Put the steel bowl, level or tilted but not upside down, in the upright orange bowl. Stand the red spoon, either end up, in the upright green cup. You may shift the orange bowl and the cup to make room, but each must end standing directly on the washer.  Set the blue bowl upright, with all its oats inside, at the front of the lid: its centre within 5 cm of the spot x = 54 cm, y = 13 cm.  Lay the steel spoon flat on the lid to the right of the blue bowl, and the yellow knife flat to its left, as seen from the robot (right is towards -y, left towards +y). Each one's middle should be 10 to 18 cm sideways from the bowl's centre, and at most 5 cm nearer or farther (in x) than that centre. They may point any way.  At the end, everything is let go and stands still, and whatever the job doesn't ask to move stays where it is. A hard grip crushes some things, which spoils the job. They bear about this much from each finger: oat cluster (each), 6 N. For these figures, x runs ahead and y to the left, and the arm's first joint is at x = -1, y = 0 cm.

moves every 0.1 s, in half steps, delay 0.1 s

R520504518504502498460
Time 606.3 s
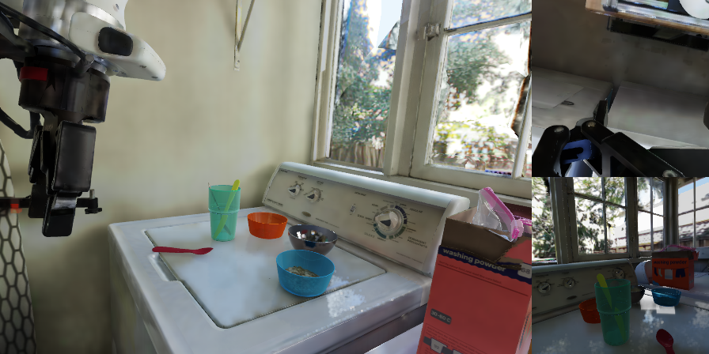C509 R445533323492598483431507572088e340467291

R538506536508502497460
R558510556512504495460
R570512571514506495464
R576510577514508497473
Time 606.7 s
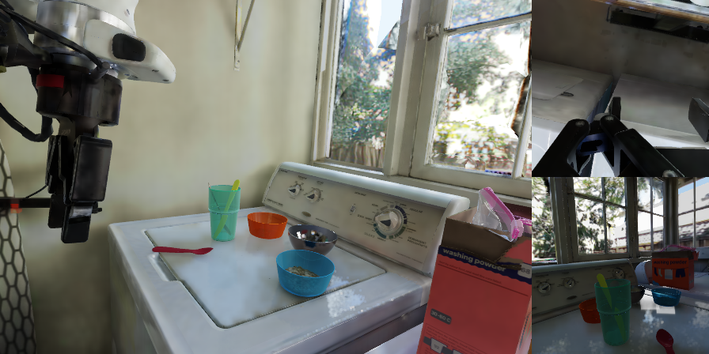C509 R451535328496599487431506572056e343464292

R579508580514508497483
R581506580514508497493
R583506580514508497500
R563502562510508499500
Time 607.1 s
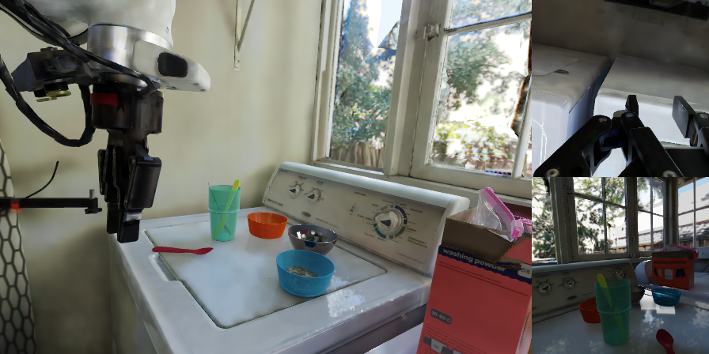C509 R461537338498600493433504574039e352459296

R563502562512508499500
R567502565514508497500
R574502573516508494500
R558502558512508497500
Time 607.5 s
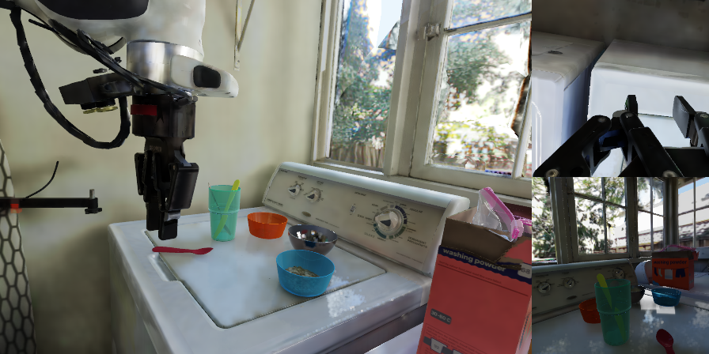C509 R469538345500600498435502576040e359456299

R561504562512508497500
R565504566512508497500
R574504575514508497500
R560502560512506497500
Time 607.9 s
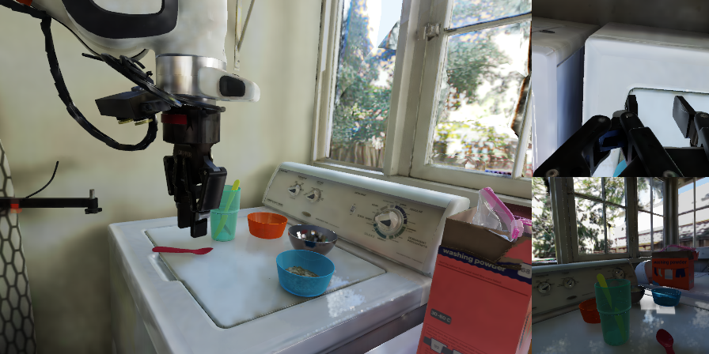C509 R477540353503600503436499577040e367454303

R565504562512506497500
R569504565512508497500
R576504573514508497500
R560504560512508497500
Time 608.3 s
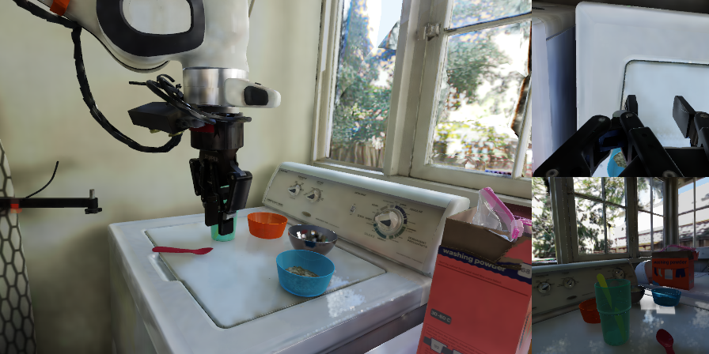C509 R485541362505600509438496578040e374452307

R565506562512506497500
R569506565512508497500
R576504573514508495500
R562502560512506497500
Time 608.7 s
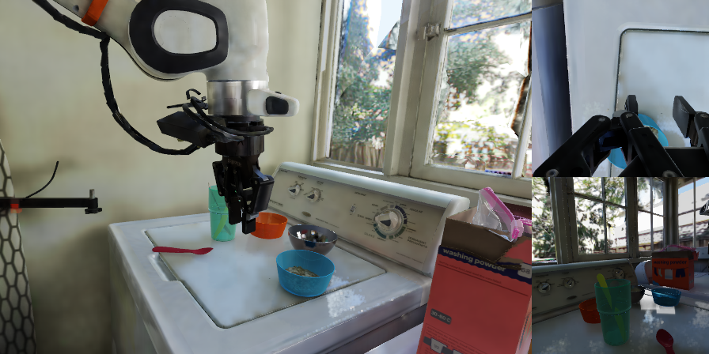C509 R495543371508599515440493580040e383452312

R565504562512506497500
R569506565512506497500
R578506572514506495500
R564504560512504495500
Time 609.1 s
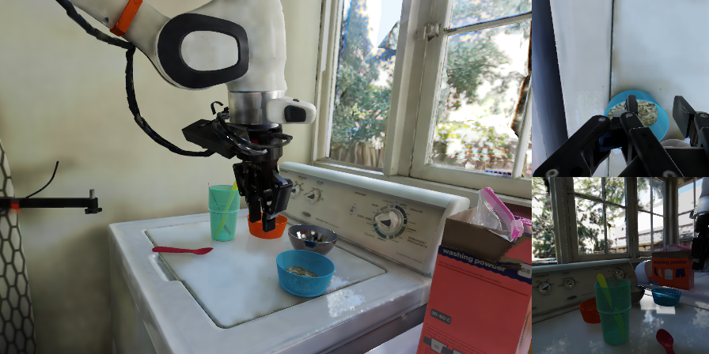C509 R502544378510598519442490581040e389452317

R567506562512504495500
R571506565512504495500
R578506572514504495500
R564504558512502495500
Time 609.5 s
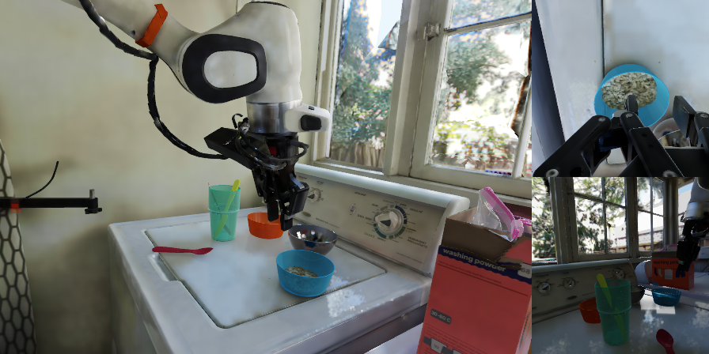C509 R510546386513596524444487582040e396453322

R568506559512502495500
R571506565511502493500
R580506572513502493500
R564506560509500493500
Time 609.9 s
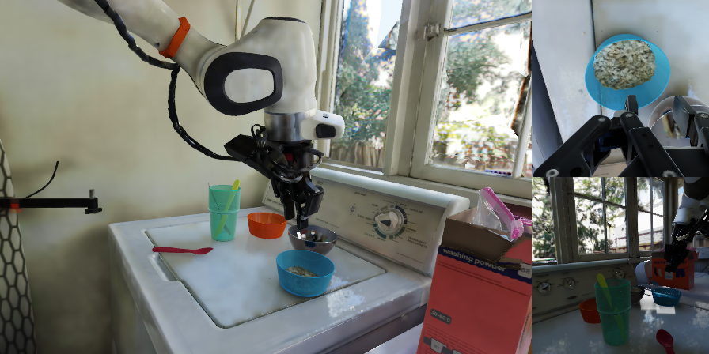C509 R519547394516595528447484583040e403456327

R567508563509500493500
R569508567511500493500
R571506569513500493500
R565506562511498493500
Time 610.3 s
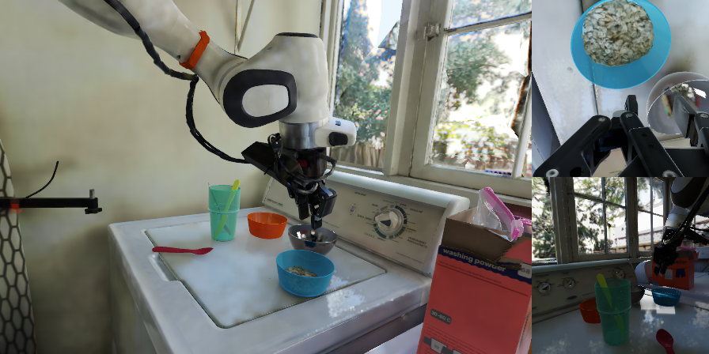C509 R528549403519592533448481583040e410459333

R558508554509498493500
R551508547507498493500
R544508542508498495500
R538506534508498495500
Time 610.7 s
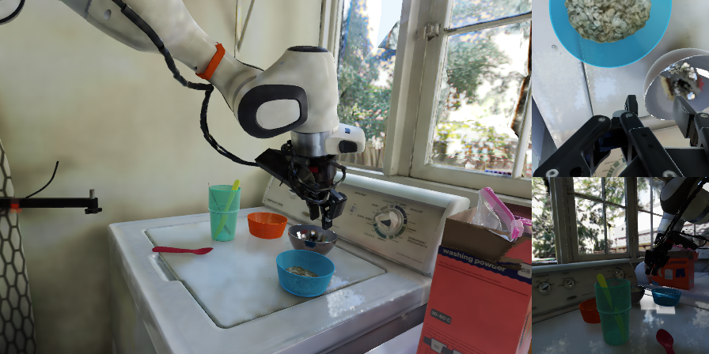C509 R534551409521591536449479583040e415463337

R533504529506498495500
R531502525506498495500
R527500523506498495500
R527500523506498495500
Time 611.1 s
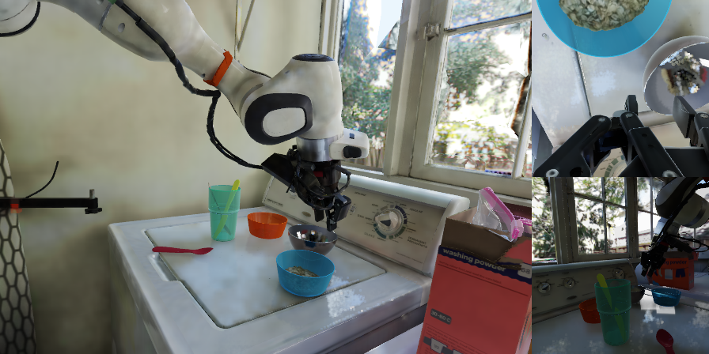C509 R537553412522590537449479583040e418465339

R525502524506498495500
R522500520504498496500
R518498514
R515496511
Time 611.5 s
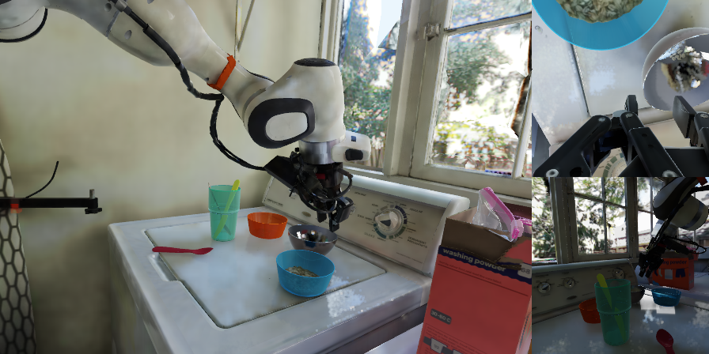C509 R538554414523590538449478583040e419466341

R513494509
R511494509
R511494509
R509496507
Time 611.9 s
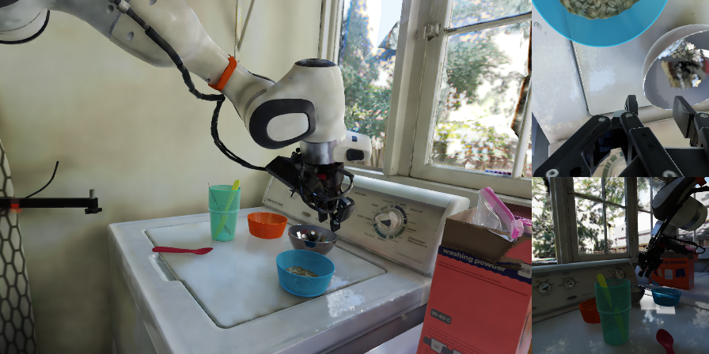C509 R539553414524589538449478583040e420466341

R507498505
R504500502
hold
hold
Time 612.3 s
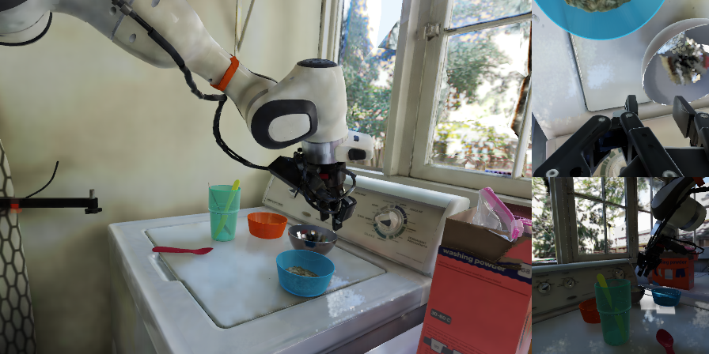C509 R540553415524589539448478583040e420467341

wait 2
R498520502
R501542506
R501564510
R501580512
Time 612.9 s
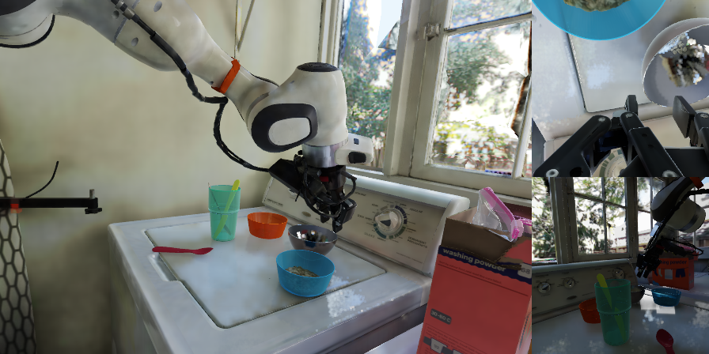C509 R541555416524589539448478582040e421468342

R501578512
R499568510
R498542504500500500460
R498520500500500500460
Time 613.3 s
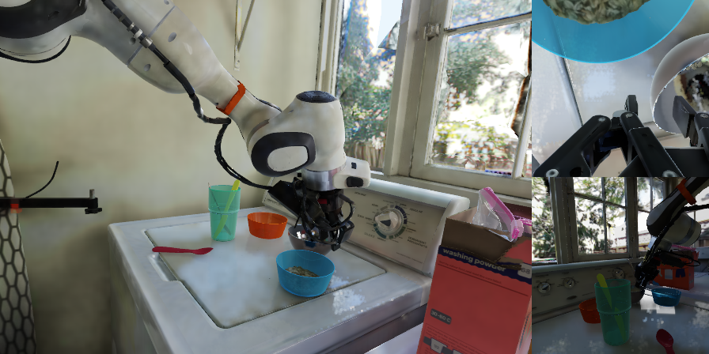C509 R541567418524589539448478582039e425471345

R496502498500500500462
R496496498500500500472
R496494498500500500482
R496494498500500500492
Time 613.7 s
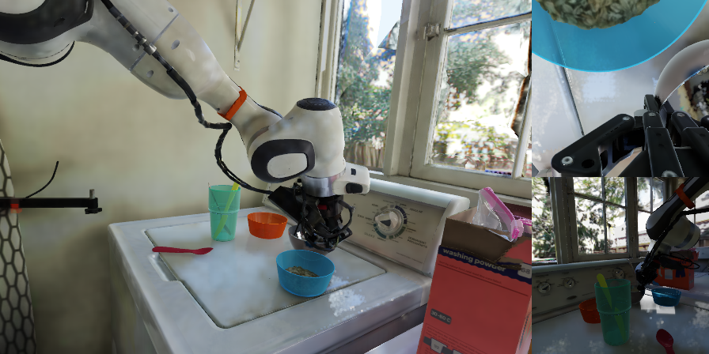C509 R541569418524589539448478583005e426472345

R496496498500500500495
R496496498500500500495
R496496498500500500495
R496496498
R496496498
R496496498
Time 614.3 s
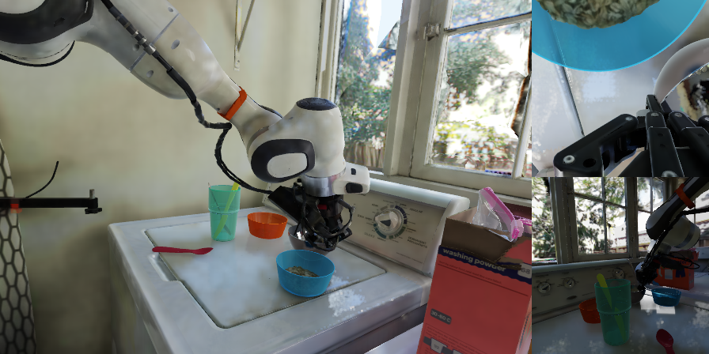C509 R542569418524589539448478582004e426472345

R496498498
R492486501
R490476505
R485456510
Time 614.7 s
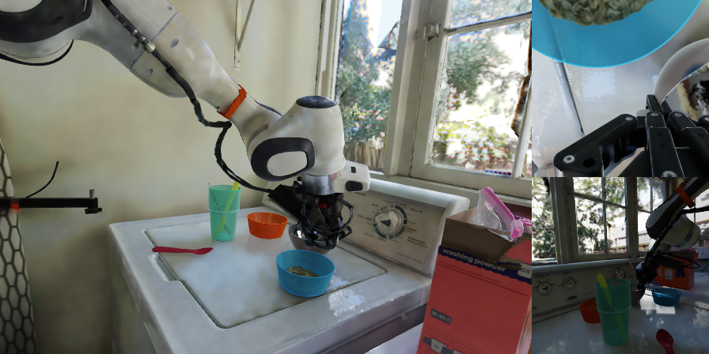C509 R542567418524589539448478582004e425472345

R481444514
R481456510
R484474504496502504495
R492494497497502506495
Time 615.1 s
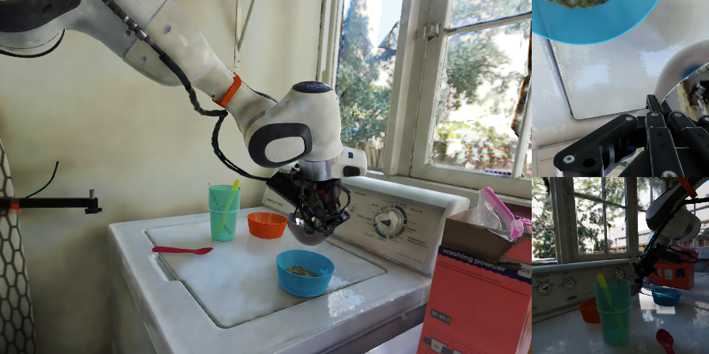C509 R540560421525587541446477581004e423470344

R493506493495504507495
R495510490495504507495
R497508492494504505495
R499506492494502505495
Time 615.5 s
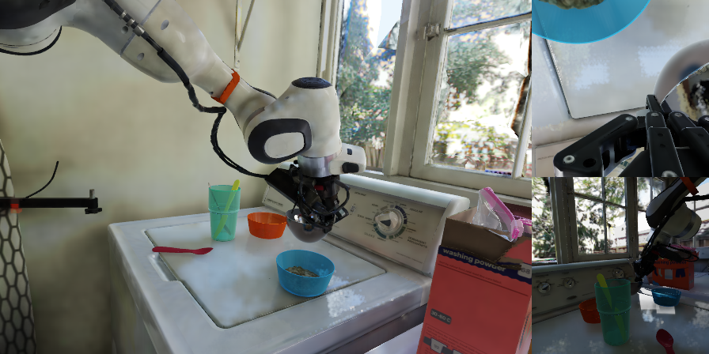C509 R539559421524588541447477581004e422469344

R500504496
hold
R504498504
R505496506
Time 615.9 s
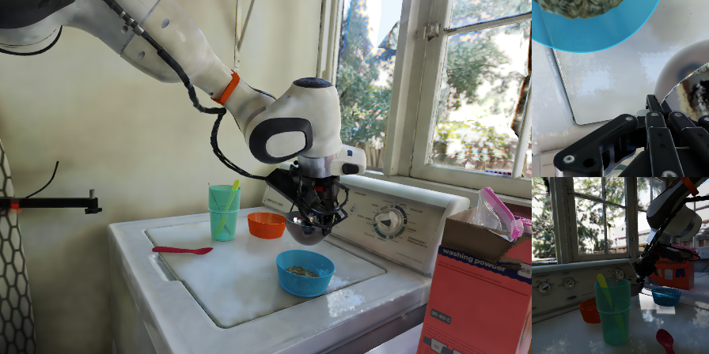C509 R539560420523589539448477582004e422469344

R504498504
R504500504
R504502502
R504504502
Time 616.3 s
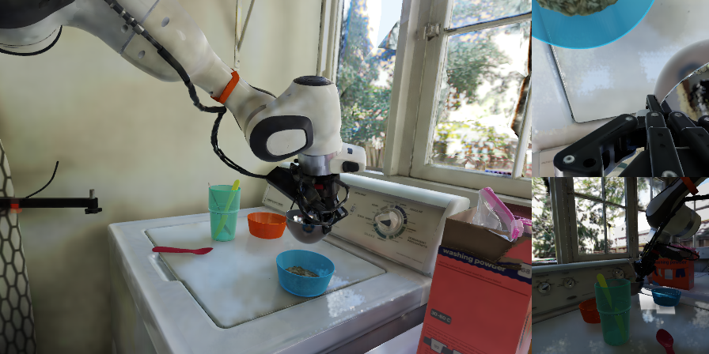C509 R539559420523589539448477582004e422469344

R504504502
R502504502
hold
hold
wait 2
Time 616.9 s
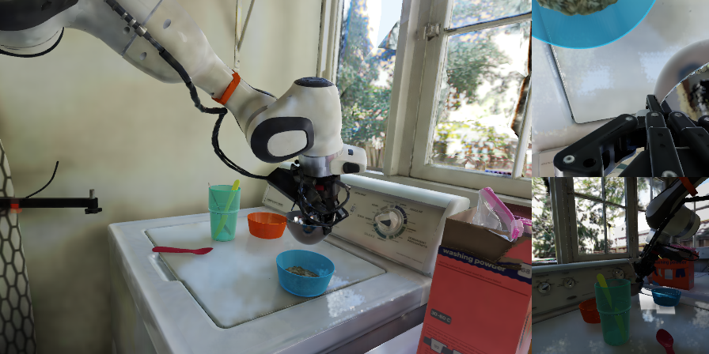C509 R539560421523589539447478582004e422470345

hold
R488488515
R475476531
R454456557
R437438573500502498495
R427440576
R425448572498502498495
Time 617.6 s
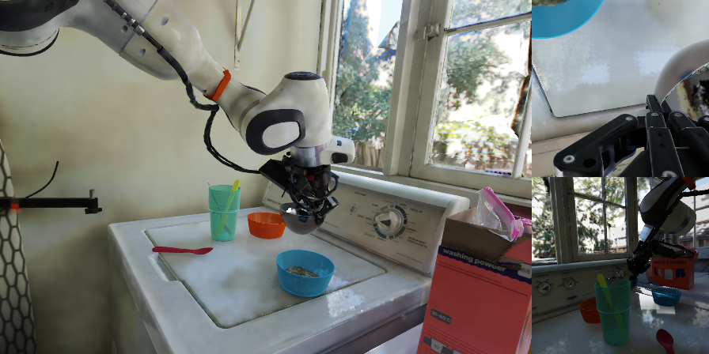C509 R533554432524589539447479582004e420469347

R430462561
R433480555496502498495
R433492555496500498495
R435498555496500498495
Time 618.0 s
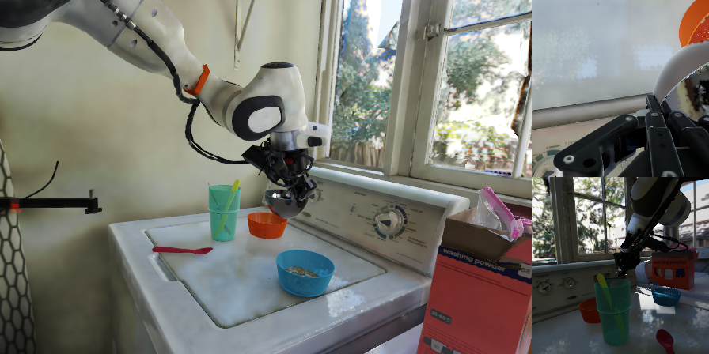C509 R525550442525589537447480582004e416467349

R445520548496502496495
R458536537494502497495
R470546525495502494495
R482548518497502494495
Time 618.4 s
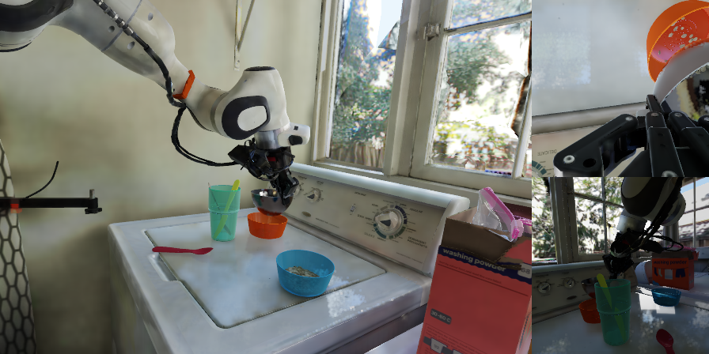C509 R516552451525591534447483583004e413468352

R491536509
R494530503
R498526498
R498524496
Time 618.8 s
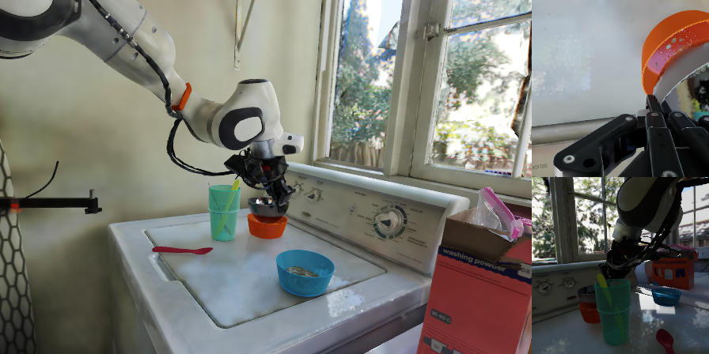C509 R514558453526591533447485583004e414469354

R498524496
R498524496
R496522498
R496522498
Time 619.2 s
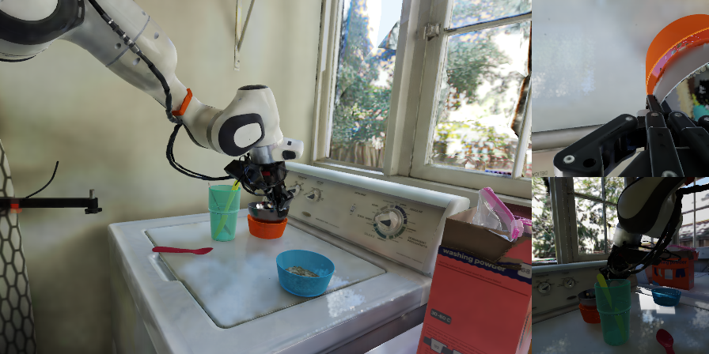C509 R515561453526591532447486584004e414470355

R496518498502500498495
R494512499
R494506501
R496502500
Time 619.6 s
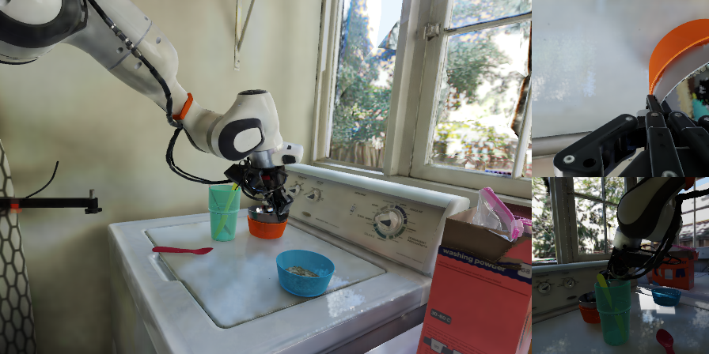C509 R515563453526591532447486584004e415471356

R496502500
R496502498
R496502498
R494502497
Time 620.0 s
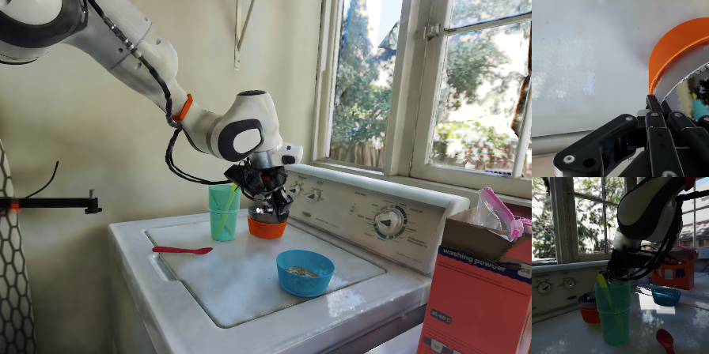C509 R515564453527591532447486584004e415471356

R494498497
R494496499
R494494499
R496494498
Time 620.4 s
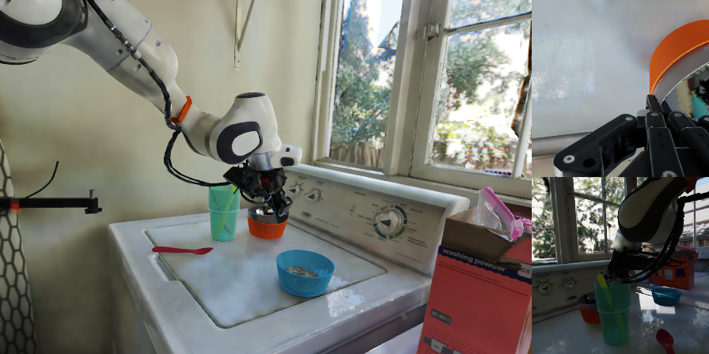C509 R515564453528590533447486584004e414471356

R496494498
R496496498
R496498498
hold
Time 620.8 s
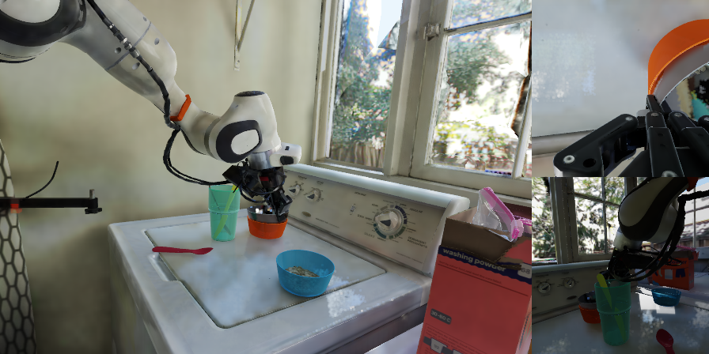C509 R514564453528590533447486583004e414470355

hold
hold
hold
hold
R502502500500500500521
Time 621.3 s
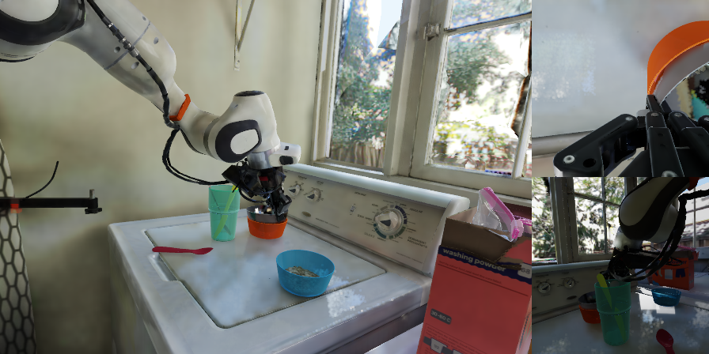C509 R514564453528590533447486583004e414470355

R502502500500500500521
R502502500500500500521
R502502500500500500512
hold
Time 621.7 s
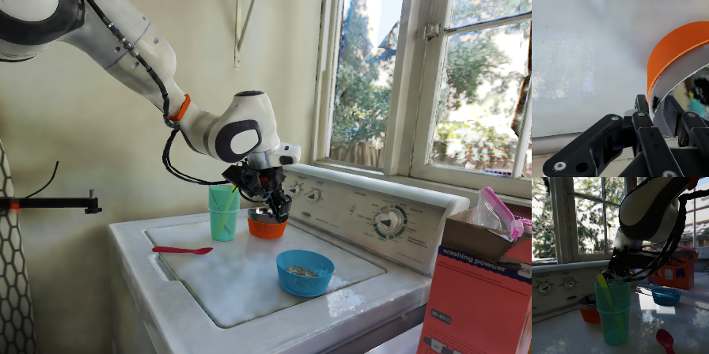C509 R514564453528590533447486583026e414470355

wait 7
R495476490
R492450479502498496500
R467414475503494488514
R443386470506488479514
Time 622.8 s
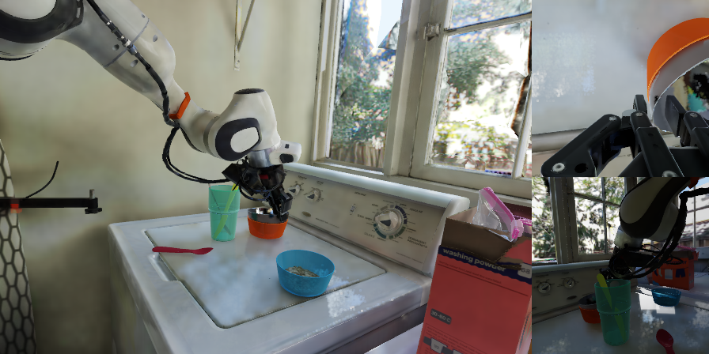C509 R514561452528590534447486583027e413469353

R412372481507484471512
R387372492509482467500
R367384502511482467500
R360396506511482467500
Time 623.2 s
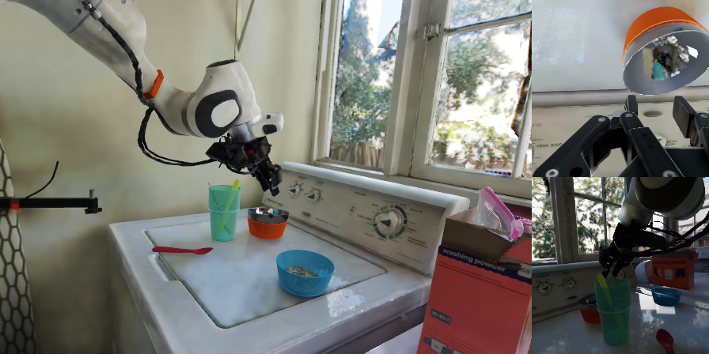C509 R504542453538583540438490578040e404461344

R386436504509486473500
R418468500506490481500
R449494497505496487500
R470502499503498492500
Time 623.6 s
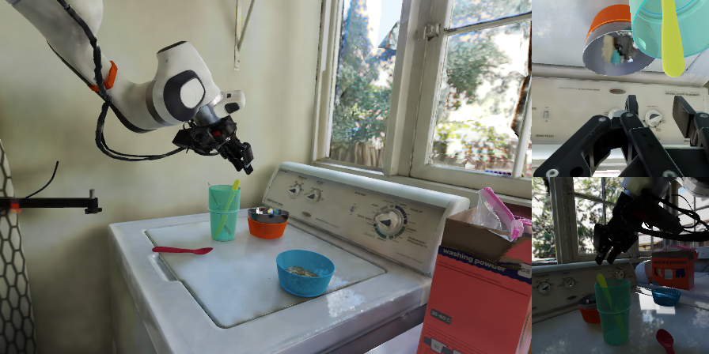C509 R487532456545576547431496572039e395455335

R480502502503498492500
R482500504503498494500
R483496506503498494500
R481494506503498494500
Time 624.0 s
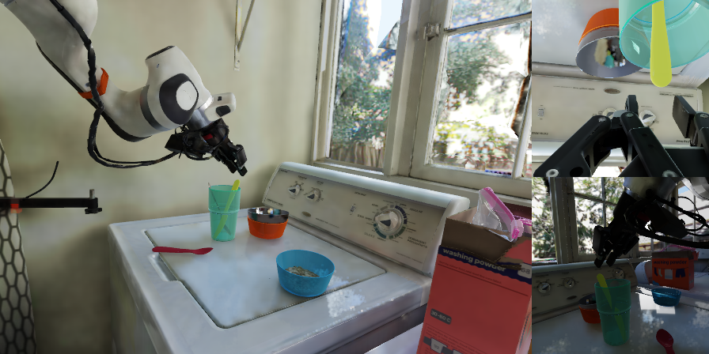C509 R484533456547574548430498571039e394455334

R481494506503498494500
R484494504
R490494501
R496492498
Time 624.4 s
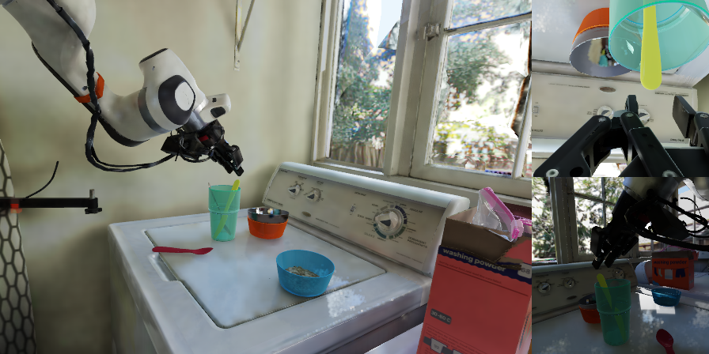C509 R482534458548573549429499570039e394455333

R498492498
R498492498
R498492498
R500496498
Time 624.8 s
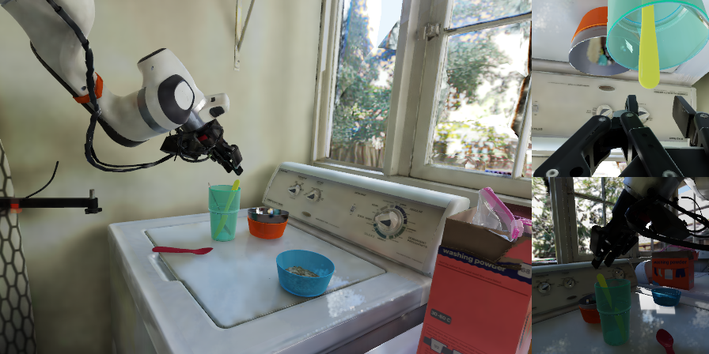C509 R481533458548572550429499571039e394455333

R500498498
hold
hold
hold
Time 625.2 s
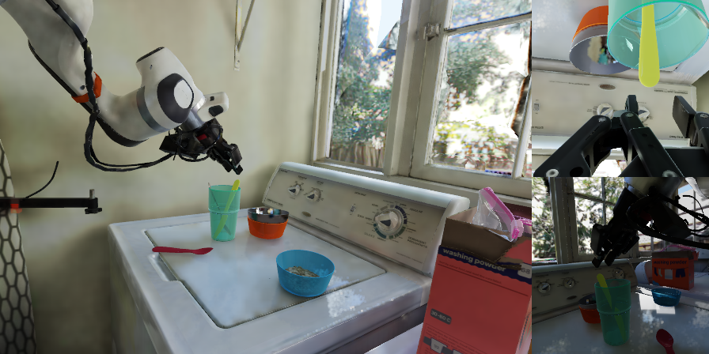C509 R481533457548572550429499571039e394454333

hold
R509522509500496500500
R516542516498490498500
R520558522498490498500
R525568526498490498500
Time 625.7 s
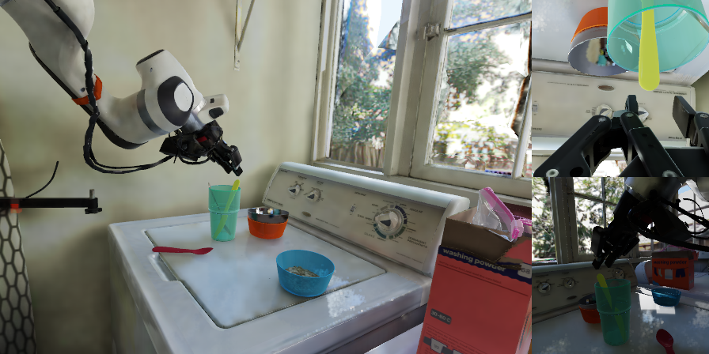C509 R481536458548572551428499569039e395455334

R525552524498494498500
R520534518
R520514514498496498460
R518502514500496498460
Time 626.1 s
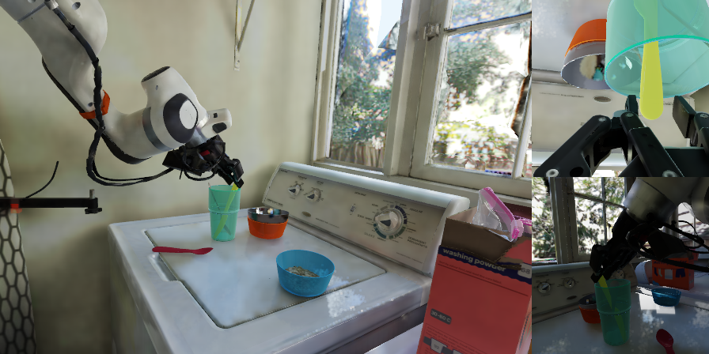C509 R482542459546572551427499568038e397456338

R515502512498496498462
R515504512498496498472
R513504513498498498479
R511504511500498498479
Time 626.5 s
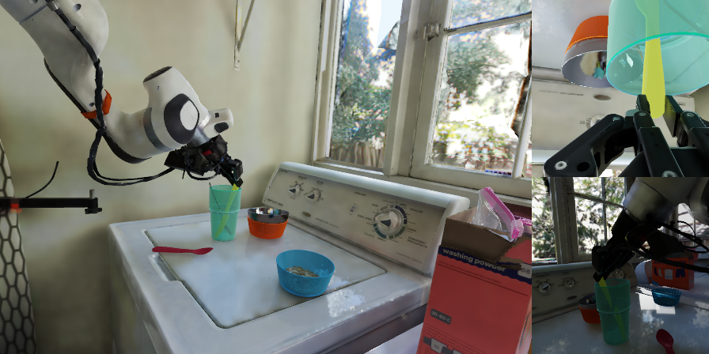C509 R483542459546572552426499567021e397457338

R507506507500500500479
R502506504
R500506500
R498506498
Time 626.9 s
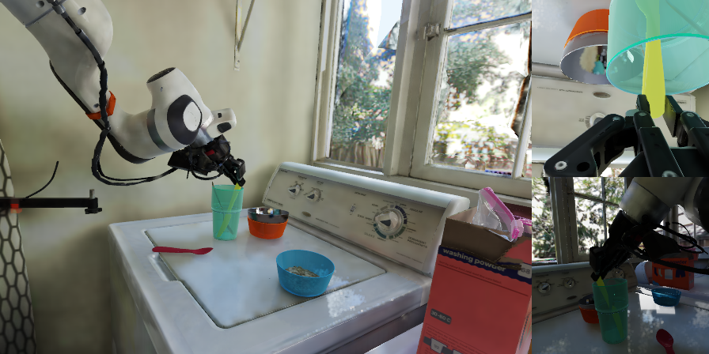C509 R485541461547572552426500567021e398457340

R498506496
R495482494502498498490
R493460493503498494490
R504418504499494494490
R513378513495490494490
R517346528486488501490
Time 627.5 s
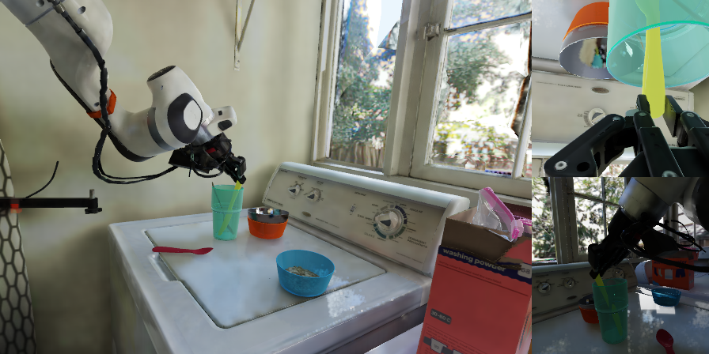C509 R486538462547571553425501566021e397457339

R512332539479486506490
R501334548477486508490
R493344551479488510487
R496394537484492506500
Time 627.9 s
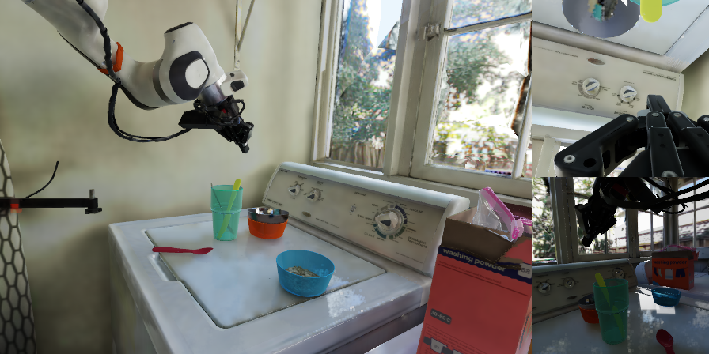C509 R487516468541576550420504560002e396457339

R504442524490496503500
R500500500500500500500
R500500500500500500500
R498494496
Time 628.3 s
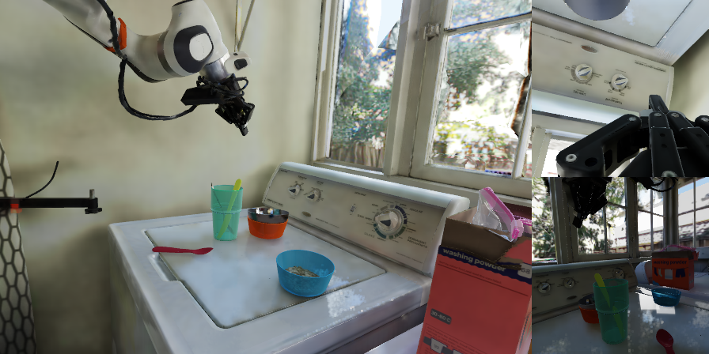C509 R486508472538579548419505558000e397457341

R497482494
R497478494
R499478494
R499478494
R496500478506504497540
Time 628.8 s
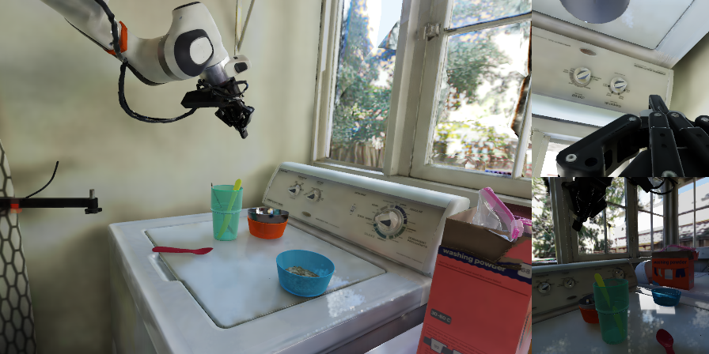C509 R486509472538579547418505558000e397458341

R492524465508510495540
R485552447509514493538
R479570434509518493528
R477570430510518495519
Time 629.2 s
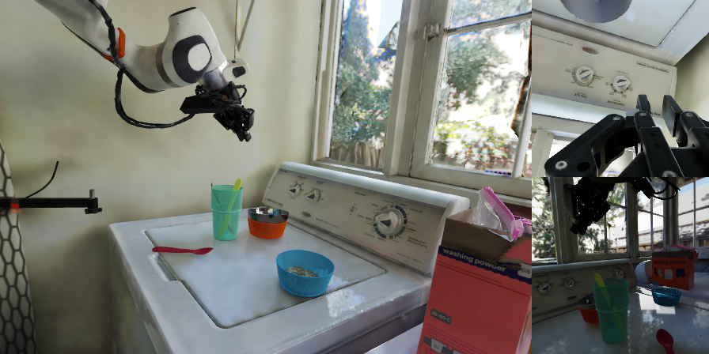C509 R486513471541577549420505560025e397457340

R475556434510516497510
R478544442508514497500
R483536451508512497500
R486530459506510497500
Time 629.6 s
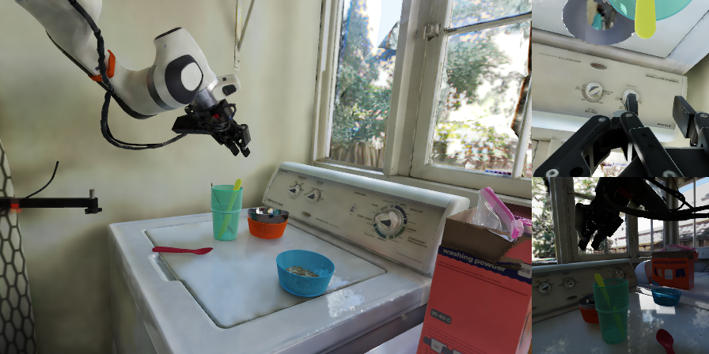C509 R485523464546574549424504565040e395456336

R486526465506510497500
R489522469506508499500
R489516473506508499500
R491514473504506500500
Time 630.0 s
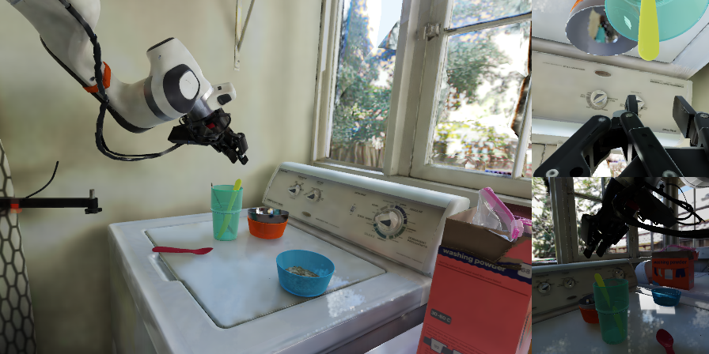C509 R484527462548573549426504567040e395455335

R491512475504506498500
R491512475504506498500
R490508477504506500500
R490504479504506500500
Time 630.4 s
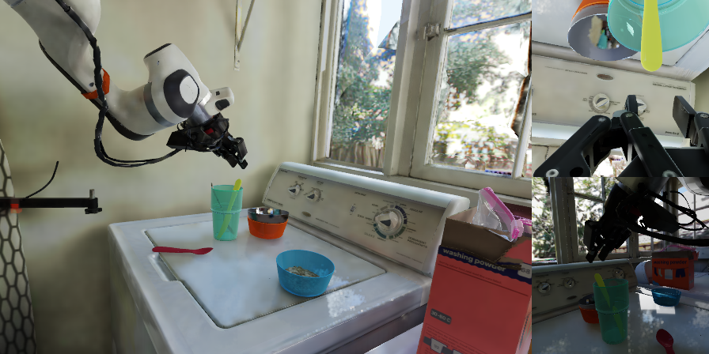C509 R484530461549572549427504568040e395455335

R490498481
R492496483
R492496483
R492496483
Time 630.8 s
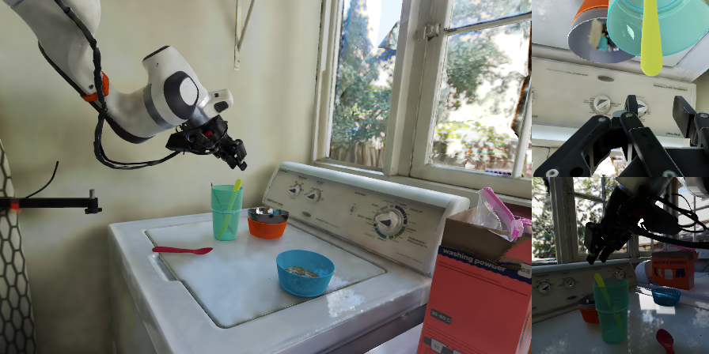C509 R484530461550571549427503568040e395455335

R492496485
R493496489
R493498495
R496500498
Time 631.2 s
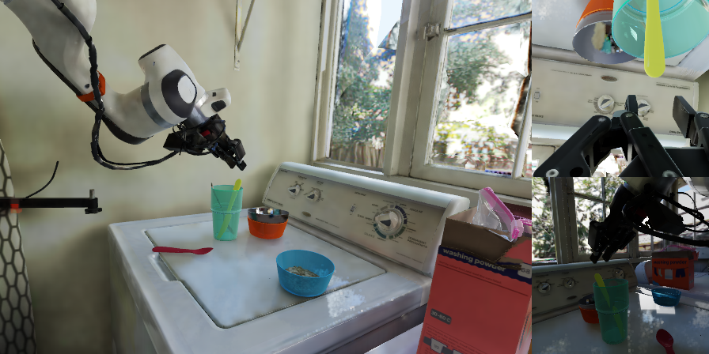C509 R483530458551571549428503570040e394455333

hold
R500502504
R500500504
R502500504
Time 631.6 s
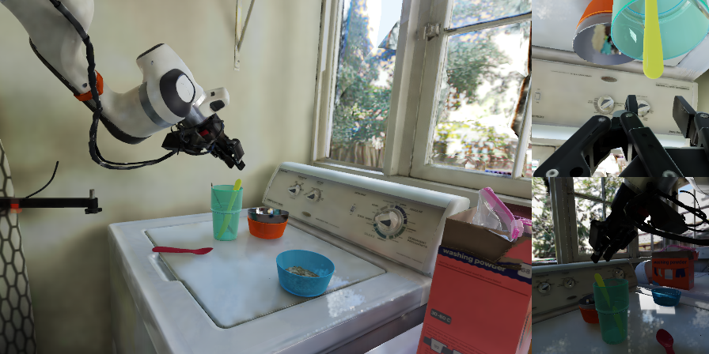C509 R483530458550571549428503570040e394455333

R502500504
R502500504
R502500504
R502500504
R502500504
R502500504
R502500504
R502500504
R502500504
R502500504
R502500504
R502502504
R502502502
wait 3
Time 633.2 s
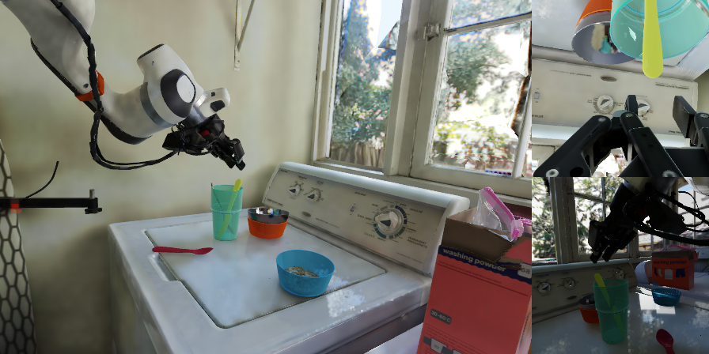C509 R483530459550571549428503570040e394455333

hold
R502516504498498498500
R503528508496498498500
R505536510496496496500
R505532512
R507528511
R509522509500500498500
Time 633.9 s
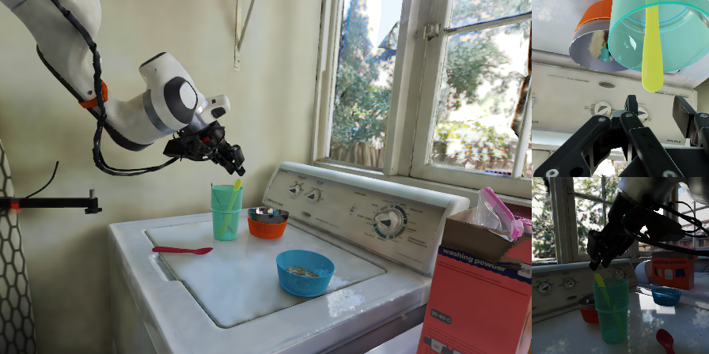C509 R483535460550572548427505568040e396456336

R509518507
R507516507
R507516507
R507516507
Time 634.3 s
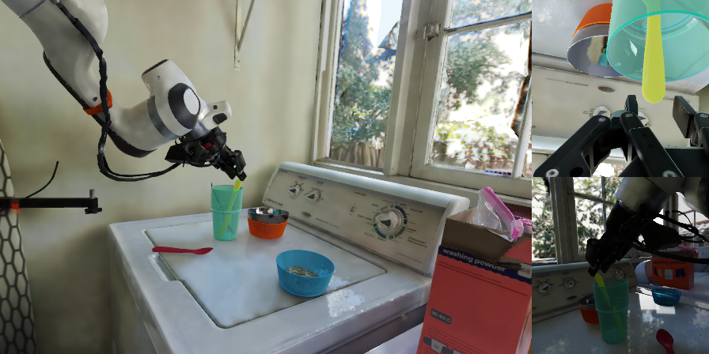C509 R484538461550572548427506568040e397456338

R505510506
R504504504
hold
hold
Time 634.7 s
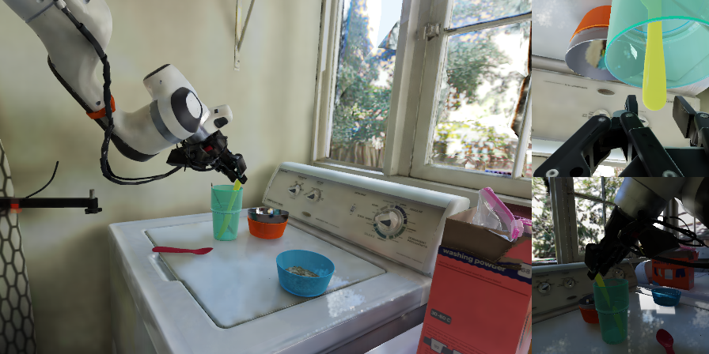C509 R485540461550572548427506568040e398457339

hold
hold
hold
hold
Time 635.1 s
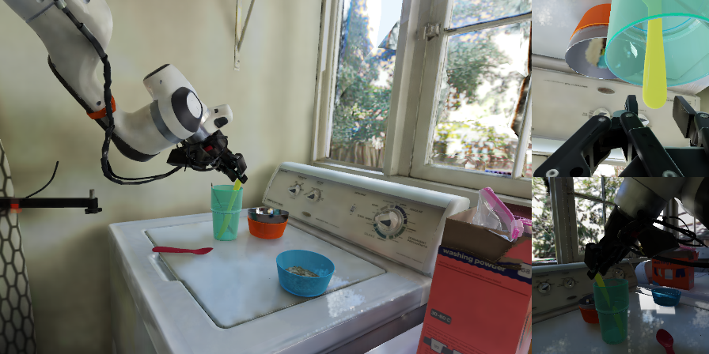C509 R485540461551572548427506568040e398457339

hold
hold
hold
R502512502500496500500
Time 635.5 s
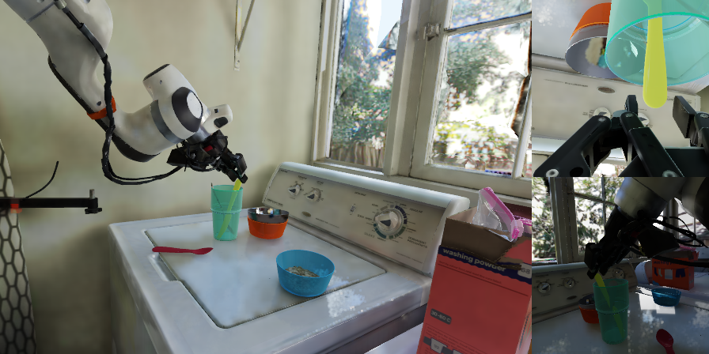C509 R485539461551571548427506568040e398457339

R505522506500492500500
R504522504500494500500
R504518500
R504508498498496500460
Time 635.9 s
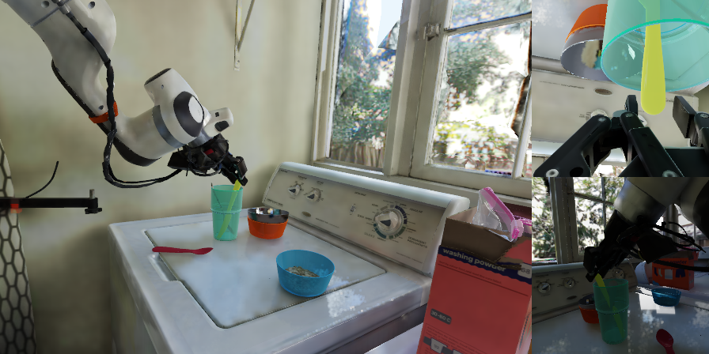C509 R485542462550571550426505567040e399458340

R504500498498496500460
R504498496498496500462
R502498496498496500472
R500498498498496500478
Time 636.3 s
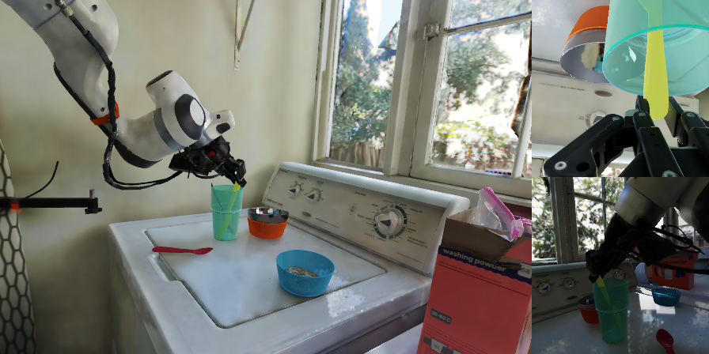C509 R486542462550571550426505567022e399458341

R498500498498498500478
R496500498500498500478
R496500498
hold
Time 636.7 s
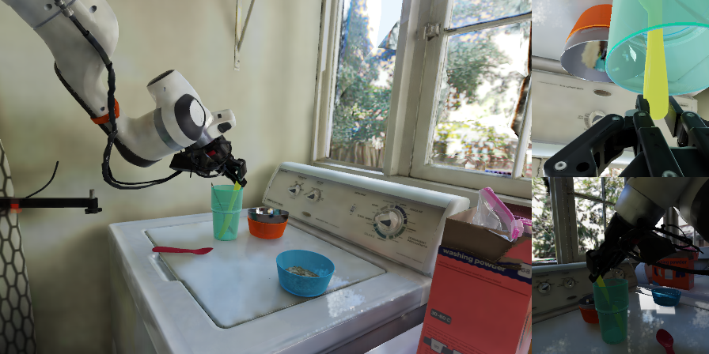C509 R486542462549571550425505566022e399458341

R498500496
R498500496
R496478496502500498490
R493454495504498496490
R503414506500494496490
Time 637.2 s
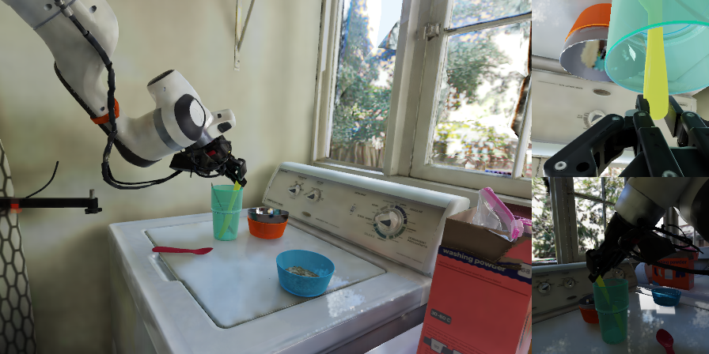C509 R486541463549571551425505566022e399458340

R512382515496492496490
R511360531484490502490
R506350544475488507490
R502356556473488509490
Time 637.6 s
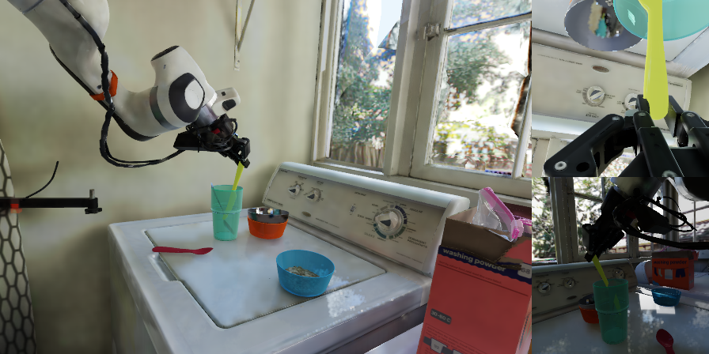C509 R487526465547572551422507562022e397456338

R500364562477488510490
R507412550485492508490
R514458537490496505490
R519496524492500503490
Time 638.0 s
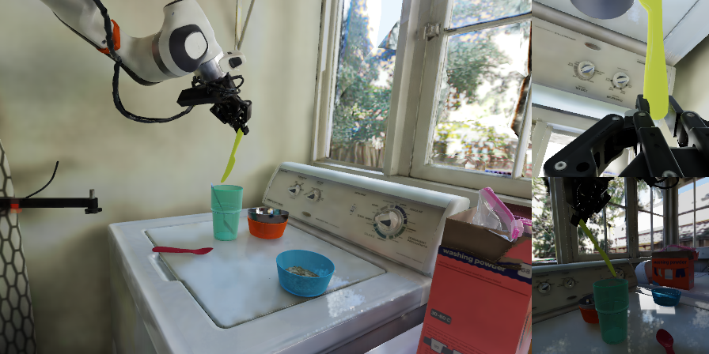C509 R485505471541578547418509556022e396457339

R518510516494502501490
R513508513
R511502507
R509498505
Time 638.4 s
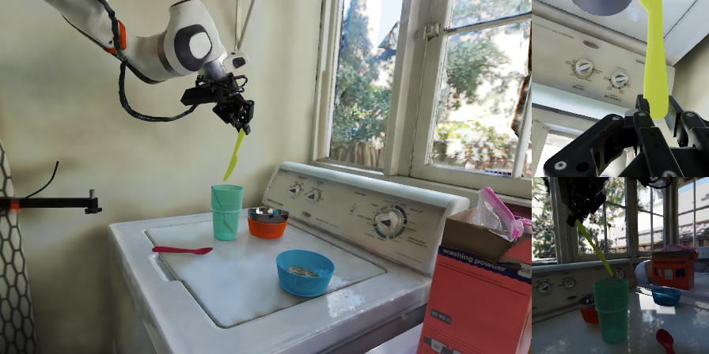C509 R486507473540579546418509556022e398458342

R506496501
R504498500
hold
hold
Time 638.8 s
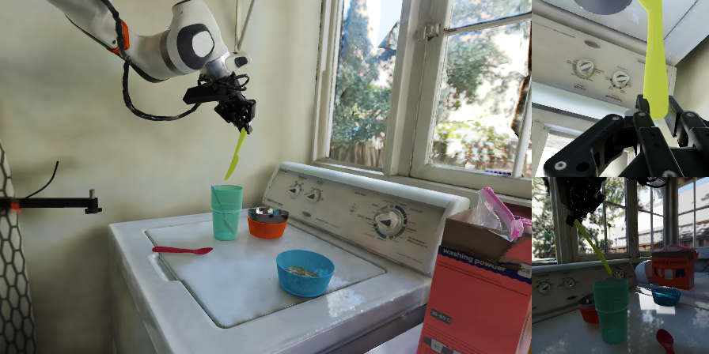C509 R487506474541579545418510556022e399458343

hold
hold
hold
hold
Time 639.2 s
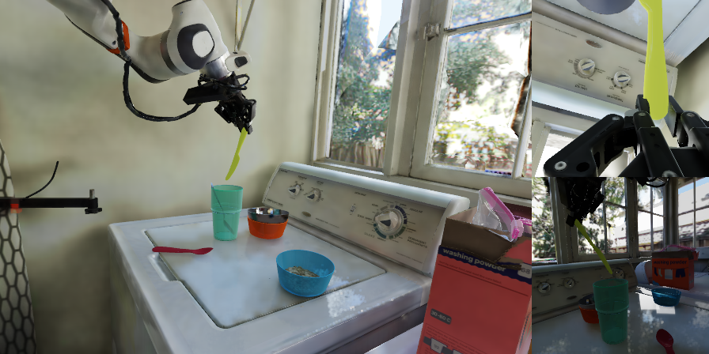C509 R487506474541579545418511556022e399459343

R475512494488496505490
R453522489477488510490
R430534487467480513490
R420540488463474514490
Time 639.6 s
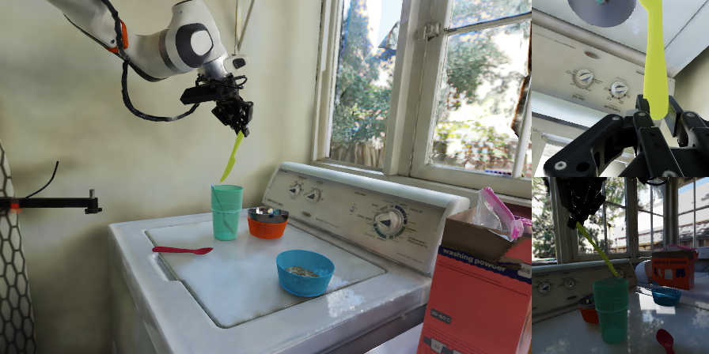C509 R483509472538584540417512554022e398459343

R439532494473476511490
R445542498475476511490
R446554500475474513490
R448558499475474513490
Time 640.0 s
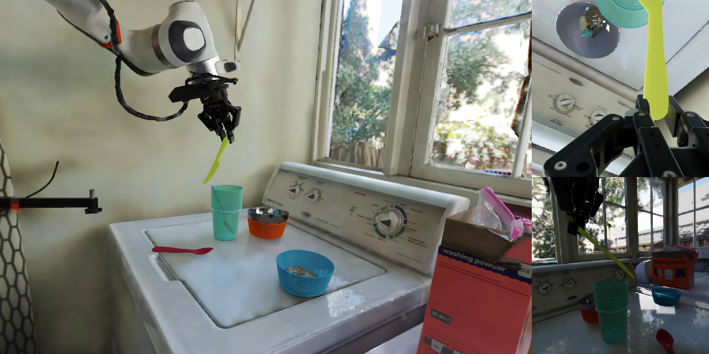C509 R474515469530591528412516544022e398459345

R444566504475472515490
R444572506475470515490
R448572507475472515490
R453578511475472515490
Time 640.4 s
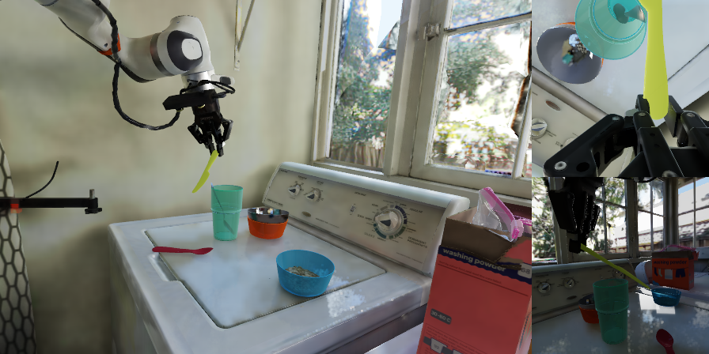C509 R466525468523596517407517533022e398461348

R459582514475470515490
R465578516477470514490
R472582517477470514490
R478586518477470514490
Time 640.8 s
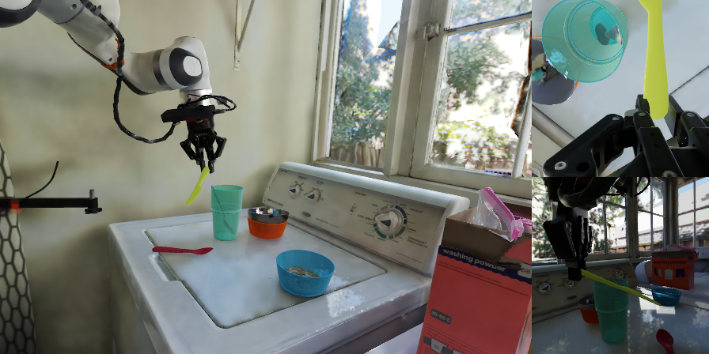C509 R460540468516599505403515518022e401465355

R480584518477470514490
R484586520477470512490
R484588522475468513490
R486586522477470510490
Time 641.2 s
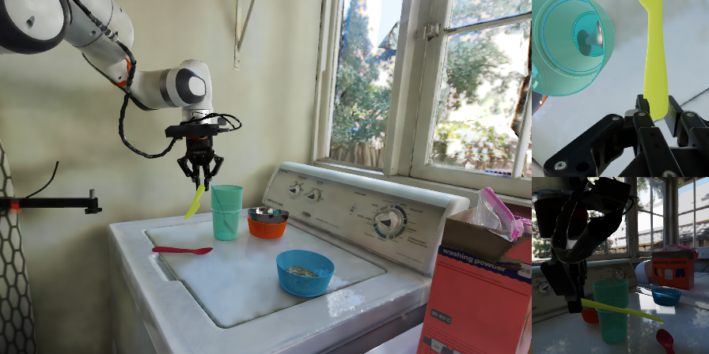C509 R457552468510599495401511507022e404470361

R488588521477470510490
R490582521479472510490
R492572521481474510490
R494560521485476510490
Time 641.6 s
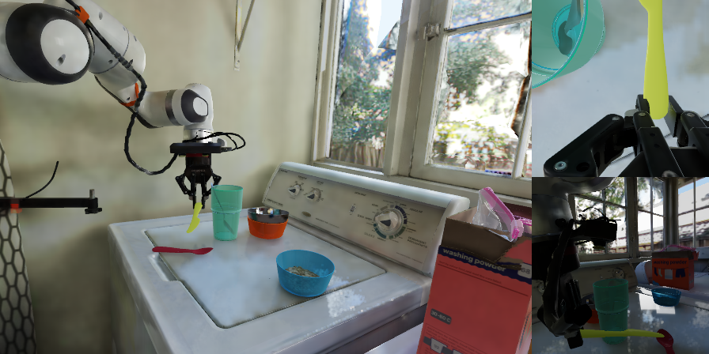C509 R455565469507598483400507494022e407478369

R496538519491482507490
R498528516495486507490
R499522514497488506490
R499520512497488506490
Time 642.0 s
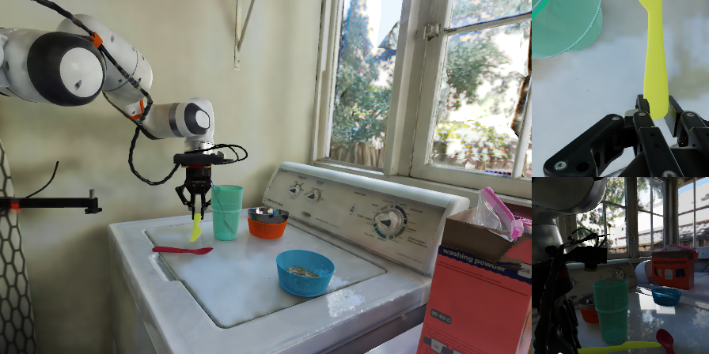C509 R454573470506597477401503488022e409485375

R497520510498488504490
R497520510498490504490
R495518511498490504490
R497518510498490504490
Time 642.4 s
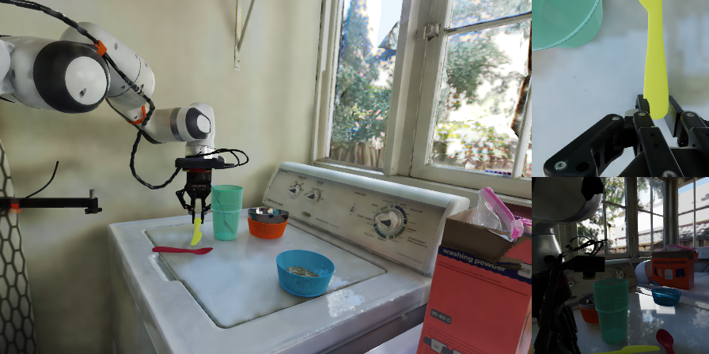C509 R454576470506597476401502486022e409487376

R497516510498490504490
R497512508498490504490
R497506508500492504490
R499502508500492504490
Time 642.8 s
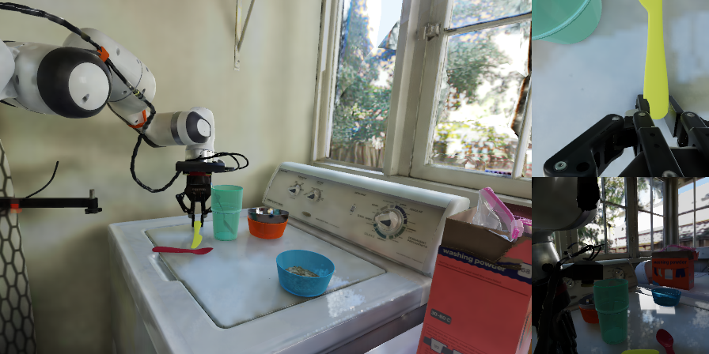C509 R454579470506597475401502485022e409488377

R499498508500492504490
R499498506500492504490
R497500506502492504490
R497500506502494504490
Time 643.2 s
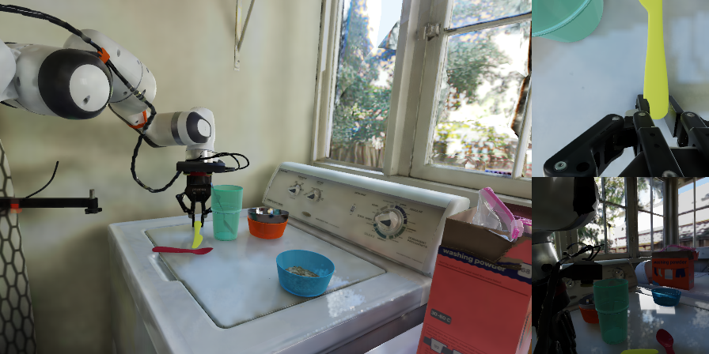C509 R454578471506597475401501483022e409489378

R496500504
R498500504
hold
hold
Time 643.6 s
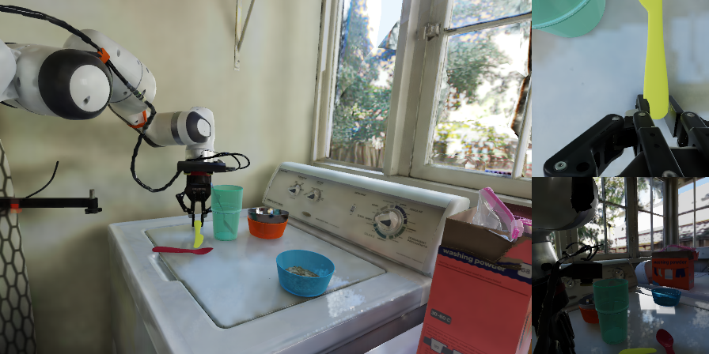C509 R454578471506597475402501481022e409489378

hold
hold
hold
hold
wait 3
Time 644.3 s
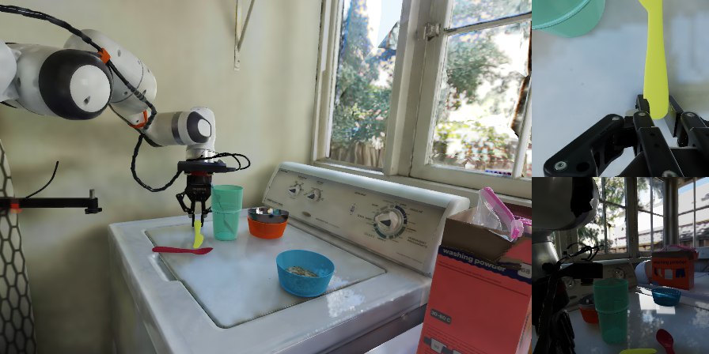C509 R454578471505597475402500482022e410489378

hold
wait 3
R500502500500500500514
R500502500500500500514
R500502500500500500514
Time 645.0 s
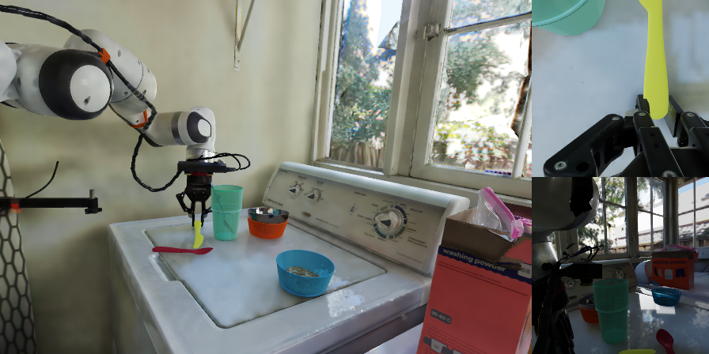C509 R454578472505597476402500482027e410489378

R500500498500500500508
hold
hold
hold
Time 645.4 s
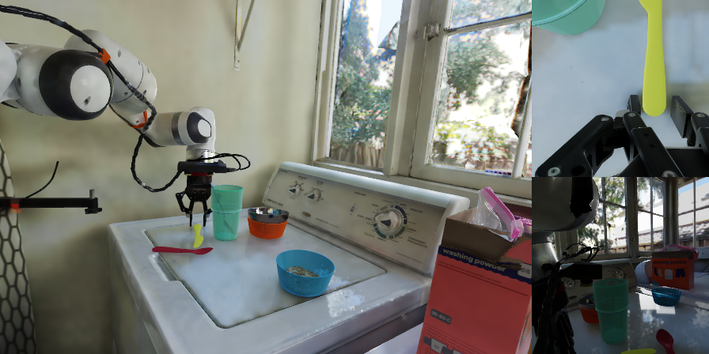C509 R454579472505597476402500482036e410489378

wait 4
R498474498504500498500
R498450500508498497500
R497422490521496494500
R496404476533494493500
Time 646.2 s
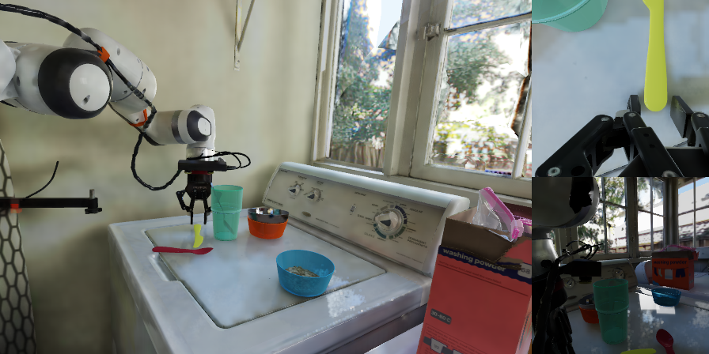C509 R454576473506598479402502481036e409487376

R494398458541494490500
R490400441543494490500
R487408429545494487500
R484416425545492487500
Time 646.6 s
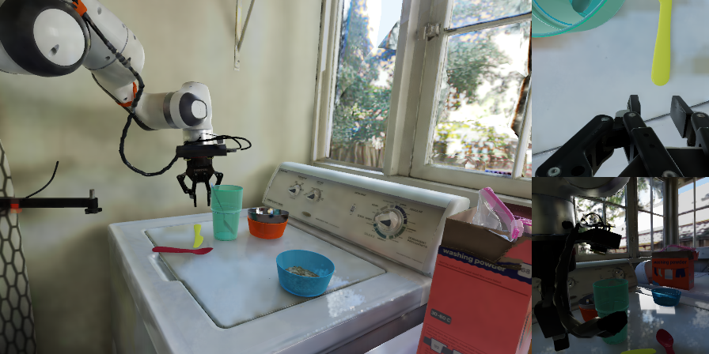C509 R456560474511599505403512480036e405471361

R484424423545492487500
R484428423545492487500
R486430423547492487500
R490430425547492487500
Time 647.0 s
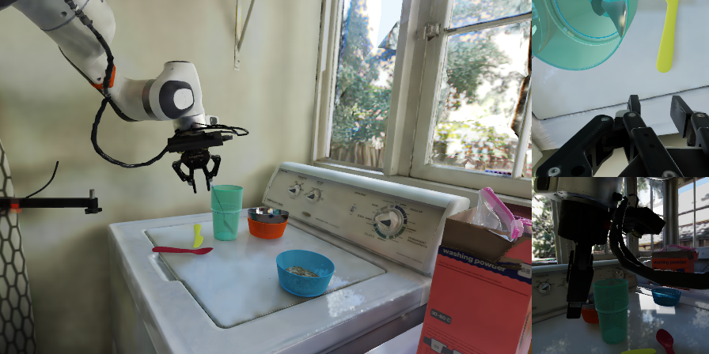C509 R457549469516595527404521481036e398460346

R496434424547492487500
R500438424547492487500
R508446421547492487500
R514452418547492485500
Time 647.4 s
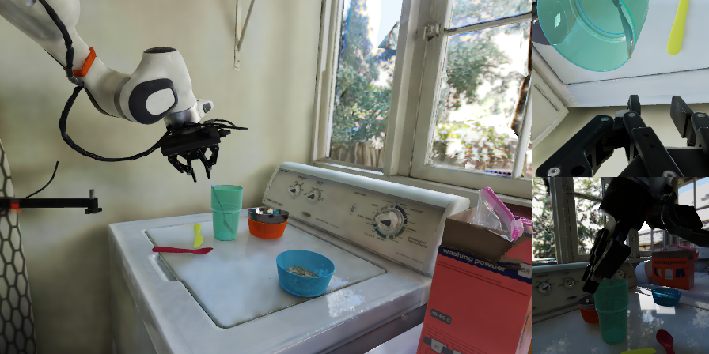C509 R458539462519583552406531485036e390454333

R513466430537494488500
R505480449525494489500
R499488468517494492500
R496492482515494492500
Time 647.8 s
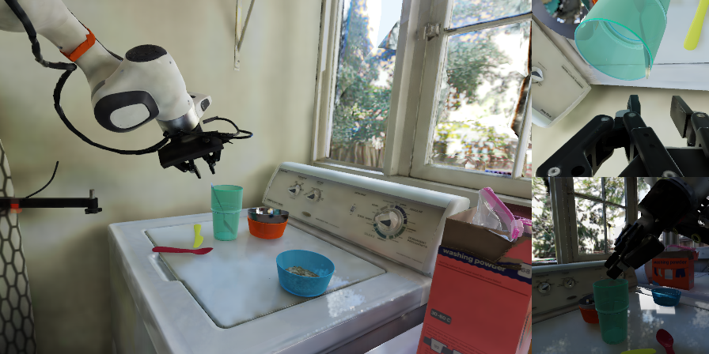C509 R463535453522571567408538491036e385452324

R497492488514494495500
R499492488514494495500
R497490492512494495500
R494488499508494497500
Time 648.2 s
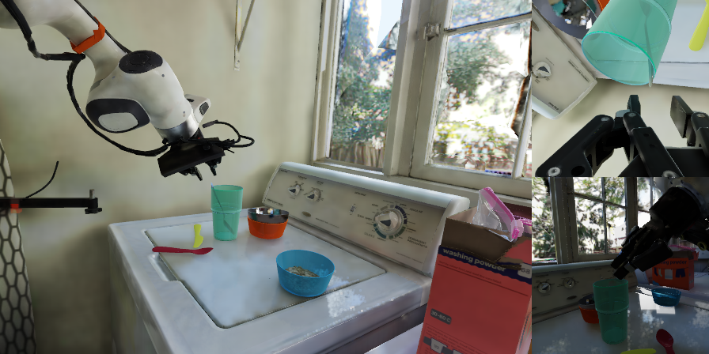C509 R464536449523565572409540493036e386452323

R490486503504496498500
R487484507
R487486507
R487486507
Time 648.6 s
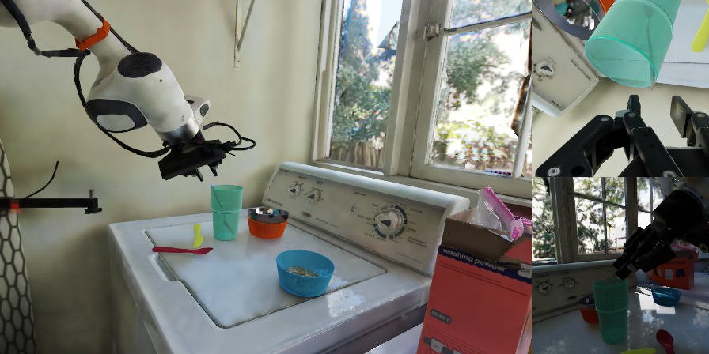C509 R464535449523564573409541493036e386452322

R490488505
R494492503
hold
hold
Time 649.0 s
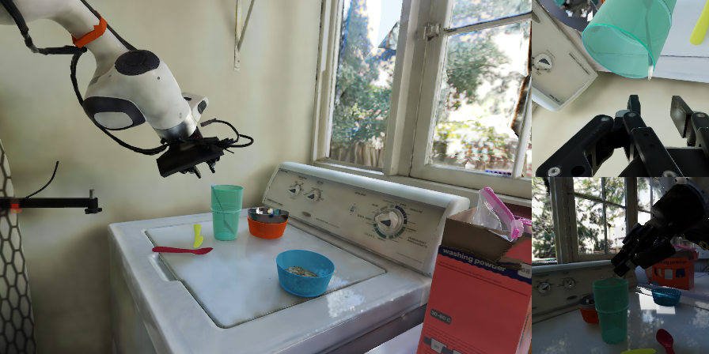C509 R463534450523563574409541492036e386452321

hold
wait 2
R507520509
R516536518498504500500
R521546524
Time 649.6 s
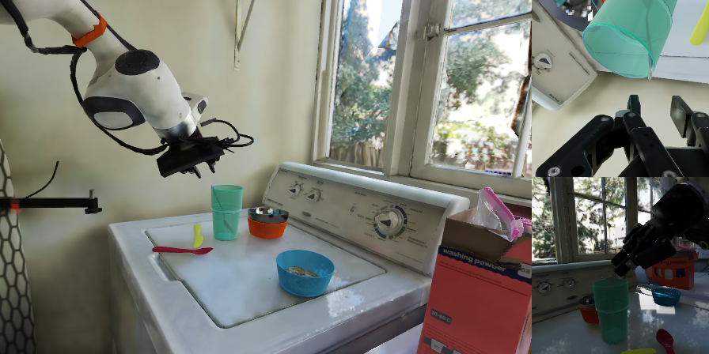C509 R463534450522563574409542492036e386452322

R527552531
R526536534
R523520530
R519508526
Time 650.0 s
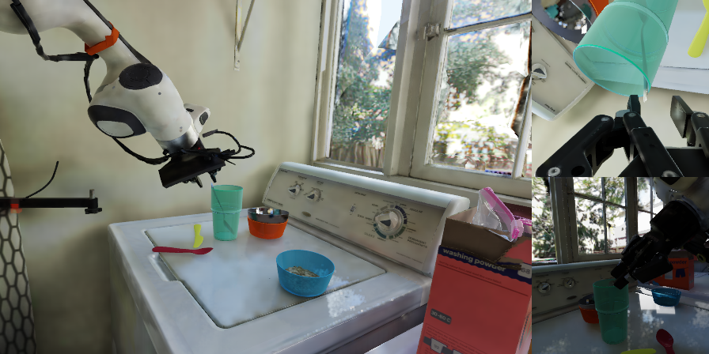C509 R464541451523565573409541492036e388453326

R514502521
R512500519504504502464
R512500517502504502464
R510502515502502502466
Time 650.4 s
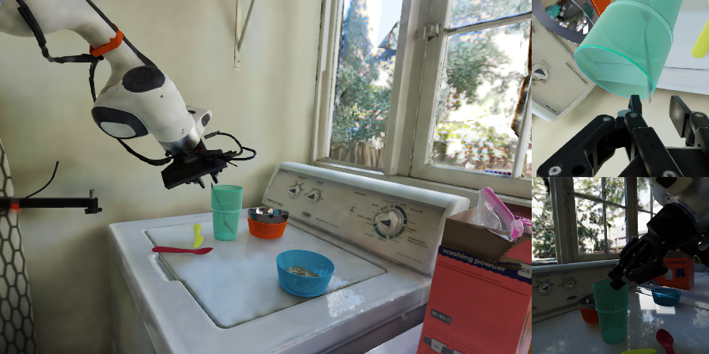C509 R465541452523564573409541493029e388453328

R507504511500502500476
R505504506500502500486
hold
hold
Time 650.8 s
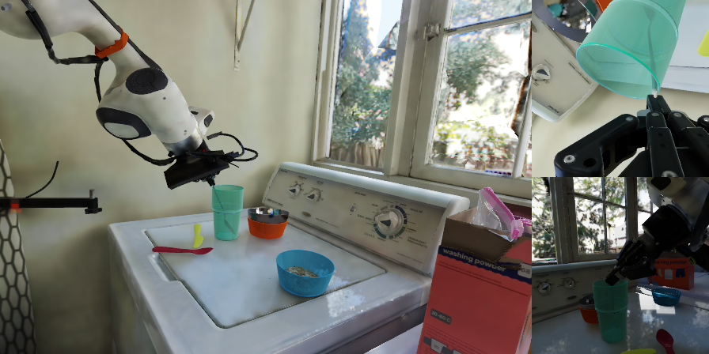C509 R466541454524564573409541494004e389453330

hold
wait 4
R500478496498498504496
R502456498499498506496
R490416501494496505496
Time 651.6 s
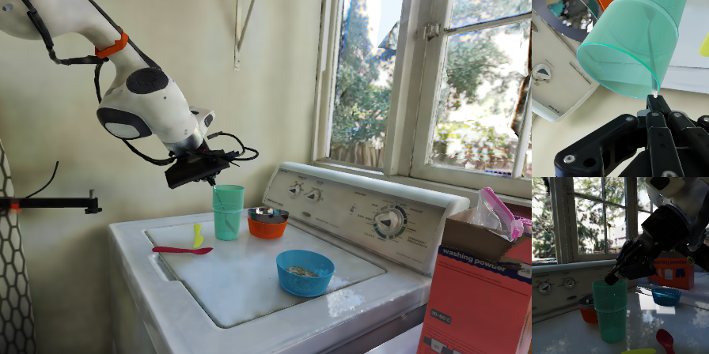C509 R467540454524564573409542493003e389453329

R472384503492496505496
R454358505488494497496
R444346504485494493496
R444352500483496492496
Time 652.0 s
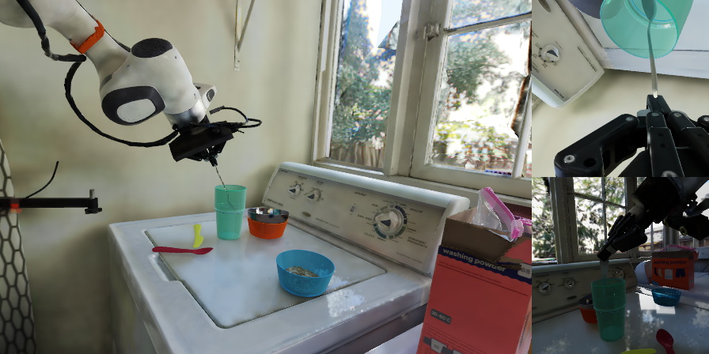C509 R466525458524567571411544488003e387452324

R453362495481498492496
R473412489485500495496
R488454485488504501496
R498492484490506503496
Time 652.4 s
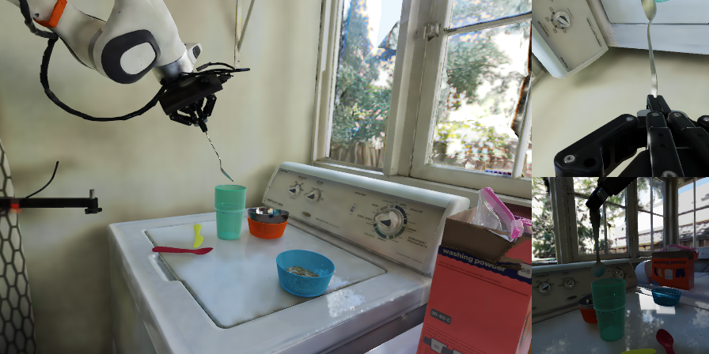C509 R458504459525568568415549482003e381452318

R503508486490506505496
R501508488492506505496
R501506488492506505496
R499502492494504503496
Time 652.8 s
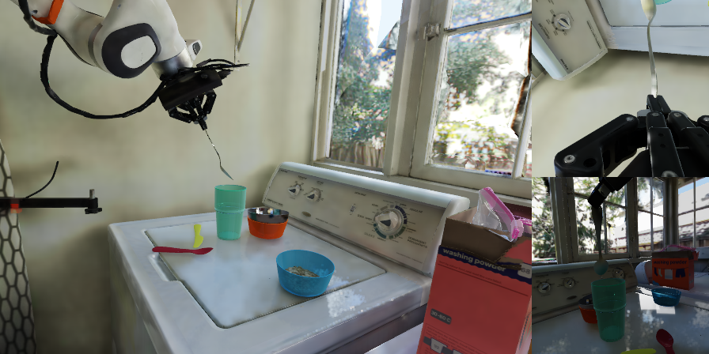C509 R459505458526570567414548482003e380452318

R499498494
R500496496
R500498498
hold
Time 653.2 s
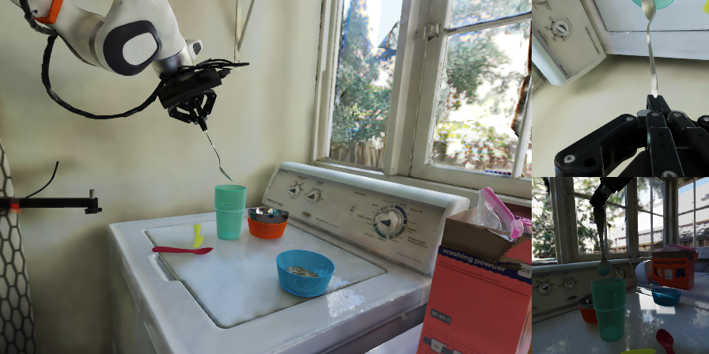C509 R459505458526572565414547482003e380452318

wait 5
R504502476489498491496
R509506453476496482496
R513522430466496477496
R516534418459494476496
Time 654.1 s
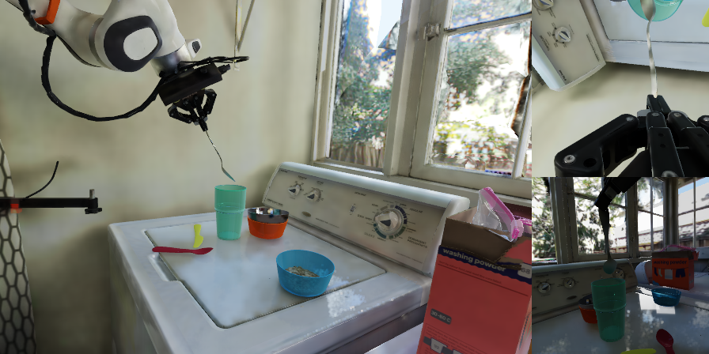C509 R460506453530576558417551476003e379452317

R514554418460494478496
R510568423462494480496
R507570435468494483496
R504574439470494485496
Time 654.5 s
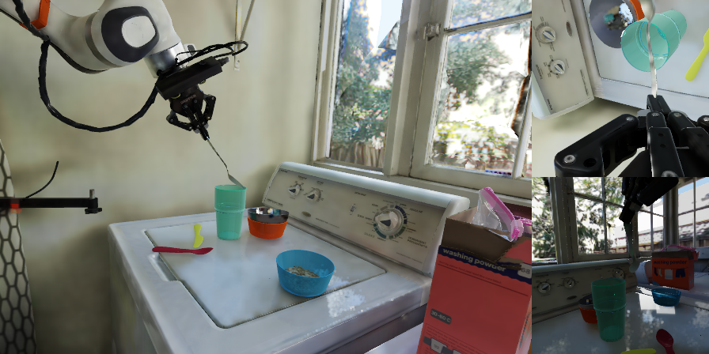C509 R463512443536582544423553464003e376452315

R504576439470494485496
R504578439470494485496
R504580439470494483496
R504580437470494483496
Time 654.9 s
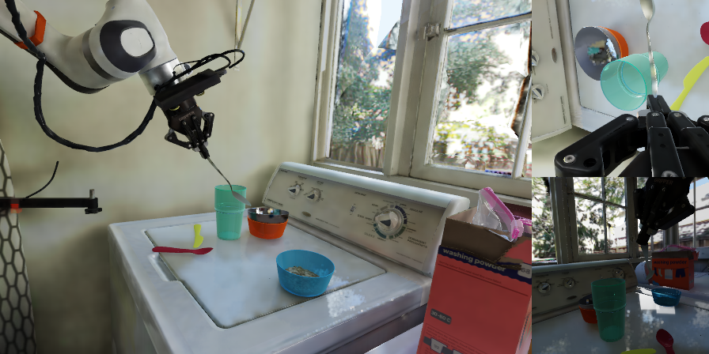C509 R465525433543585529430552452003e375452316

R504578439470494485496
R502578439470494485496
R504578441470494485496
R504576445470494485496
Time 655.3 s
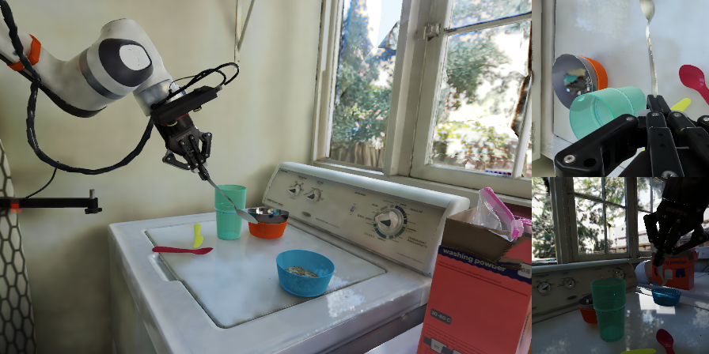C509 R467535425549585518435549443003e374452316

R502580445470494485496
R503582447471494487496
R503586449471494487496
R503590451471494489496
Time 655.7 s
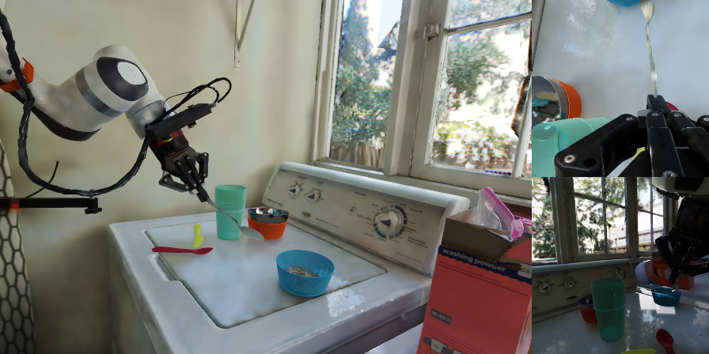C509 R469545416557582505440545433003e373452318

R503590453471494489496
R503592453471492489496
R510590459471492489496
R513584467473492489496
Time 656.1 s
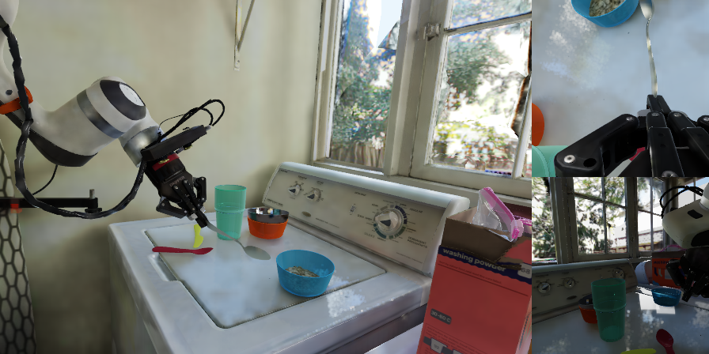C509 R472558405564576492446537424003e377452322

R514576476475492491496
R511566485479492494496
R505558493486494497496
R502550502490496499496
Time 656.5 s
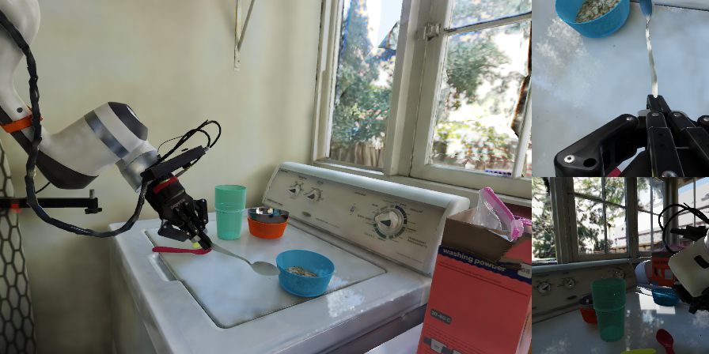C509 R475566401569571485451531419003e381452326

R499544506494496501496
R497540510496496500496
R497536510496496500496
R499534510
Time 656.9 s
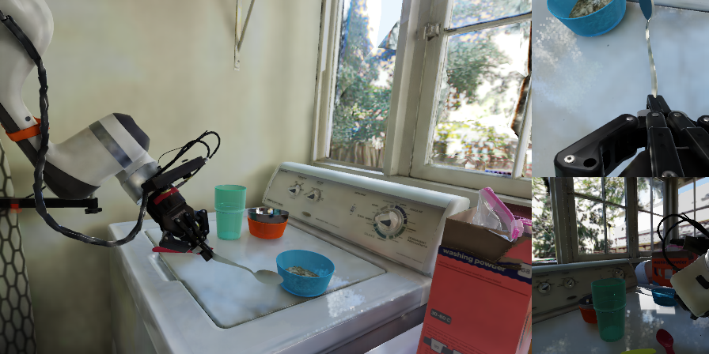C509 R476571399571568483453528417003e386453329

R499534512496498502496
R497534512
R495530513
R493526515
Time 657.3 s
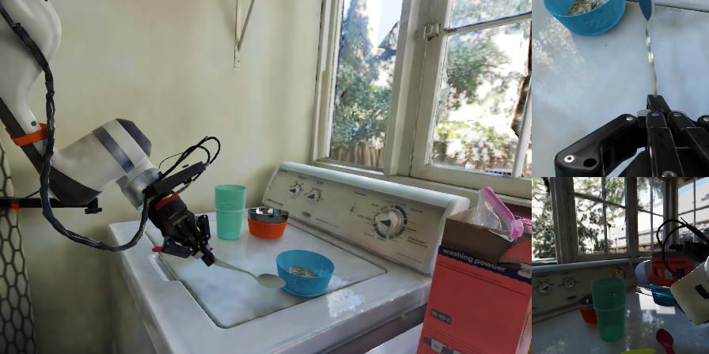C509 R477573399571568482453527416003e388453330

R491520513
R491518513
R491516513
R491516513
R491516511
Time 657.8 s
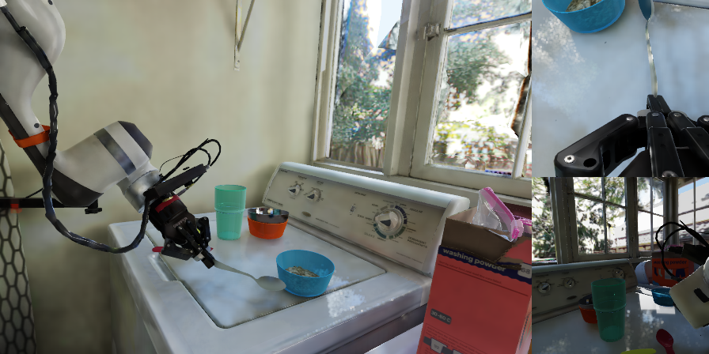C509 R477574399571568482453527416003e389453331

R495512509
R497508506
R498502504
hold
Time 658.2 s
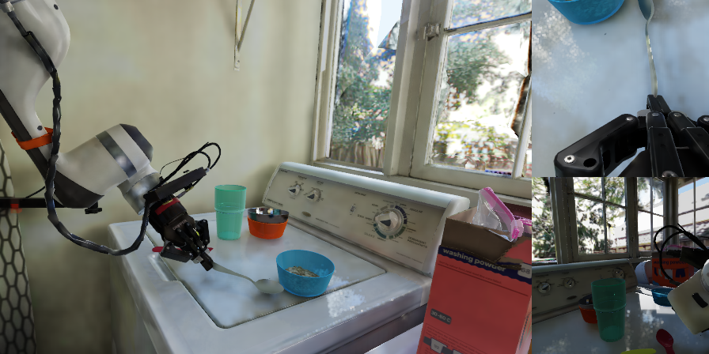C509 R476576400570569482453526416003e390454332

hold
hold
hold
R498500500500498500519
R498500500500498500519
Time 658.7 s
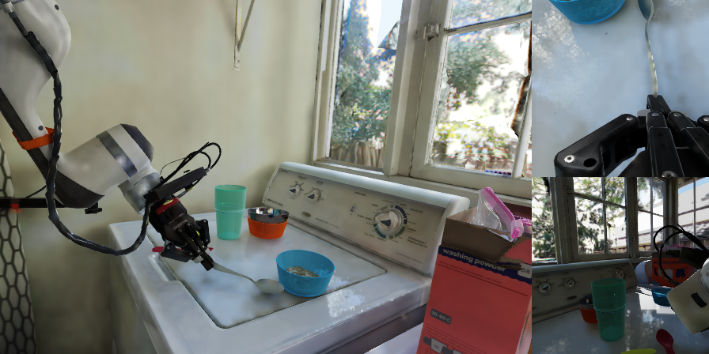C509 R476576400570569482453526416004e390454332

R498500500500498500518
R498500500500498500508
hold
hold
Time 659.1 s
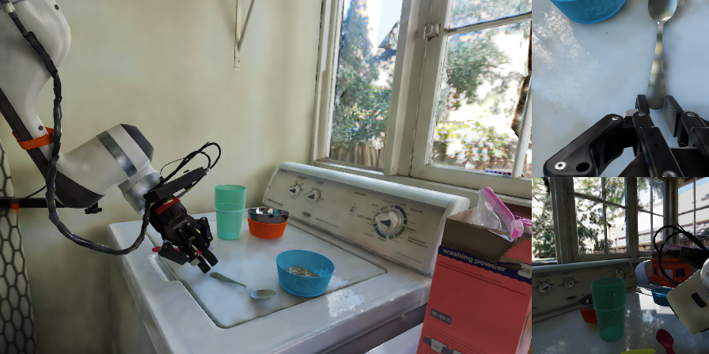C509 R476576401571569482453526416022e390454332

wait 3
R500500496
R500500496
R484478504498498504500
R467458513499494508500
R445454530496488521524
R428454542495480529524
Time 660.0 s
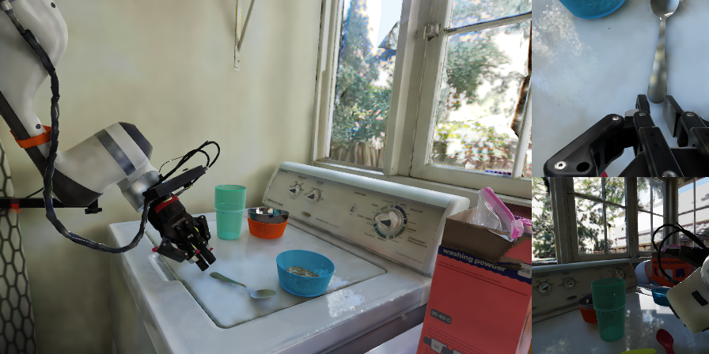C509 R474575402569571484454525415022e389454331

R435464535495480527523
R434474539495478531513
R430484541494476537500
R443490532495480533500
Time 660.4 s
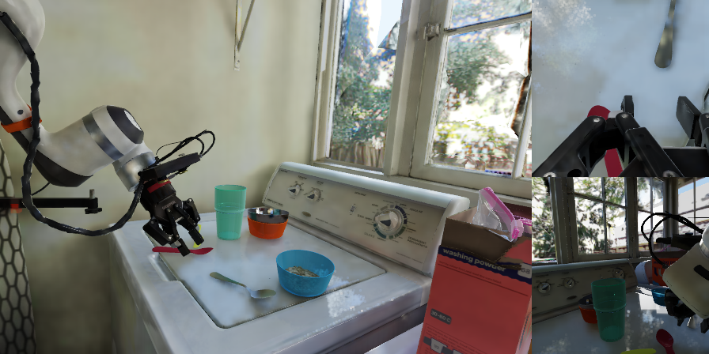C509 R464570409560579489460518410046e383452328

R442488540495478533500
R436488547494474537500
R446490542495478533500
R446490546495478533500
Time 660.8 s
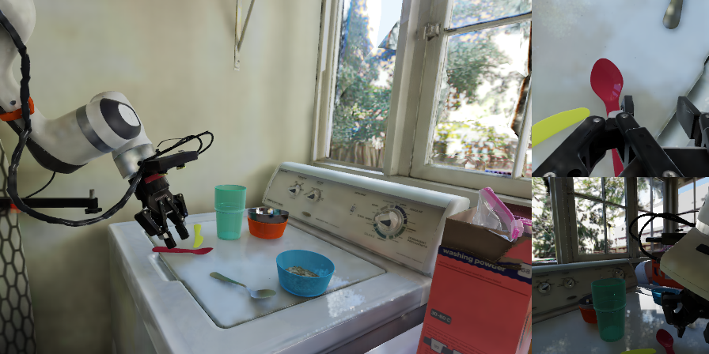C509 R454569415547588493467511406046e381452326

R450492541495478531500
R450496539493480531500
R459498530493484525500
R464504526492486523500
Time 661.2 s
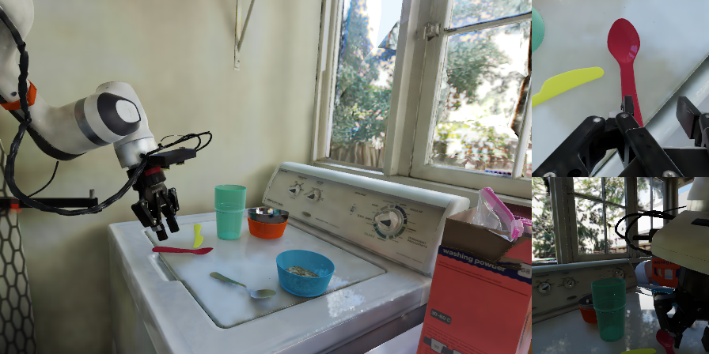C509 R447567422535593498476507403046e381452326

R468510523492488523500
R470514521492490521500
R474514521492490521500
R476512521492492519500
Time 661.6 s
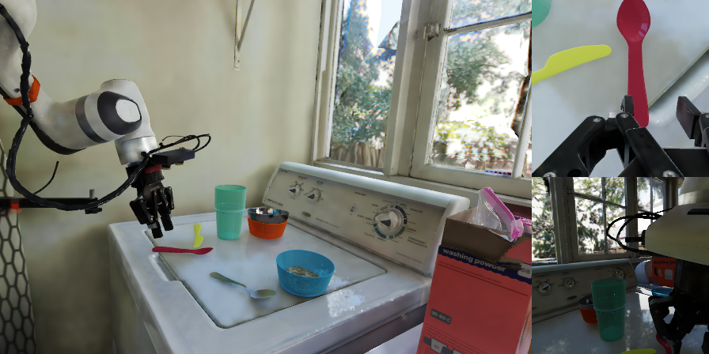C509 R444568424530595498480505402046e382452327

R478512518494492519500
R478510518494492517500
R478510516494492517500
R481508514493494515500
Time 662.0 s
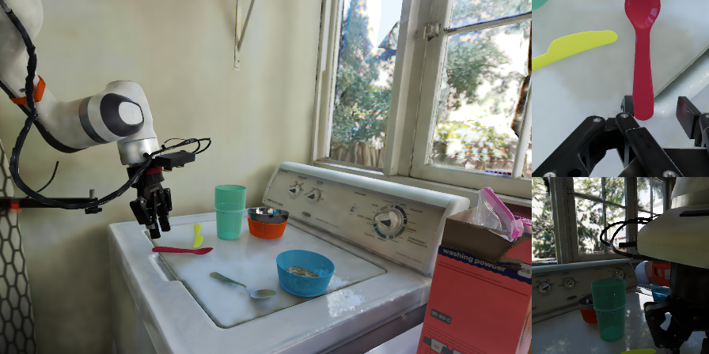C509 R441570426526597499483503401046e383453329

R485504512495496513500
R489504507495496511500
R488502505495496511500
R488502505495498511500
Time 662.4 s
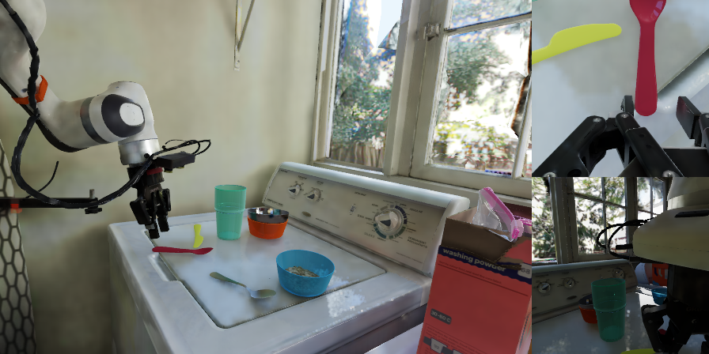C509 R441570427524597499484502401046e384453329

R488502505495498511500
R493502507497498508500
R496502504
hold
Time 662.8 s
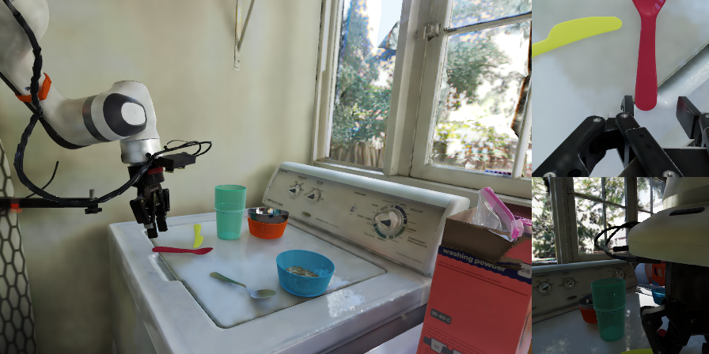C509 R439570427521598497485500401046e385453330

hold
hold
hold
hold
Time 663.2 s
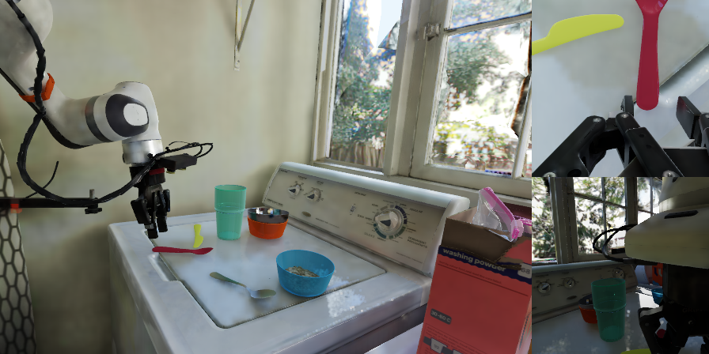C509 R439571427519598497486500401046e386453331

R504518498
R506536497
R508548497
R510556499
R512552501
R512546501503500494500
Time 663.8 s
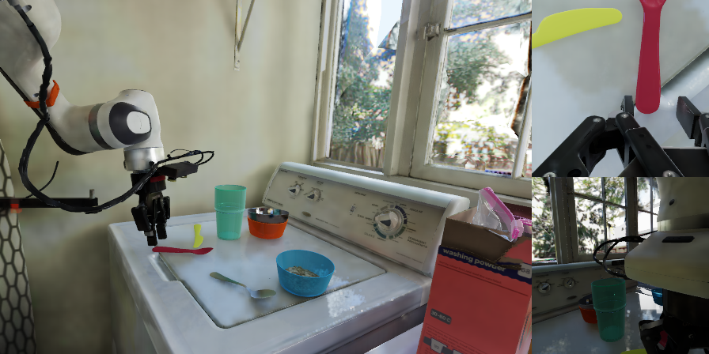C509 R439577427517598495486498401046e388454333

R510530501503502494460
R508518501503502494460
R508508501505502493460
R508504501505502491466
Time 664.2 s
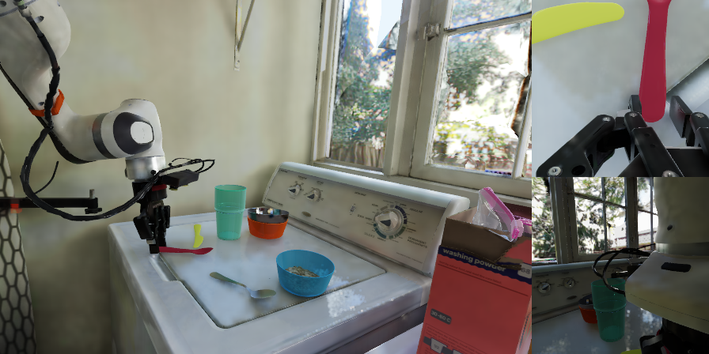C509 R439580427517598495487497401029e390455335

R508506499505504491475
R508506499505504491476
R506506497503502494476
R504506496
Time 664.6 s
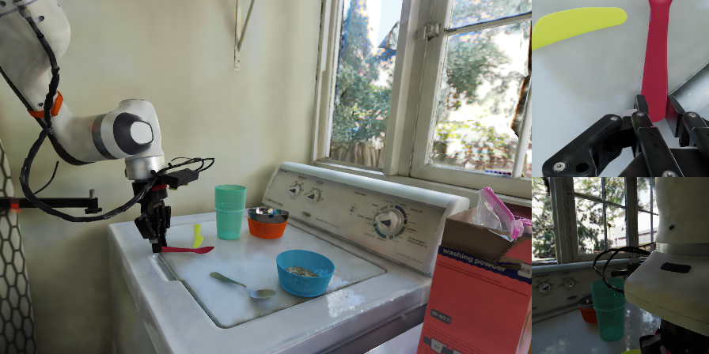C509 R440580428519598496486499401024e390455335

R502506496
R502506496
R501506494
R502488496
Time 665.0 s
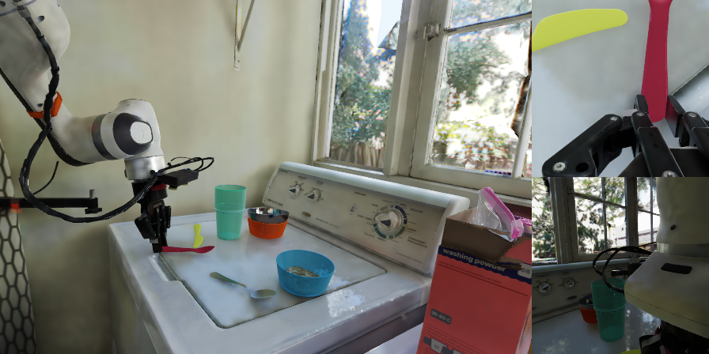C509 R441580428520598496486499401024e390454335

R502472496
R502444496
R501418494
R497424492
R495442492
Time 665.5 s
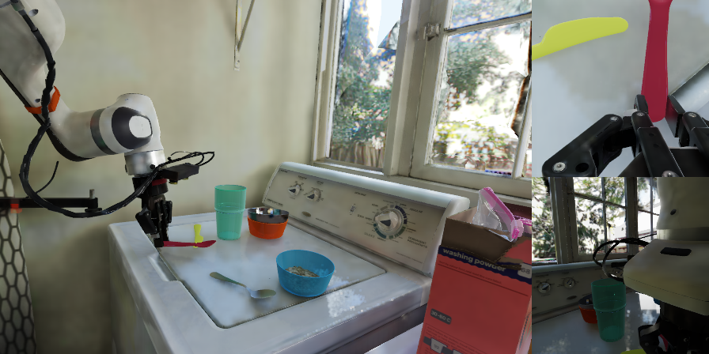C509 R442574428522598497485501401024e388454333

R491466493
R489482493496498504490
R487488493497498506490
R487488495497498506490
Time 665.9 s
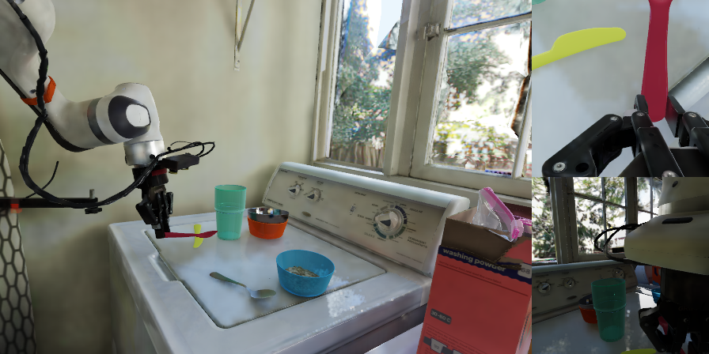C509 R442571427522598497484501401024e386453331

R492488497
R496488500
R498492500
hold
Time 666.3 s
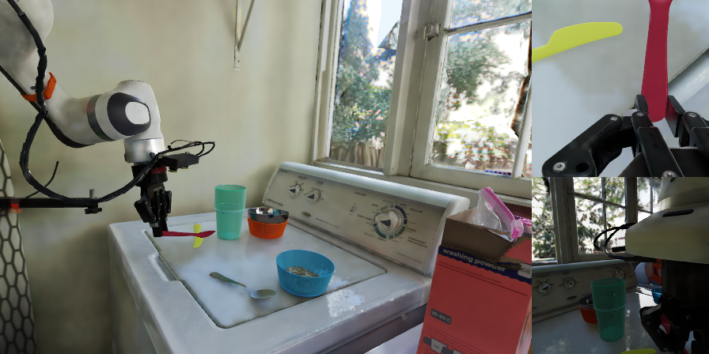C509 R441569427520598497485499401024e385453330

hold
hold
hold
R509480509507506509490
R516456518512510517490
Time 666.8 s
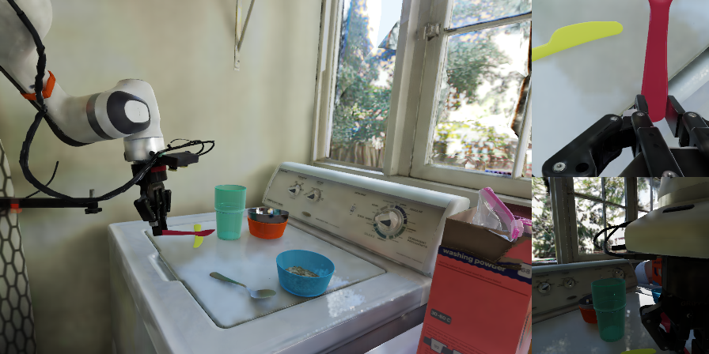C509 R440569427519598497485500401024e385453330

R531428529519516526490
R542408534521520532490
R546398539524524536490
R546398541524524538490
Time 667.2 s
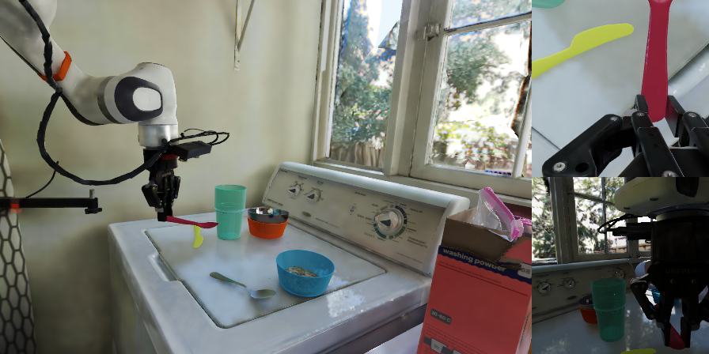C509 R444557432503600506475507403024e386453329

R547400543526524540490
R547404545524524540490
R549410547524524540490
R551414551524524540490
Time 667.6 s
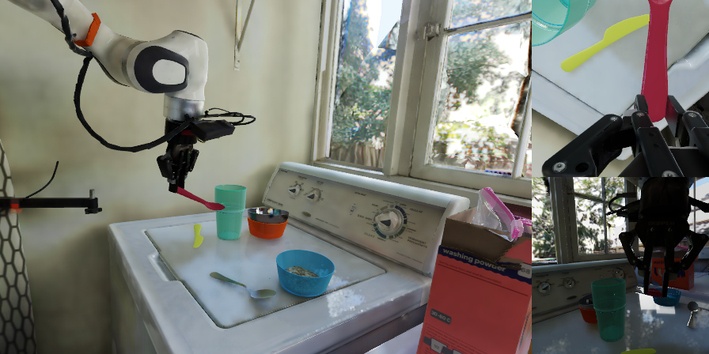C509 R448541437487597520463513408024e388453328

R554418553522524540490
R558418552522524542490
R560420554522524542490
R562424556522526542490
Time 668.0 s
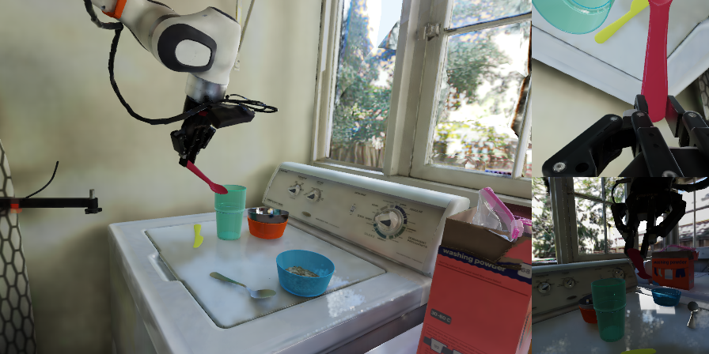C509 R452526443471589535449517415024e392454330

R562436560522526542490
R561446564520526542490
R559460568521526544490
R560472572519526544490
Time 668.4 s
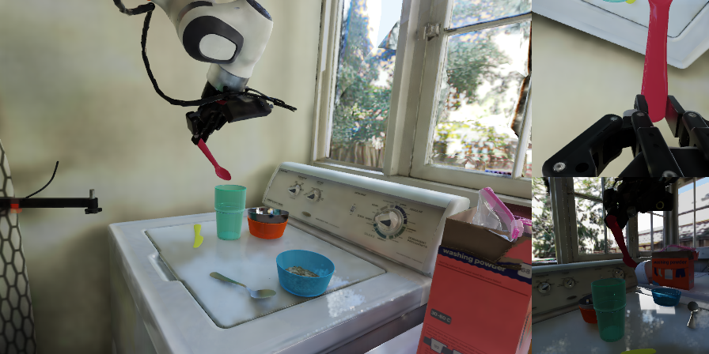C509 R457512451458575552438518424024e399456333

R562492572519526544490
R563508570517524545490
R563546542512520537490
R560580518507518529490
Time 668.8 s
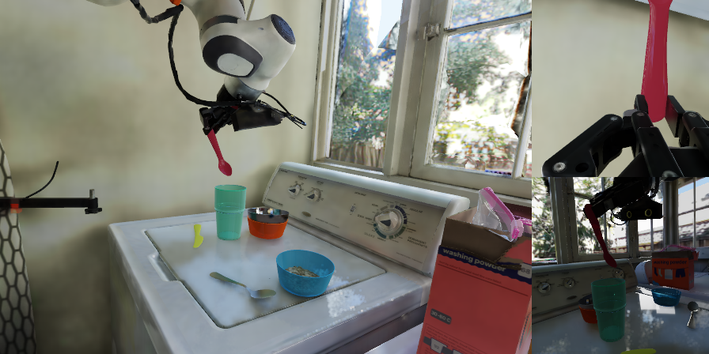C509 R463507461450557566428514432024e407459337

R548580501500514520490
R545592491502512518490
R543598486504514518490
R542606482506516519490
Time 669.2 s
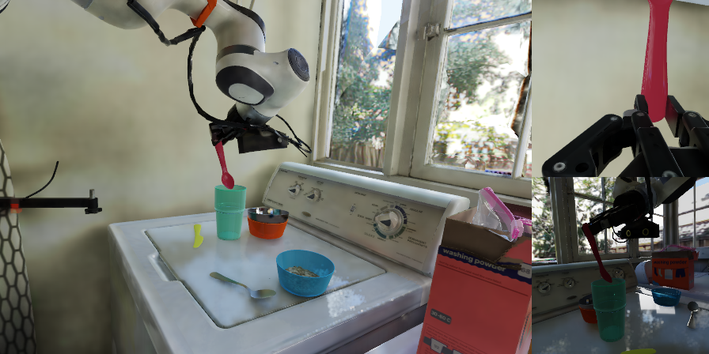C509 R468516463447546571423508437024e413463339

R542612480506516519490
R540610480504516518490
R536602482503514514490
R533590485501514512490
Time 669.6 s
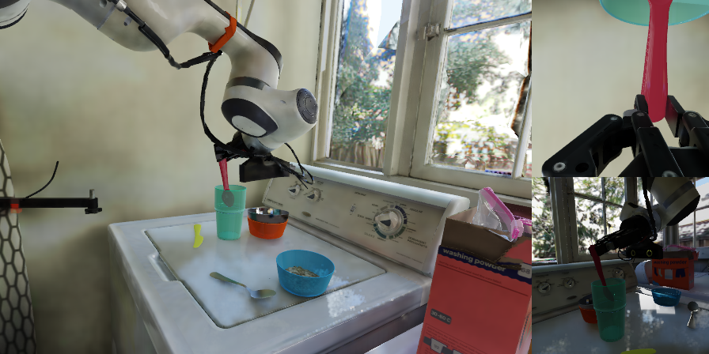C509 R472527460446537576419504441024e417465340

R527572487499512508490
R523566488497510506490
R521560490496508504490
R519560490494508503490
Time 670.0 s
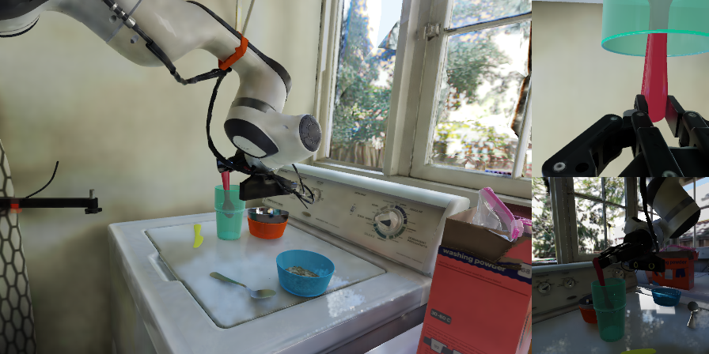C509 R474532460447532578418502443024e420466340

R519560490494508503490
R517560490494508503490
R519560490494508503490
R519560490494508503490
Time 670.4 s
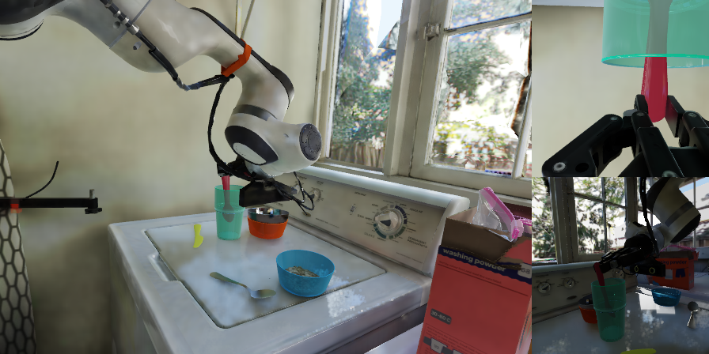C509 R474535459447531579418502444024e421467341

R519556490494508503490
R517550490494506501490
R515544492492506501490
R515542492492506501490
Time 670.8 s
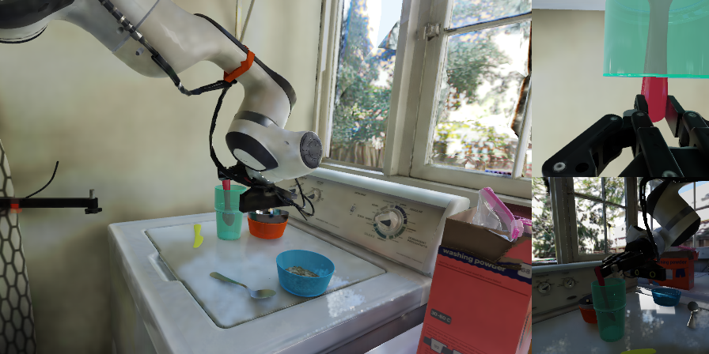C509 R474537459447530579417501444024e422468341

R513540493492506501490
R513540493492506501490
R511536493494506501490
R507526493494504501490
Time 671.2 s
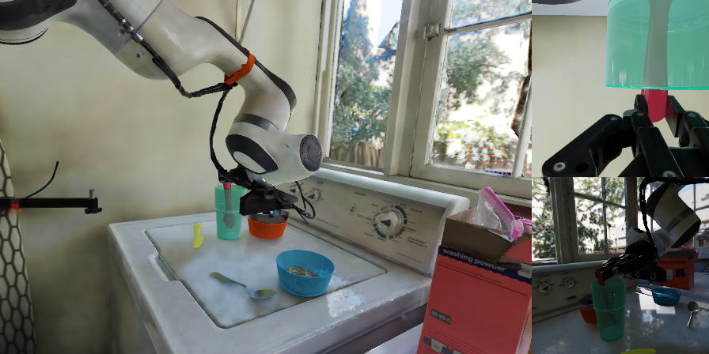C509 R476540459448531580416500446024e422468341

R504514496
hold
hold
hold
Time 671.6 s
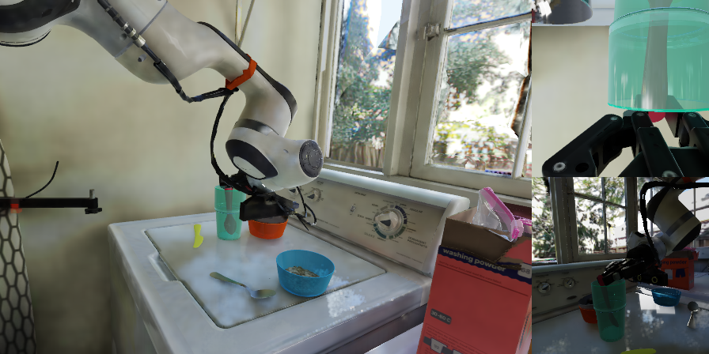C509 R476542458449532580416499446024e423469341

hold
hold
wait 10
R500500500500500500514
R500500500500500500514
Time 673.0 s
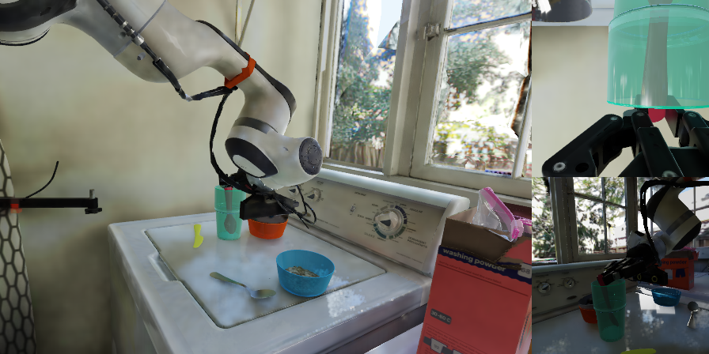C509 R476542458449533580416500446024e423468341

R500500500500500500514
R500500500500500500508
hold
hold
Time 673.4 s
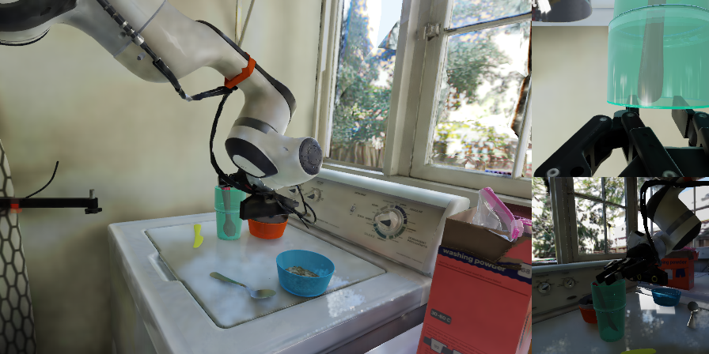C509 R476542458449533580416500446038e422468341

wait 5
R509482485498500498500
R517462470496502496500
R529464445487506491500
R536470424480508486500
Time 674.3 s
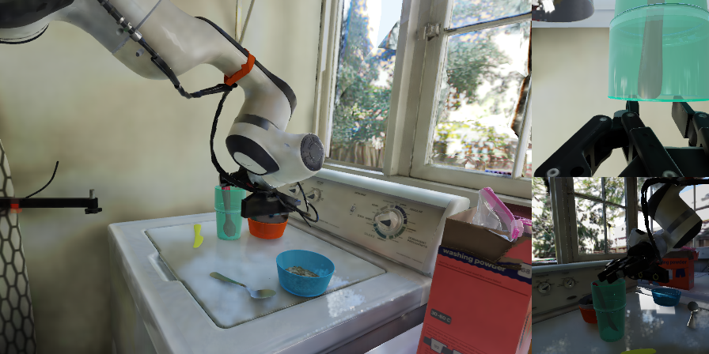C509 R478541456450535579415500447038e421467340

R532484424478510484500
R530500419476512482500
R525516415474512481500
R520520424476510482500
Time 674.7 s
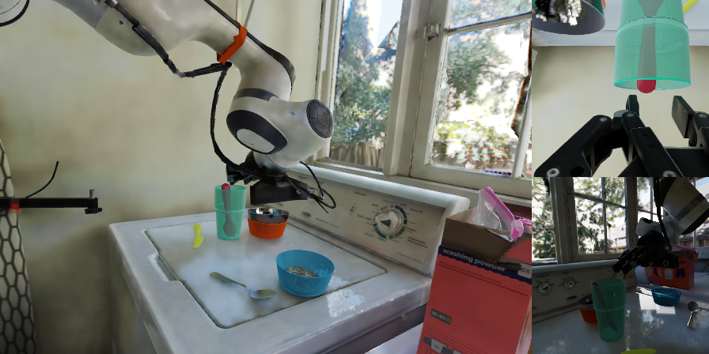C509 R485538444459551576413502452038e416463336

R520524420474512481500
R524528417474512481500
R518526426476512482500
R518528424474512483500
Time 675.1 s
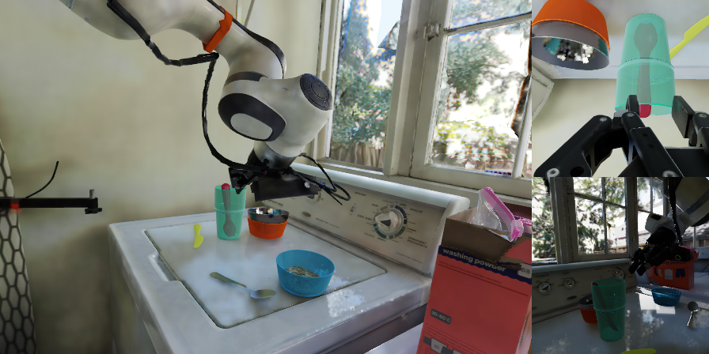C509 R491541432470564570410505456038e411459332

R520530420472512481500
R517528428474512483500
R518528426474512481500
R520532422474512479500
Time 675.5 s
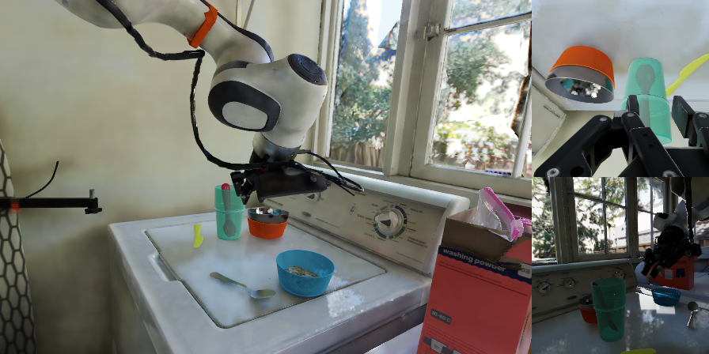C509 R495545422480575563408508461038e407457330

R515530430476510482500
R517532428474510483500
R518532424472512481500
R517530432474512483500
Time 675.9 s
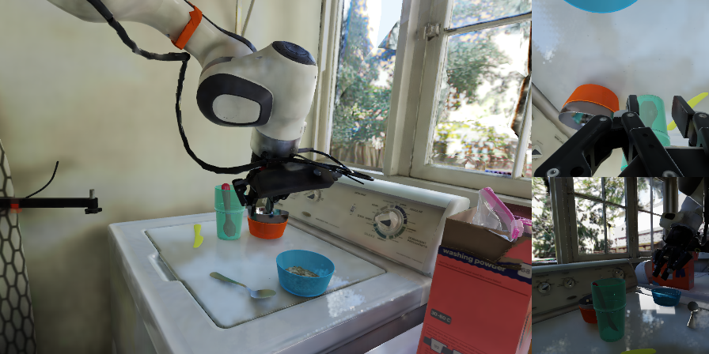C509 R501549410494586551407514465038e402456327

R517532430474512483500
R515532432476510482500
R513530434476510484500
R507524451483508488500
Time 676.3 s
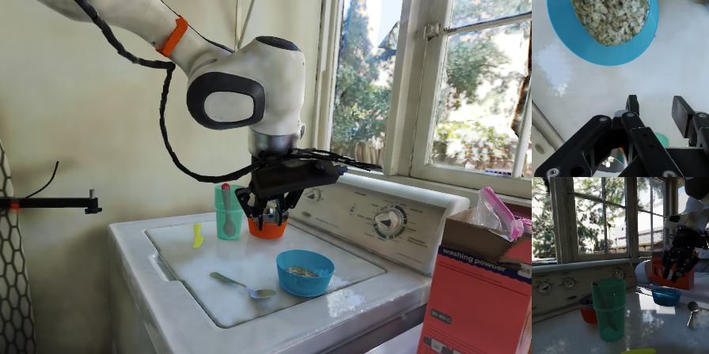C509 R506553399506592539407519468038e400455326

R504524461487506491500
R503526468489504493500
R503528472489504495500
R501526474489504495500
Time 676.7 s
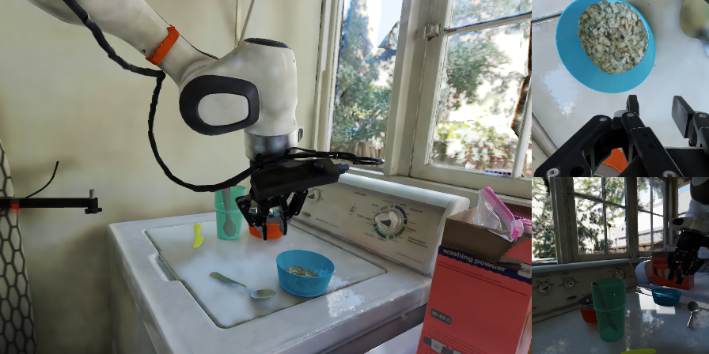C509 R508555394511594533407522470038e399454325

R502524478492504497500
R500522482492504497500
R500522482494502497500
R502522482494502497500
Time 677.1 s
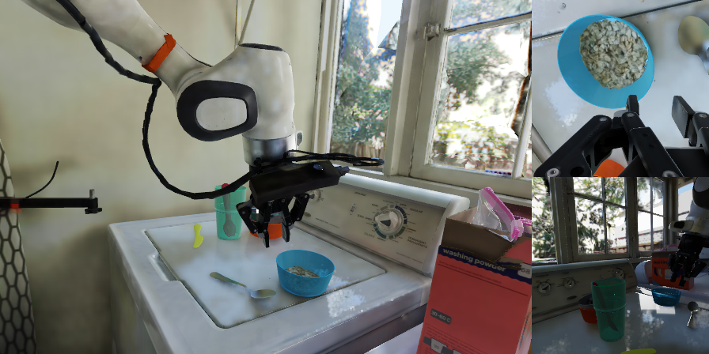C509 R509557391515594530407524470038e399454325

R500520482494502499500
R499516486
R497514490
R495512494
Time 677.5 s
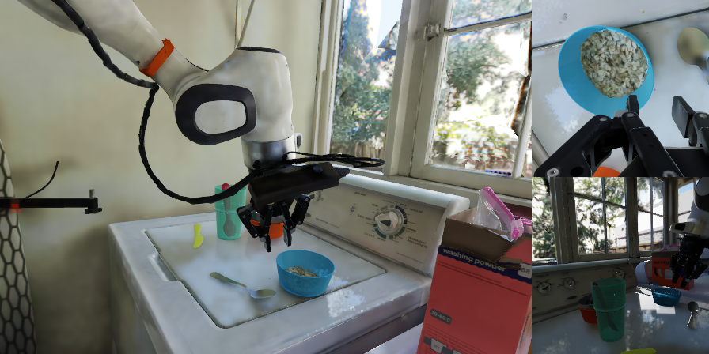C509 R509558390516595528408524470038e399454325

R496512496
R496512496
R496512496
R496510496
R498508498
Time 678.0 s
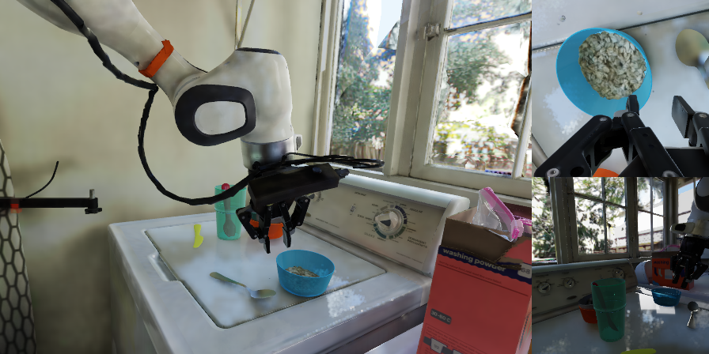C509 R509559389516595527407524471038e399454325

R500504500
hold
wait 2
R506518503
R509534505
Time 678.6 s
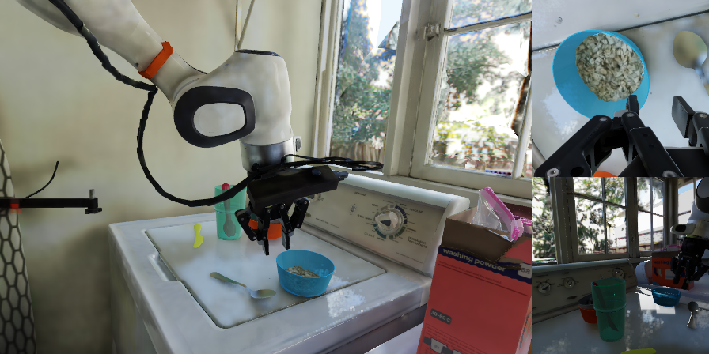C509 R509560389516595527407524471038e399454325

R513552509
R513564511
R513560513
R513554513
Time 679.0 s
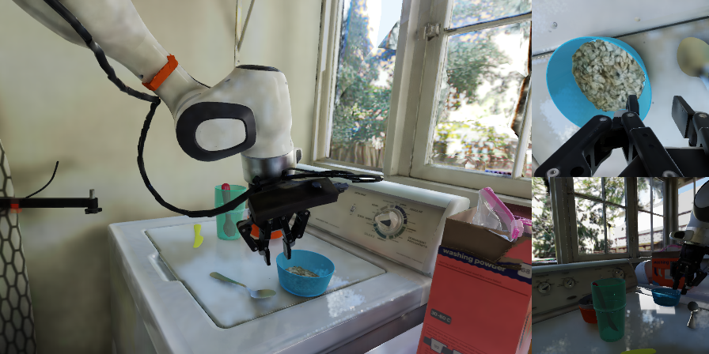C509 R510566389516595526407523471038e402455327

R509534511502498500462
R507516511504498500462
R505504510504498500464
R503498510504498502474
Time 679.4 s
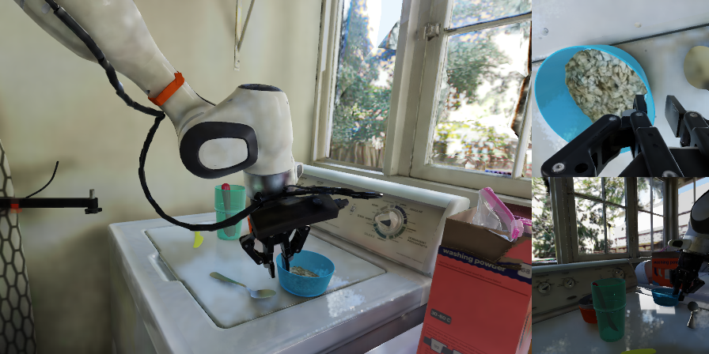C509 R511572390516595525407524471016e405457329

R503498508504498502484
R503498508504498502493
R503498508
R501500506
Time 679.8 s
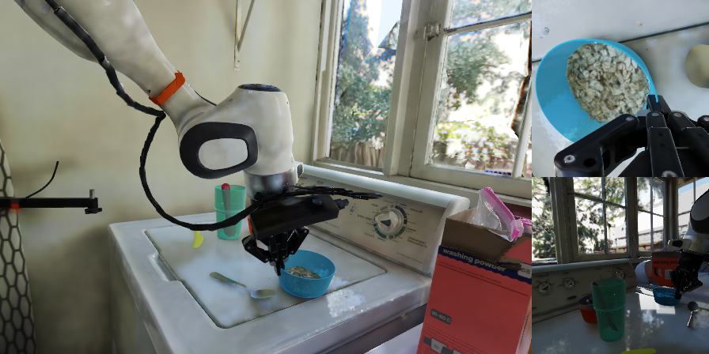C509 R511571390516595526407524472004e405457329

R503500506
R502500504
hold
hold
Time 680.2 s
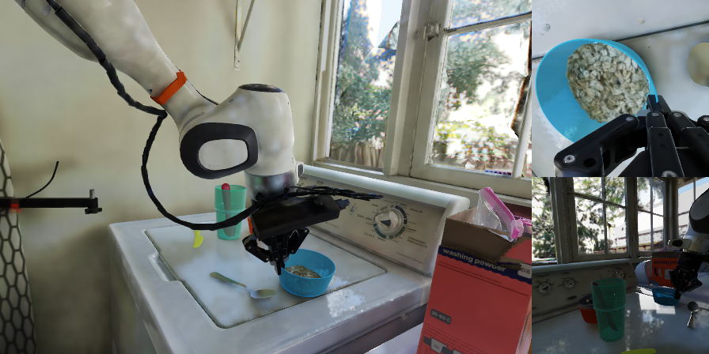C509 R511571391516595527407524471003e406457329

hold
R494488503
R488474503
R483454506
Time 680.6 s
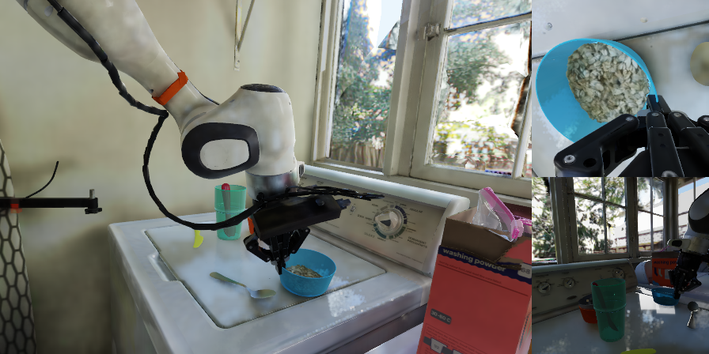C509 R512571392516595527407524471003e405457329

R477436506
R476442502
R479456496
R483474492
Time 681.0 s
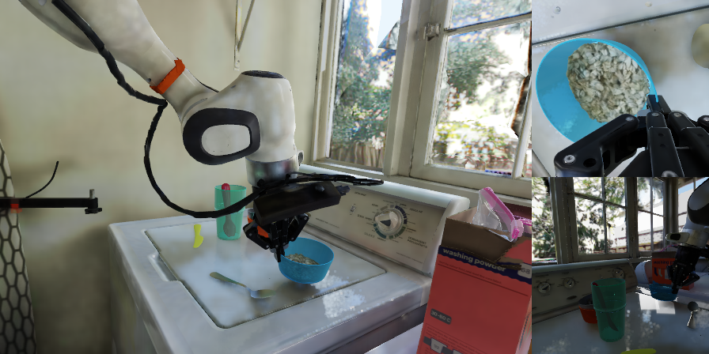C509 R510564394515595529408524469003e404456328

R485488489496506500496
R487494489496506500496
R487494489
R489496491
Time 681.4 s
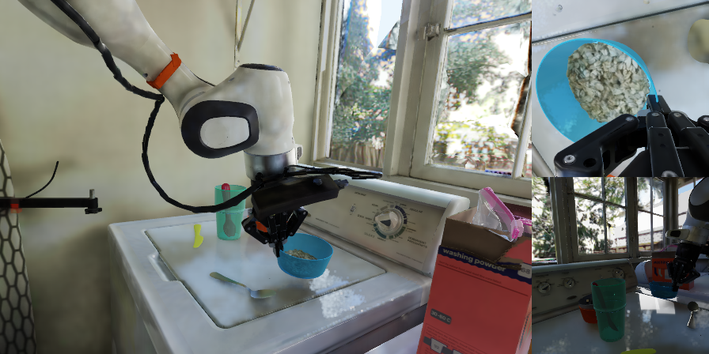C509 R510563393515595527408524470003e402455327

R491496493
R493498495
hold
hold
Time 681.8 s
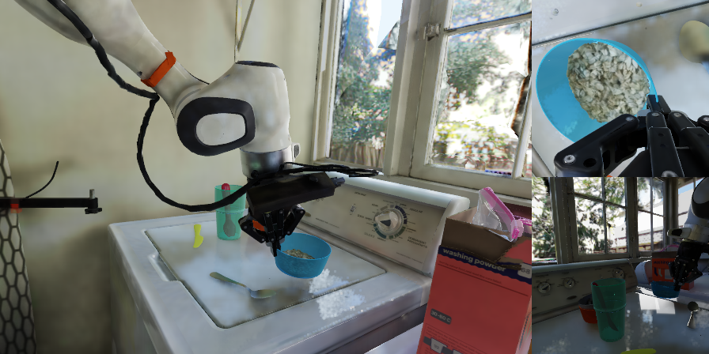C509 R508563392516595527407523471003e401455327

hold
R504502502
R504500502
R504500502
R504500502
R504500502
R504500502
R504500502
R504500502
R504500502
R504500502
R504500502
R504500502
R504500502
R483502512
R462504522
R435506535
R416506539
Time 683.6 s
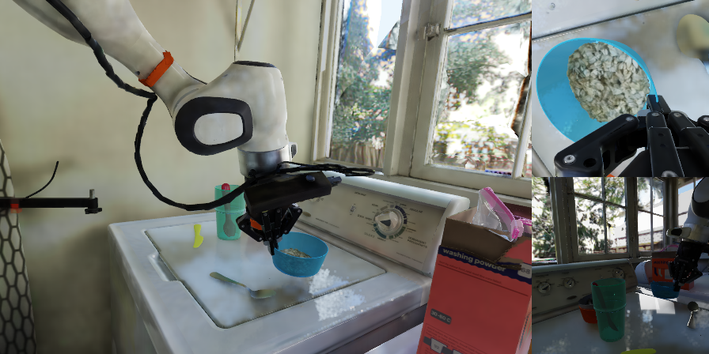C509 R506563394515595527407523470003e400455327

R411504535
R407500530
R404498528
R406500526
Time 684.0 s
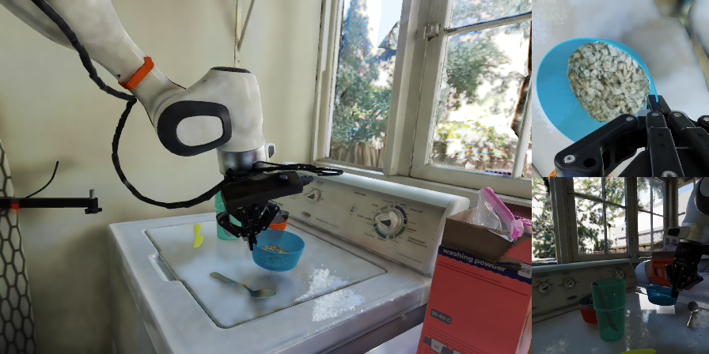C509 R495564402514595527407522469003e396454326

R402500528
R402502528
R406502526
R410504523
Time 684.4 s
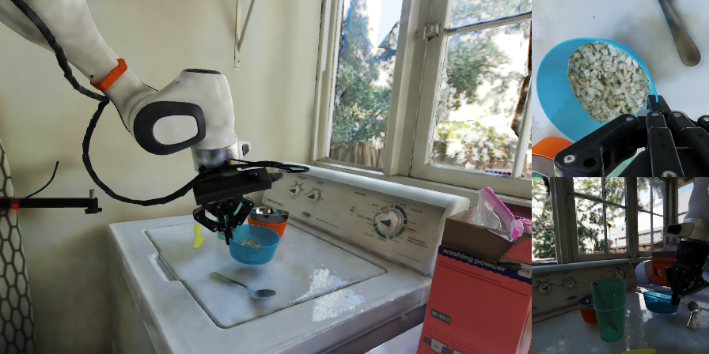C509 R480565410514595527407522469003e390453325

R417504519
R429504513
R441504508
R456504503
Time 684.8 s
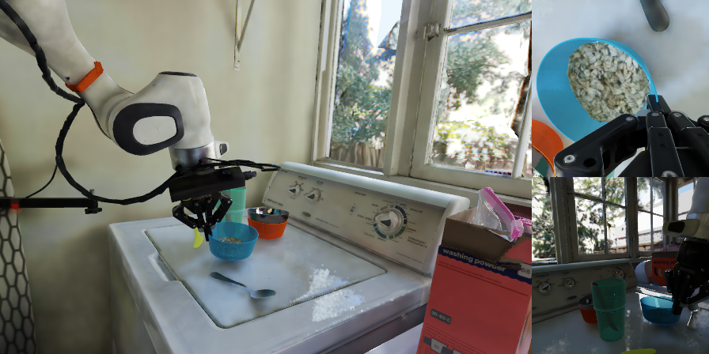C509 R471565414514595527407522469003e386452324

R466508498
R473512495
R477516494
R479516494
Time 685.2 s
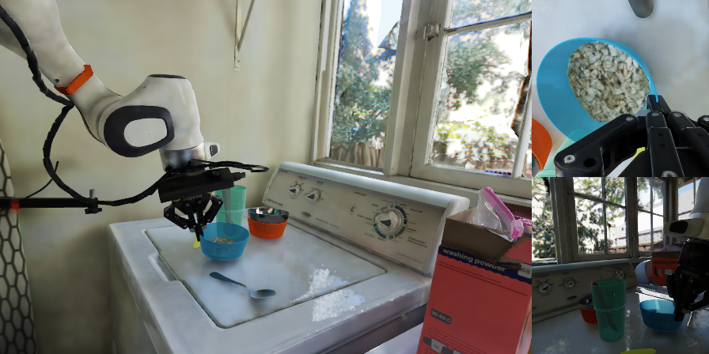C509 R466567416514595527407522470003e384452323

R481516496
R482516498
R484516498
R488514497
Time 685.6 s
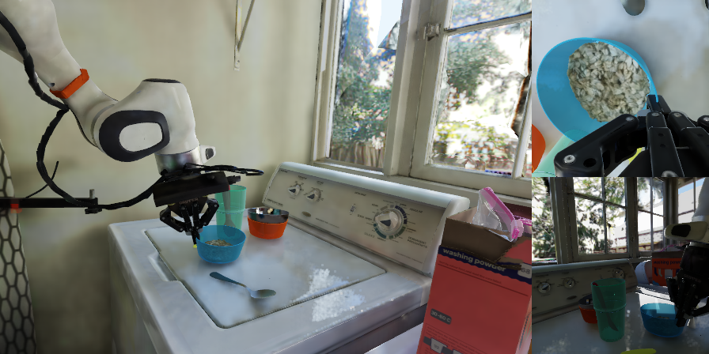C509 R464569416515595527407523470003e384452324

R492510497
R494508497
R496506496
R496506496
R496506496
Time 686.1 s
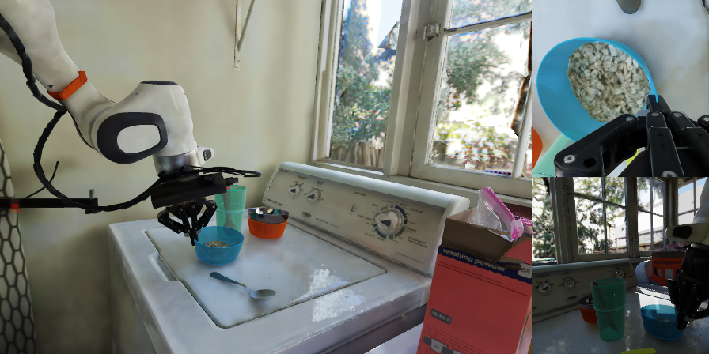C509 R464569416515595527407523470003e384452324

R496506496
R496506496
R495504494
R495504494
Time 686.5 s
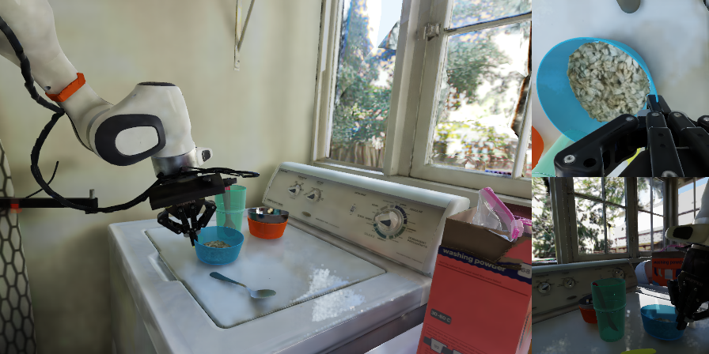C509 R464570416516595527407524471003e384452324

R495504494
R495502494
R495502494
R497502494
R498502496
hold
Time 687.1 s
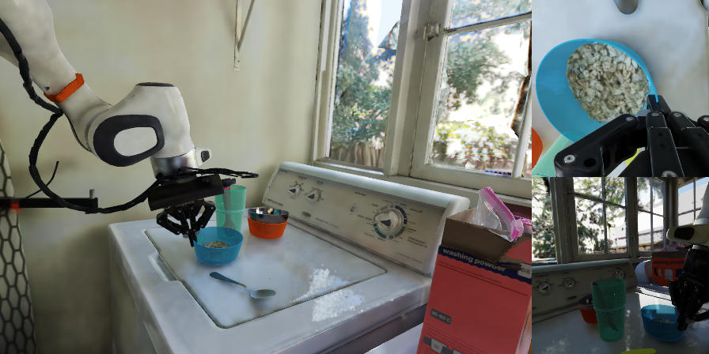C509 R463570416516595527407524471003e384452324

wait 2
R500500498500500500522
R500500498500500500522
R500500498500500500521
R504494504500500500512
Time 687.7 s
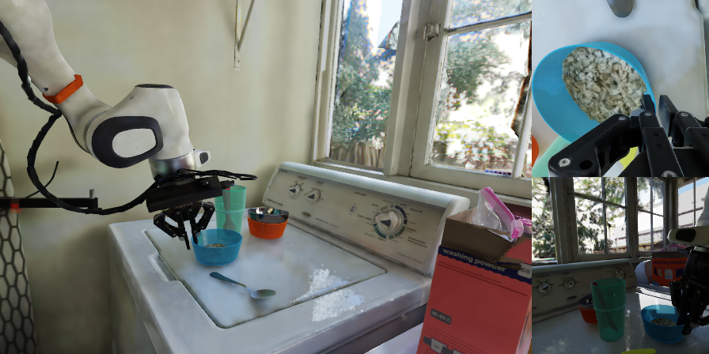C509 R462571415516595526407523471018e384452323

R507490507
R507488507
R507490507
R505492506
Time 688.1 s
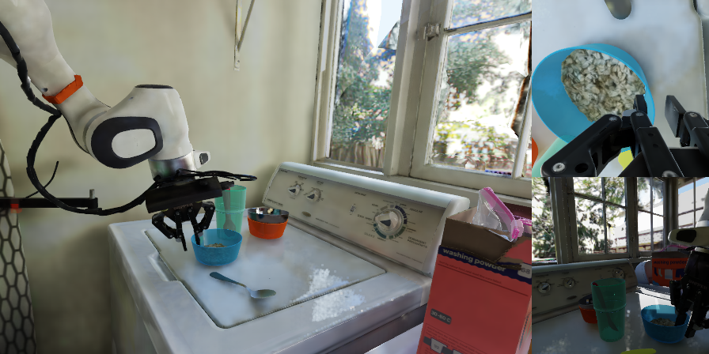C509 R463571415516595526407524471025e384452323

R502496504
hold
hold
hold
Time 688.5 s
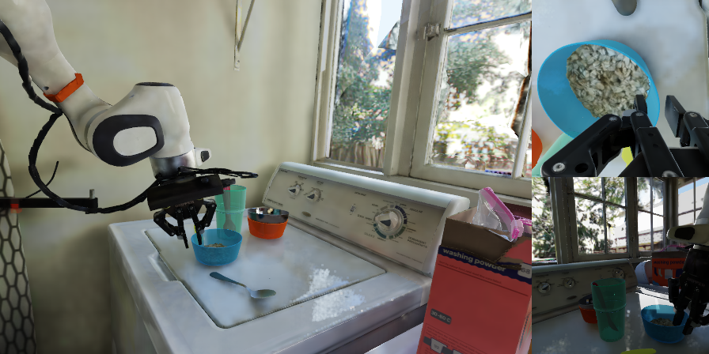C509 R463570415516595527407524471025e383452323

R498484496
R497466494
R495438490
R493416489
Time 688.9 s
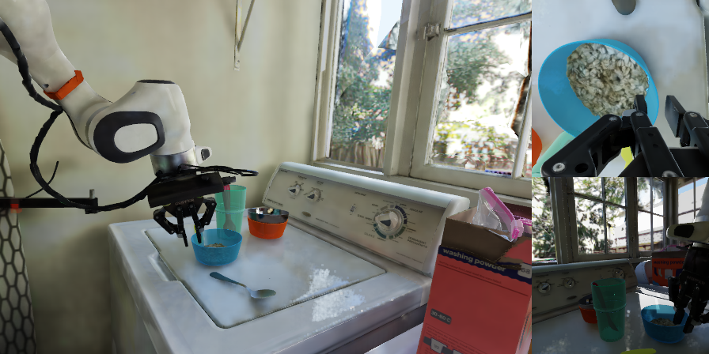C509 R463567415515595526407523471025e381452322

R492404485
R492402483
R494432484
R497462488
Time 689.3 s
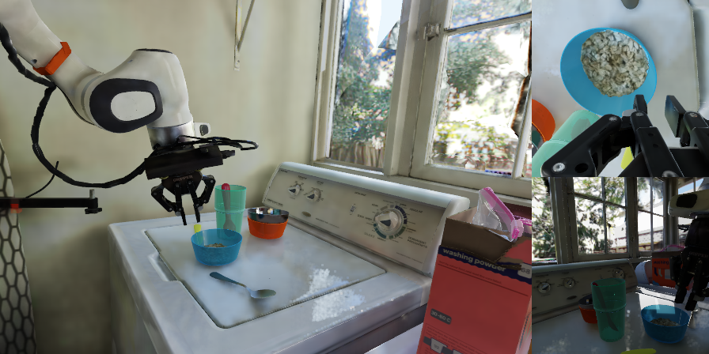C509 R462553414516595527407523471025e375452317

R499488492
R501502494
R504506496
R504506496
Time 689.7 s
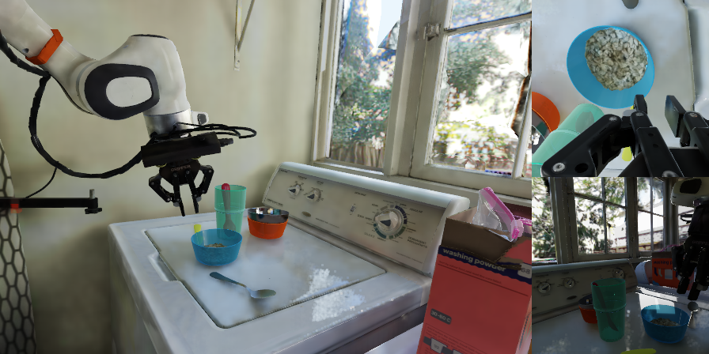C509 R461551413516595527407524471025e373452315

R502506498
R500506500
R498506500
R496504502
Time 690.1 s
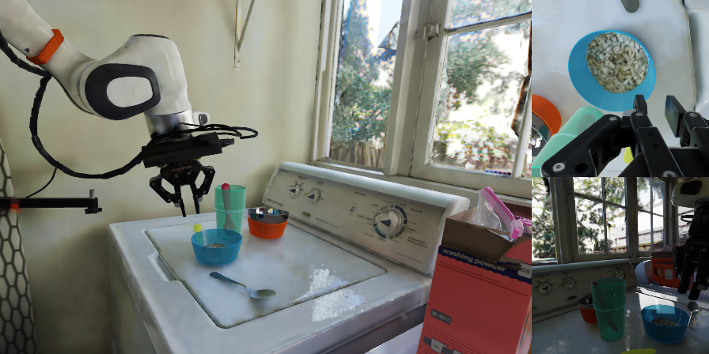C509 R462551413516595526407524471025e373452315

R498504504
R498502504
hold
hold
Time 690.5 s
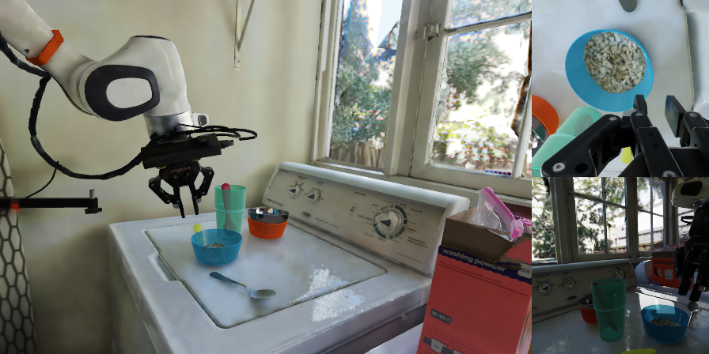C509 R461552413515595526407523471025e373452315

hold
hold
hold
hold
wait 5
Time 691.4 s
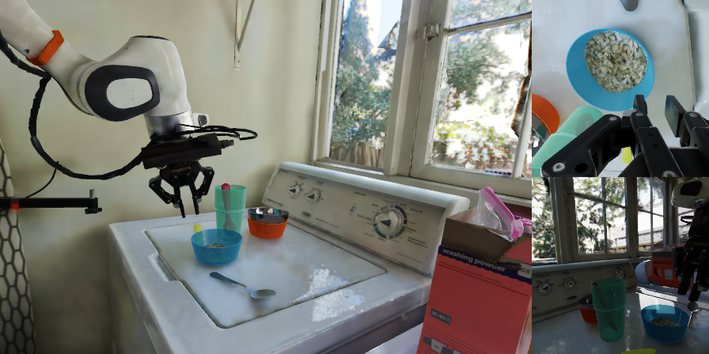C509 R461551413516595527407524471025e373452315

hold
hold
hold
hold
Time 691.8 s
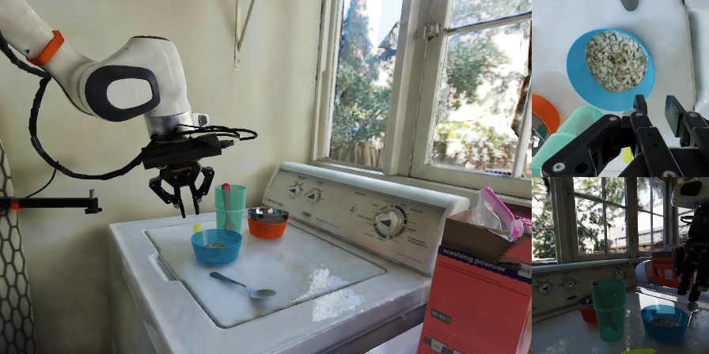C509 R462552413516595527407524471025e373452315

hold
hold
hold
hold
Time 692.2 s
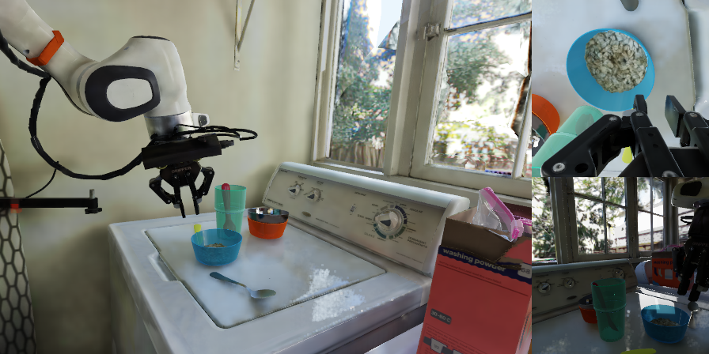C509 R462552413516595527407524471025e373452315

done
